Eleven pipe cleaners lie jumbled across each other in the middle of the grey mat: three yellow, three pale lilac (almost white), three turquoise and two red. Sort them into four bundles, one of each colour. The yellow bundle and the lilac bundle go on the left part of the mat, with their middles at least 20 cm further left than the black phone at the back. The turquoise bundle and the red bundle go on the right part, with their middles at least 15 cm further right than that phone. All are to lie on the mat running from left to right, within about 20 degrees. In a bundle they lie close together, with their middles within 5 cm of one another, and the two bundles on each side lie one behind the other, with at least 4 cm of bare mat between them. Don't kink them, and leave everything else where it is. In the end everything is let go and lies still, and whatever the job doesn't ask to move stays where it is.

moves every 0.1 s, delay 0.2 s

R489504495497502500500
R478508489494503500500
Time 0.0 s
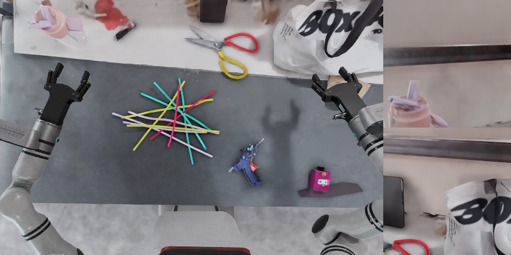C591 R579665281479558579597501525064e578653183 L421663284530525592595499470065e419654161

R469510486492503500492
R471510486492504500492e494502502
R470510486492503500490e497501502
R474510485492504499494
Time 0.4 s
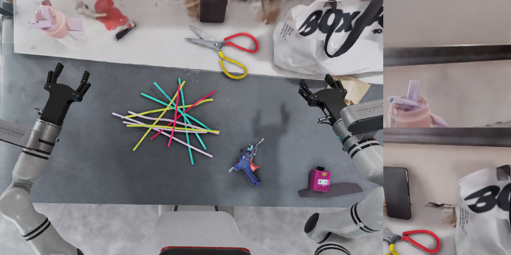C591 R572667277483564575598503520062e575655184 L421663284530525592595499470065e419654161

R473510486492504499492
R469509486492503500495e494499512
R470509486492504500493e498497513
R473509486493504498495
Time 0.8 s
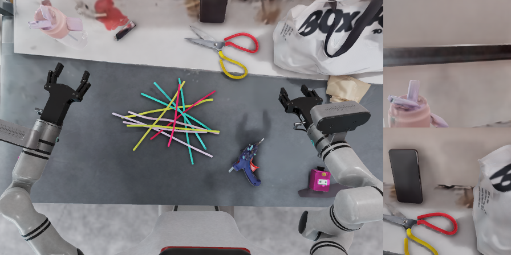C591 R558672271486573567599507513050e571655187 L421663284530525592595499470065e419654161

R473509487492504499492
R470508486493503500495e490496518
R469509486493503500493e492494518
R473509486492503499495
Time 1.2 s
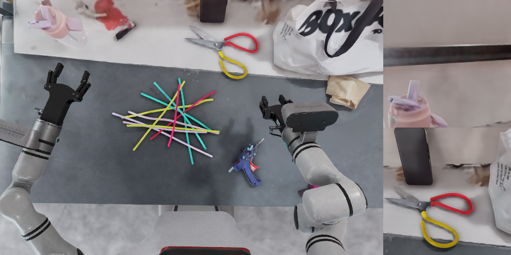C591 R546676265490581558600508506041e566654194 L421663284530525592595499470065e419654161

R472509486492504499492
R469509486492504500494
R468509486492503500494e484492518
R469510485492503500500e488491518
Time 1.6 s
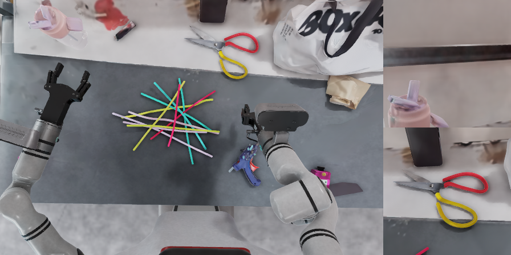C591 R535680260494587549600508499033e560652200 L421663284530525592595499470065e419654161

R472509486492502499500
R471509485491503499500
R468509485492504500500
R469509485492503500500
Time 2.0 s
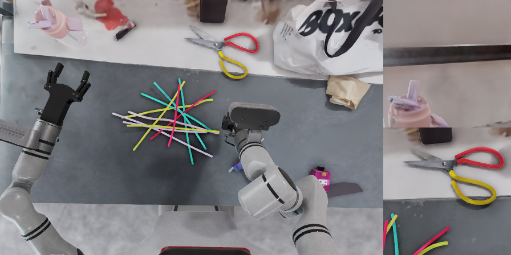C591 R522684254496592539599508492028e553649206 L421663284530525592595499470065e419654161

R470509485492502500500
R469509486492502500500
R469509486492502499500
R469509486492503499500
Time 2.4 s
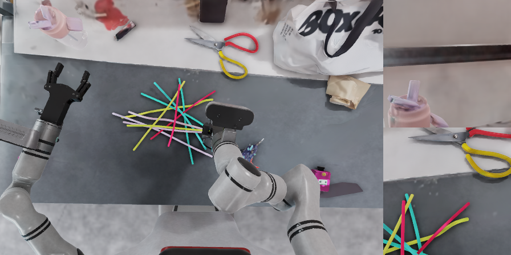C591 R510688248497596527599507484028e547645212 L421663284530525592595499470065e419654161

R469509486492503500500
R469509485492503500500
R470509485492503500500
R469509486492502500500
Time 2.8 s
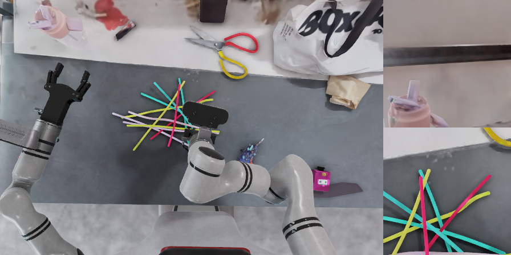C591 R499692243499599517598505479028e542639217 L421663284530525592595499470065e419654161

R481505492496501500500
R484504492497501501500
R483506491495503500500e491486506
R481505491495502500500e488484506
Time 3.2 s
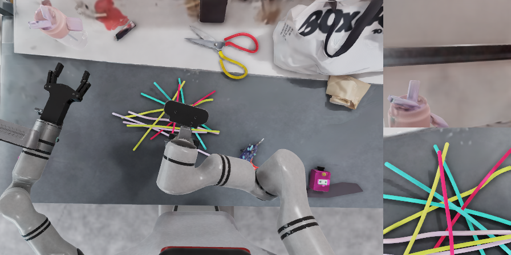C591 R488695238499600507597503474028e536633221 L421663284530525592595499470065e419654161

R489502497
R492502497498501500500
R491503496497502500500
R489503494497501501500e495487506
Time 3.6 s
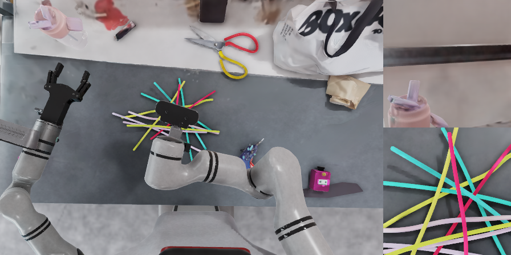C591 R482697235499600502596502471028e532628223 L421663284530525592595499470065e419654161

R491502495e498486508
R494501499499501500500
R495501499
R494502497498501500500
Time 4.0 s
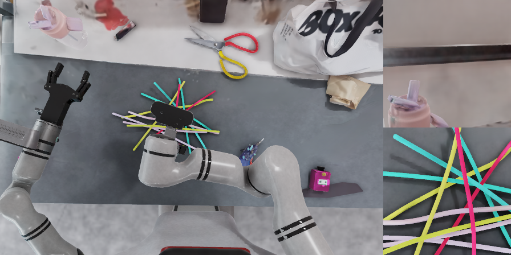C591 R479699233498600498595501470028e530625224 L421663284530525592595499470065e419654161

R493502496e495488504
R495501498e498486507
R498499502
R500499502
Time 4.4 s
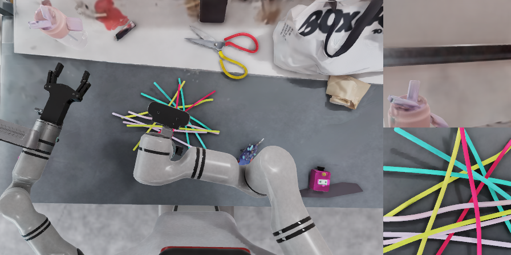C591 R477700232499600496595500469028e529623225 L421663284530525592595499470065e419654161

hold
hold
R500509501505501498500
R500518501511501496500
R499522499510499497500
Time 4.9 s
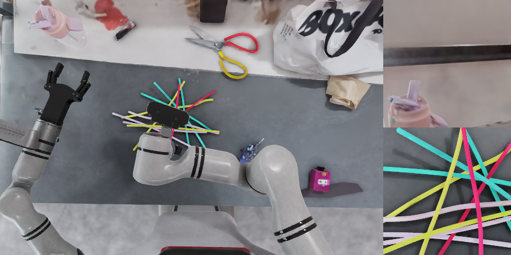C591 R477700233499600498595500468028e529621225 L421663284530525592595499470065e419654161

R498521499507498498500e495499497
R500517500503500499500e497494502
R499512501
R500508503500500500481
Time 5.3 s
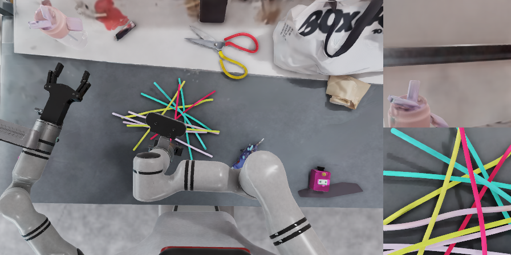C591 R477708233504599509595500468028e526623223 L421663284530525592595499470065e419654161

R500507500500500500481
R500504499500500500479e500494503
R500502499500500500489e500493504
R499499501
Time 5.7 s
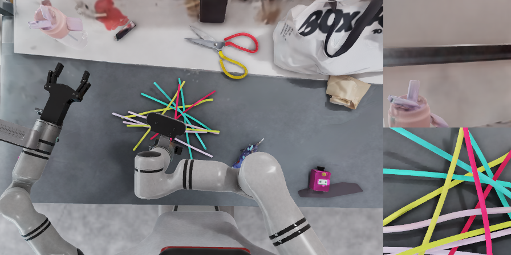C591 R477711234503599510595500468011e526622223 L421663284530525592595499470065e419654161

hold
hold
R500491500
R500482500
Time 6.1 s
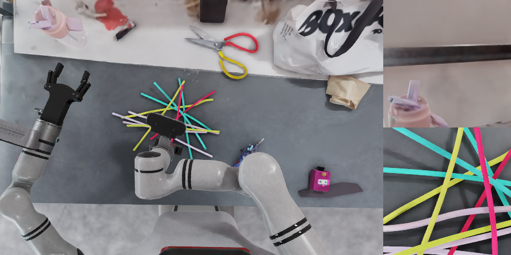C591 R477711233504599510595500468004e526620224 L421663284530525592595499470065e419654161

R500468501
R500458501e501470512
R500472502e501477509
R501490504
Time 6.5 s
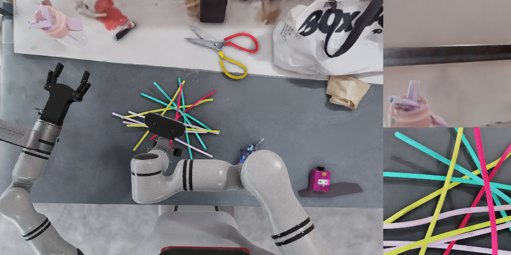C591 R476702233503600509595500468004e526617226 L421663284530525592595499470065e419654161

hold
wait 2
R514500504499493499498
R526499509499487499498
R533499513499486499498
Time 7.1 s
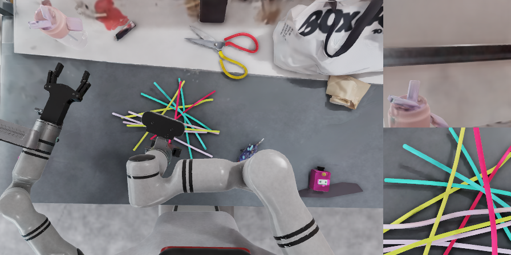C591 R477698234503599510596500471004e527612228 L421663284530525592595499470065e419654161

R534499514499485499498 Le490495494
R534499514498485499498 Le488494493
R534500514498485499498 L498501499
R533500513499485499498 L505506494496505505494
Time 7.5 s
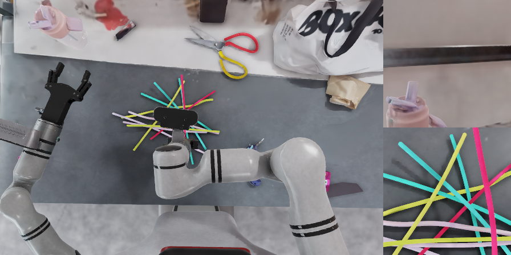C591 R490697238503600508600498494004e539611233 L421662284530524592595499470065e417653161

R534500513499485499498 L512511489492509511494
R533500513498485499498 L514512488490511514490
R534501514498485499498 L515513488490512514493
R533501513499485500498 L514513487491513514490
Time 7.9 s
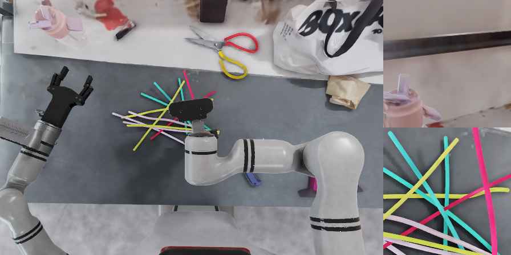C591 R503697242503600507598496518004e553610235 L423665281534534588593505463059e412651160

R534501513499486499498 L515513487491513514494
R534501513499485499498 L515513487490512514491
R534501513499485499498 L515512487491512514493
R534501513498485499498 L515512487491513514490
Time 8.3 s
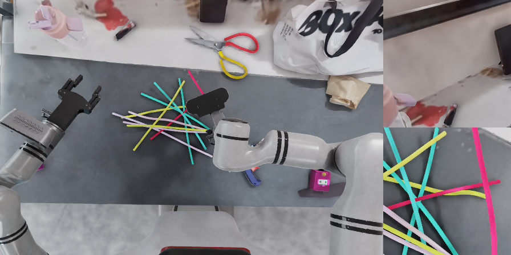C591 R517698247503600505591495542003e566608234 L429671275539552576583516447048e402646164

R534502513498485499498 L515513487490513514493
R534502513499486499498e526502491 L515513487490512514490
R535502513499486499498e524502490 L515513486491512514493
R535503513499486499498 L515513486491513513493
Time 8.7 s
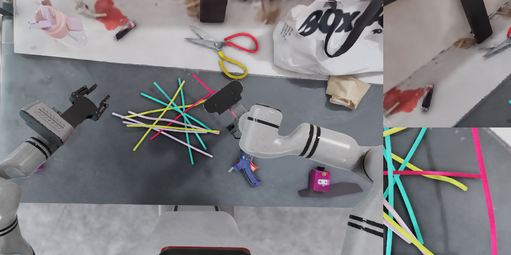C591 R530698252503600504577495563003e576606232 L434676270538569561569522432037e395640172

R534503513499486499498 L515513486490513513500
R533503512499485499498 L514513487490513514500
R534503513498485499498 L513513487491513514500
R534504513498486499498 L513513487491512513500
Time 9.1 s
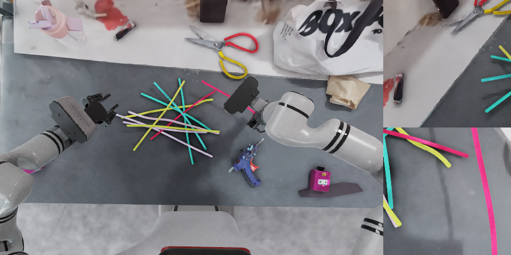C591 R544699256504600503560495580003e585606228 L439681264532583545553523418029e391635185

R534504513499486499498 L513513486490512513500
R534505511499485499498 L513513486490513514500
R534506512499486499498 L513513487491513514500
R533507512499486499498 L513513487491512513500
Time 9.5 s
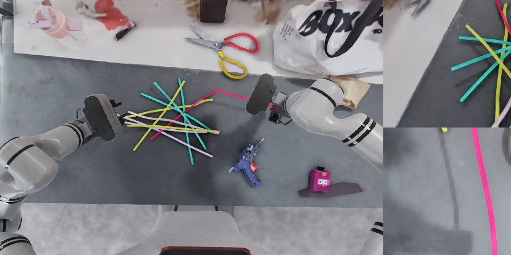C591 R558701261505600501538497592003e590605225 L444686259521594528534520408029e394631201

R531508511499486499498 L513513487491511512500
R519505507499492499498e503507496 L508509491494508507500
R515507505500497499498e501509497 L507508492495507506500
R513509505500497500498 L504509491494506508500
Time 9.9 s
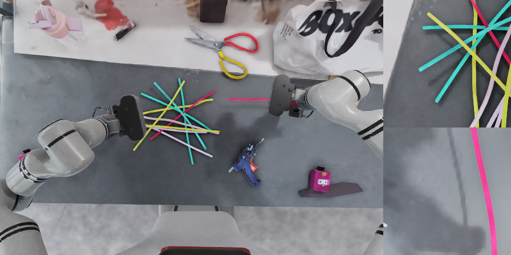C591 R571703265507600501518498598003e593606223 L449691254508599515517513402029e402628214

R516510505499498500498 L507509492495507507500
R511508505500498500498 L505507494496505505500
R505509502 L503508493496505505500
R503509501 L503507494496504505500
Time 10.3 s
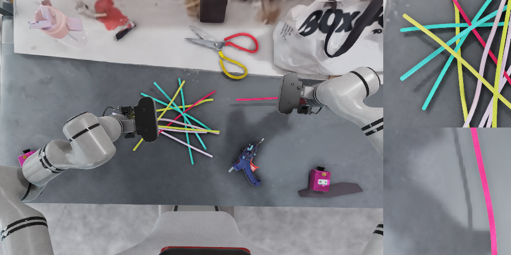C591 R577706267507600501514498599003e593608222 L451693251499600508508508401029e409627220

R502508501 L502507494496504504500
R502508501 L502506495497504504500
R502508501 L501507495497503504500
R502508500 L502506496497503504500e506492508
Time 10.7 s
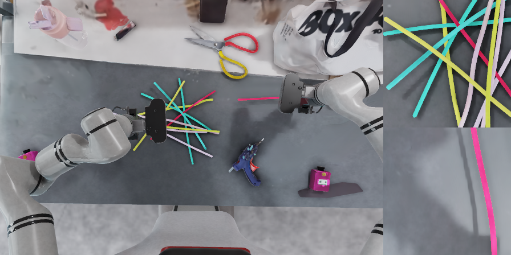C591 R578709268507600501513498599003e593610222 L453695249493600503502503400029e414626224

R501507501 L500506496498503504500e504491508
R501504500 L500504498
L497503499
L497503499
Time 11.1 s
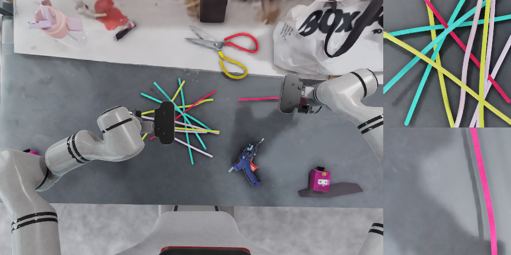C591 R579711268507600501513498599003e592611222 L454696248488599501497500400029e417625226

L497503499
L497503499
L497503499
L497502500
L498501500
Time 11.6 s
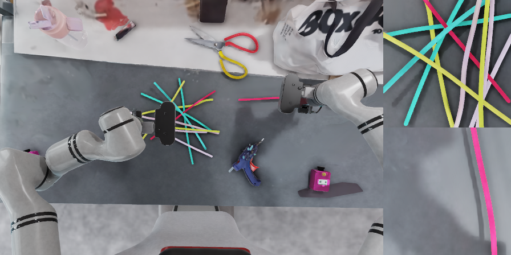C591 R579712268507600501513498599003e592611222 L454696248488599501497500400029e417624226

hold
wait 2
R499502501
R499504501
R500504500
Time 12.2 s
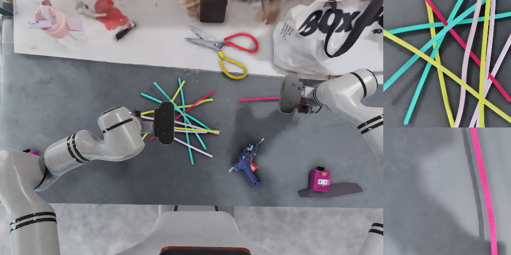C591 R579712268507600501513498599003e592611222 L454697248488599501497500400029e417624226

R500503500
R501504500
R501504500
R501504500
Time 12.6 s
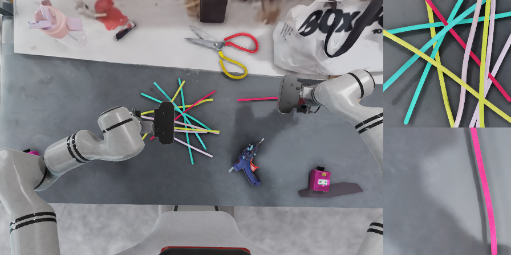C591 R579713268507600501513498599003e592612222 L454697248488599501497500400029e417624226

R500504500
R501504500
R500500500
hold
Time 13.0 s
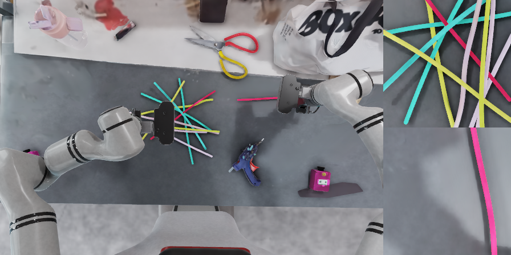C591 R579714268507600501513498599003e591613222 L454697248488599501497500400029e417624226

R500499500
hold
R500498500500500500514
R501497500500500500510
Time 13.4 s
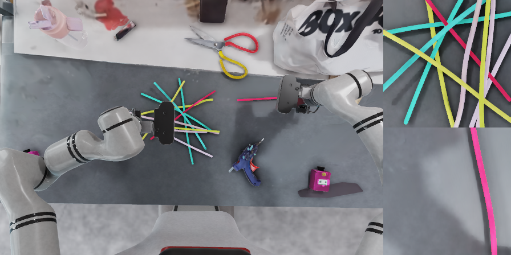C591 R578714268507600501513498599003e591613222 L454697248488599501497500400029e417624226

R501497500500500500507
R501499498
hold
hold
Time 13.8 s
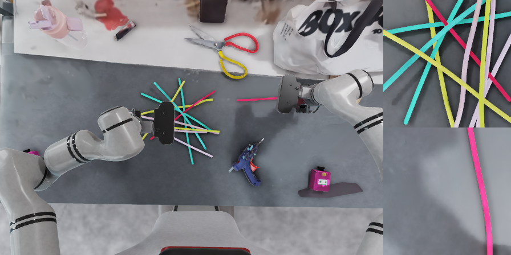C591 R578714268507600502513497599012e592612222 L454697248488599501497500400029e416624226

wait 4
R500491500 L499512500499500499493
R500483500 L497524500499500499493
R500477502500500500509 L497524499
R500475502500500500509 L500519499
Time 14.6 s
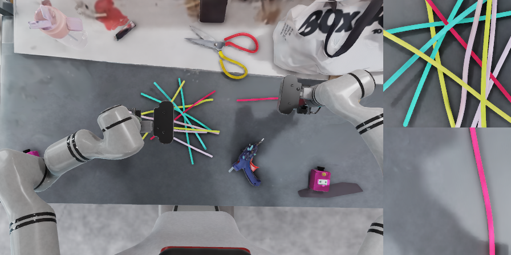C591 R579712267507600501513498599012e592611222 L453700248489599500497500400025e416625226

R500474502501500500507 L501510500500500500487
R500474502 L501503499500500500487
R501484502 L501500500501500500482
R500494502 L501500500501500500490
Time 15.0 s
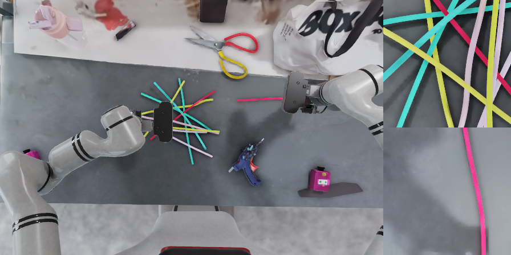C591 R579702268507600501513498599021e594606221 L452706248488599499498499400015e416628224

hold
hold
hold
L501491500
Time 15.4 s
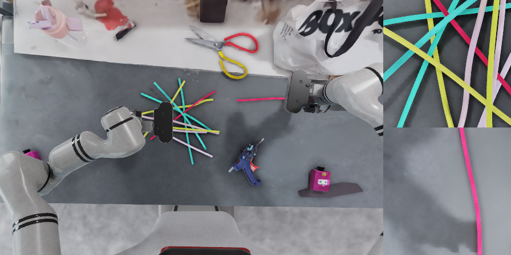C591 R579699268507600501513498599021e595604221 L452706248488599500498500400004e416628224

L501482500
L500478502
L499481502
L500484502
L500487502
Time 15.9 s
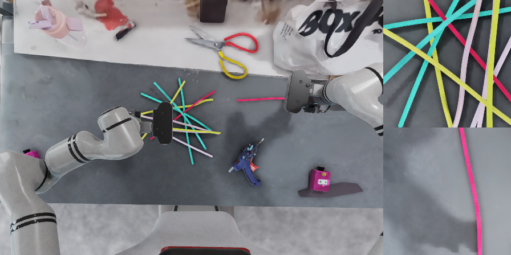C591 R579699268507600501513498599021e595604221 L453701247489599500498500400003e415626225

L500490502
L500491501
L500491501
L500492501
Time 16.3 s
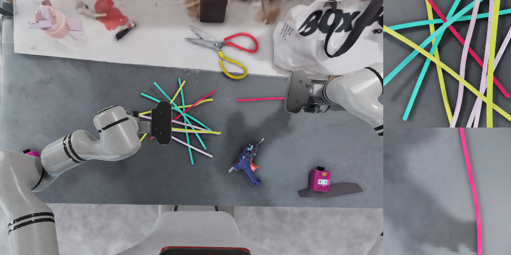C591 R579699268507600501513498599021e595604221 L452696247488599500498500400003e415624226

L500492502
L500493502e497489504
L500496502e497490504
L500498501
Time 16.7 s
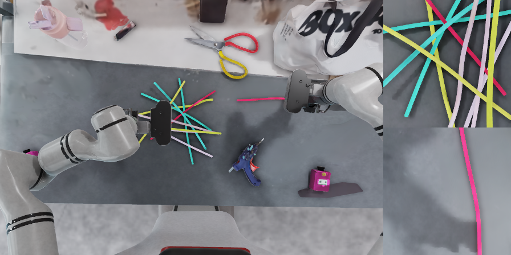C591 R579699268507600501513498599021e595604221 L453693247488599500498500400003e415622227

hold
hold
hold
hold
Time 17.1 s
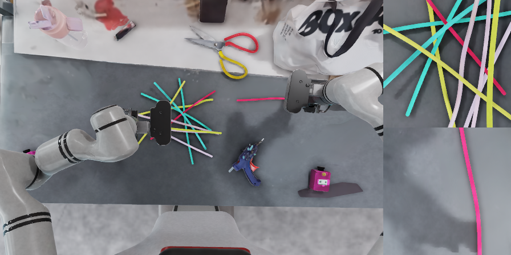C591 R579699268507600501513498599021e595604221 L453692248488599500498500400003e414620227

L487499500
L474499500500499499498
L465499500
L465500500499498499498
L465500499499498498498
L465501499500498498498
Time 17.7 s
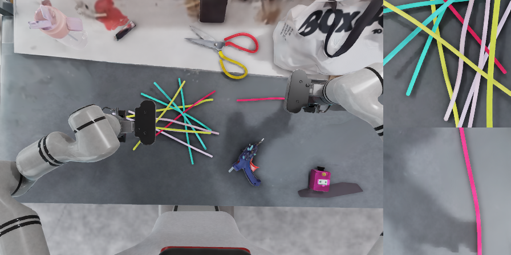C591 R579699268507600501513498599021e595604221 L443692248489599500497500400003e406619223

L464501499
L464502499500497499498
L464502499500497499498
L464502499
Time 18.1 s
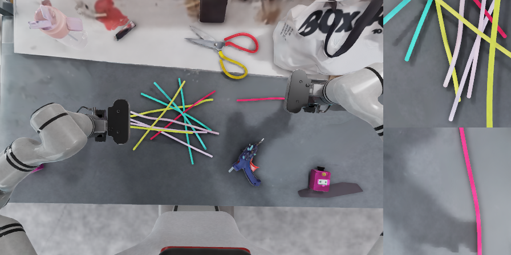C591 R579699268507600501513498599021e595604221 L429692248492600500498500400003e396617216

L465503499500498499498
L464503499500497498498
L464503498500497499498
L464504498500497499498
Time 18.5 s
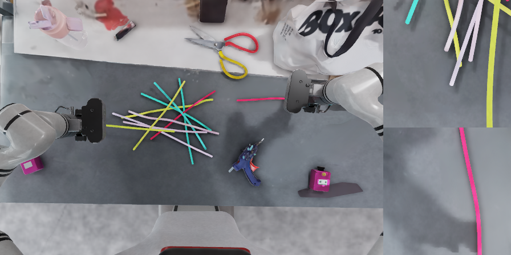C591 R579699268507600501513498599021e595604221 L417693249493600500499500400003e390615209

L465505499
L464505499500497499498
L466505499
L466505498500498499498
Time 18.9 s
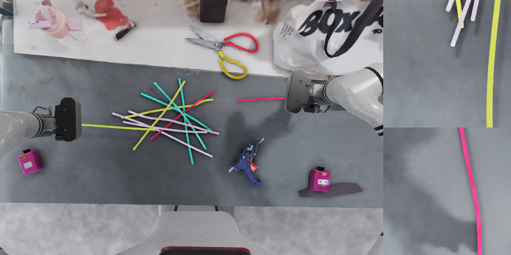C591 R579699268507600501513498599021e595604221 L401695249495600499501499400003e384613201

L466506499500498498498
L466507499500497498498
L467508499
L468509499
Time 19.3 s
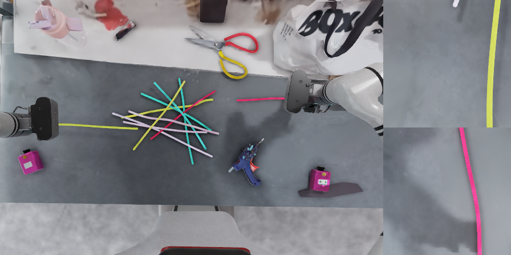C591 R579699268507600501513498599021e595604221 L388697249497600499503499400003e382612198

L469512499500498499498
L471513499
L485509501
L491510502
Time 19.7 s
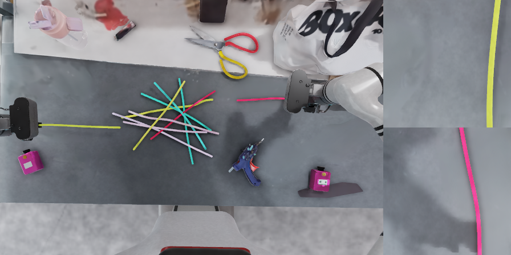C591 R579699268507600501513498599021e595604221 L375700248497600499504499400003e382612197

L490513501500500498498
L489514499
L493511501
L498510502
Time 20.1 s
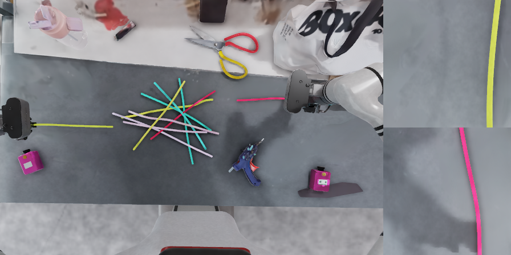C591 R579699268507600501513498599021e595604221 L368705248499600499505499400003e384614200

L500510500
L500509500
L499509499
L500509500
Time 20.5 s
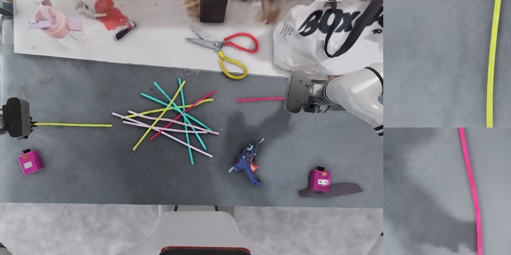C591 R579699268507600501513498599021e595604221 L366709249499600499505499400003e386615202

L501509500
L500506500
L500503500500500500514
L500501499500500500510
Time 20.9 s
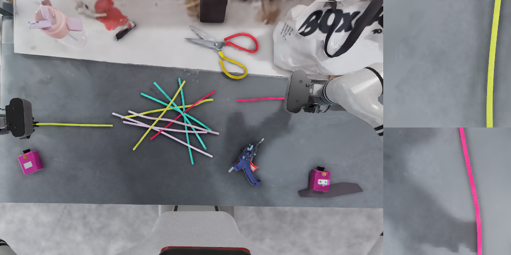C591 R579699268507600501513498599021e595604221 L366712249499600499506499400003e387617203

L501501499500500500507
hold
L499501498
hold
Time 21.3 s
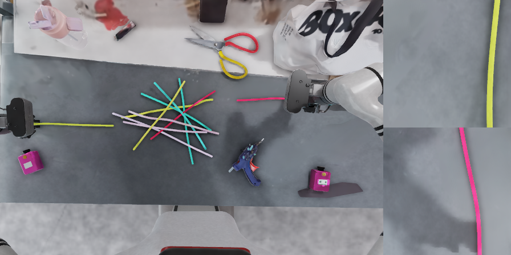C591 R579699268507600501513498599021e595604221 L366712249500600499505499400013e387617203

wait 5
L504488501500499500500
L507475502
L514472503500496500500
L521476502500493501500
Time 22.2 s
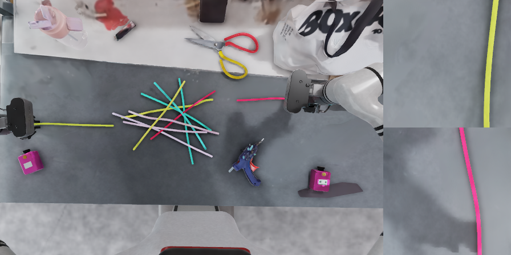C591 R579699268507600501513498599021e595604221 L367711249500600498506499400013e386617202

L528483502500493500500
L529487502500493500500
L531491502500493500500
L532492504500494501500
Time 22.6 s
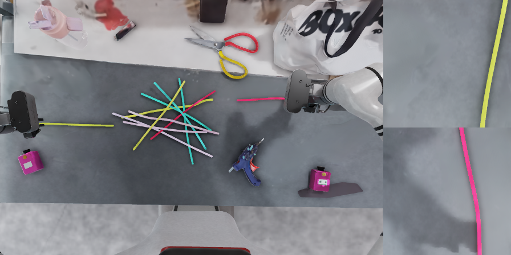C591 R579699268507600501513498599021e595604221 L378701250500600499517499401013e383613199

L533494503500494501505
L535496504500494500505
L535497504500494500505
L535498505500494500500
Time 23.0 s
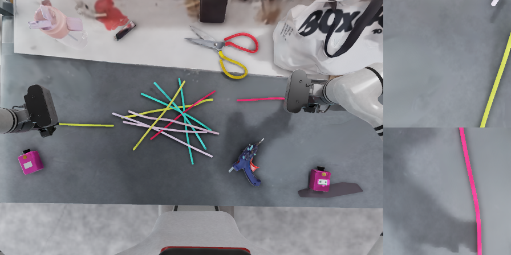C591 R579699268507600501513498599021e595604221 L391698251499600499528500404015e384613200

L536498505500495500500
L536499504499494500500
L536499504500494500500
L536499505500495500500
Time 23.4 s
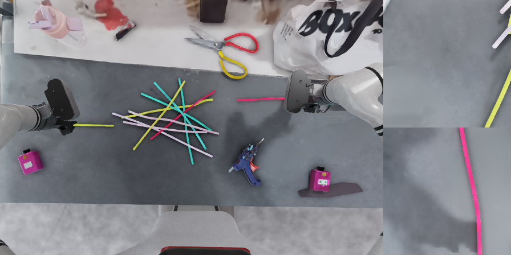C591 R579699268507600501513498599021e595604221 L405697253499600499539500408018e387616204

L536499504500495500500
L537499505500494500500
L536500504500494500500
L536500505500494500500
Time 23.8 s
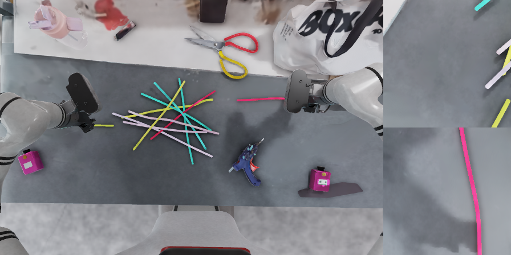C591 R579699268507600501513498599021e595604221 L419697254499600499548500412018e392619210

L536500504500494500500
L537500505500495500500
L537500504500495500500
L537501504500494500500
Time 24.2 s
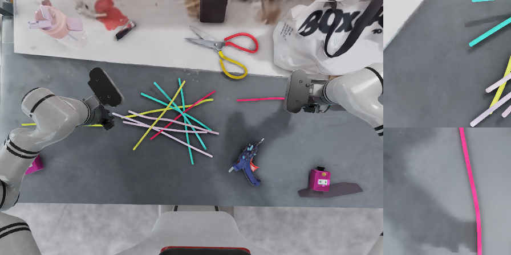C591 R579699268507600501513498599021e595604221 L433697256499600499558500418018e400621217

L536501504500494500500
L536501504500494500500
L536501504500494500500
L536502504500494500500
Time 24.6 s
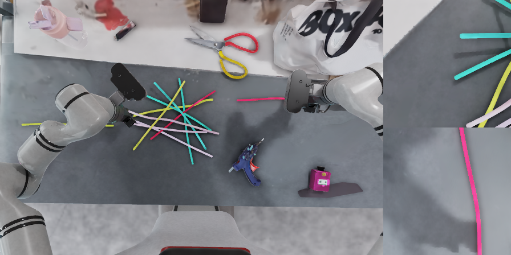C591 R579699268507600501513498599021e595604221 L447698257500600499566500425018e409624223

L522501502e521505507
L520501501500498500500e519504506
L521501502499496501500
L524501502500497500500
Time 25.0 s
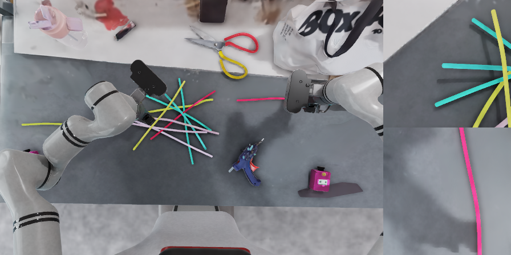C591 R579699268507600501513498599021e595604221 L458698258500600500571500430018e418625226

L514500502
L510501501500498500500
L510502502
L512502501500499500500
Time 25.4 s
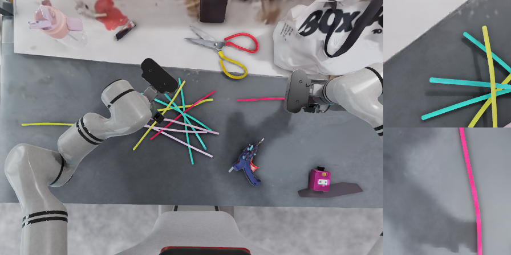C591 R579699268507600501513498599021e595604221 L466699259500600499575499434018e425626228

L509501501500498501500
L508501501
L508501501500499500500
L508501501
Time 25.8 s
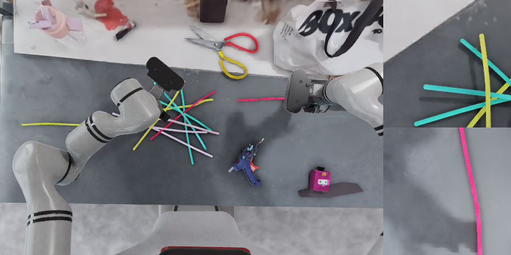C591 R579699268507600501513498599021e595604221 L470699259500600499577500436018e428626229

L507501501500499500500
L505500501
hold
hold
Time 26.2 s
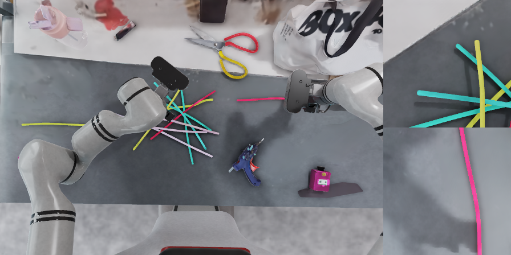C591 R579699268507600501513498599021e595604221 L472700259500600499578499438018e431626229

hold
L500513500
L500526500
L499527498
L500521498
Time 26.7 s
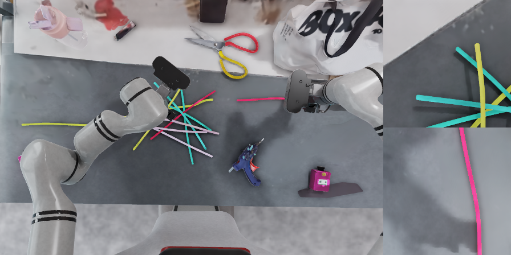C591 R579699268507600501513498599021e595604221 L473703260500600500578500438018e431627229

L500511499500500500492
L499504498500500501492
L499501500500500501494
hold
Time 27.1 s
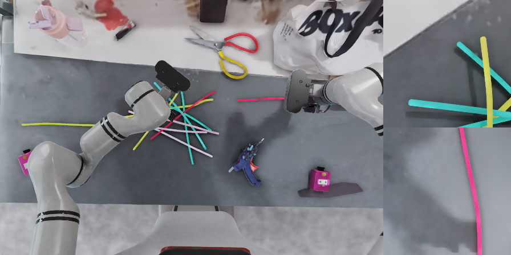C591 R579699268507600501513498599021e595604221 L473710260500600499578500438014e432630227

hold
hold
hold
L500500499500500500490
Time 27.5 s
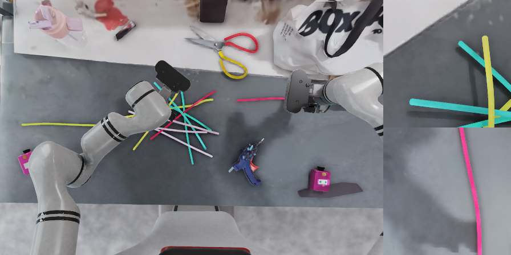C591 R579699268507600501513498599021e595604221 L472710259499600499578500438010e432630227

L500500499500500500490
hold
hold
hold
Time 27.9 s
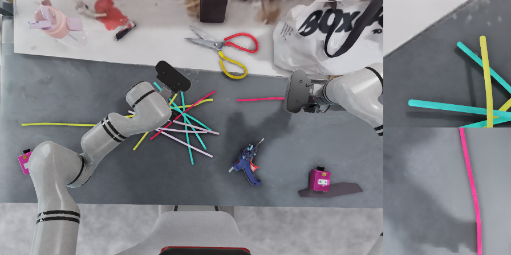C591 R579699268507600501513498599021e595604221 L473710259499600499578500438004e432629228

L499491500
L499482500
L500467502
L501457502
L500471503
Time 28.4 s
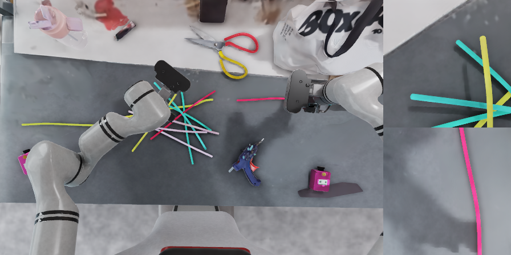C591 R579699268507600501513498599021e595604221 L472707259499600499578500438004e432629228

L500490503
hold
hold
hold
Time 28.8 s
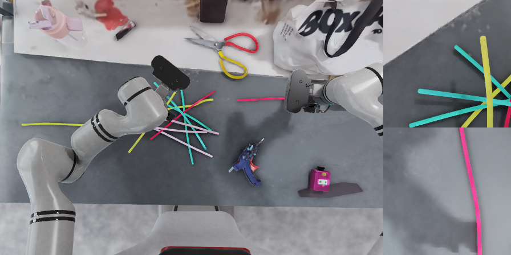C591 R579699268507600501513498599021e595604221 L472696259499600499578500438004e430624230

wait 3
L487499498500504500497
L475498495500509500497
L465500492499511500497
L463501491499511500497
L462502491500511501497
L463502491500511501497
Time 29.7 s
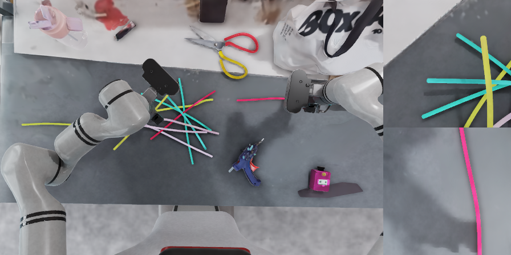C591 R579699268507600501513498599021e595604221 L465695258500600499570500429004e424624229

L464503491500511500497
L463503492500511500497
L464503492499511500497
L464502492500511500497
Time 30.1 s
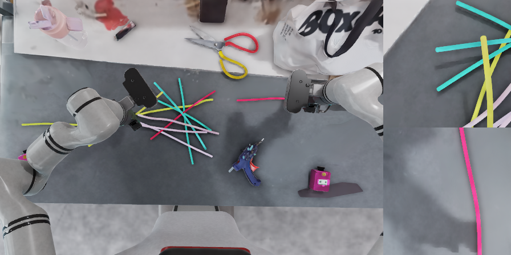C591 R579699268507600501513498599021e595604221 L449696255499600500554500416004e410624223

L465503492500511500497
L464504491500510501497
L465504492500510501497
L465505491500511500497
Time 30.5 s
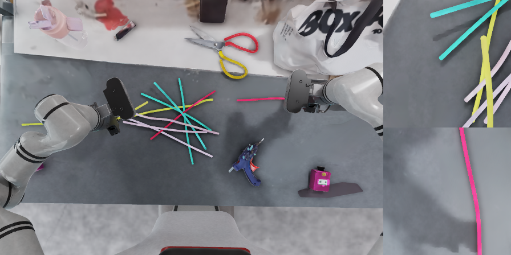C591 R579699268507600501513498599021e595604221 L435697252499600499538500408004e399622216

L465505491500511500497
L464506491500511500497
L465507492500510500497
L465508491499510500497
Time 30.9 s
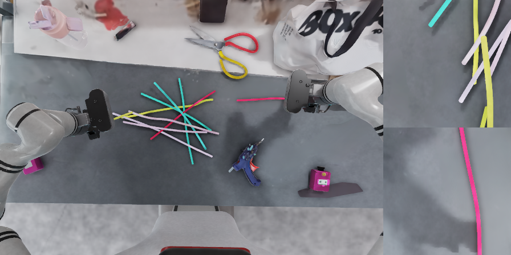C591 R579699268507600501513498599021e595604221 L422699249499600500520500402004e391620208

L466510491499511500497
L468512492500510501497
L480508494500505501497
L485510495500502500497
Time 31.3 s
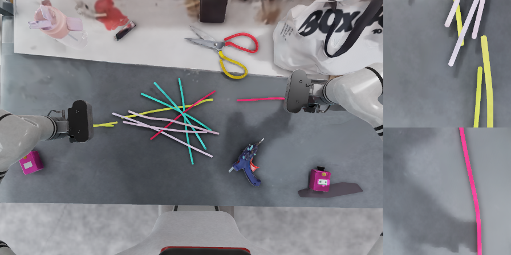C591 R579699268507600501513498599021e595604221 L408702247499600500503500400004e386618200

L486512496
L485513494499501500498
L489510496
L494510497
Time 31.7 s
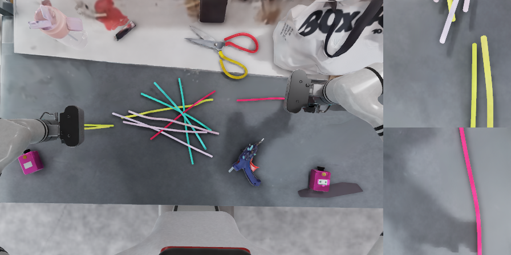C591 R579699268507600501513498599021e595604221 L402706245499600500498500400004e384618197

L498511497
L499510497
L499509498
L499509498
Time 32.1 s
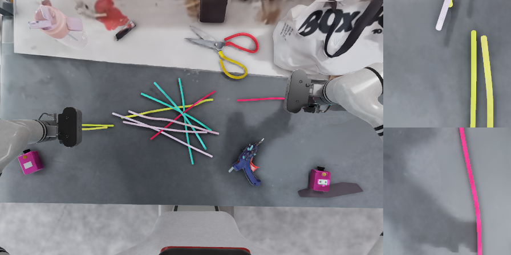C591 R579699268507600501513498599021e595604221 L399709245499600500498500400004e384619196

L500509498
L500507498
L500504498
L500503498
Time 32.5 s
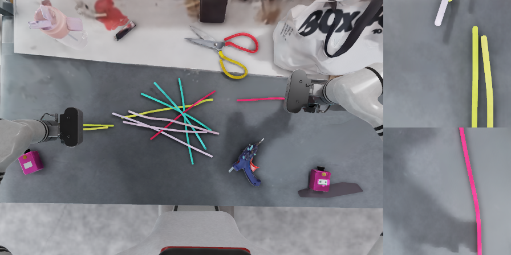C591 R579699268507600501513498599021e595604221 L399712245499600500498500400004e385621195

L500502498
L500502498
L500502498
L500502498
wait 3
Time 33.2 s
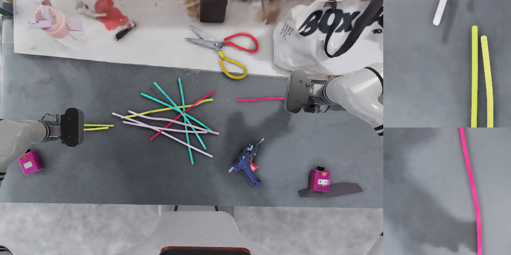C591 R579699268507600501513498599021e595604221 L399713245499600500498500400004e385621195

L500502499
L500503499
L500504499
L500504500
L500504500
L500500500
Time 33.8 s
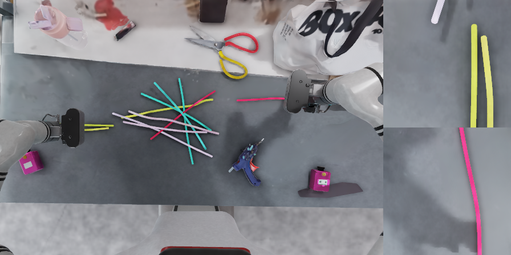C591 R579699268507600501513498599021e595604221 L399714244499600500498500400004e385622195

hold
L500499500
L500498500
hold
L500497500500500500514
L500496500500500500510
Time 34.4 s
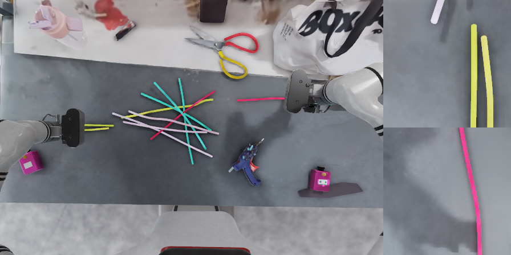C591 R579699268507600501513498599021e595604221 L399714244499600499498499400004e385622195

L500497500500500500507
L500498502
L500498502
L500498501
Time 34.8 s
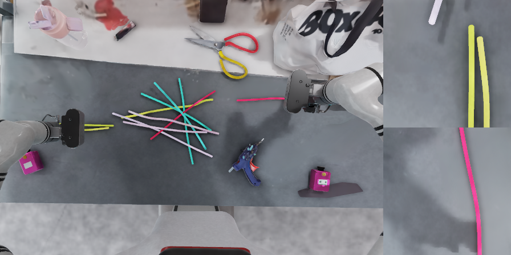C591 R579699268507600501513498599021e595604221 L399714244499600499497499400012e385621195

hold
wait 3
L503488501
L506475501
L514473502
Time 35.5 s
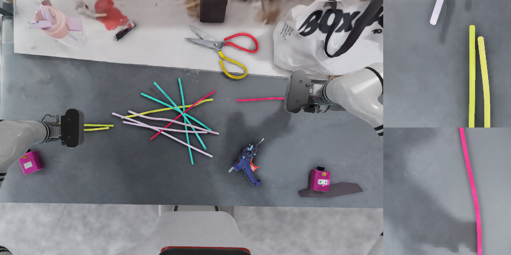C591 R579699268507600501513498599021e595604221 L399713244499600499498499400012e385621195

L521477501500501500500
L529483501500502500500
L532488502
L534493501500503500500
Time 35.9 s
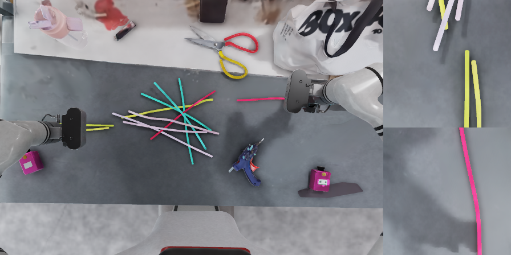C591 R579699268507600501513498599021e595604221 L406703244499600499498499400012e384618197

L535495500500503500500
L535496501
L536497501500503500500
L536499501500503500505
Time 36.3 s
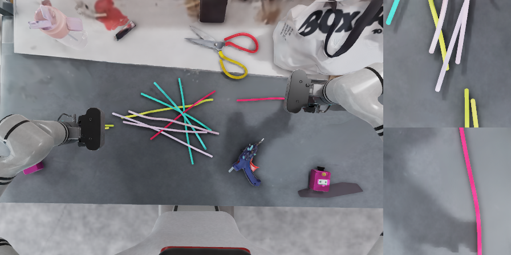C591 R579699268507600501513498599021e595604221 L419700244499600499497499400012e388619203

L537499501500503500505
L537499501500502500505
L537500501
L536500501500503500500
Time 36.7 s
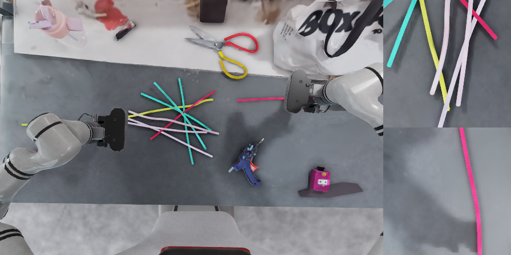C591 R579699268507600501513498599021e595604221 L433699244498600499495499400017e394621211

L537500500500503500500
L537501501
L537502500500502500500
L536502500501503500500
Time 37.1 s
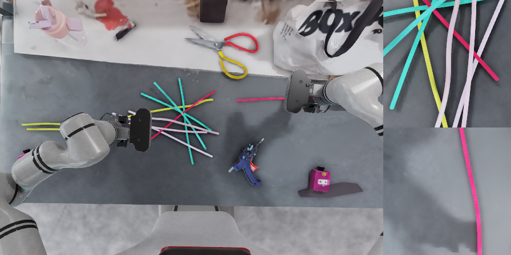C591 R579699268507600501513498599021e595604221 L447698244498600499494499400018e404624218

L537501500
L536502500
L536502500
L533503500500503500500
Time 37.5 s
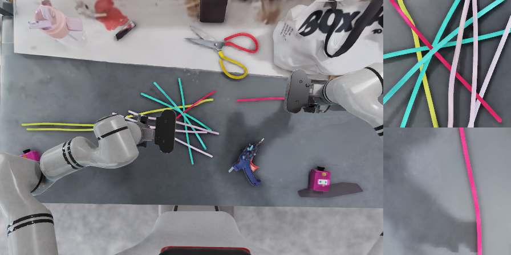C591 R579699268507600501513498599021e595604221 L459699244498600500492500400018e413626224

L529503500
L524502500
L514501500
L511502500
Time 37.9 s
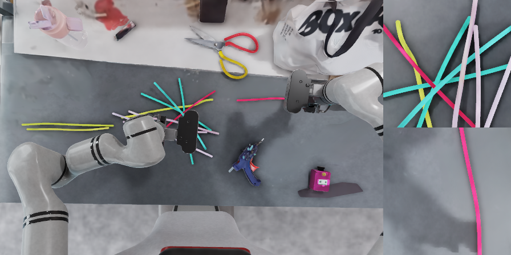C591 R579699268507600501513498599021e595604221 L473700244498600500490500400018e425627228

L510503500e512505500
L512503499
L510502499
L509502500
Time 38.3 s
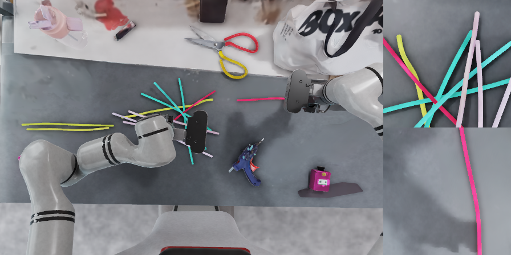C591 R579699268507600501513498599021e595604221 L478700244498600500490500400018e430627228

L509502500
L509502500
L508502500
L504502500
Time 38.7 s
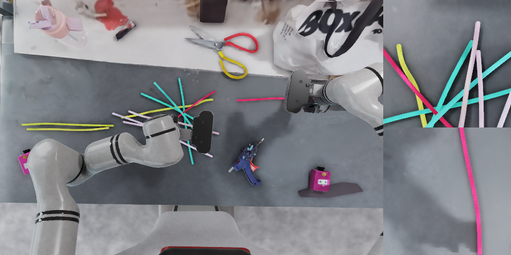C591 R579699268507600501513498599021e595604221 L481701244498600500490500400018e433628229

L502501499
hold
hold
L501514499500501501500
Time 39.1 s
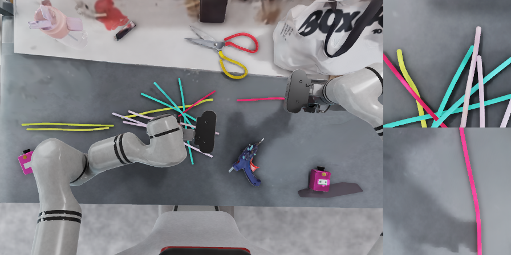C591 R579699268507600501513498599021e595604221 L482701244498600500490500400018e434628229

L501527498
L500527497
L500521498
L500512499499500500492
L500505499499501500492
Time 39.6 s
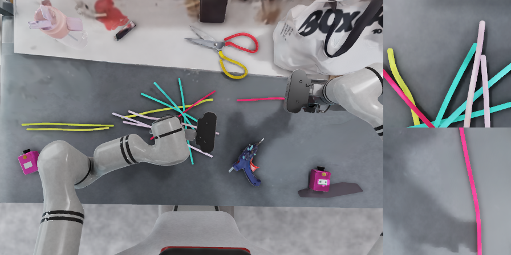C591 R579699268507600501513498599021e595604221 L482709244497600501489500401018e435631227

L500501499500500500494
hold
hold
hold
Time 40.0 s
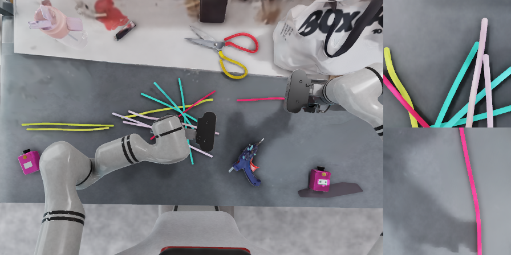C591 R579699268507600501513498599021e595604221 L482711244498600500489500401010e435632226

hold
L500500500500500500490
L500500500500500500490
hold
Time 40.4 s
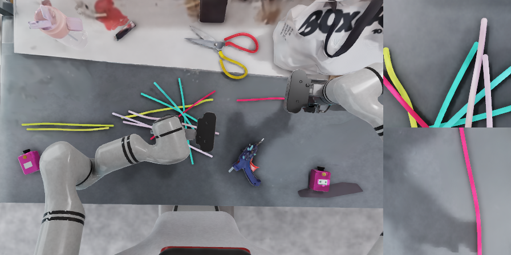C591 R579699268507600501513498599021e595604221 L482712244497600500489500401007e435632226

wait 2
L500491500
L500482500
L501467502
L500458502
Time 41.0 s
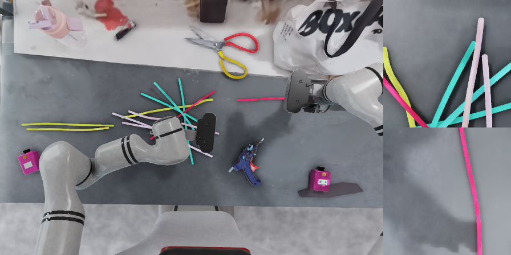C591 R579699268507600501513498599021e595604221 L482710243497600500489499401004e435631227

L501472503
L500490503
hold
hold
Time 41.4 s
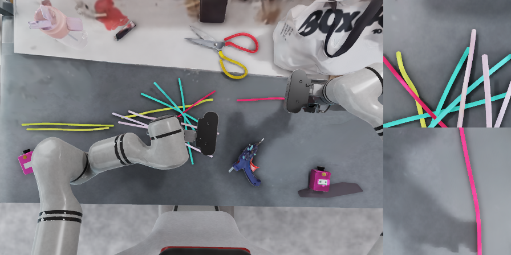C591 R579699268507600501513498599021e595604221 L482698243497600500489500401004e435627230

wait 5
L488500503
L476499506
L467500508500498499497
L466500508
L465501507500497500497
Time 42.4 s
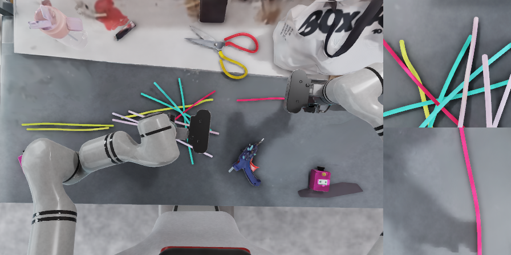C591 R579699268507600501513498599021e595604221 L477698245498600500489500401004e430626229

L466501507
L466501507500498500497
L466501508500497500497
L466502508
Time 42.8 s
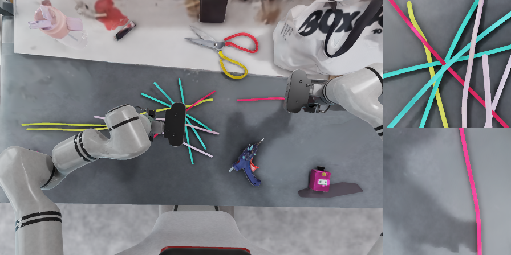C591 R579699268507600501513498599021e595604221 L463698249498600500491500400004e419625226

L466502507499498499497
L465503507499497499497
L465503507500497500497
L466503507
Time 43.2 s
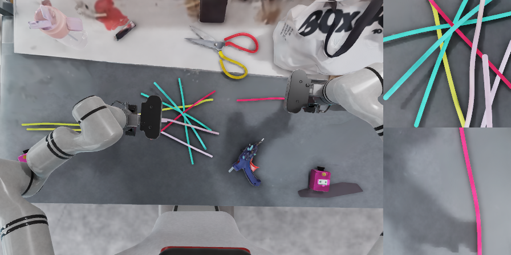C591 R579699268507600501513498599021e595604221 L452698252499600500492500400004e410624223

L466504507500497500497
L466504507500497500497
L466504507500497500497
L467505507
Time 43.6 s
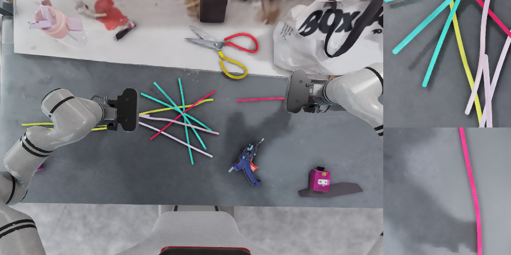C591 R579699268507600501513498599021e595604221 L437699256499600500495500400004e402622218

L466506507500498500497
L467506506500497499497
L467507507500497499497
L467509506
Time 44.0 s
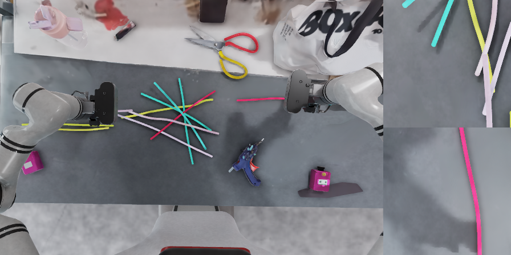C591 R579699268507600501513498599021e595604221 L425701259499600500497500400004e397620215

L470510506500498500497
L481507503
L486508503
L486510503
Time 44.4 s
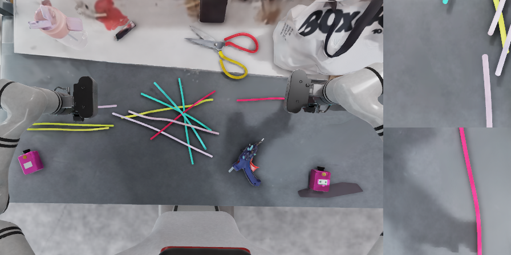C591 R579699268507600501513498599021e595604221 L412704262500600500499500400004e395619213

L486511502
L491510501
L495510500
L498510499
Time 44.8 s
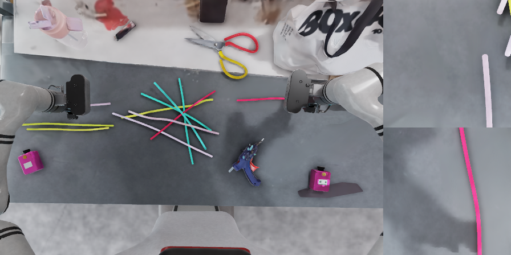C591 R579699268507600501513498599021e595604221 L406707264500600500500500400004e395620213

L499510499
L498510499
L498509499
L499509499
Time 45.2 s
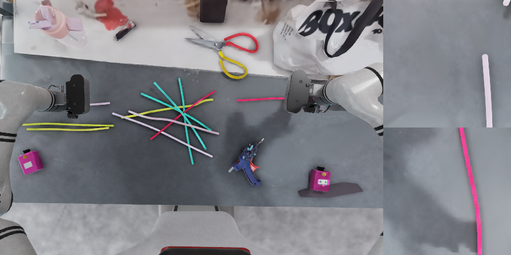C591 R579699268507600501513498599021e595604221 L405710265500600500501500400004e396621213

L500507499
L500504498499500500514
L500502498499500500509
L501501499500500500507
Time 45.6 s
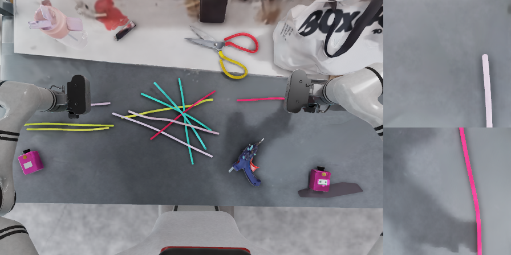C591 R579699268507600501513498599021e595604221 L404713265500600500501500400004e396622213

L501501499
L500502499
L500502499
hold
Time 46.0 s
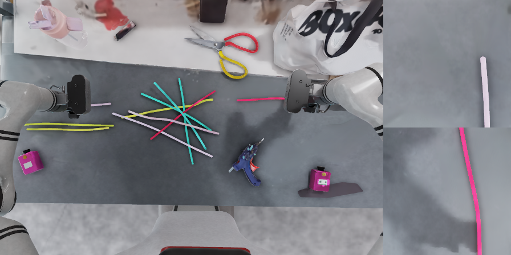C591 R579699268507600501513498599021e595604221 L404713265500600500501500400013e396622213

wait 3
L502488499
L504475499
L510471500500501501500
L516473499500501503500
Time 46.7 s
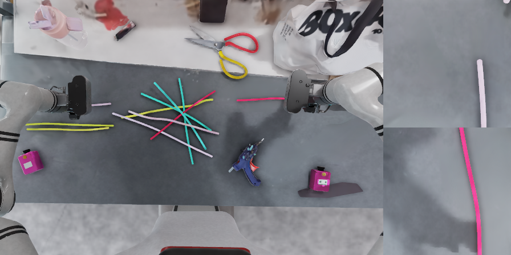C591 R579699268507600501513498599021e595604221 L405710264500600500501500400013e396621213

L526479499501502502500
L527484497500502502500
L529490496500502503506
L533492497500503502506
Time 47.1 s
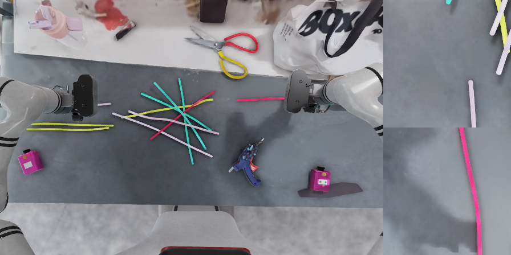C591 R579699268507600501513498599021e595604221 L413701262498600500501500400013e395618214

L534495496500503502506
L533496496500502502500
L534497496500503502500
L534498496500503502500
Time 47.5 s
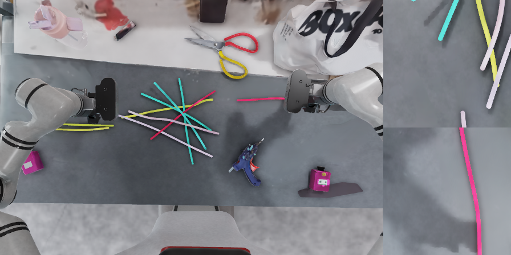C591 R579699268507600501513498599021e595604221 L424699261494600500499500400018e399619217

L535499496500503502500
L535499496500503502500
L535499496501503502500
L535499496501502502500
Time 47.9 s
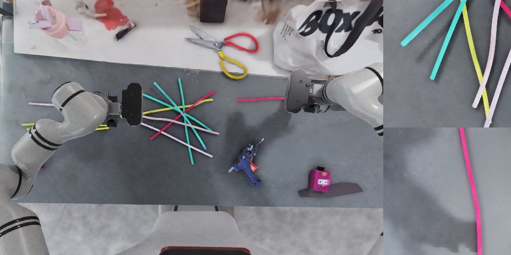C591 R579699268507600501513498599021e595604221 L439698258491600500497499400019e408621223

L534500496500502502500
L534501496500503502500
L521500497
L519501498
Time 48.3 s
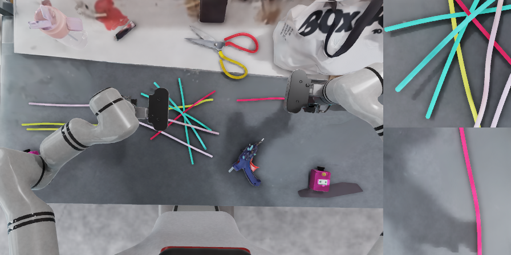C591 R579699268507600501513498599021e595604221 L452698256488599501495500400019e417622227

L519501498500500502500
L522501497
L513500498
L509501499500501501500
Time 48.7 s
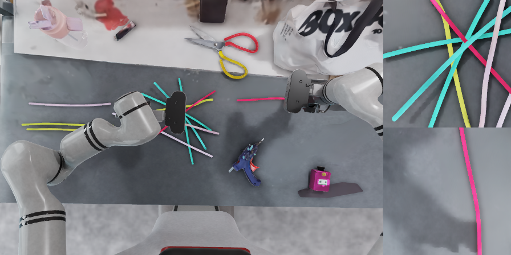C591 R579699268507600501513498599021e595604221 L460699254487599501494500400019e425623230

L509502499
L511502499
L509501500
L508501500500501501500
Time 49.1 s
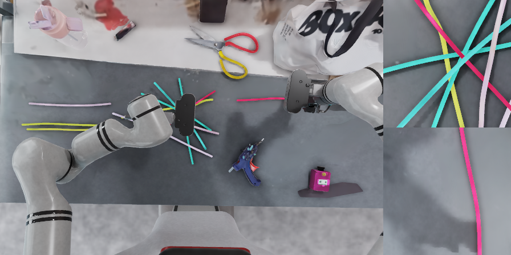C591 R579699268507600501513498599021e595604221 L464700253486599501493500400019e429624230

L508501499
L508501499
L507501500
L504500501
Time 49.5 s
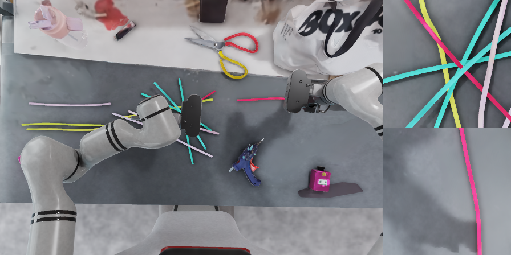C591 R579699268507600501513498599021e595604221 L468701253485599501492499400019e432624231

hold
hold
hold
hold
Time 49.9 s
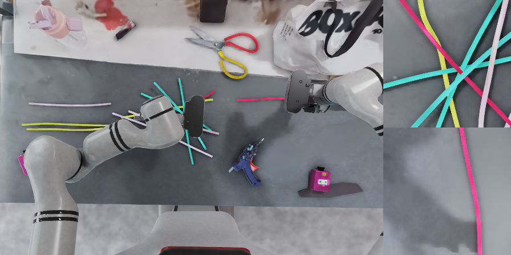C591 R579699268507600501513498599021e595604221 L469701253485599501492499400019e434624231

hold
L498513500
L496525500
L495526498
L497521498
L498511499500500500490
L499504499500500500490
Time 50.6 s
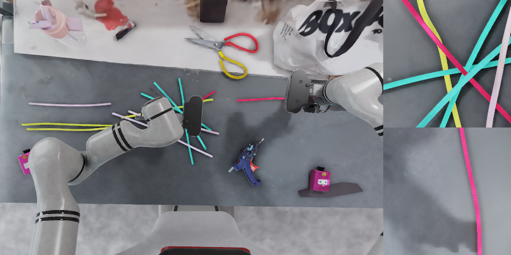C591 R579699268507600501513498599021e595604221 L468709253485599501492500400019e433627229

L500501500500500500493
hold
hold
hold
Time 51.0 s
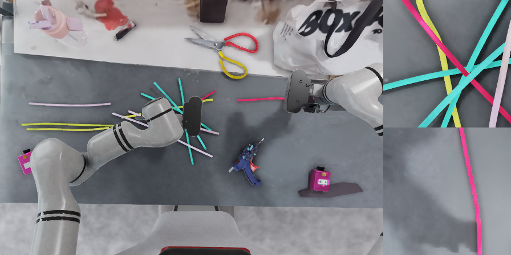C591 R579699268507600501513498599021e595604221 L467710253485599501492500400010e433628229

hold
L499500499500500500491
L499500499500500500491
hold
hold
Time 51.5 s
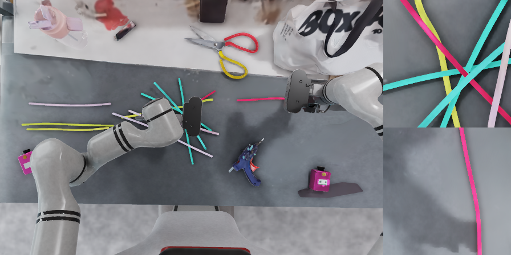C591 R579699268507600501513498599021e595604221 L467710253485599501492500400005e433628229

hold
L500491500
L500482500
L501467502
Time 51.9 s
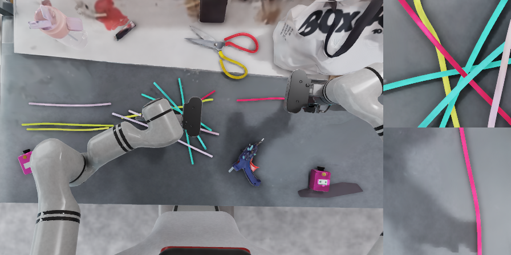C591 R579699268507600501513498599021e595604221 L468710253485599501492500400005e433628229

L501457502
L501472503
L500491502
hold
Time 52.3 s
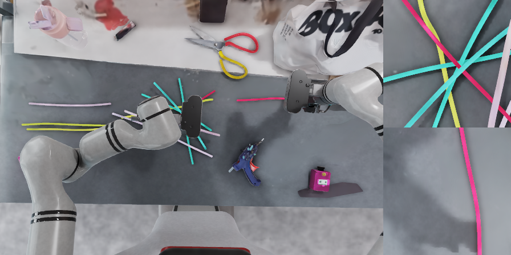C591 R579699268507600501513498599021e595604221 L467698253485599501492500400004e432623231

hold
R487500499500503501500 L487498502
R474499498500505502500 L474498504500498500497
R465498497500505502500 L465499506500496500497
R465498497500506502500 L464499506500496500497
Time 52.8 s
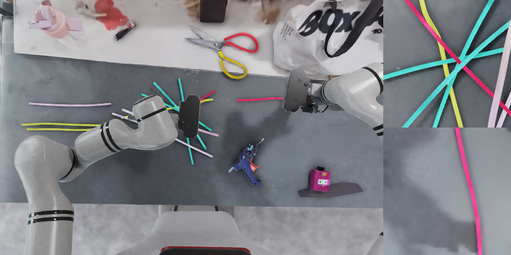C591 R578699268507600501516498599021e595604221 L466697253485599501491500400004e431622231

R464498497501506502500 L464499506500496499497
R465499497501506501500 L464500506500497499497
R465499497500505501500 L464501506500497500497
R465499497500505502500 L464500507500496500497
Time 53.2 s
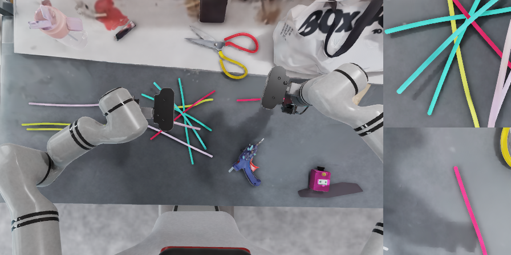C591 R562698267504600502527497596021e590605225 L450696256485599500496500400004e419621229

R464499497501505502500 L464500507500496499497
R464499497501505502500e482510507 L463501506500496499497
R464499497500505502500e480511507 L464502505500496500497
R465500496500506501500 L464502506500496500497
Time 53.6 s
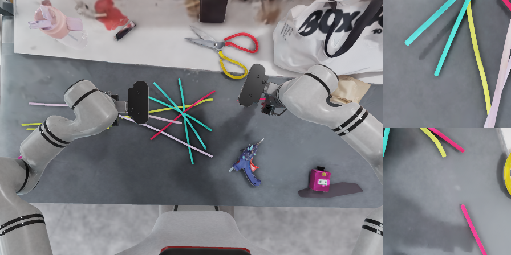C591 R548698267502600503537497593021e583606229 L436697259485599500499499400004e409620225

R464500496501506501500 L465502507501496499497
R464499497501506502500 L464502506501496499497
R464500497500506502500 L464503506500496500497
R464500497500506502500 L464503506500496500497
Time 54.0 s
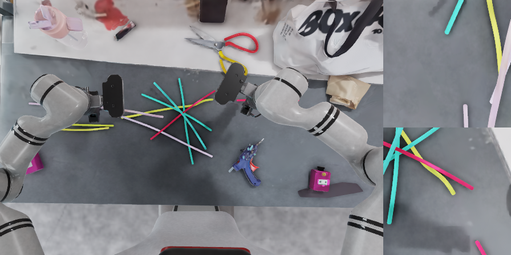C591 R535697266500600503545497589021e576609231 L423698261485599499503500400004e403618221

R464500496501506502500 L465503506500496499497
R464500497501506502500 L465504506500496499497
R464500498501506502500 L465505506501496500497
R463500497501506502500 L466506506501497500497
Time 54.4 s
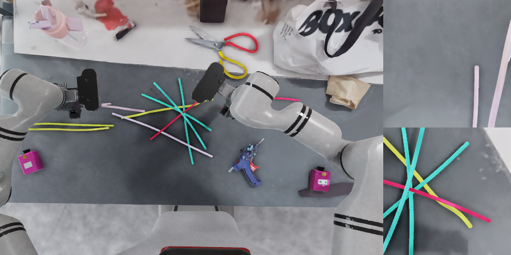C591 R520697265497600504555498584021e566610234 L407699264486599498508499400004e398616218

R463501497500505502500 L466508506500497500497
R463501497500505502500e469507498 L467508507500496499497
R463501497501506502500e469507497 L471512508501497499497
R464503495501506501500 L474516508
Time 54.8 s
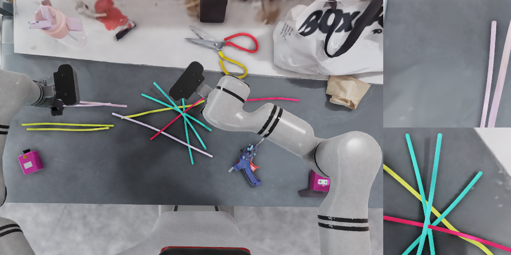C591 R506697265495600505563499578021e555611235 L392702266486599497512499401004e397615217

R478502497500503501500 L487511505
R480502497500503501500 L497511504
R480502498500505501500 L500515504
R475502497501503502500 L499516502
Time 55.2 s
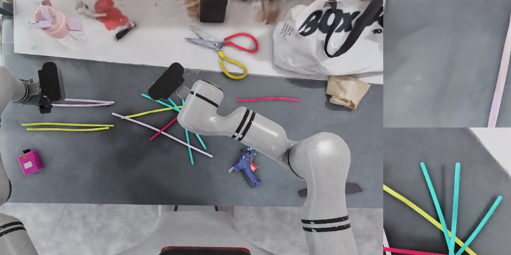C591 R494698264494600507569499573021e545612234 L382707268486599497514499401004e399616219

R486501498 L501509502
R489502499500502500500 L502503503500500500514
R489502500 L501500502500500500509
R487502498500502501500 L502500502500500500506
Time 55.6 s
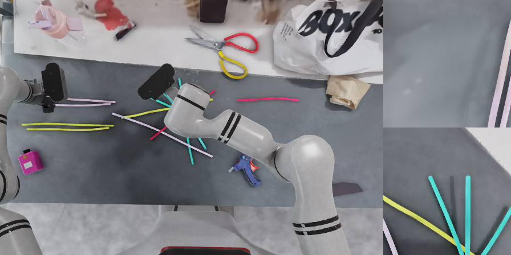C591 R488699264493599507572500569021e540612233 L382712269487599497515499401005e401618220

R490502498 L502500501
R492502499
R492501499500501501500
R491501499
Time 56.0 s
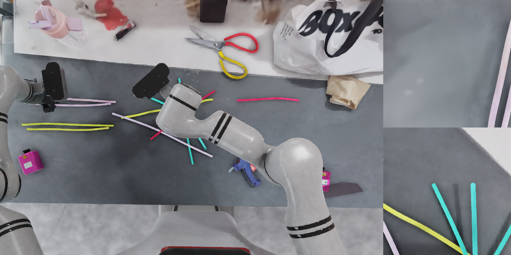C591 R484700264493599508574500567021e535612232 L382712269487599497515499401013e402618221

R492502499500502501500
R494501498
R497501499
R498500500e498495501
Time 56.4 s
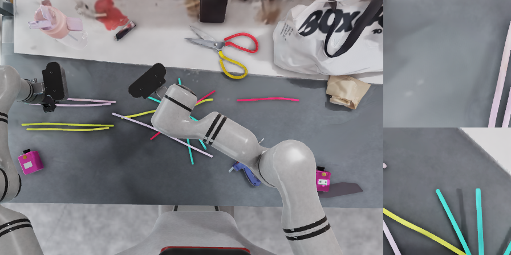C591 R481700263492599508575501566021e533612231 L382712269487599497515499401013e402618221

Re499495501
R499499501
hold
hold
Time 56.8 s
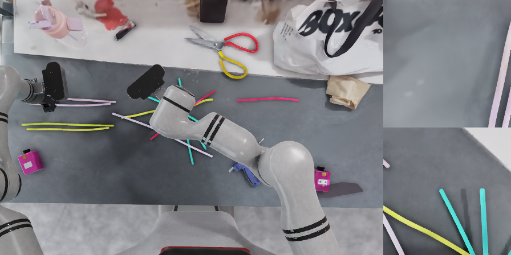C591 R481700263492599508575501566021e532611231 L382712269487599497515499401013e402618221

hold
hold
hold
hold
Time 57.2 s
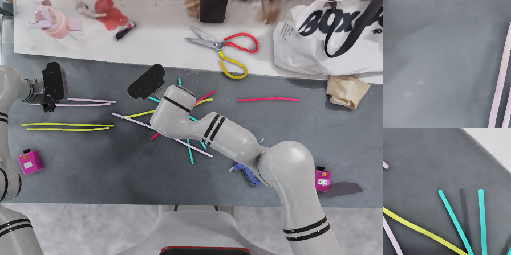C591 R481700263492599508575501566021e533611231 L382712269487599497515499401013e402618221

hold
R497511503 L500488500
R495523505 L500475500
R494524501 L497467501501500500509
R495519497 L496466500501500500509
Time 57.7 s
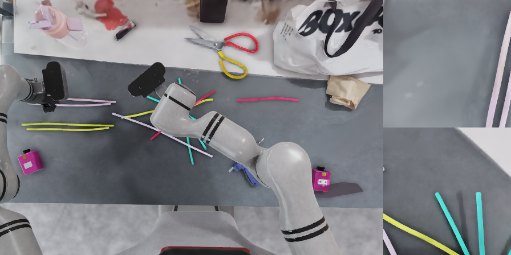C591 R481703265492599508575500566021e531612230 L383709269487599497514499401013e401616221

R496512497500499500488 L497480500501500500507
R498507497500499500488 L498493500
R498503498500499500483
R500502499500500499489
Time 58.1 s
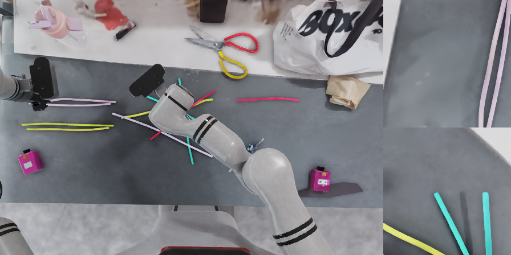C591 R479709265492599508575500566014e526615227 L382699269486599498514500401021e397612219

hold
R499501498
hold
R499491498
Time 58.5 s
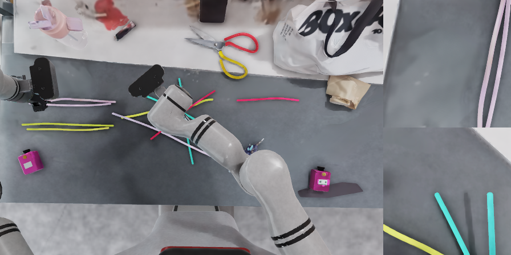C591 R479710265493599509575500566004e525615226 L382699269486599498514500401022e397612219

R499482499
R501479502
R502482502
R501485501
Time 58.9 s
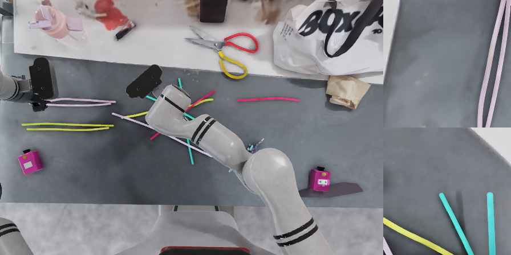C591 R479706265493599508575500566004e526613228 L382699269487599498514500401022e397612219

R501488501
R500490501
R500491500
R500492500e503490504
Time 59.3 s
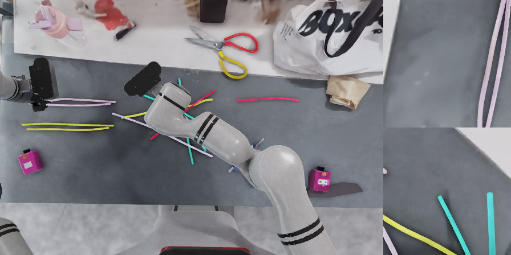C591 R479700265493599508575500566004e528610229 L382699269487599498514500401022e397612219

R500492500e503490504
R499491502
R500494501
R500497500
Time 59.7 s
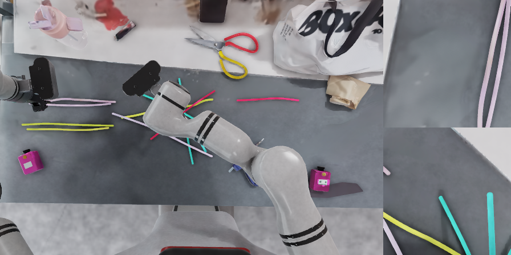C591 R479697265493599508575500566004e529607230 L382699269487599498514500401022e397612219

hold
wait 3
R513499497499494500497
R525498495499489499497
R537499498500488498497
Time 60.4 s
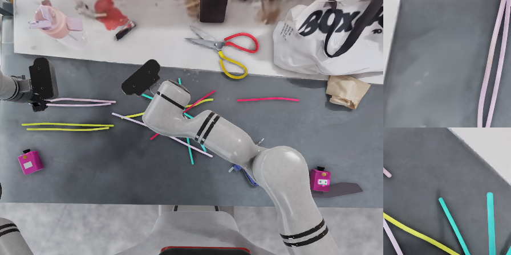C591 R479696264492599508574500568004e531607231 L382699269487599498514500401022e397612219

R537500499500488498497
R537501498499488498497
R536501498499488498497
R536501497500488498497
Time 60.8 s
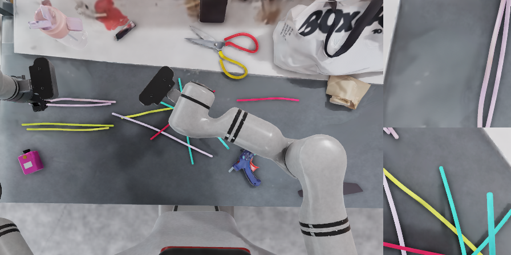C591 R491696262493600505560500580004e544607235 L382699269487599498514500401022e397612219

R537502496500488498497
R537503496499487498497
R537503497499487498497
R536504496499488498497
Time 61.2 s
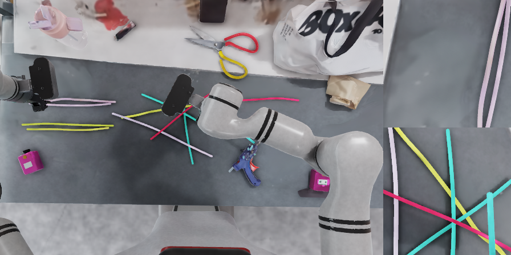C591 R505696259494600503543499590004e557607235 L382699269487599498514500401022e397612219

R536505495499488498497e529507494
R535506495499488498497e528508493
R535506495500488498497
R535507496500488498497
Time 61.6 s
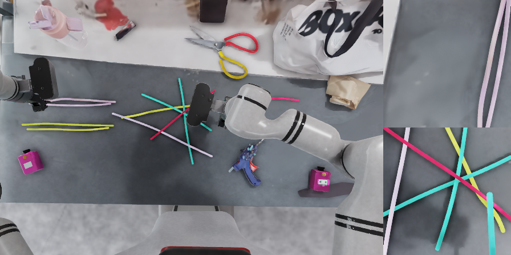C591 R519698257496600501524500597004e569608234 L382699269487599498514500401022e397612219

R536508496499487498497
R534511496499487498497
R531512496499489499497
R519508498500494499497
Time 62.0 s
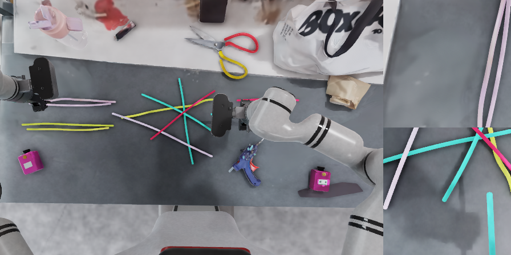C591 R531700255499600500506501600004e577609231 L382699269487599498514500401022e397612219

R515509499501498499497
R512512498500497500497
R515514498
R511510500
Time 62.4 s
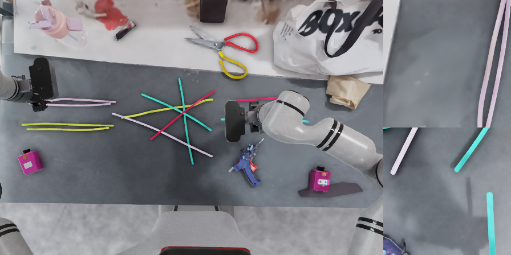C591 R540705253500600499495501600004e583611228 L382699269487599498514500401022e397612219

R507509500
R504509500
R502509500
R501508500
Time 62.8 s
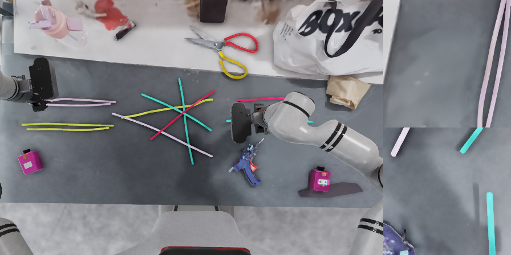C591 R544709253500600498494502600004e586612226 L382699269487599498514500401022e397612219

R501508500
R501508499e500509497
R501507499
R500504499500499500514
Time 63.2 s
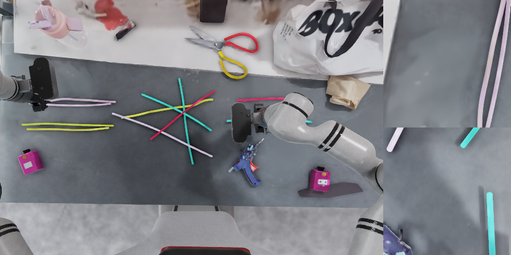C591 R544712253500600498494502600004e585614225 L382699269487599498514500401022e397612219

R500501500500499500509
R500500500500500500506
hold
hold
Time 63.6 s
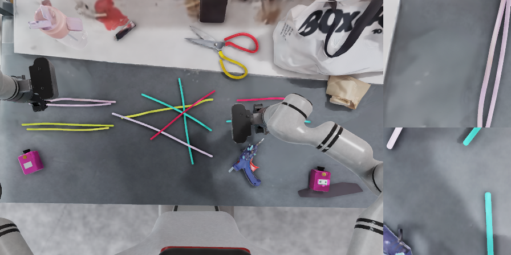C591 R544713253500600498493502600013e585616225 L382699269487599498514500401022e397612219

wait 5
R497488500501499500500
R494475500
R485472501501494500500
R478475500501491500500
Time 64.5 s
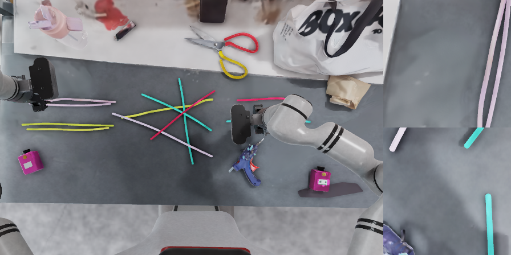C591 R544710252500600499493501600012e585615225 L382699269487599498514500401022e397612219

R470482499502490501505
R466488498502490501505
R464493497501490501506
R464495498501490501500
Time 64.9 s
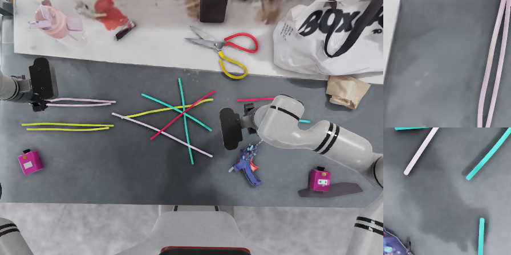C591 R536702253500600501484499599013e582610228 L382699269487599498514500401022e397612219

R464497498501490501500
R464498497502490501500e472507505
R464499497502490501500e471508504
R464500497501490501500
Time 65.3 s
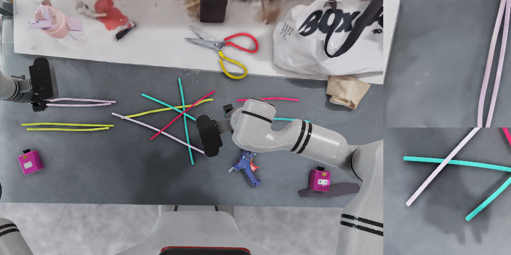C591 R520700252498600503469497595019e571610233 L382699269487599498514500401022e397612219

R463500498501490501500
R462500498502490501500
R462501497502490501500
R463501497502490501500
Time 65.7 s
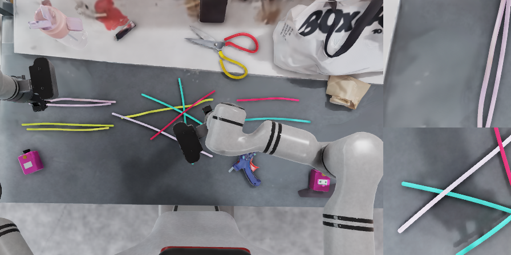C591 R508700252497600504458495591019e561612234 L382699269487599498514500401022e397612219

R477501498501494501500
R480501498501494501500
R479502500501494500500
R476502498501494501500
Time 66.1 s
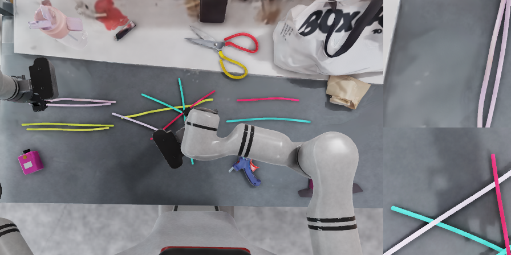C591 R495700251494600506447492585019e550612234 L382699269487599498514500401022e397612219

R485501498500497501500
R489501499500497500500
R488502499501497500500
R487502498500497501500
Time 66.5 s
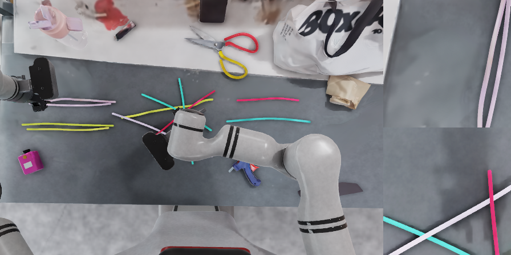C591 R488701252494600507442491581019e543612233 L382699269487599498514500401022e397612219

R490502499500497501500
R492501500
R492501499500498500500
R492501499501498500500
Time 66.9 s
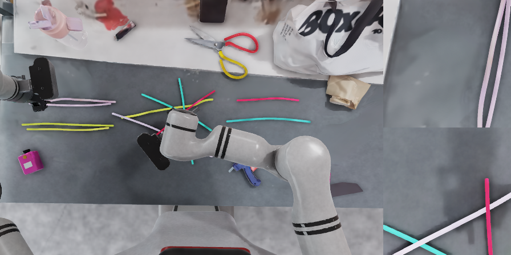C591 R484702252493600507439490578019e540612233 L382699269487599498514500401022e397612219

R491502498501498500500
R494501500
R497501500
R499500500
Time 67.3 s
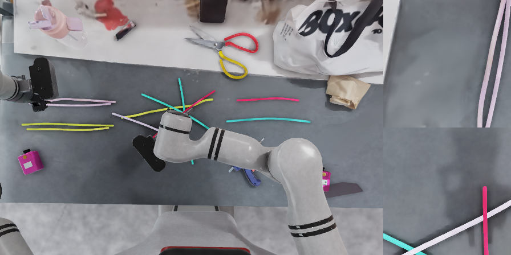C591 R481702251493600507437490577019e537612232 L382699269487599498514500401022e397612219

hold
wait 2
R495507498496499497500
R490515496492499494500
R490519492493500495500
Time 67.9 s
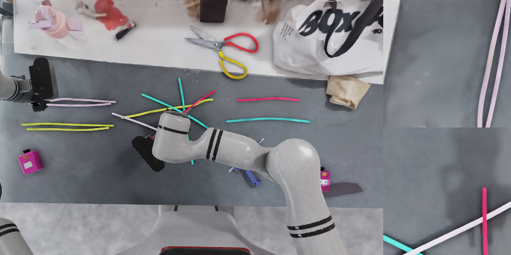C591 R480703252494600507436491577019e534613231 L382699269487599498514500401022e397612219

R494520490496500497500
R497517495
R498513497
R498507497500500501491
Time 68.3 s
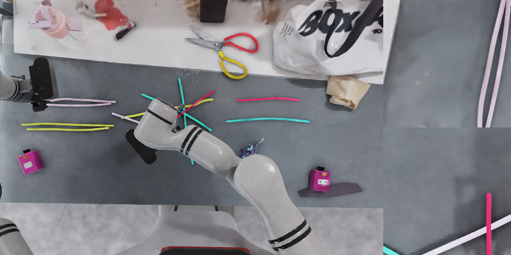C591 R478710251500600500436500577019e522614225 L382699269487599498514500401022e397612219

R499502498500500501491
R501500500500500500493
R501500502
hold
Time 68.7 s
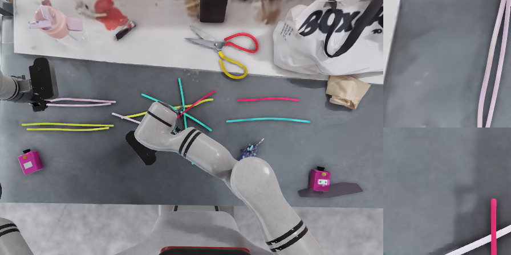C591 R477712250499600499436500576011e521615224 L382699269487599498514500401022e397612219

hold
hold
hold
R500500499500500500491
R500500500500500500491
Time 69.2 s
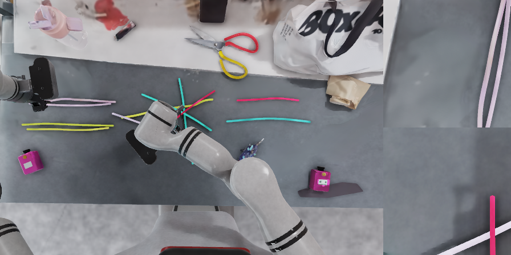C591 R478712250499600500436500577009e521615223 L382699269487599498514500401022e397612219

hold
hold
hold
R500491500
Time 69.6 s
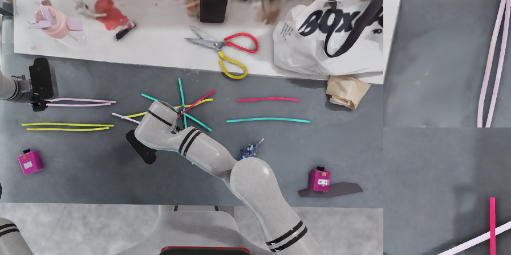C591 R478712250499600499436500577003e521615224 L382699269487599498514500401022e397612219

R500482500
R502467502
R502458502
R501472503
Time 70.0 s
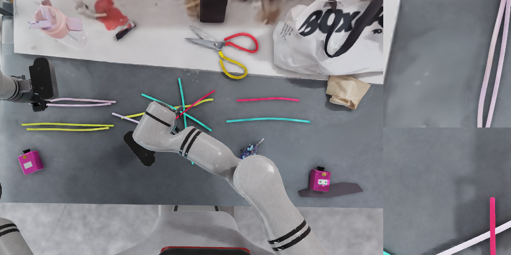C591 R477707249499600499436500577003e522613225 L382699269487599498514500401022e397612219

R501490504e501490503
Re499494501
R499499502
hold
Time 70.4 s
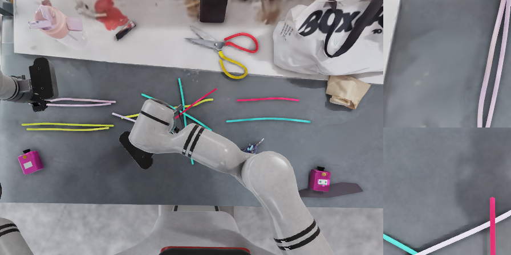C591 R478699250499600499435500576003e525608228 L382699269487599498514500401022e397612219

hold
hold
hold
R513499505500504500498 L512500496499502500500
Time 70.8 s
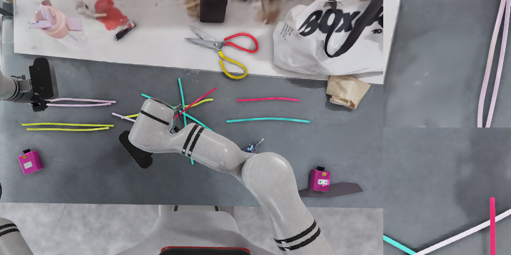C591 R477698250499600499436500577003e525607228 L382699269487599498514500401022e397612219

R525498509500508500498 L524500492499504499500
R535499514500510499498 L530501489500506499500
R536499514500510499498 L530502488500506499500
R536500514500510500498 L530501488499507500500
R536500514500510500498 L530502488499507500500
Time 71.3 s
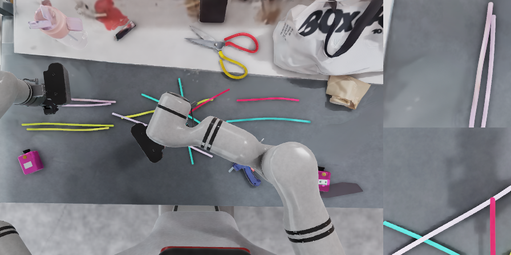C591 R487698253499600499444500583003e535607232 L393699267488599499508500400022e395614216

R536501514500510500498 L532502489499507499500
R535501514500510500498 L532502489499506499500
R536502514500510499498 L532502489499506499500
R536502514500510499498 L532502489499507499500
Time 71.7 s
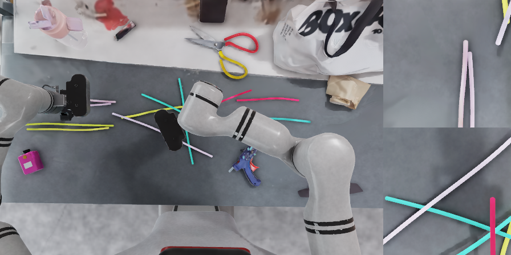C591 R500698258499600499456500590003e548608235 L405699262489599500499500400022e394616214

R535503513500510500498 L532502489500506499500
R535503513501511500498 L534502490500506499500
R535504513501511500498 L534502490500507499500
R535505513500510499498 L534501491500507499500
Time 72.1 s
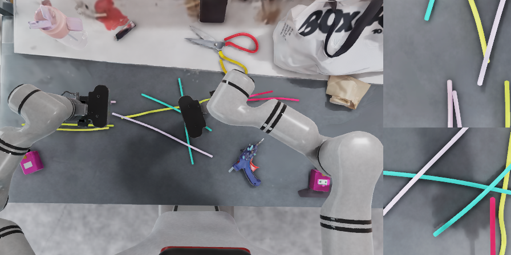C591 R514699262499600499470501595003e558609235 L418699258490599500492499400022e396618215

R535506513500510499498e520508495 L534501490500507499500
R534506513500511500498e520509494 L534501491500507500500
R535509511500511500498 L534501491499507500500
R535510511500510499498 L535501491500508499500
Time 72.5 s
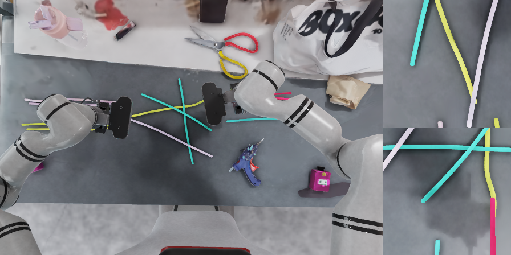C591 R526701267499600500482500598003e566610234 L430699254491600501484500401022e399621217

R531515511500508500498 L535501491500507499500
R528519511500505500498 L534502490500507499500
R519523507 L535502491500507499500
R508525502 L535502490500507499500
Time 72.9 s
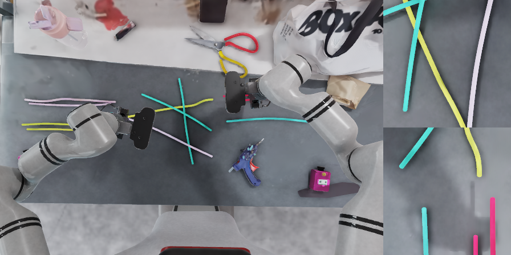C591 R541706272500600500495500600003e572613232 L444700249492600501474499403022e407623221

R501516499500500500514 L535502491500507499500
R499506499500500500510 L535502490500507499500
R499501500500500500507 L521501494500505499500
L519502495500505499500
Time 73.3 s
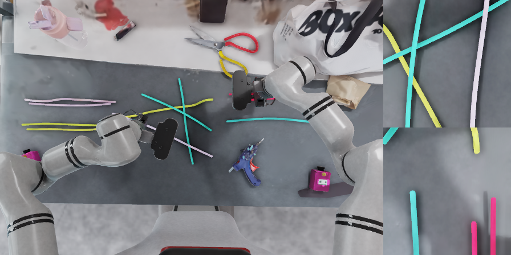C591 R545713273500600500497500600008e572616230 L458701245493600502466500406022e414626224

L520502494500504500500
L522502493500504499500
L513501497
L510502498500502500500e510506500
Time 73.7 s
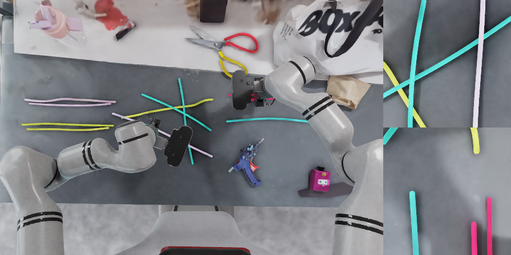C591 R545713273500600500497500600012e572617230 L466701242495600502461500408022e420627226

L511503497500502500500
L512503496500502500500
L509502498500502500500
L508502498
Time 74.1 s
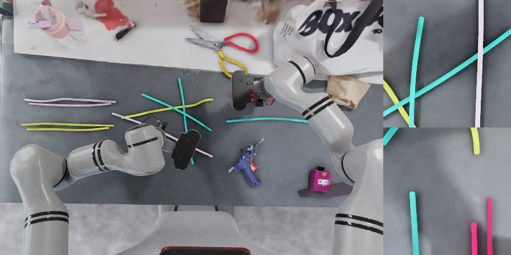C591 R545713273500600500497500600012e572617230 L470702241495600502458500409022e424629226

L507502498500502500500
L508502498
L508501498500502500500
L506501499
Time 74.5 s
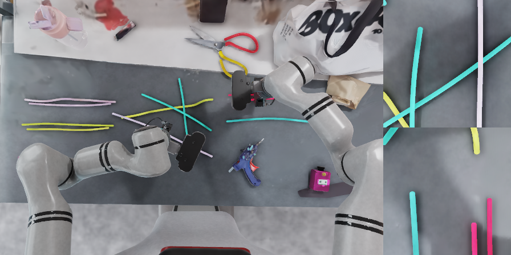C591 R545713273500600500497500600012e572617230 L473703240495600502456500410022e426630226

L503501500
hold
hold
hold
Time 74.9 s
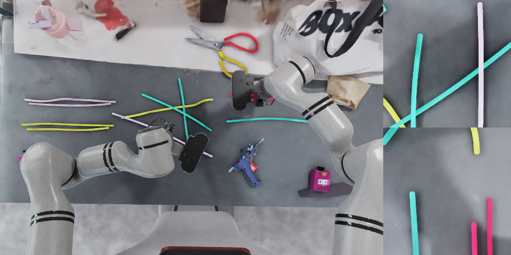C591 R545713273500600500497500600012e572616230 L474703240495600502455500410022e428630226

R500487497 L500512500
R500474494 L499524500
R502468488500500500510 L499525499
R503468484500501500510 L500519499
R504470480500500500507 L500511499500500499488
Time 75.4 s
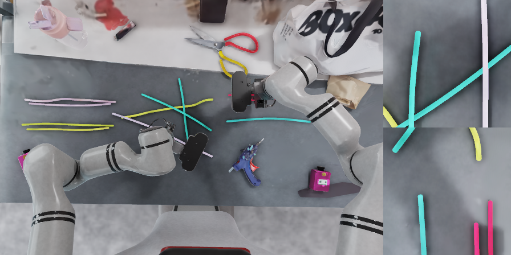C591 R544707271500600500497500600014e575613230 L474709240495600502455500411022e428632225

R504471480 L499506499500500499488
R504483487 L500503499500500500492
R503494496 L499501499500499500489
R503499499 L500500499499499500490
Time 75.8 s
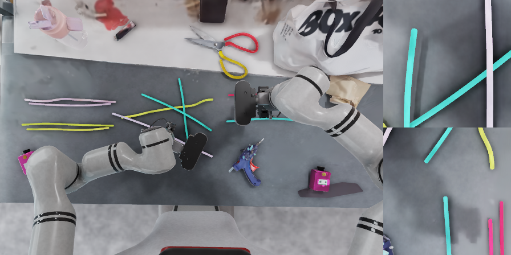C591 R544697264500600500497500600022e582608229 L474713240496600502455500411011e427633224

L500500500
hold
hold
L500491500
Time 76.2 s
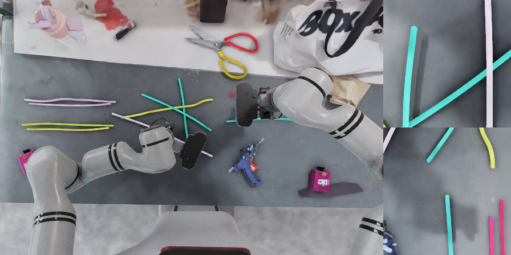C591 R544695263500600500497500600022e584607228 L474713240495600502455500411004e427633224

L500482500
L499479501
L499482501
L499486501
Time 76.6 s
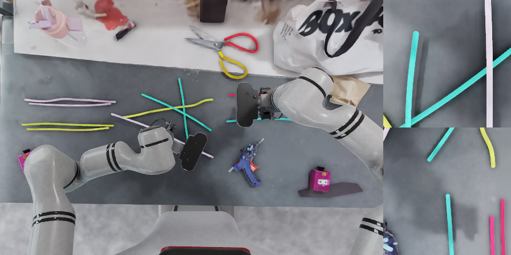C591 R545695263500600500497500600022e584607228 L474709240496600501455499411004e427632225

L499489502
L499491501
L499492501
L499492501
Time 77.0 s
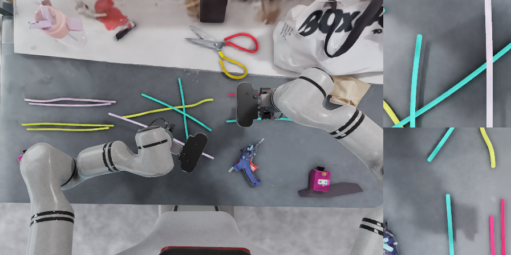C591 R545695263500600500497500600022e584607228 L474704240496600502455499411004e427630226

L499492501
L499493501
L499495501
L499497501
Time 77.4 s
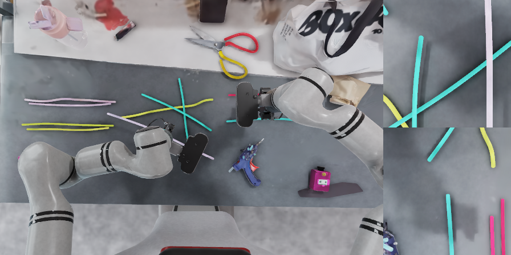C591 R545695263500600500497500600022e584607228 L474701240496600502455499411004e428629227

hold
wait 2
L487499506500498500497
L476499510500496500497
L467500513500494500497
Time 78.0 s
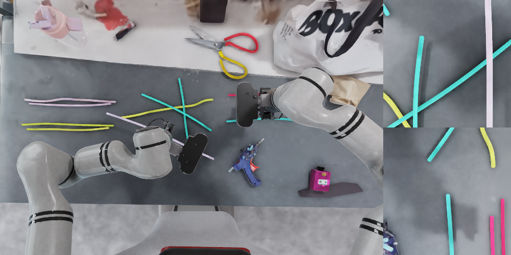C591 R545695263500600500497500600022e584607228 L473699240496600502455500411004e426628227

L467500513500495499497
L466500513500494500497
L466500512500494500497
L466501512500494500497
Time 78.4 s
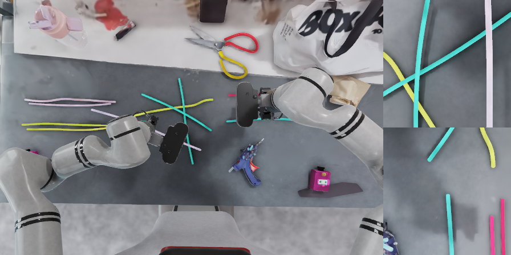C591 R545695263500600500497500600022e584607228 L462699246496600502461500408004e417626225

L465502513500494500497
L466502513500494499497
L466501512499493499497
L465502512499493500497
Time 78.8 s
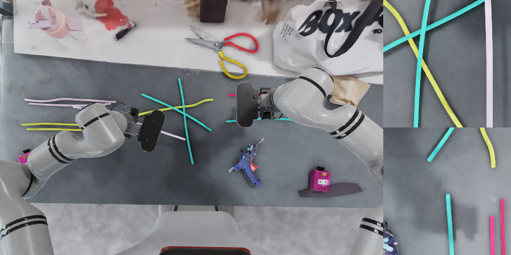C591 R545695263500600500497500600022e584607228 L449699251497600502467501406004e408624222

L466502512500494500497
R487501497500505500500 L466502512500494500497
R474502494500509499500 L466503512500494500497
R464504491500509499500 L467503512500494499497
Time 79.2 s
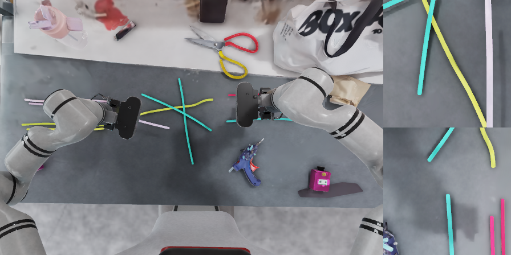C591 R544695263500600500499500600022e583607229 L436700257497600501475500403004e402622218

R464504491499509499500 L467503512500494499497
R464504491499509499500 L466504512500494500497
R464504492500510499500 L467504512500494500497
R464504491500510499500 L468505512500494500497
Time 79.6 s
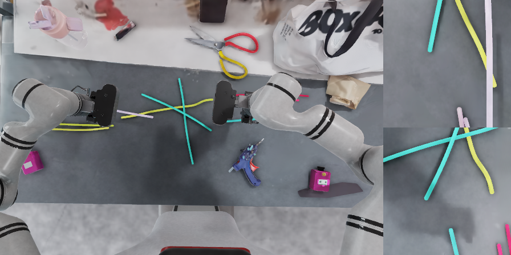C591 R531696260501600499515501599022e574609232 L423701262498600501482500402004e398620216

R464504491500510499500 L468505513500494499497
R464505491500510498500 L469506513500494499497
R464506491500510498500e464510499 L469507514500494500497
R467506491500509499500e467510497 L474511512500496500497
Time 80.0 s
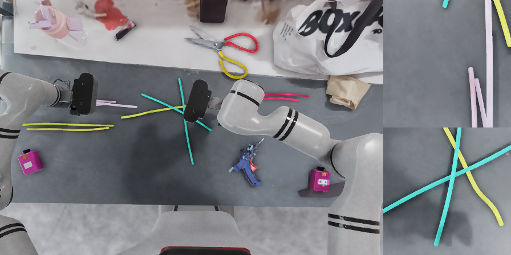C591 R517697257502600499532501595022e562611234 L410703267498600500489500401004e398618217

R473506491499507499500 L482512510
R478505493499506499500 L487511507
R487503497500503500500 L494506504
R489503497501502500500 L499507502
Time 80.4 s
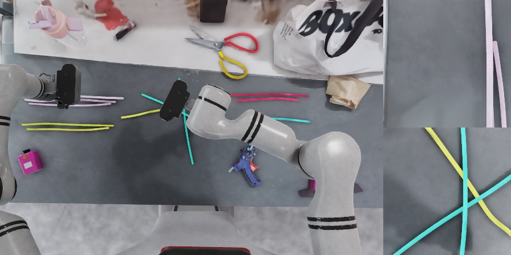C591 R505699254503600497544501590022e550613234 L399707272498600500494500400004e400617220

R489504498501503499500 L500508502
R488504497500503500500 L499508501
R491504499 L500507501
R492503499500502500500 L500506500
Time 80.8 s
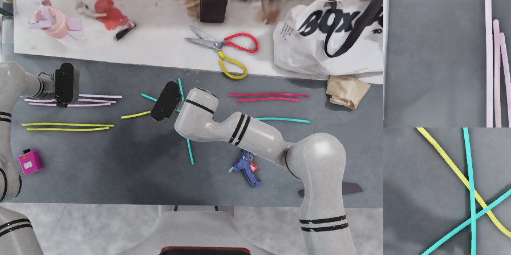C591 R501700253504600497548500588022e545614233 L398709273499600500494500400004e402618221

R492503499500502500500 L499506500
R492503499500502500500 L498506500
R492503499501502500500 L499506500
R493502499 L499504500
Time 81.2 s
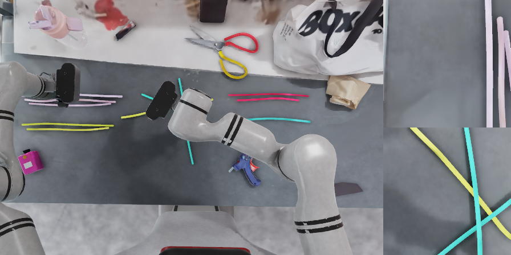C591 R498702252504600497551501586022e542614233 L397712273499600500494500400004e403618222

R497501500 L500502499500500500514
L500501499500500500509
L499502499499500500507
L498502498
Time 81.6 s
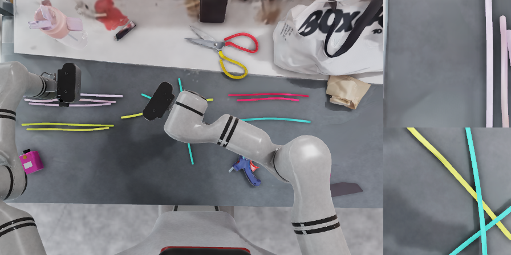C591 R496702252504600497553501585022e540614232 L398713274499600501494501400009e404619222

hold
hold
L498501498
L499501499
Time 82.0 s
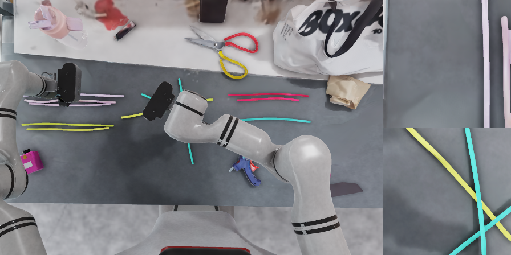C591 R496702252504600497553500585022e540614232 L397713274499600500494500400013e405619222

hold
hold
hold
hold
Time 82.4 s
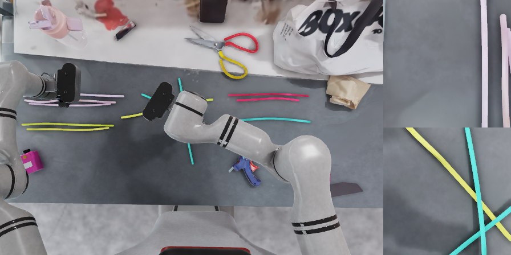C591 R496702252504600497552500585022e540615232 L397713273499600500494500400013e405618222

hold
R500513499 L500487500
R501526499 L500473500
R502527497 L496465500501499500510
R501520497 L496465499501499500510
R500511498 L496478498500500501507
R500504499499501500488 L497492499
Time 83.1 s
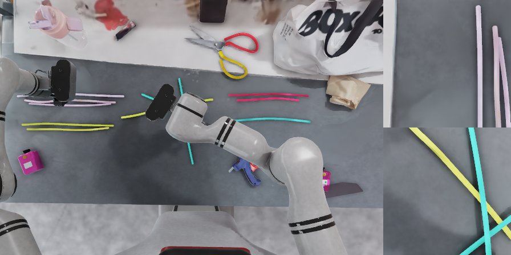C591 R496711252504600498553500585022e539618231 L398703273499600500494500400018e401615221

R500500500499501500488 L498499499
R499499499500500500491
R499500498
hold
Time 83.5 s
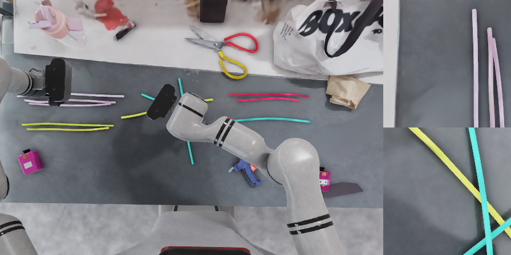C591 R497713252504600497553500585012e539619230 L397699273499600500494500400022e399613221

hold
hold
hold
R500500500500500500492
R500500500500500500492
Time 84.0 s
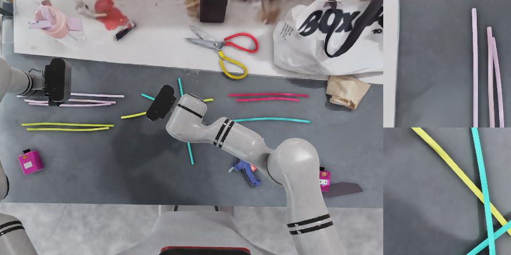C591 R496712252504600498553500585009e539619230 L397699273499600500494500400022e399613221

hold
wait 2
R500491500
R500482500
R499478501
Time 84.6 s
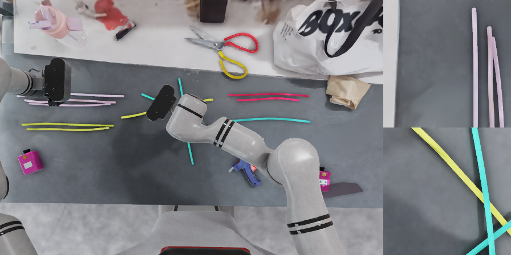C591 R496712252504600498553500585004e539619230 L397699273499600500494500400022e399613221

R499481502
R499485501
R499487501e502487505
R499489501e501488504
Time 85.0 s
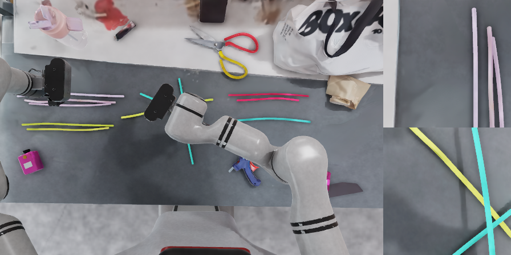C591 R497705252504600497553500585004e540616232 L397699273499600500494500400022e399613221

R499491502
R499492501
R499492500
R499492501
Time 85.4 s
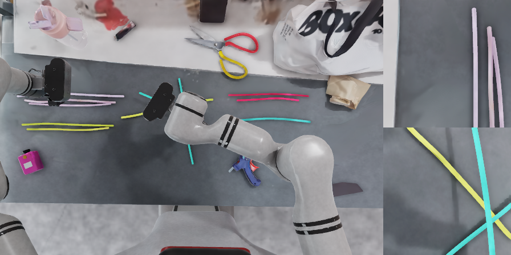C591 R497701252504600497553500585004e541612233 L397699273499600500494500400022e399613221

R499493500
R499496500
R499498500
hold
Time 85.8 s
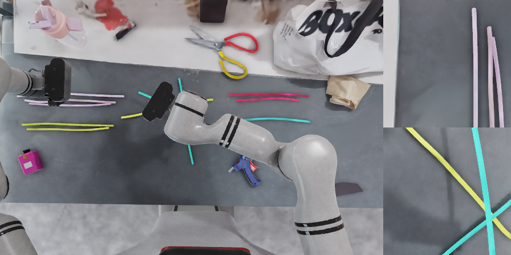C591 R497699252504600498553500585004e542611233 L397699273499600500494500400022e399613221

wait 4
R512499500500498500497
R525499499500496501497
R536500501500495500497
R538500502500495500497
R538500501500495500497
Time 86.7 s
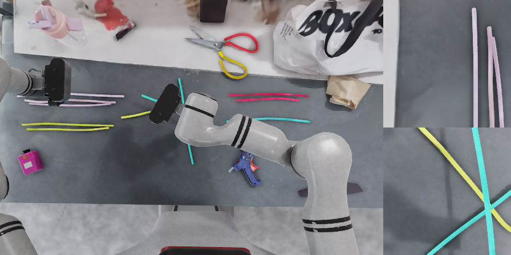C591 R502698251503600497549501587004e548611234 L397699273499600500494500400022e399613221

R538501501500495500497
R537502501501495500497
R537502501501495500497
R537502501500495501497
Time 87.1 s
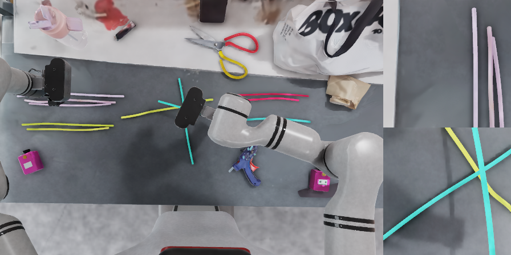C591 R516698250503600498541501591004e563612234 L397699273499600500494500400022e399613221

R537502501500495501497e534505488
R536503500500495500497e533506487
R536504499501495500497
R537503499501495500497
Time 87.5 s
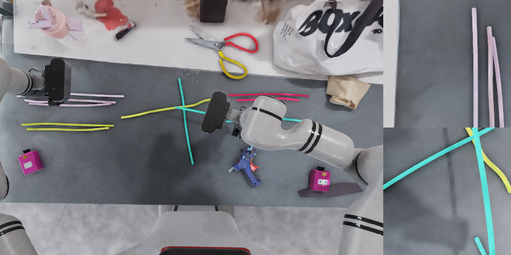C591 R530699250501600498532501595004e577612230 L397699273499600500494500400022e399613221

R537503501500495501497
R536504501500496501497
R535505499500496501497
R535506498500495501497
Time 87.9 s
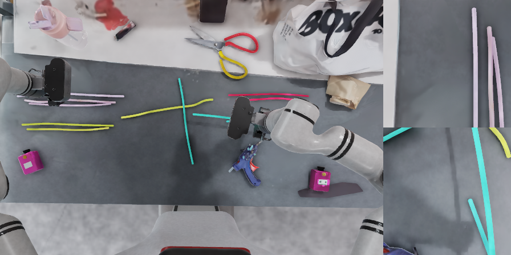C591 R543700249501600499524501597004e587612225 L397699273499600500494500400022e399613221

R535506499501495500497
R535508499501496500497
R532509500500496501497
R522507500e510505487
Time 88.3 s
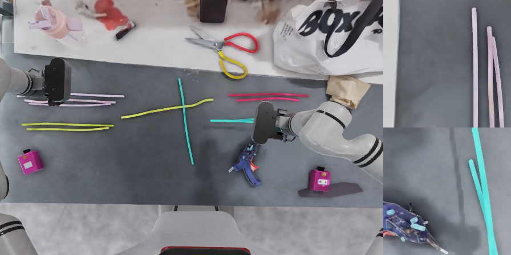C591 R558702248500600499515501599004e598611217 L397699273499600500494500400022e399613221

R516509500500500500497e507507489
R515512499
R515512498
R511509499500499500497
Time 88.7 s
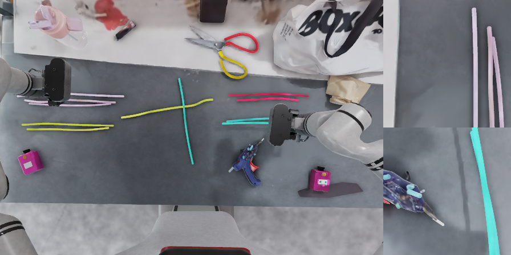C591 R567705248500600499512501599004e602612211 L397699273499600500494500400022e399613221

R508509500
R505510501
R502509500
R501508499
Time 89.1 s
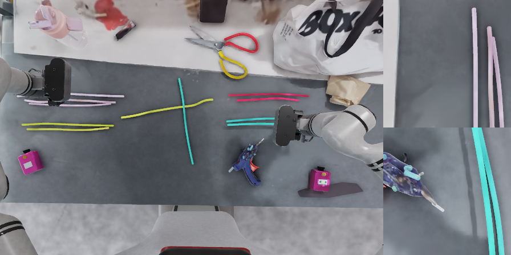C591 R571709248500600499511501599004e603613209 L397699273499600500494500400022e399613221

R502508500
R502509500
R501508500
R500505499500500500514
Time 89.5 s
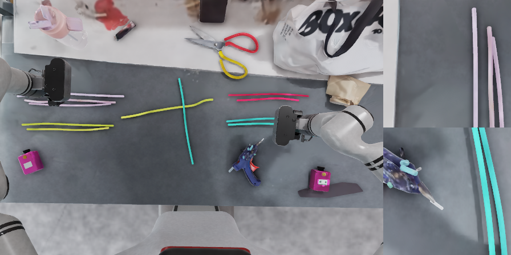C591 R571712248500600499511501599004e603615209 L397699273499600500494500400022e399613221

R500502499500500500509
R500501500500500500506
hold
hold
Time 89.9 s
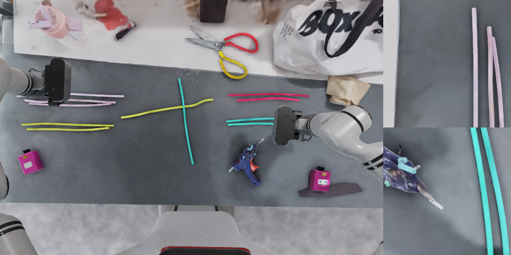C591 R572713248500600499511501599013e603616209 L397699273499600500494500400022e399613221

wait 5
R496489500500501500500
R492477500500503500500
R482475501501508500500
R476480501501513500500
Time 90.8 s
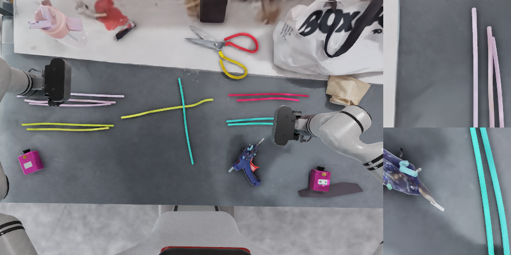C591 R570711247500600499513501599012e603615210 L397699273499600500494500400022e399613221

R469486500500513500500
R467490501500513500500
R465493500500513501505
R465495500500513501505
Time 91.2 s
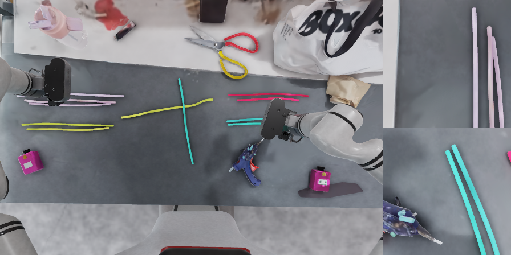C591 R562704248500600500530501596012e601613213 L397699273499600500494500400022e399613221

R464496500500513500505
R464497500501513500500e474514513
R465498500501513500500e474514512
R465499499500513500500
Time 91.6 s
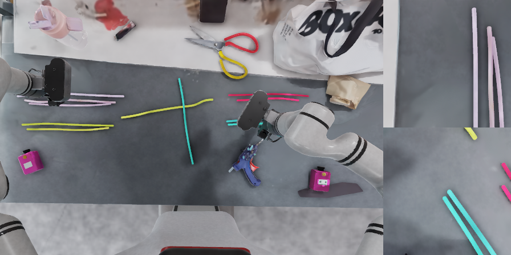C591 R547702249499600500552500586017e591616220 L397699273499600500494500400022e399613221

R464499500500514500500
R464499500500514501500
R464499499500513501500
R465499500500514500500
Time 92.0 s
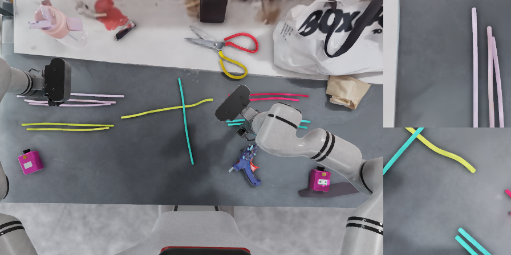C591 R533702249499600501569500572018e580620225 L397699273499600500494500400022e399613221

R465500500500514500500
R465500500500513500500
R465500499500513500500
R464500499500514500500e465507501
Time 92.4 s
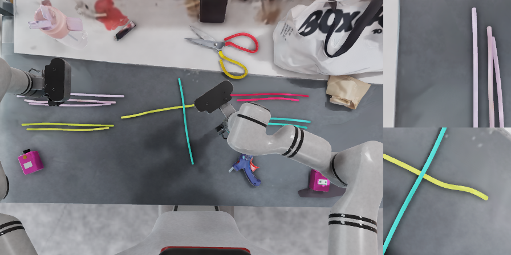C591 R519702250499600501583500555018e568622229 L397699273499600500494500400022e399613221

R465501498500514500500e465506499
R465502497500514500500
R478501498500507500500
R480501499500506501500
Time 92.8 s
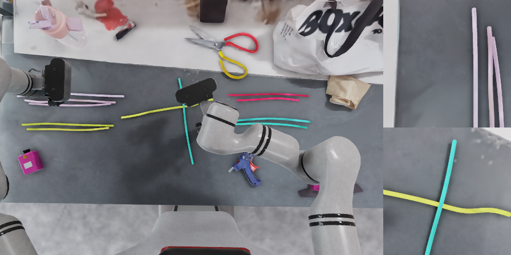C591 R506702250500600502593500536018e555624230 L397699273499600500494500400022e399613221

R480502500500509500500
R477501500501508501500
R486500499500504501500
R490501500500504500500
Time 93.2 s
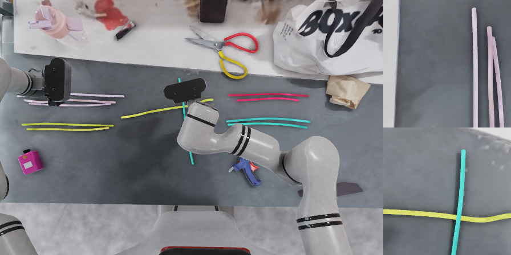C591 R497703250500600502597500524018e546623230 L397699273499600500494500400022e399613221

R489502500500505500500e490491502
R487501499500504500500e490490502
R491500500500503500500
R493501500500503500500
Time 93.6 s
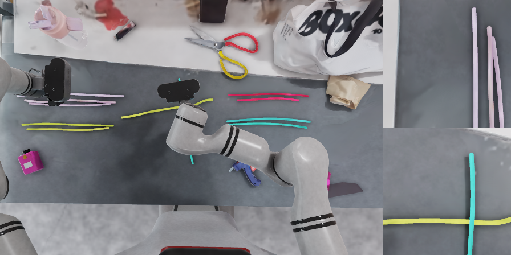C591 R493704250500600502598500517018e542622230 L397699273499600500494500400022e399613221

R492501499500503501500
R492500500500503501500
R492501500500503500500e493492501
R495500500e495491502
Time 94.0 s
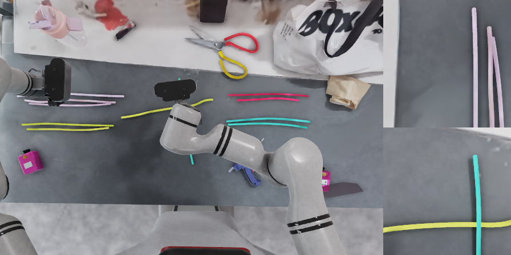C591 R490704251500600502599500513018e539620230 L397699273499600500494500400022e399613221

R497498500
hold
hold
hold
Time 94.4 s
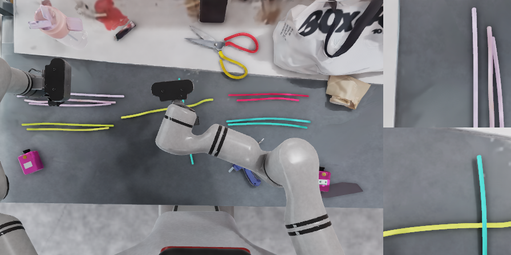C591 R488704251500600502599500511018e537619230 L397699273499600500494500400022e399613221

R500511501
R500523501
R500523499
R499518498
R499512499500500500492
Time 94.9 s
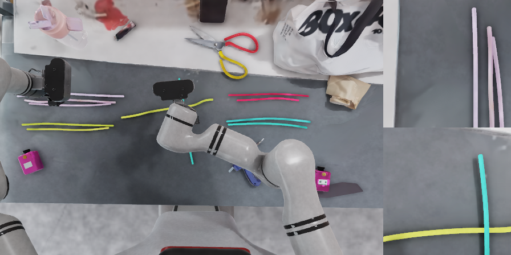C591 R488708251500600503599500511018e536620229 L397699273499600500494500400022e399613221

R500509499500500500491
R500504499500500500484e500496502
R500502499500500500489e501495503
hold
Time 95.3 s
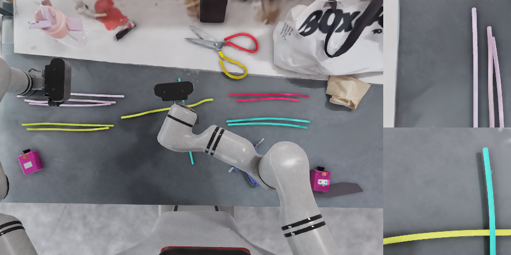C591 R488714251500600503599500511008e535622228 L397699273499600500494500400022e399613221

hold
hold
R500491499
R500482500
R501468501
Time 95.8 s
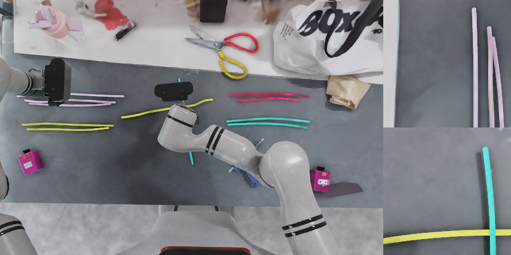C591 R488714251500600502599500511004e536620228 L397699273499600500494500400022e399613221

R501458501
R500472502
R501490503
hold
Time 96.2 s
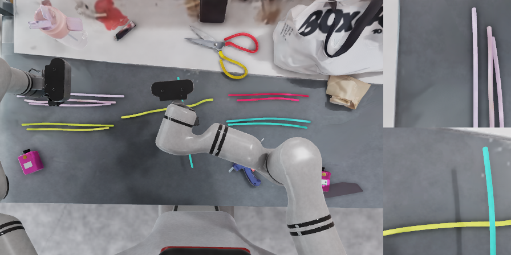C591 R488702251499600502599500511004e538616231 L397699273499600500494500400022e399613221

hold
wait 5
R511499499500493500497
R523498498499485500497
R532499499499483499497
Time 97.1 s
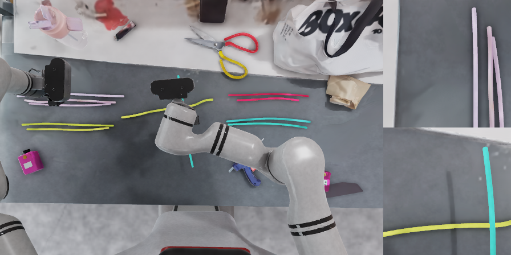C591 R489700251499600503599500513004e539615232 L397699273499600500494500400022e399613221

R532500499500483499497
R532500498500483499497 L512500498500498500500
R533500499500483499497 L524500496500497500500
R533501499500483500497 L531502493500498500500
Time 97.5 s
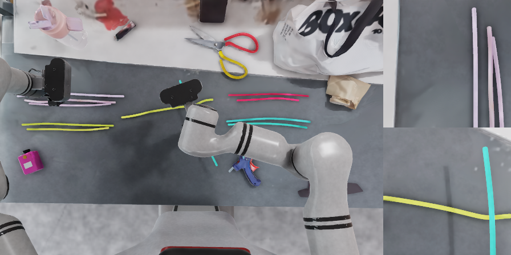C591 R500700249499600502592500538004e550615233 L398699273498600500495500400022e399613220

R532501499499483500497 L532503491499498500500
R531501499499483499497 L532503491499498500500
R531501499500483499497 L533503492499497500500
R531502498500483500497 L533503492499497500500
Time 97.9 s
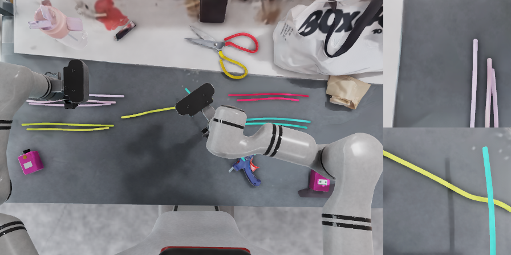C591 R512700248500600501579500562004e563615233 L410699271498600501500501400022e399616219

R532502498500483500497 L533502493500498500500
R532502498500483500497 L534502494500498500500
R531502498499483500497e527502490 L534502493500498500500
R531503499499484499497e525503489 L535502494500498500500
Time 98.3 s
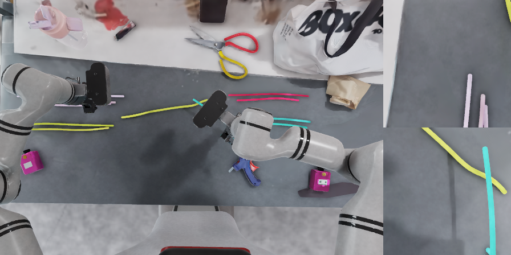C591 R525700247500600501559499581004e574614231 L422699268498600500506500400022e402619220

R531504498500484499497 L534502494500498500500
R532505498500483499497 L534502494500498500500
R532506499500483499497 L535502493500498500500
R531507498500483500497 L535503493500498500500
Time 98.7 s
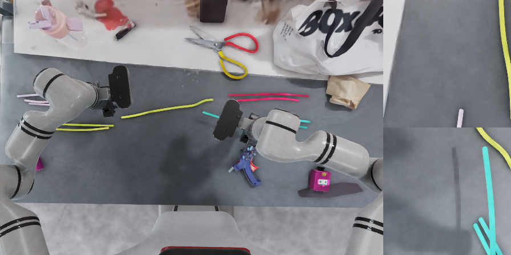C591 R537702245501600500535500594004e584614226 L436700265498600500512500401022e407621222

R530508497500483500497 L535503493499499500500
R518505498500492500497 L521502496
R514508499500497500497 L519502497500499500500
R514512500500497500497 L519503496
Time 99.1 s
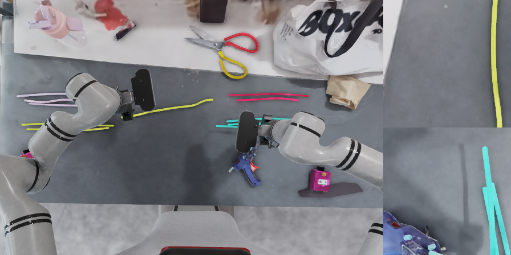C591 R548704244501600500511500599004e593612221 L448701262498600499515500401022e414624225

R518513499500498499497 L523503495500500500500
R510507501 L513502497
R504507501 L511502498500500500500
R502508501 L510503498
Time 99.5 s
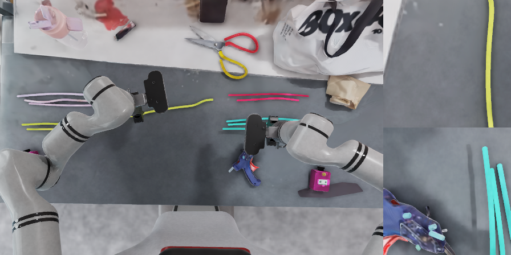C591 R554708244502600500507500600004e596613218 L455702261498600499517500402022e418625226

R501509499 L512503498500499500500
R500507500 L509503498
R500506500 L509502498
R500506500 L508502499
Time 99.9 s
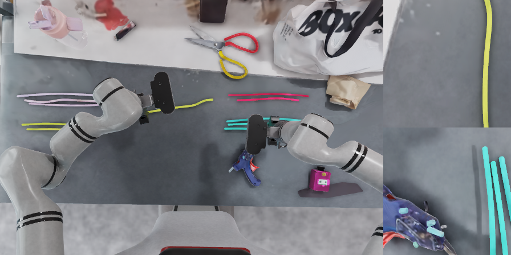C591 R555710244502600500507500600004e596614217 L458703260497600499519500402022e421626227

R500506500 L508502499
R500506500 L508502499500499500500
R500504500500500500514e500507497 L506502499
R500502500500500500509 L503501499
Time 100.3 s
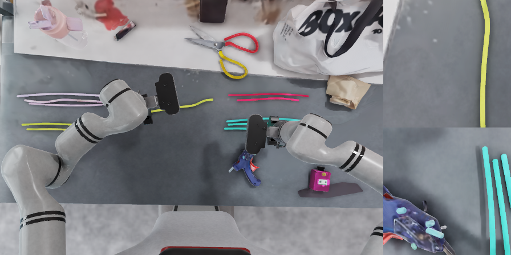C591 R555712244502600500507500600004e596615217 L461704260497600499520500402022e422626227

R500501500500500500507
hold
hold
hold
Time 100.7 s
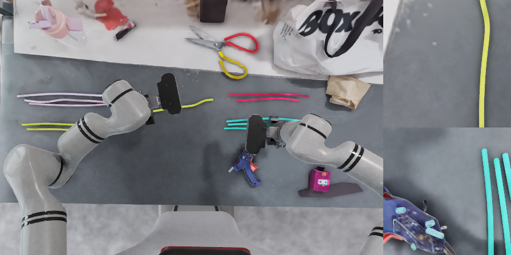C591 R555713244502600500507500600013e596616216 L462704259497600499520500402022e423627227

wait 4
R500487500 L500512500
R500473500 L499523500
R500465501500500500510 L498523498
R501464501500500500510 L499518499
R501478501500500500507 L500512500500500500488
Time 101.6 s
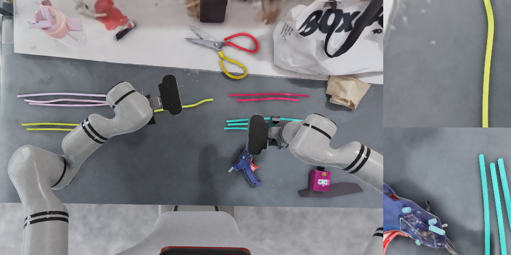C591 R555707243501600500507500600014e597613217 L462709259497600500520500402022e424629226

R502492501 L500508499500500500488
L500504500500500500482
L499502500499500500488
hold
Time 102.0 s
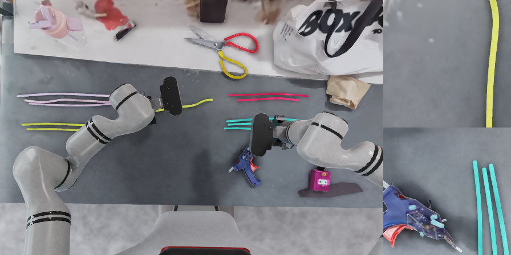C591 R555699244501600500507500600022e598609217 L462714259497600500520500402008e424631225

hold
hold
L500491500
L499482500
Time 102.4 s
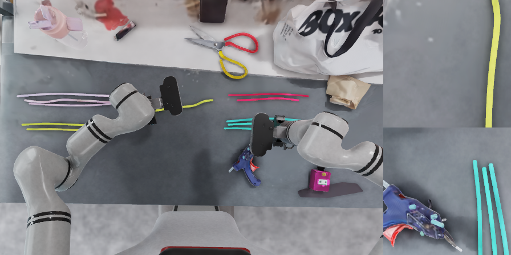C591 R555699244501600500507500600022e598608217 L462714259497600499520500402004e425630225

L500478501
L499481502
L500485502
L500487501
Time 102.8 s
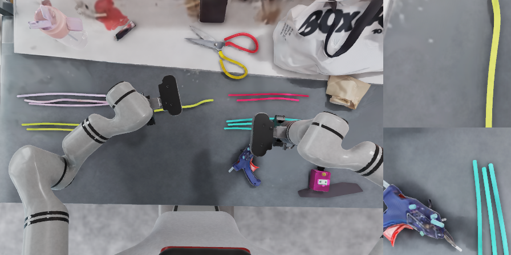C591 R555699244501600500507500600022e598608217 L462708259497600499520499402004e424628226

L500490501
L500491501
L501491501
L501491501
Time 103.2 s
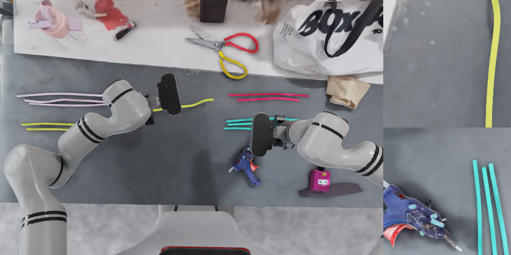C591 R555699244501600500507500600022e598608217 L461704259497600499520499402004e423627227

L500492501
L500494501
L500496501
L501498501
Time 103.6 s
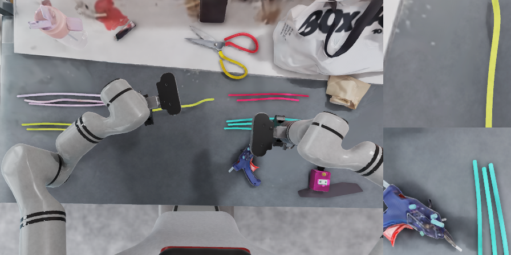C591 R555699244501600499507500600022e598608217 L462701259497600499520499402004e423625228

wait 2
L488498498
L475498494501501500497
L465499491500501500497
L464500491499501500497
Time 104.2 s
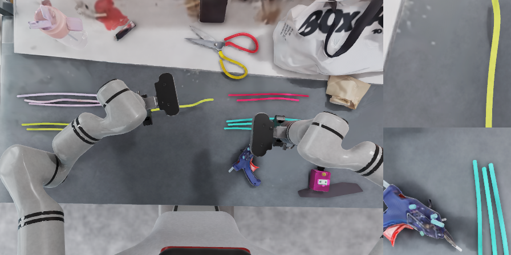C591 R555699244501600499507500600022e598608217 L459700259498600500519500402004e420625227

L463500492500501500497
L464501491
L464501490500501500497
L465501491
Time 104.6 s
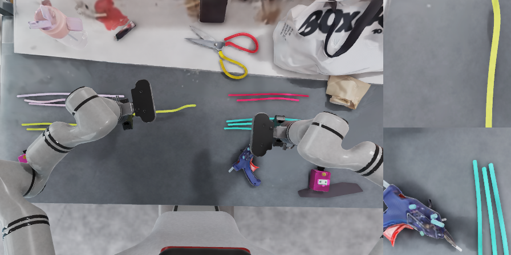C591 R555699244501600499507500600022e598608217 L446700256498600500516500401004e409625221

L465501491500501499497
L465501491500501499497
L463502490499501500497
L464502491
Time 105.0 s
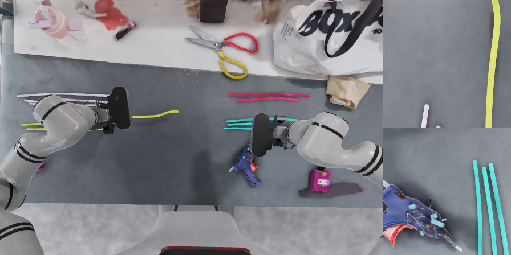C591 R555699244501600499507500600022e598608217 L432700253499600500513500401004e399624214

L465502491500501500497
L465502490
L464502490500501500497
L465502490
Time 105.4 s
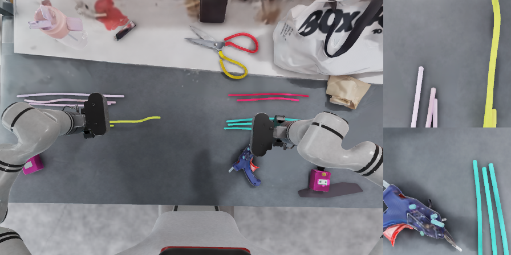C591 R555699244501600499507500600022e598608217 L420700250499600500510500400004e392622207

L464503490500500500497
L465504490500501499497
L465505490
L466505490500500500497
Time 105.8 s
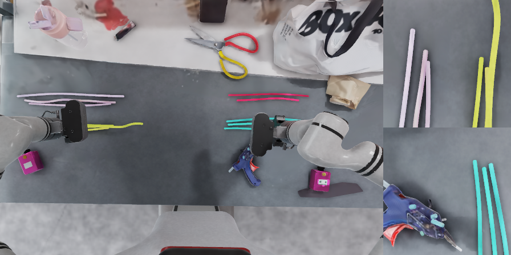C591 R555699244501600499507500600022e598608217 L406701247499600500507500400004e386620199

L466506490500501500497
L467507491
L479505494
L485507495500500500497
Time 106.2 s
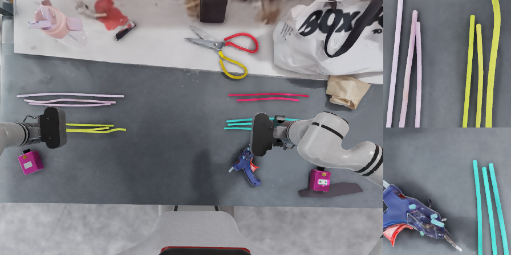C591 R555699244501600499507500600022e598608217 L391704243500600500504500400004e382618192

L486509496
L484510494
L489508496
L494509497
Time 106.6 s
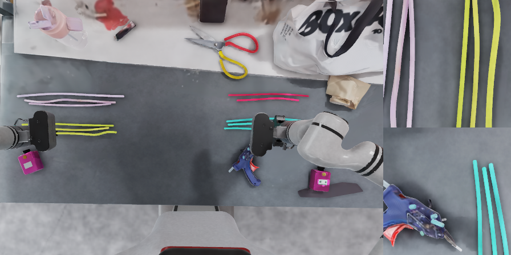C591 R555699244501600499507500600022e598608217 L384706242500600500504500400004e382618189

L497509498
L498509498
L498509498
L498509498
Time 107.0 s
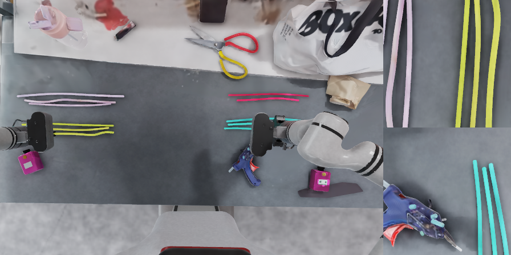C591 R555699244501600499507500600022e598608217 L381709241500600501504501400004e382619189

L499509498
L499507499
L500504499499500500514
L500501499499500500509
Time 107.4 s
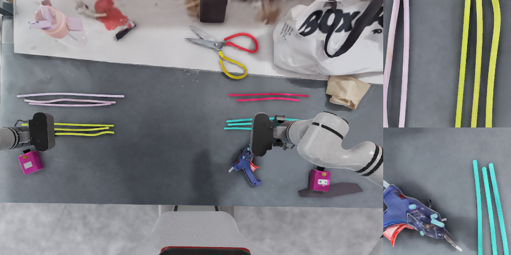C591 R555699244501600499507500600022e598608217 L381712241500600500504500400004e383620189

L501500500500501500506
hold
hold
hold
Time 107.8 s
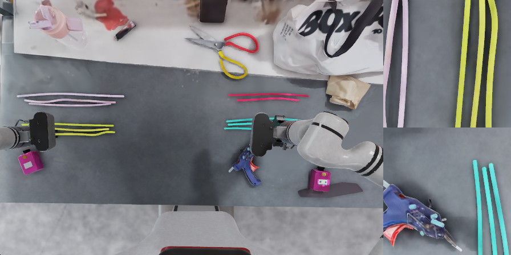C591 R555699244501600499507500600022e598608217 L381713241500600500504500400013e383620189

hold
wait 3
R500491497500500500540 L500490499
R500482494500500500540 L500479499
R500478490501500500530 L498471498500499500531
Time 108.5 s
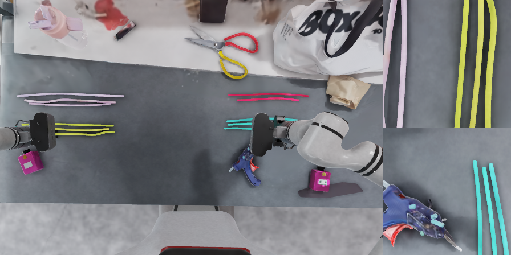C591 R555699244501600499507500600022e598608217 L381713241500600500504500400013e383620189

R501479486501500500511 L498470496500499500531
R501488490 L498473494500500500540
R501497498 L498477494500500500525
L498481495500500500515
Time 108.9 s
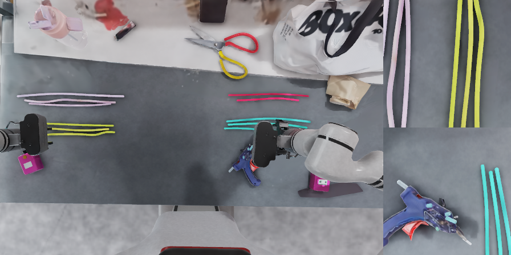C591 R555691239501600500507500600063e600604216 L381703240500600500504500400039e380615188

L499489498
L500491497
L500491497
L499490497
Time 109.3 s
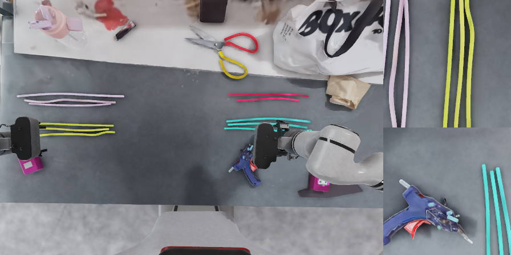C591 R555690239501600500507500600064e601603216 L381696238500600500503500400064e379611185

L499492497
L500492498
L500493498
L500492498
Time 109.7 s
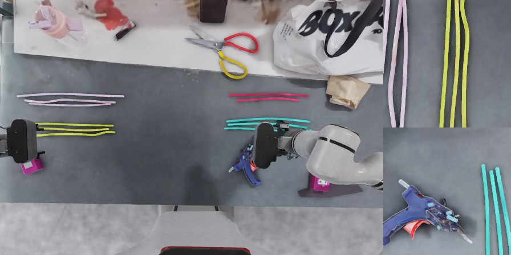C591 R555690239501600500507500600064e601603216 L381693236500600500503500400064e378609184

L499494498
L499497499
L500498500
hold
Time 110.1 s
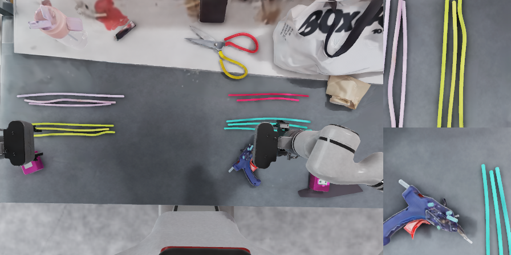C591 R555691239501600500507500600064e601603216 L381691236500600500503500400064e378608183

hold
hold
hold
hold
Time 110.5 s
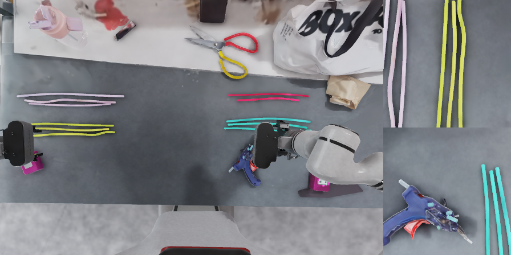C591 R555691239501600500507500600064e601603216 L381691235500600500503500400064e377608183

hold
hold
hold
hold
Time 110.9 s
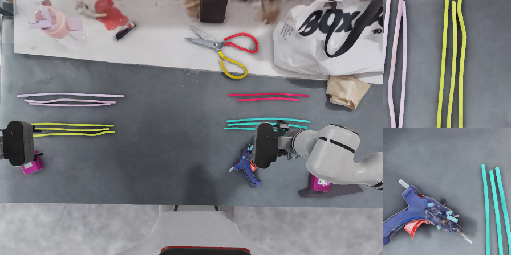C591 R555691239501600500507500600064e601603216 L381690235500600500504500400064e377608183

hold
hold
hold
hold
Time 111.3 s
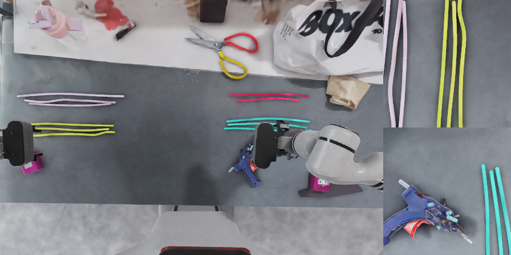C591 R555691239501600500507500600064e601603216 L381690236500600500504500400064e377608183

done
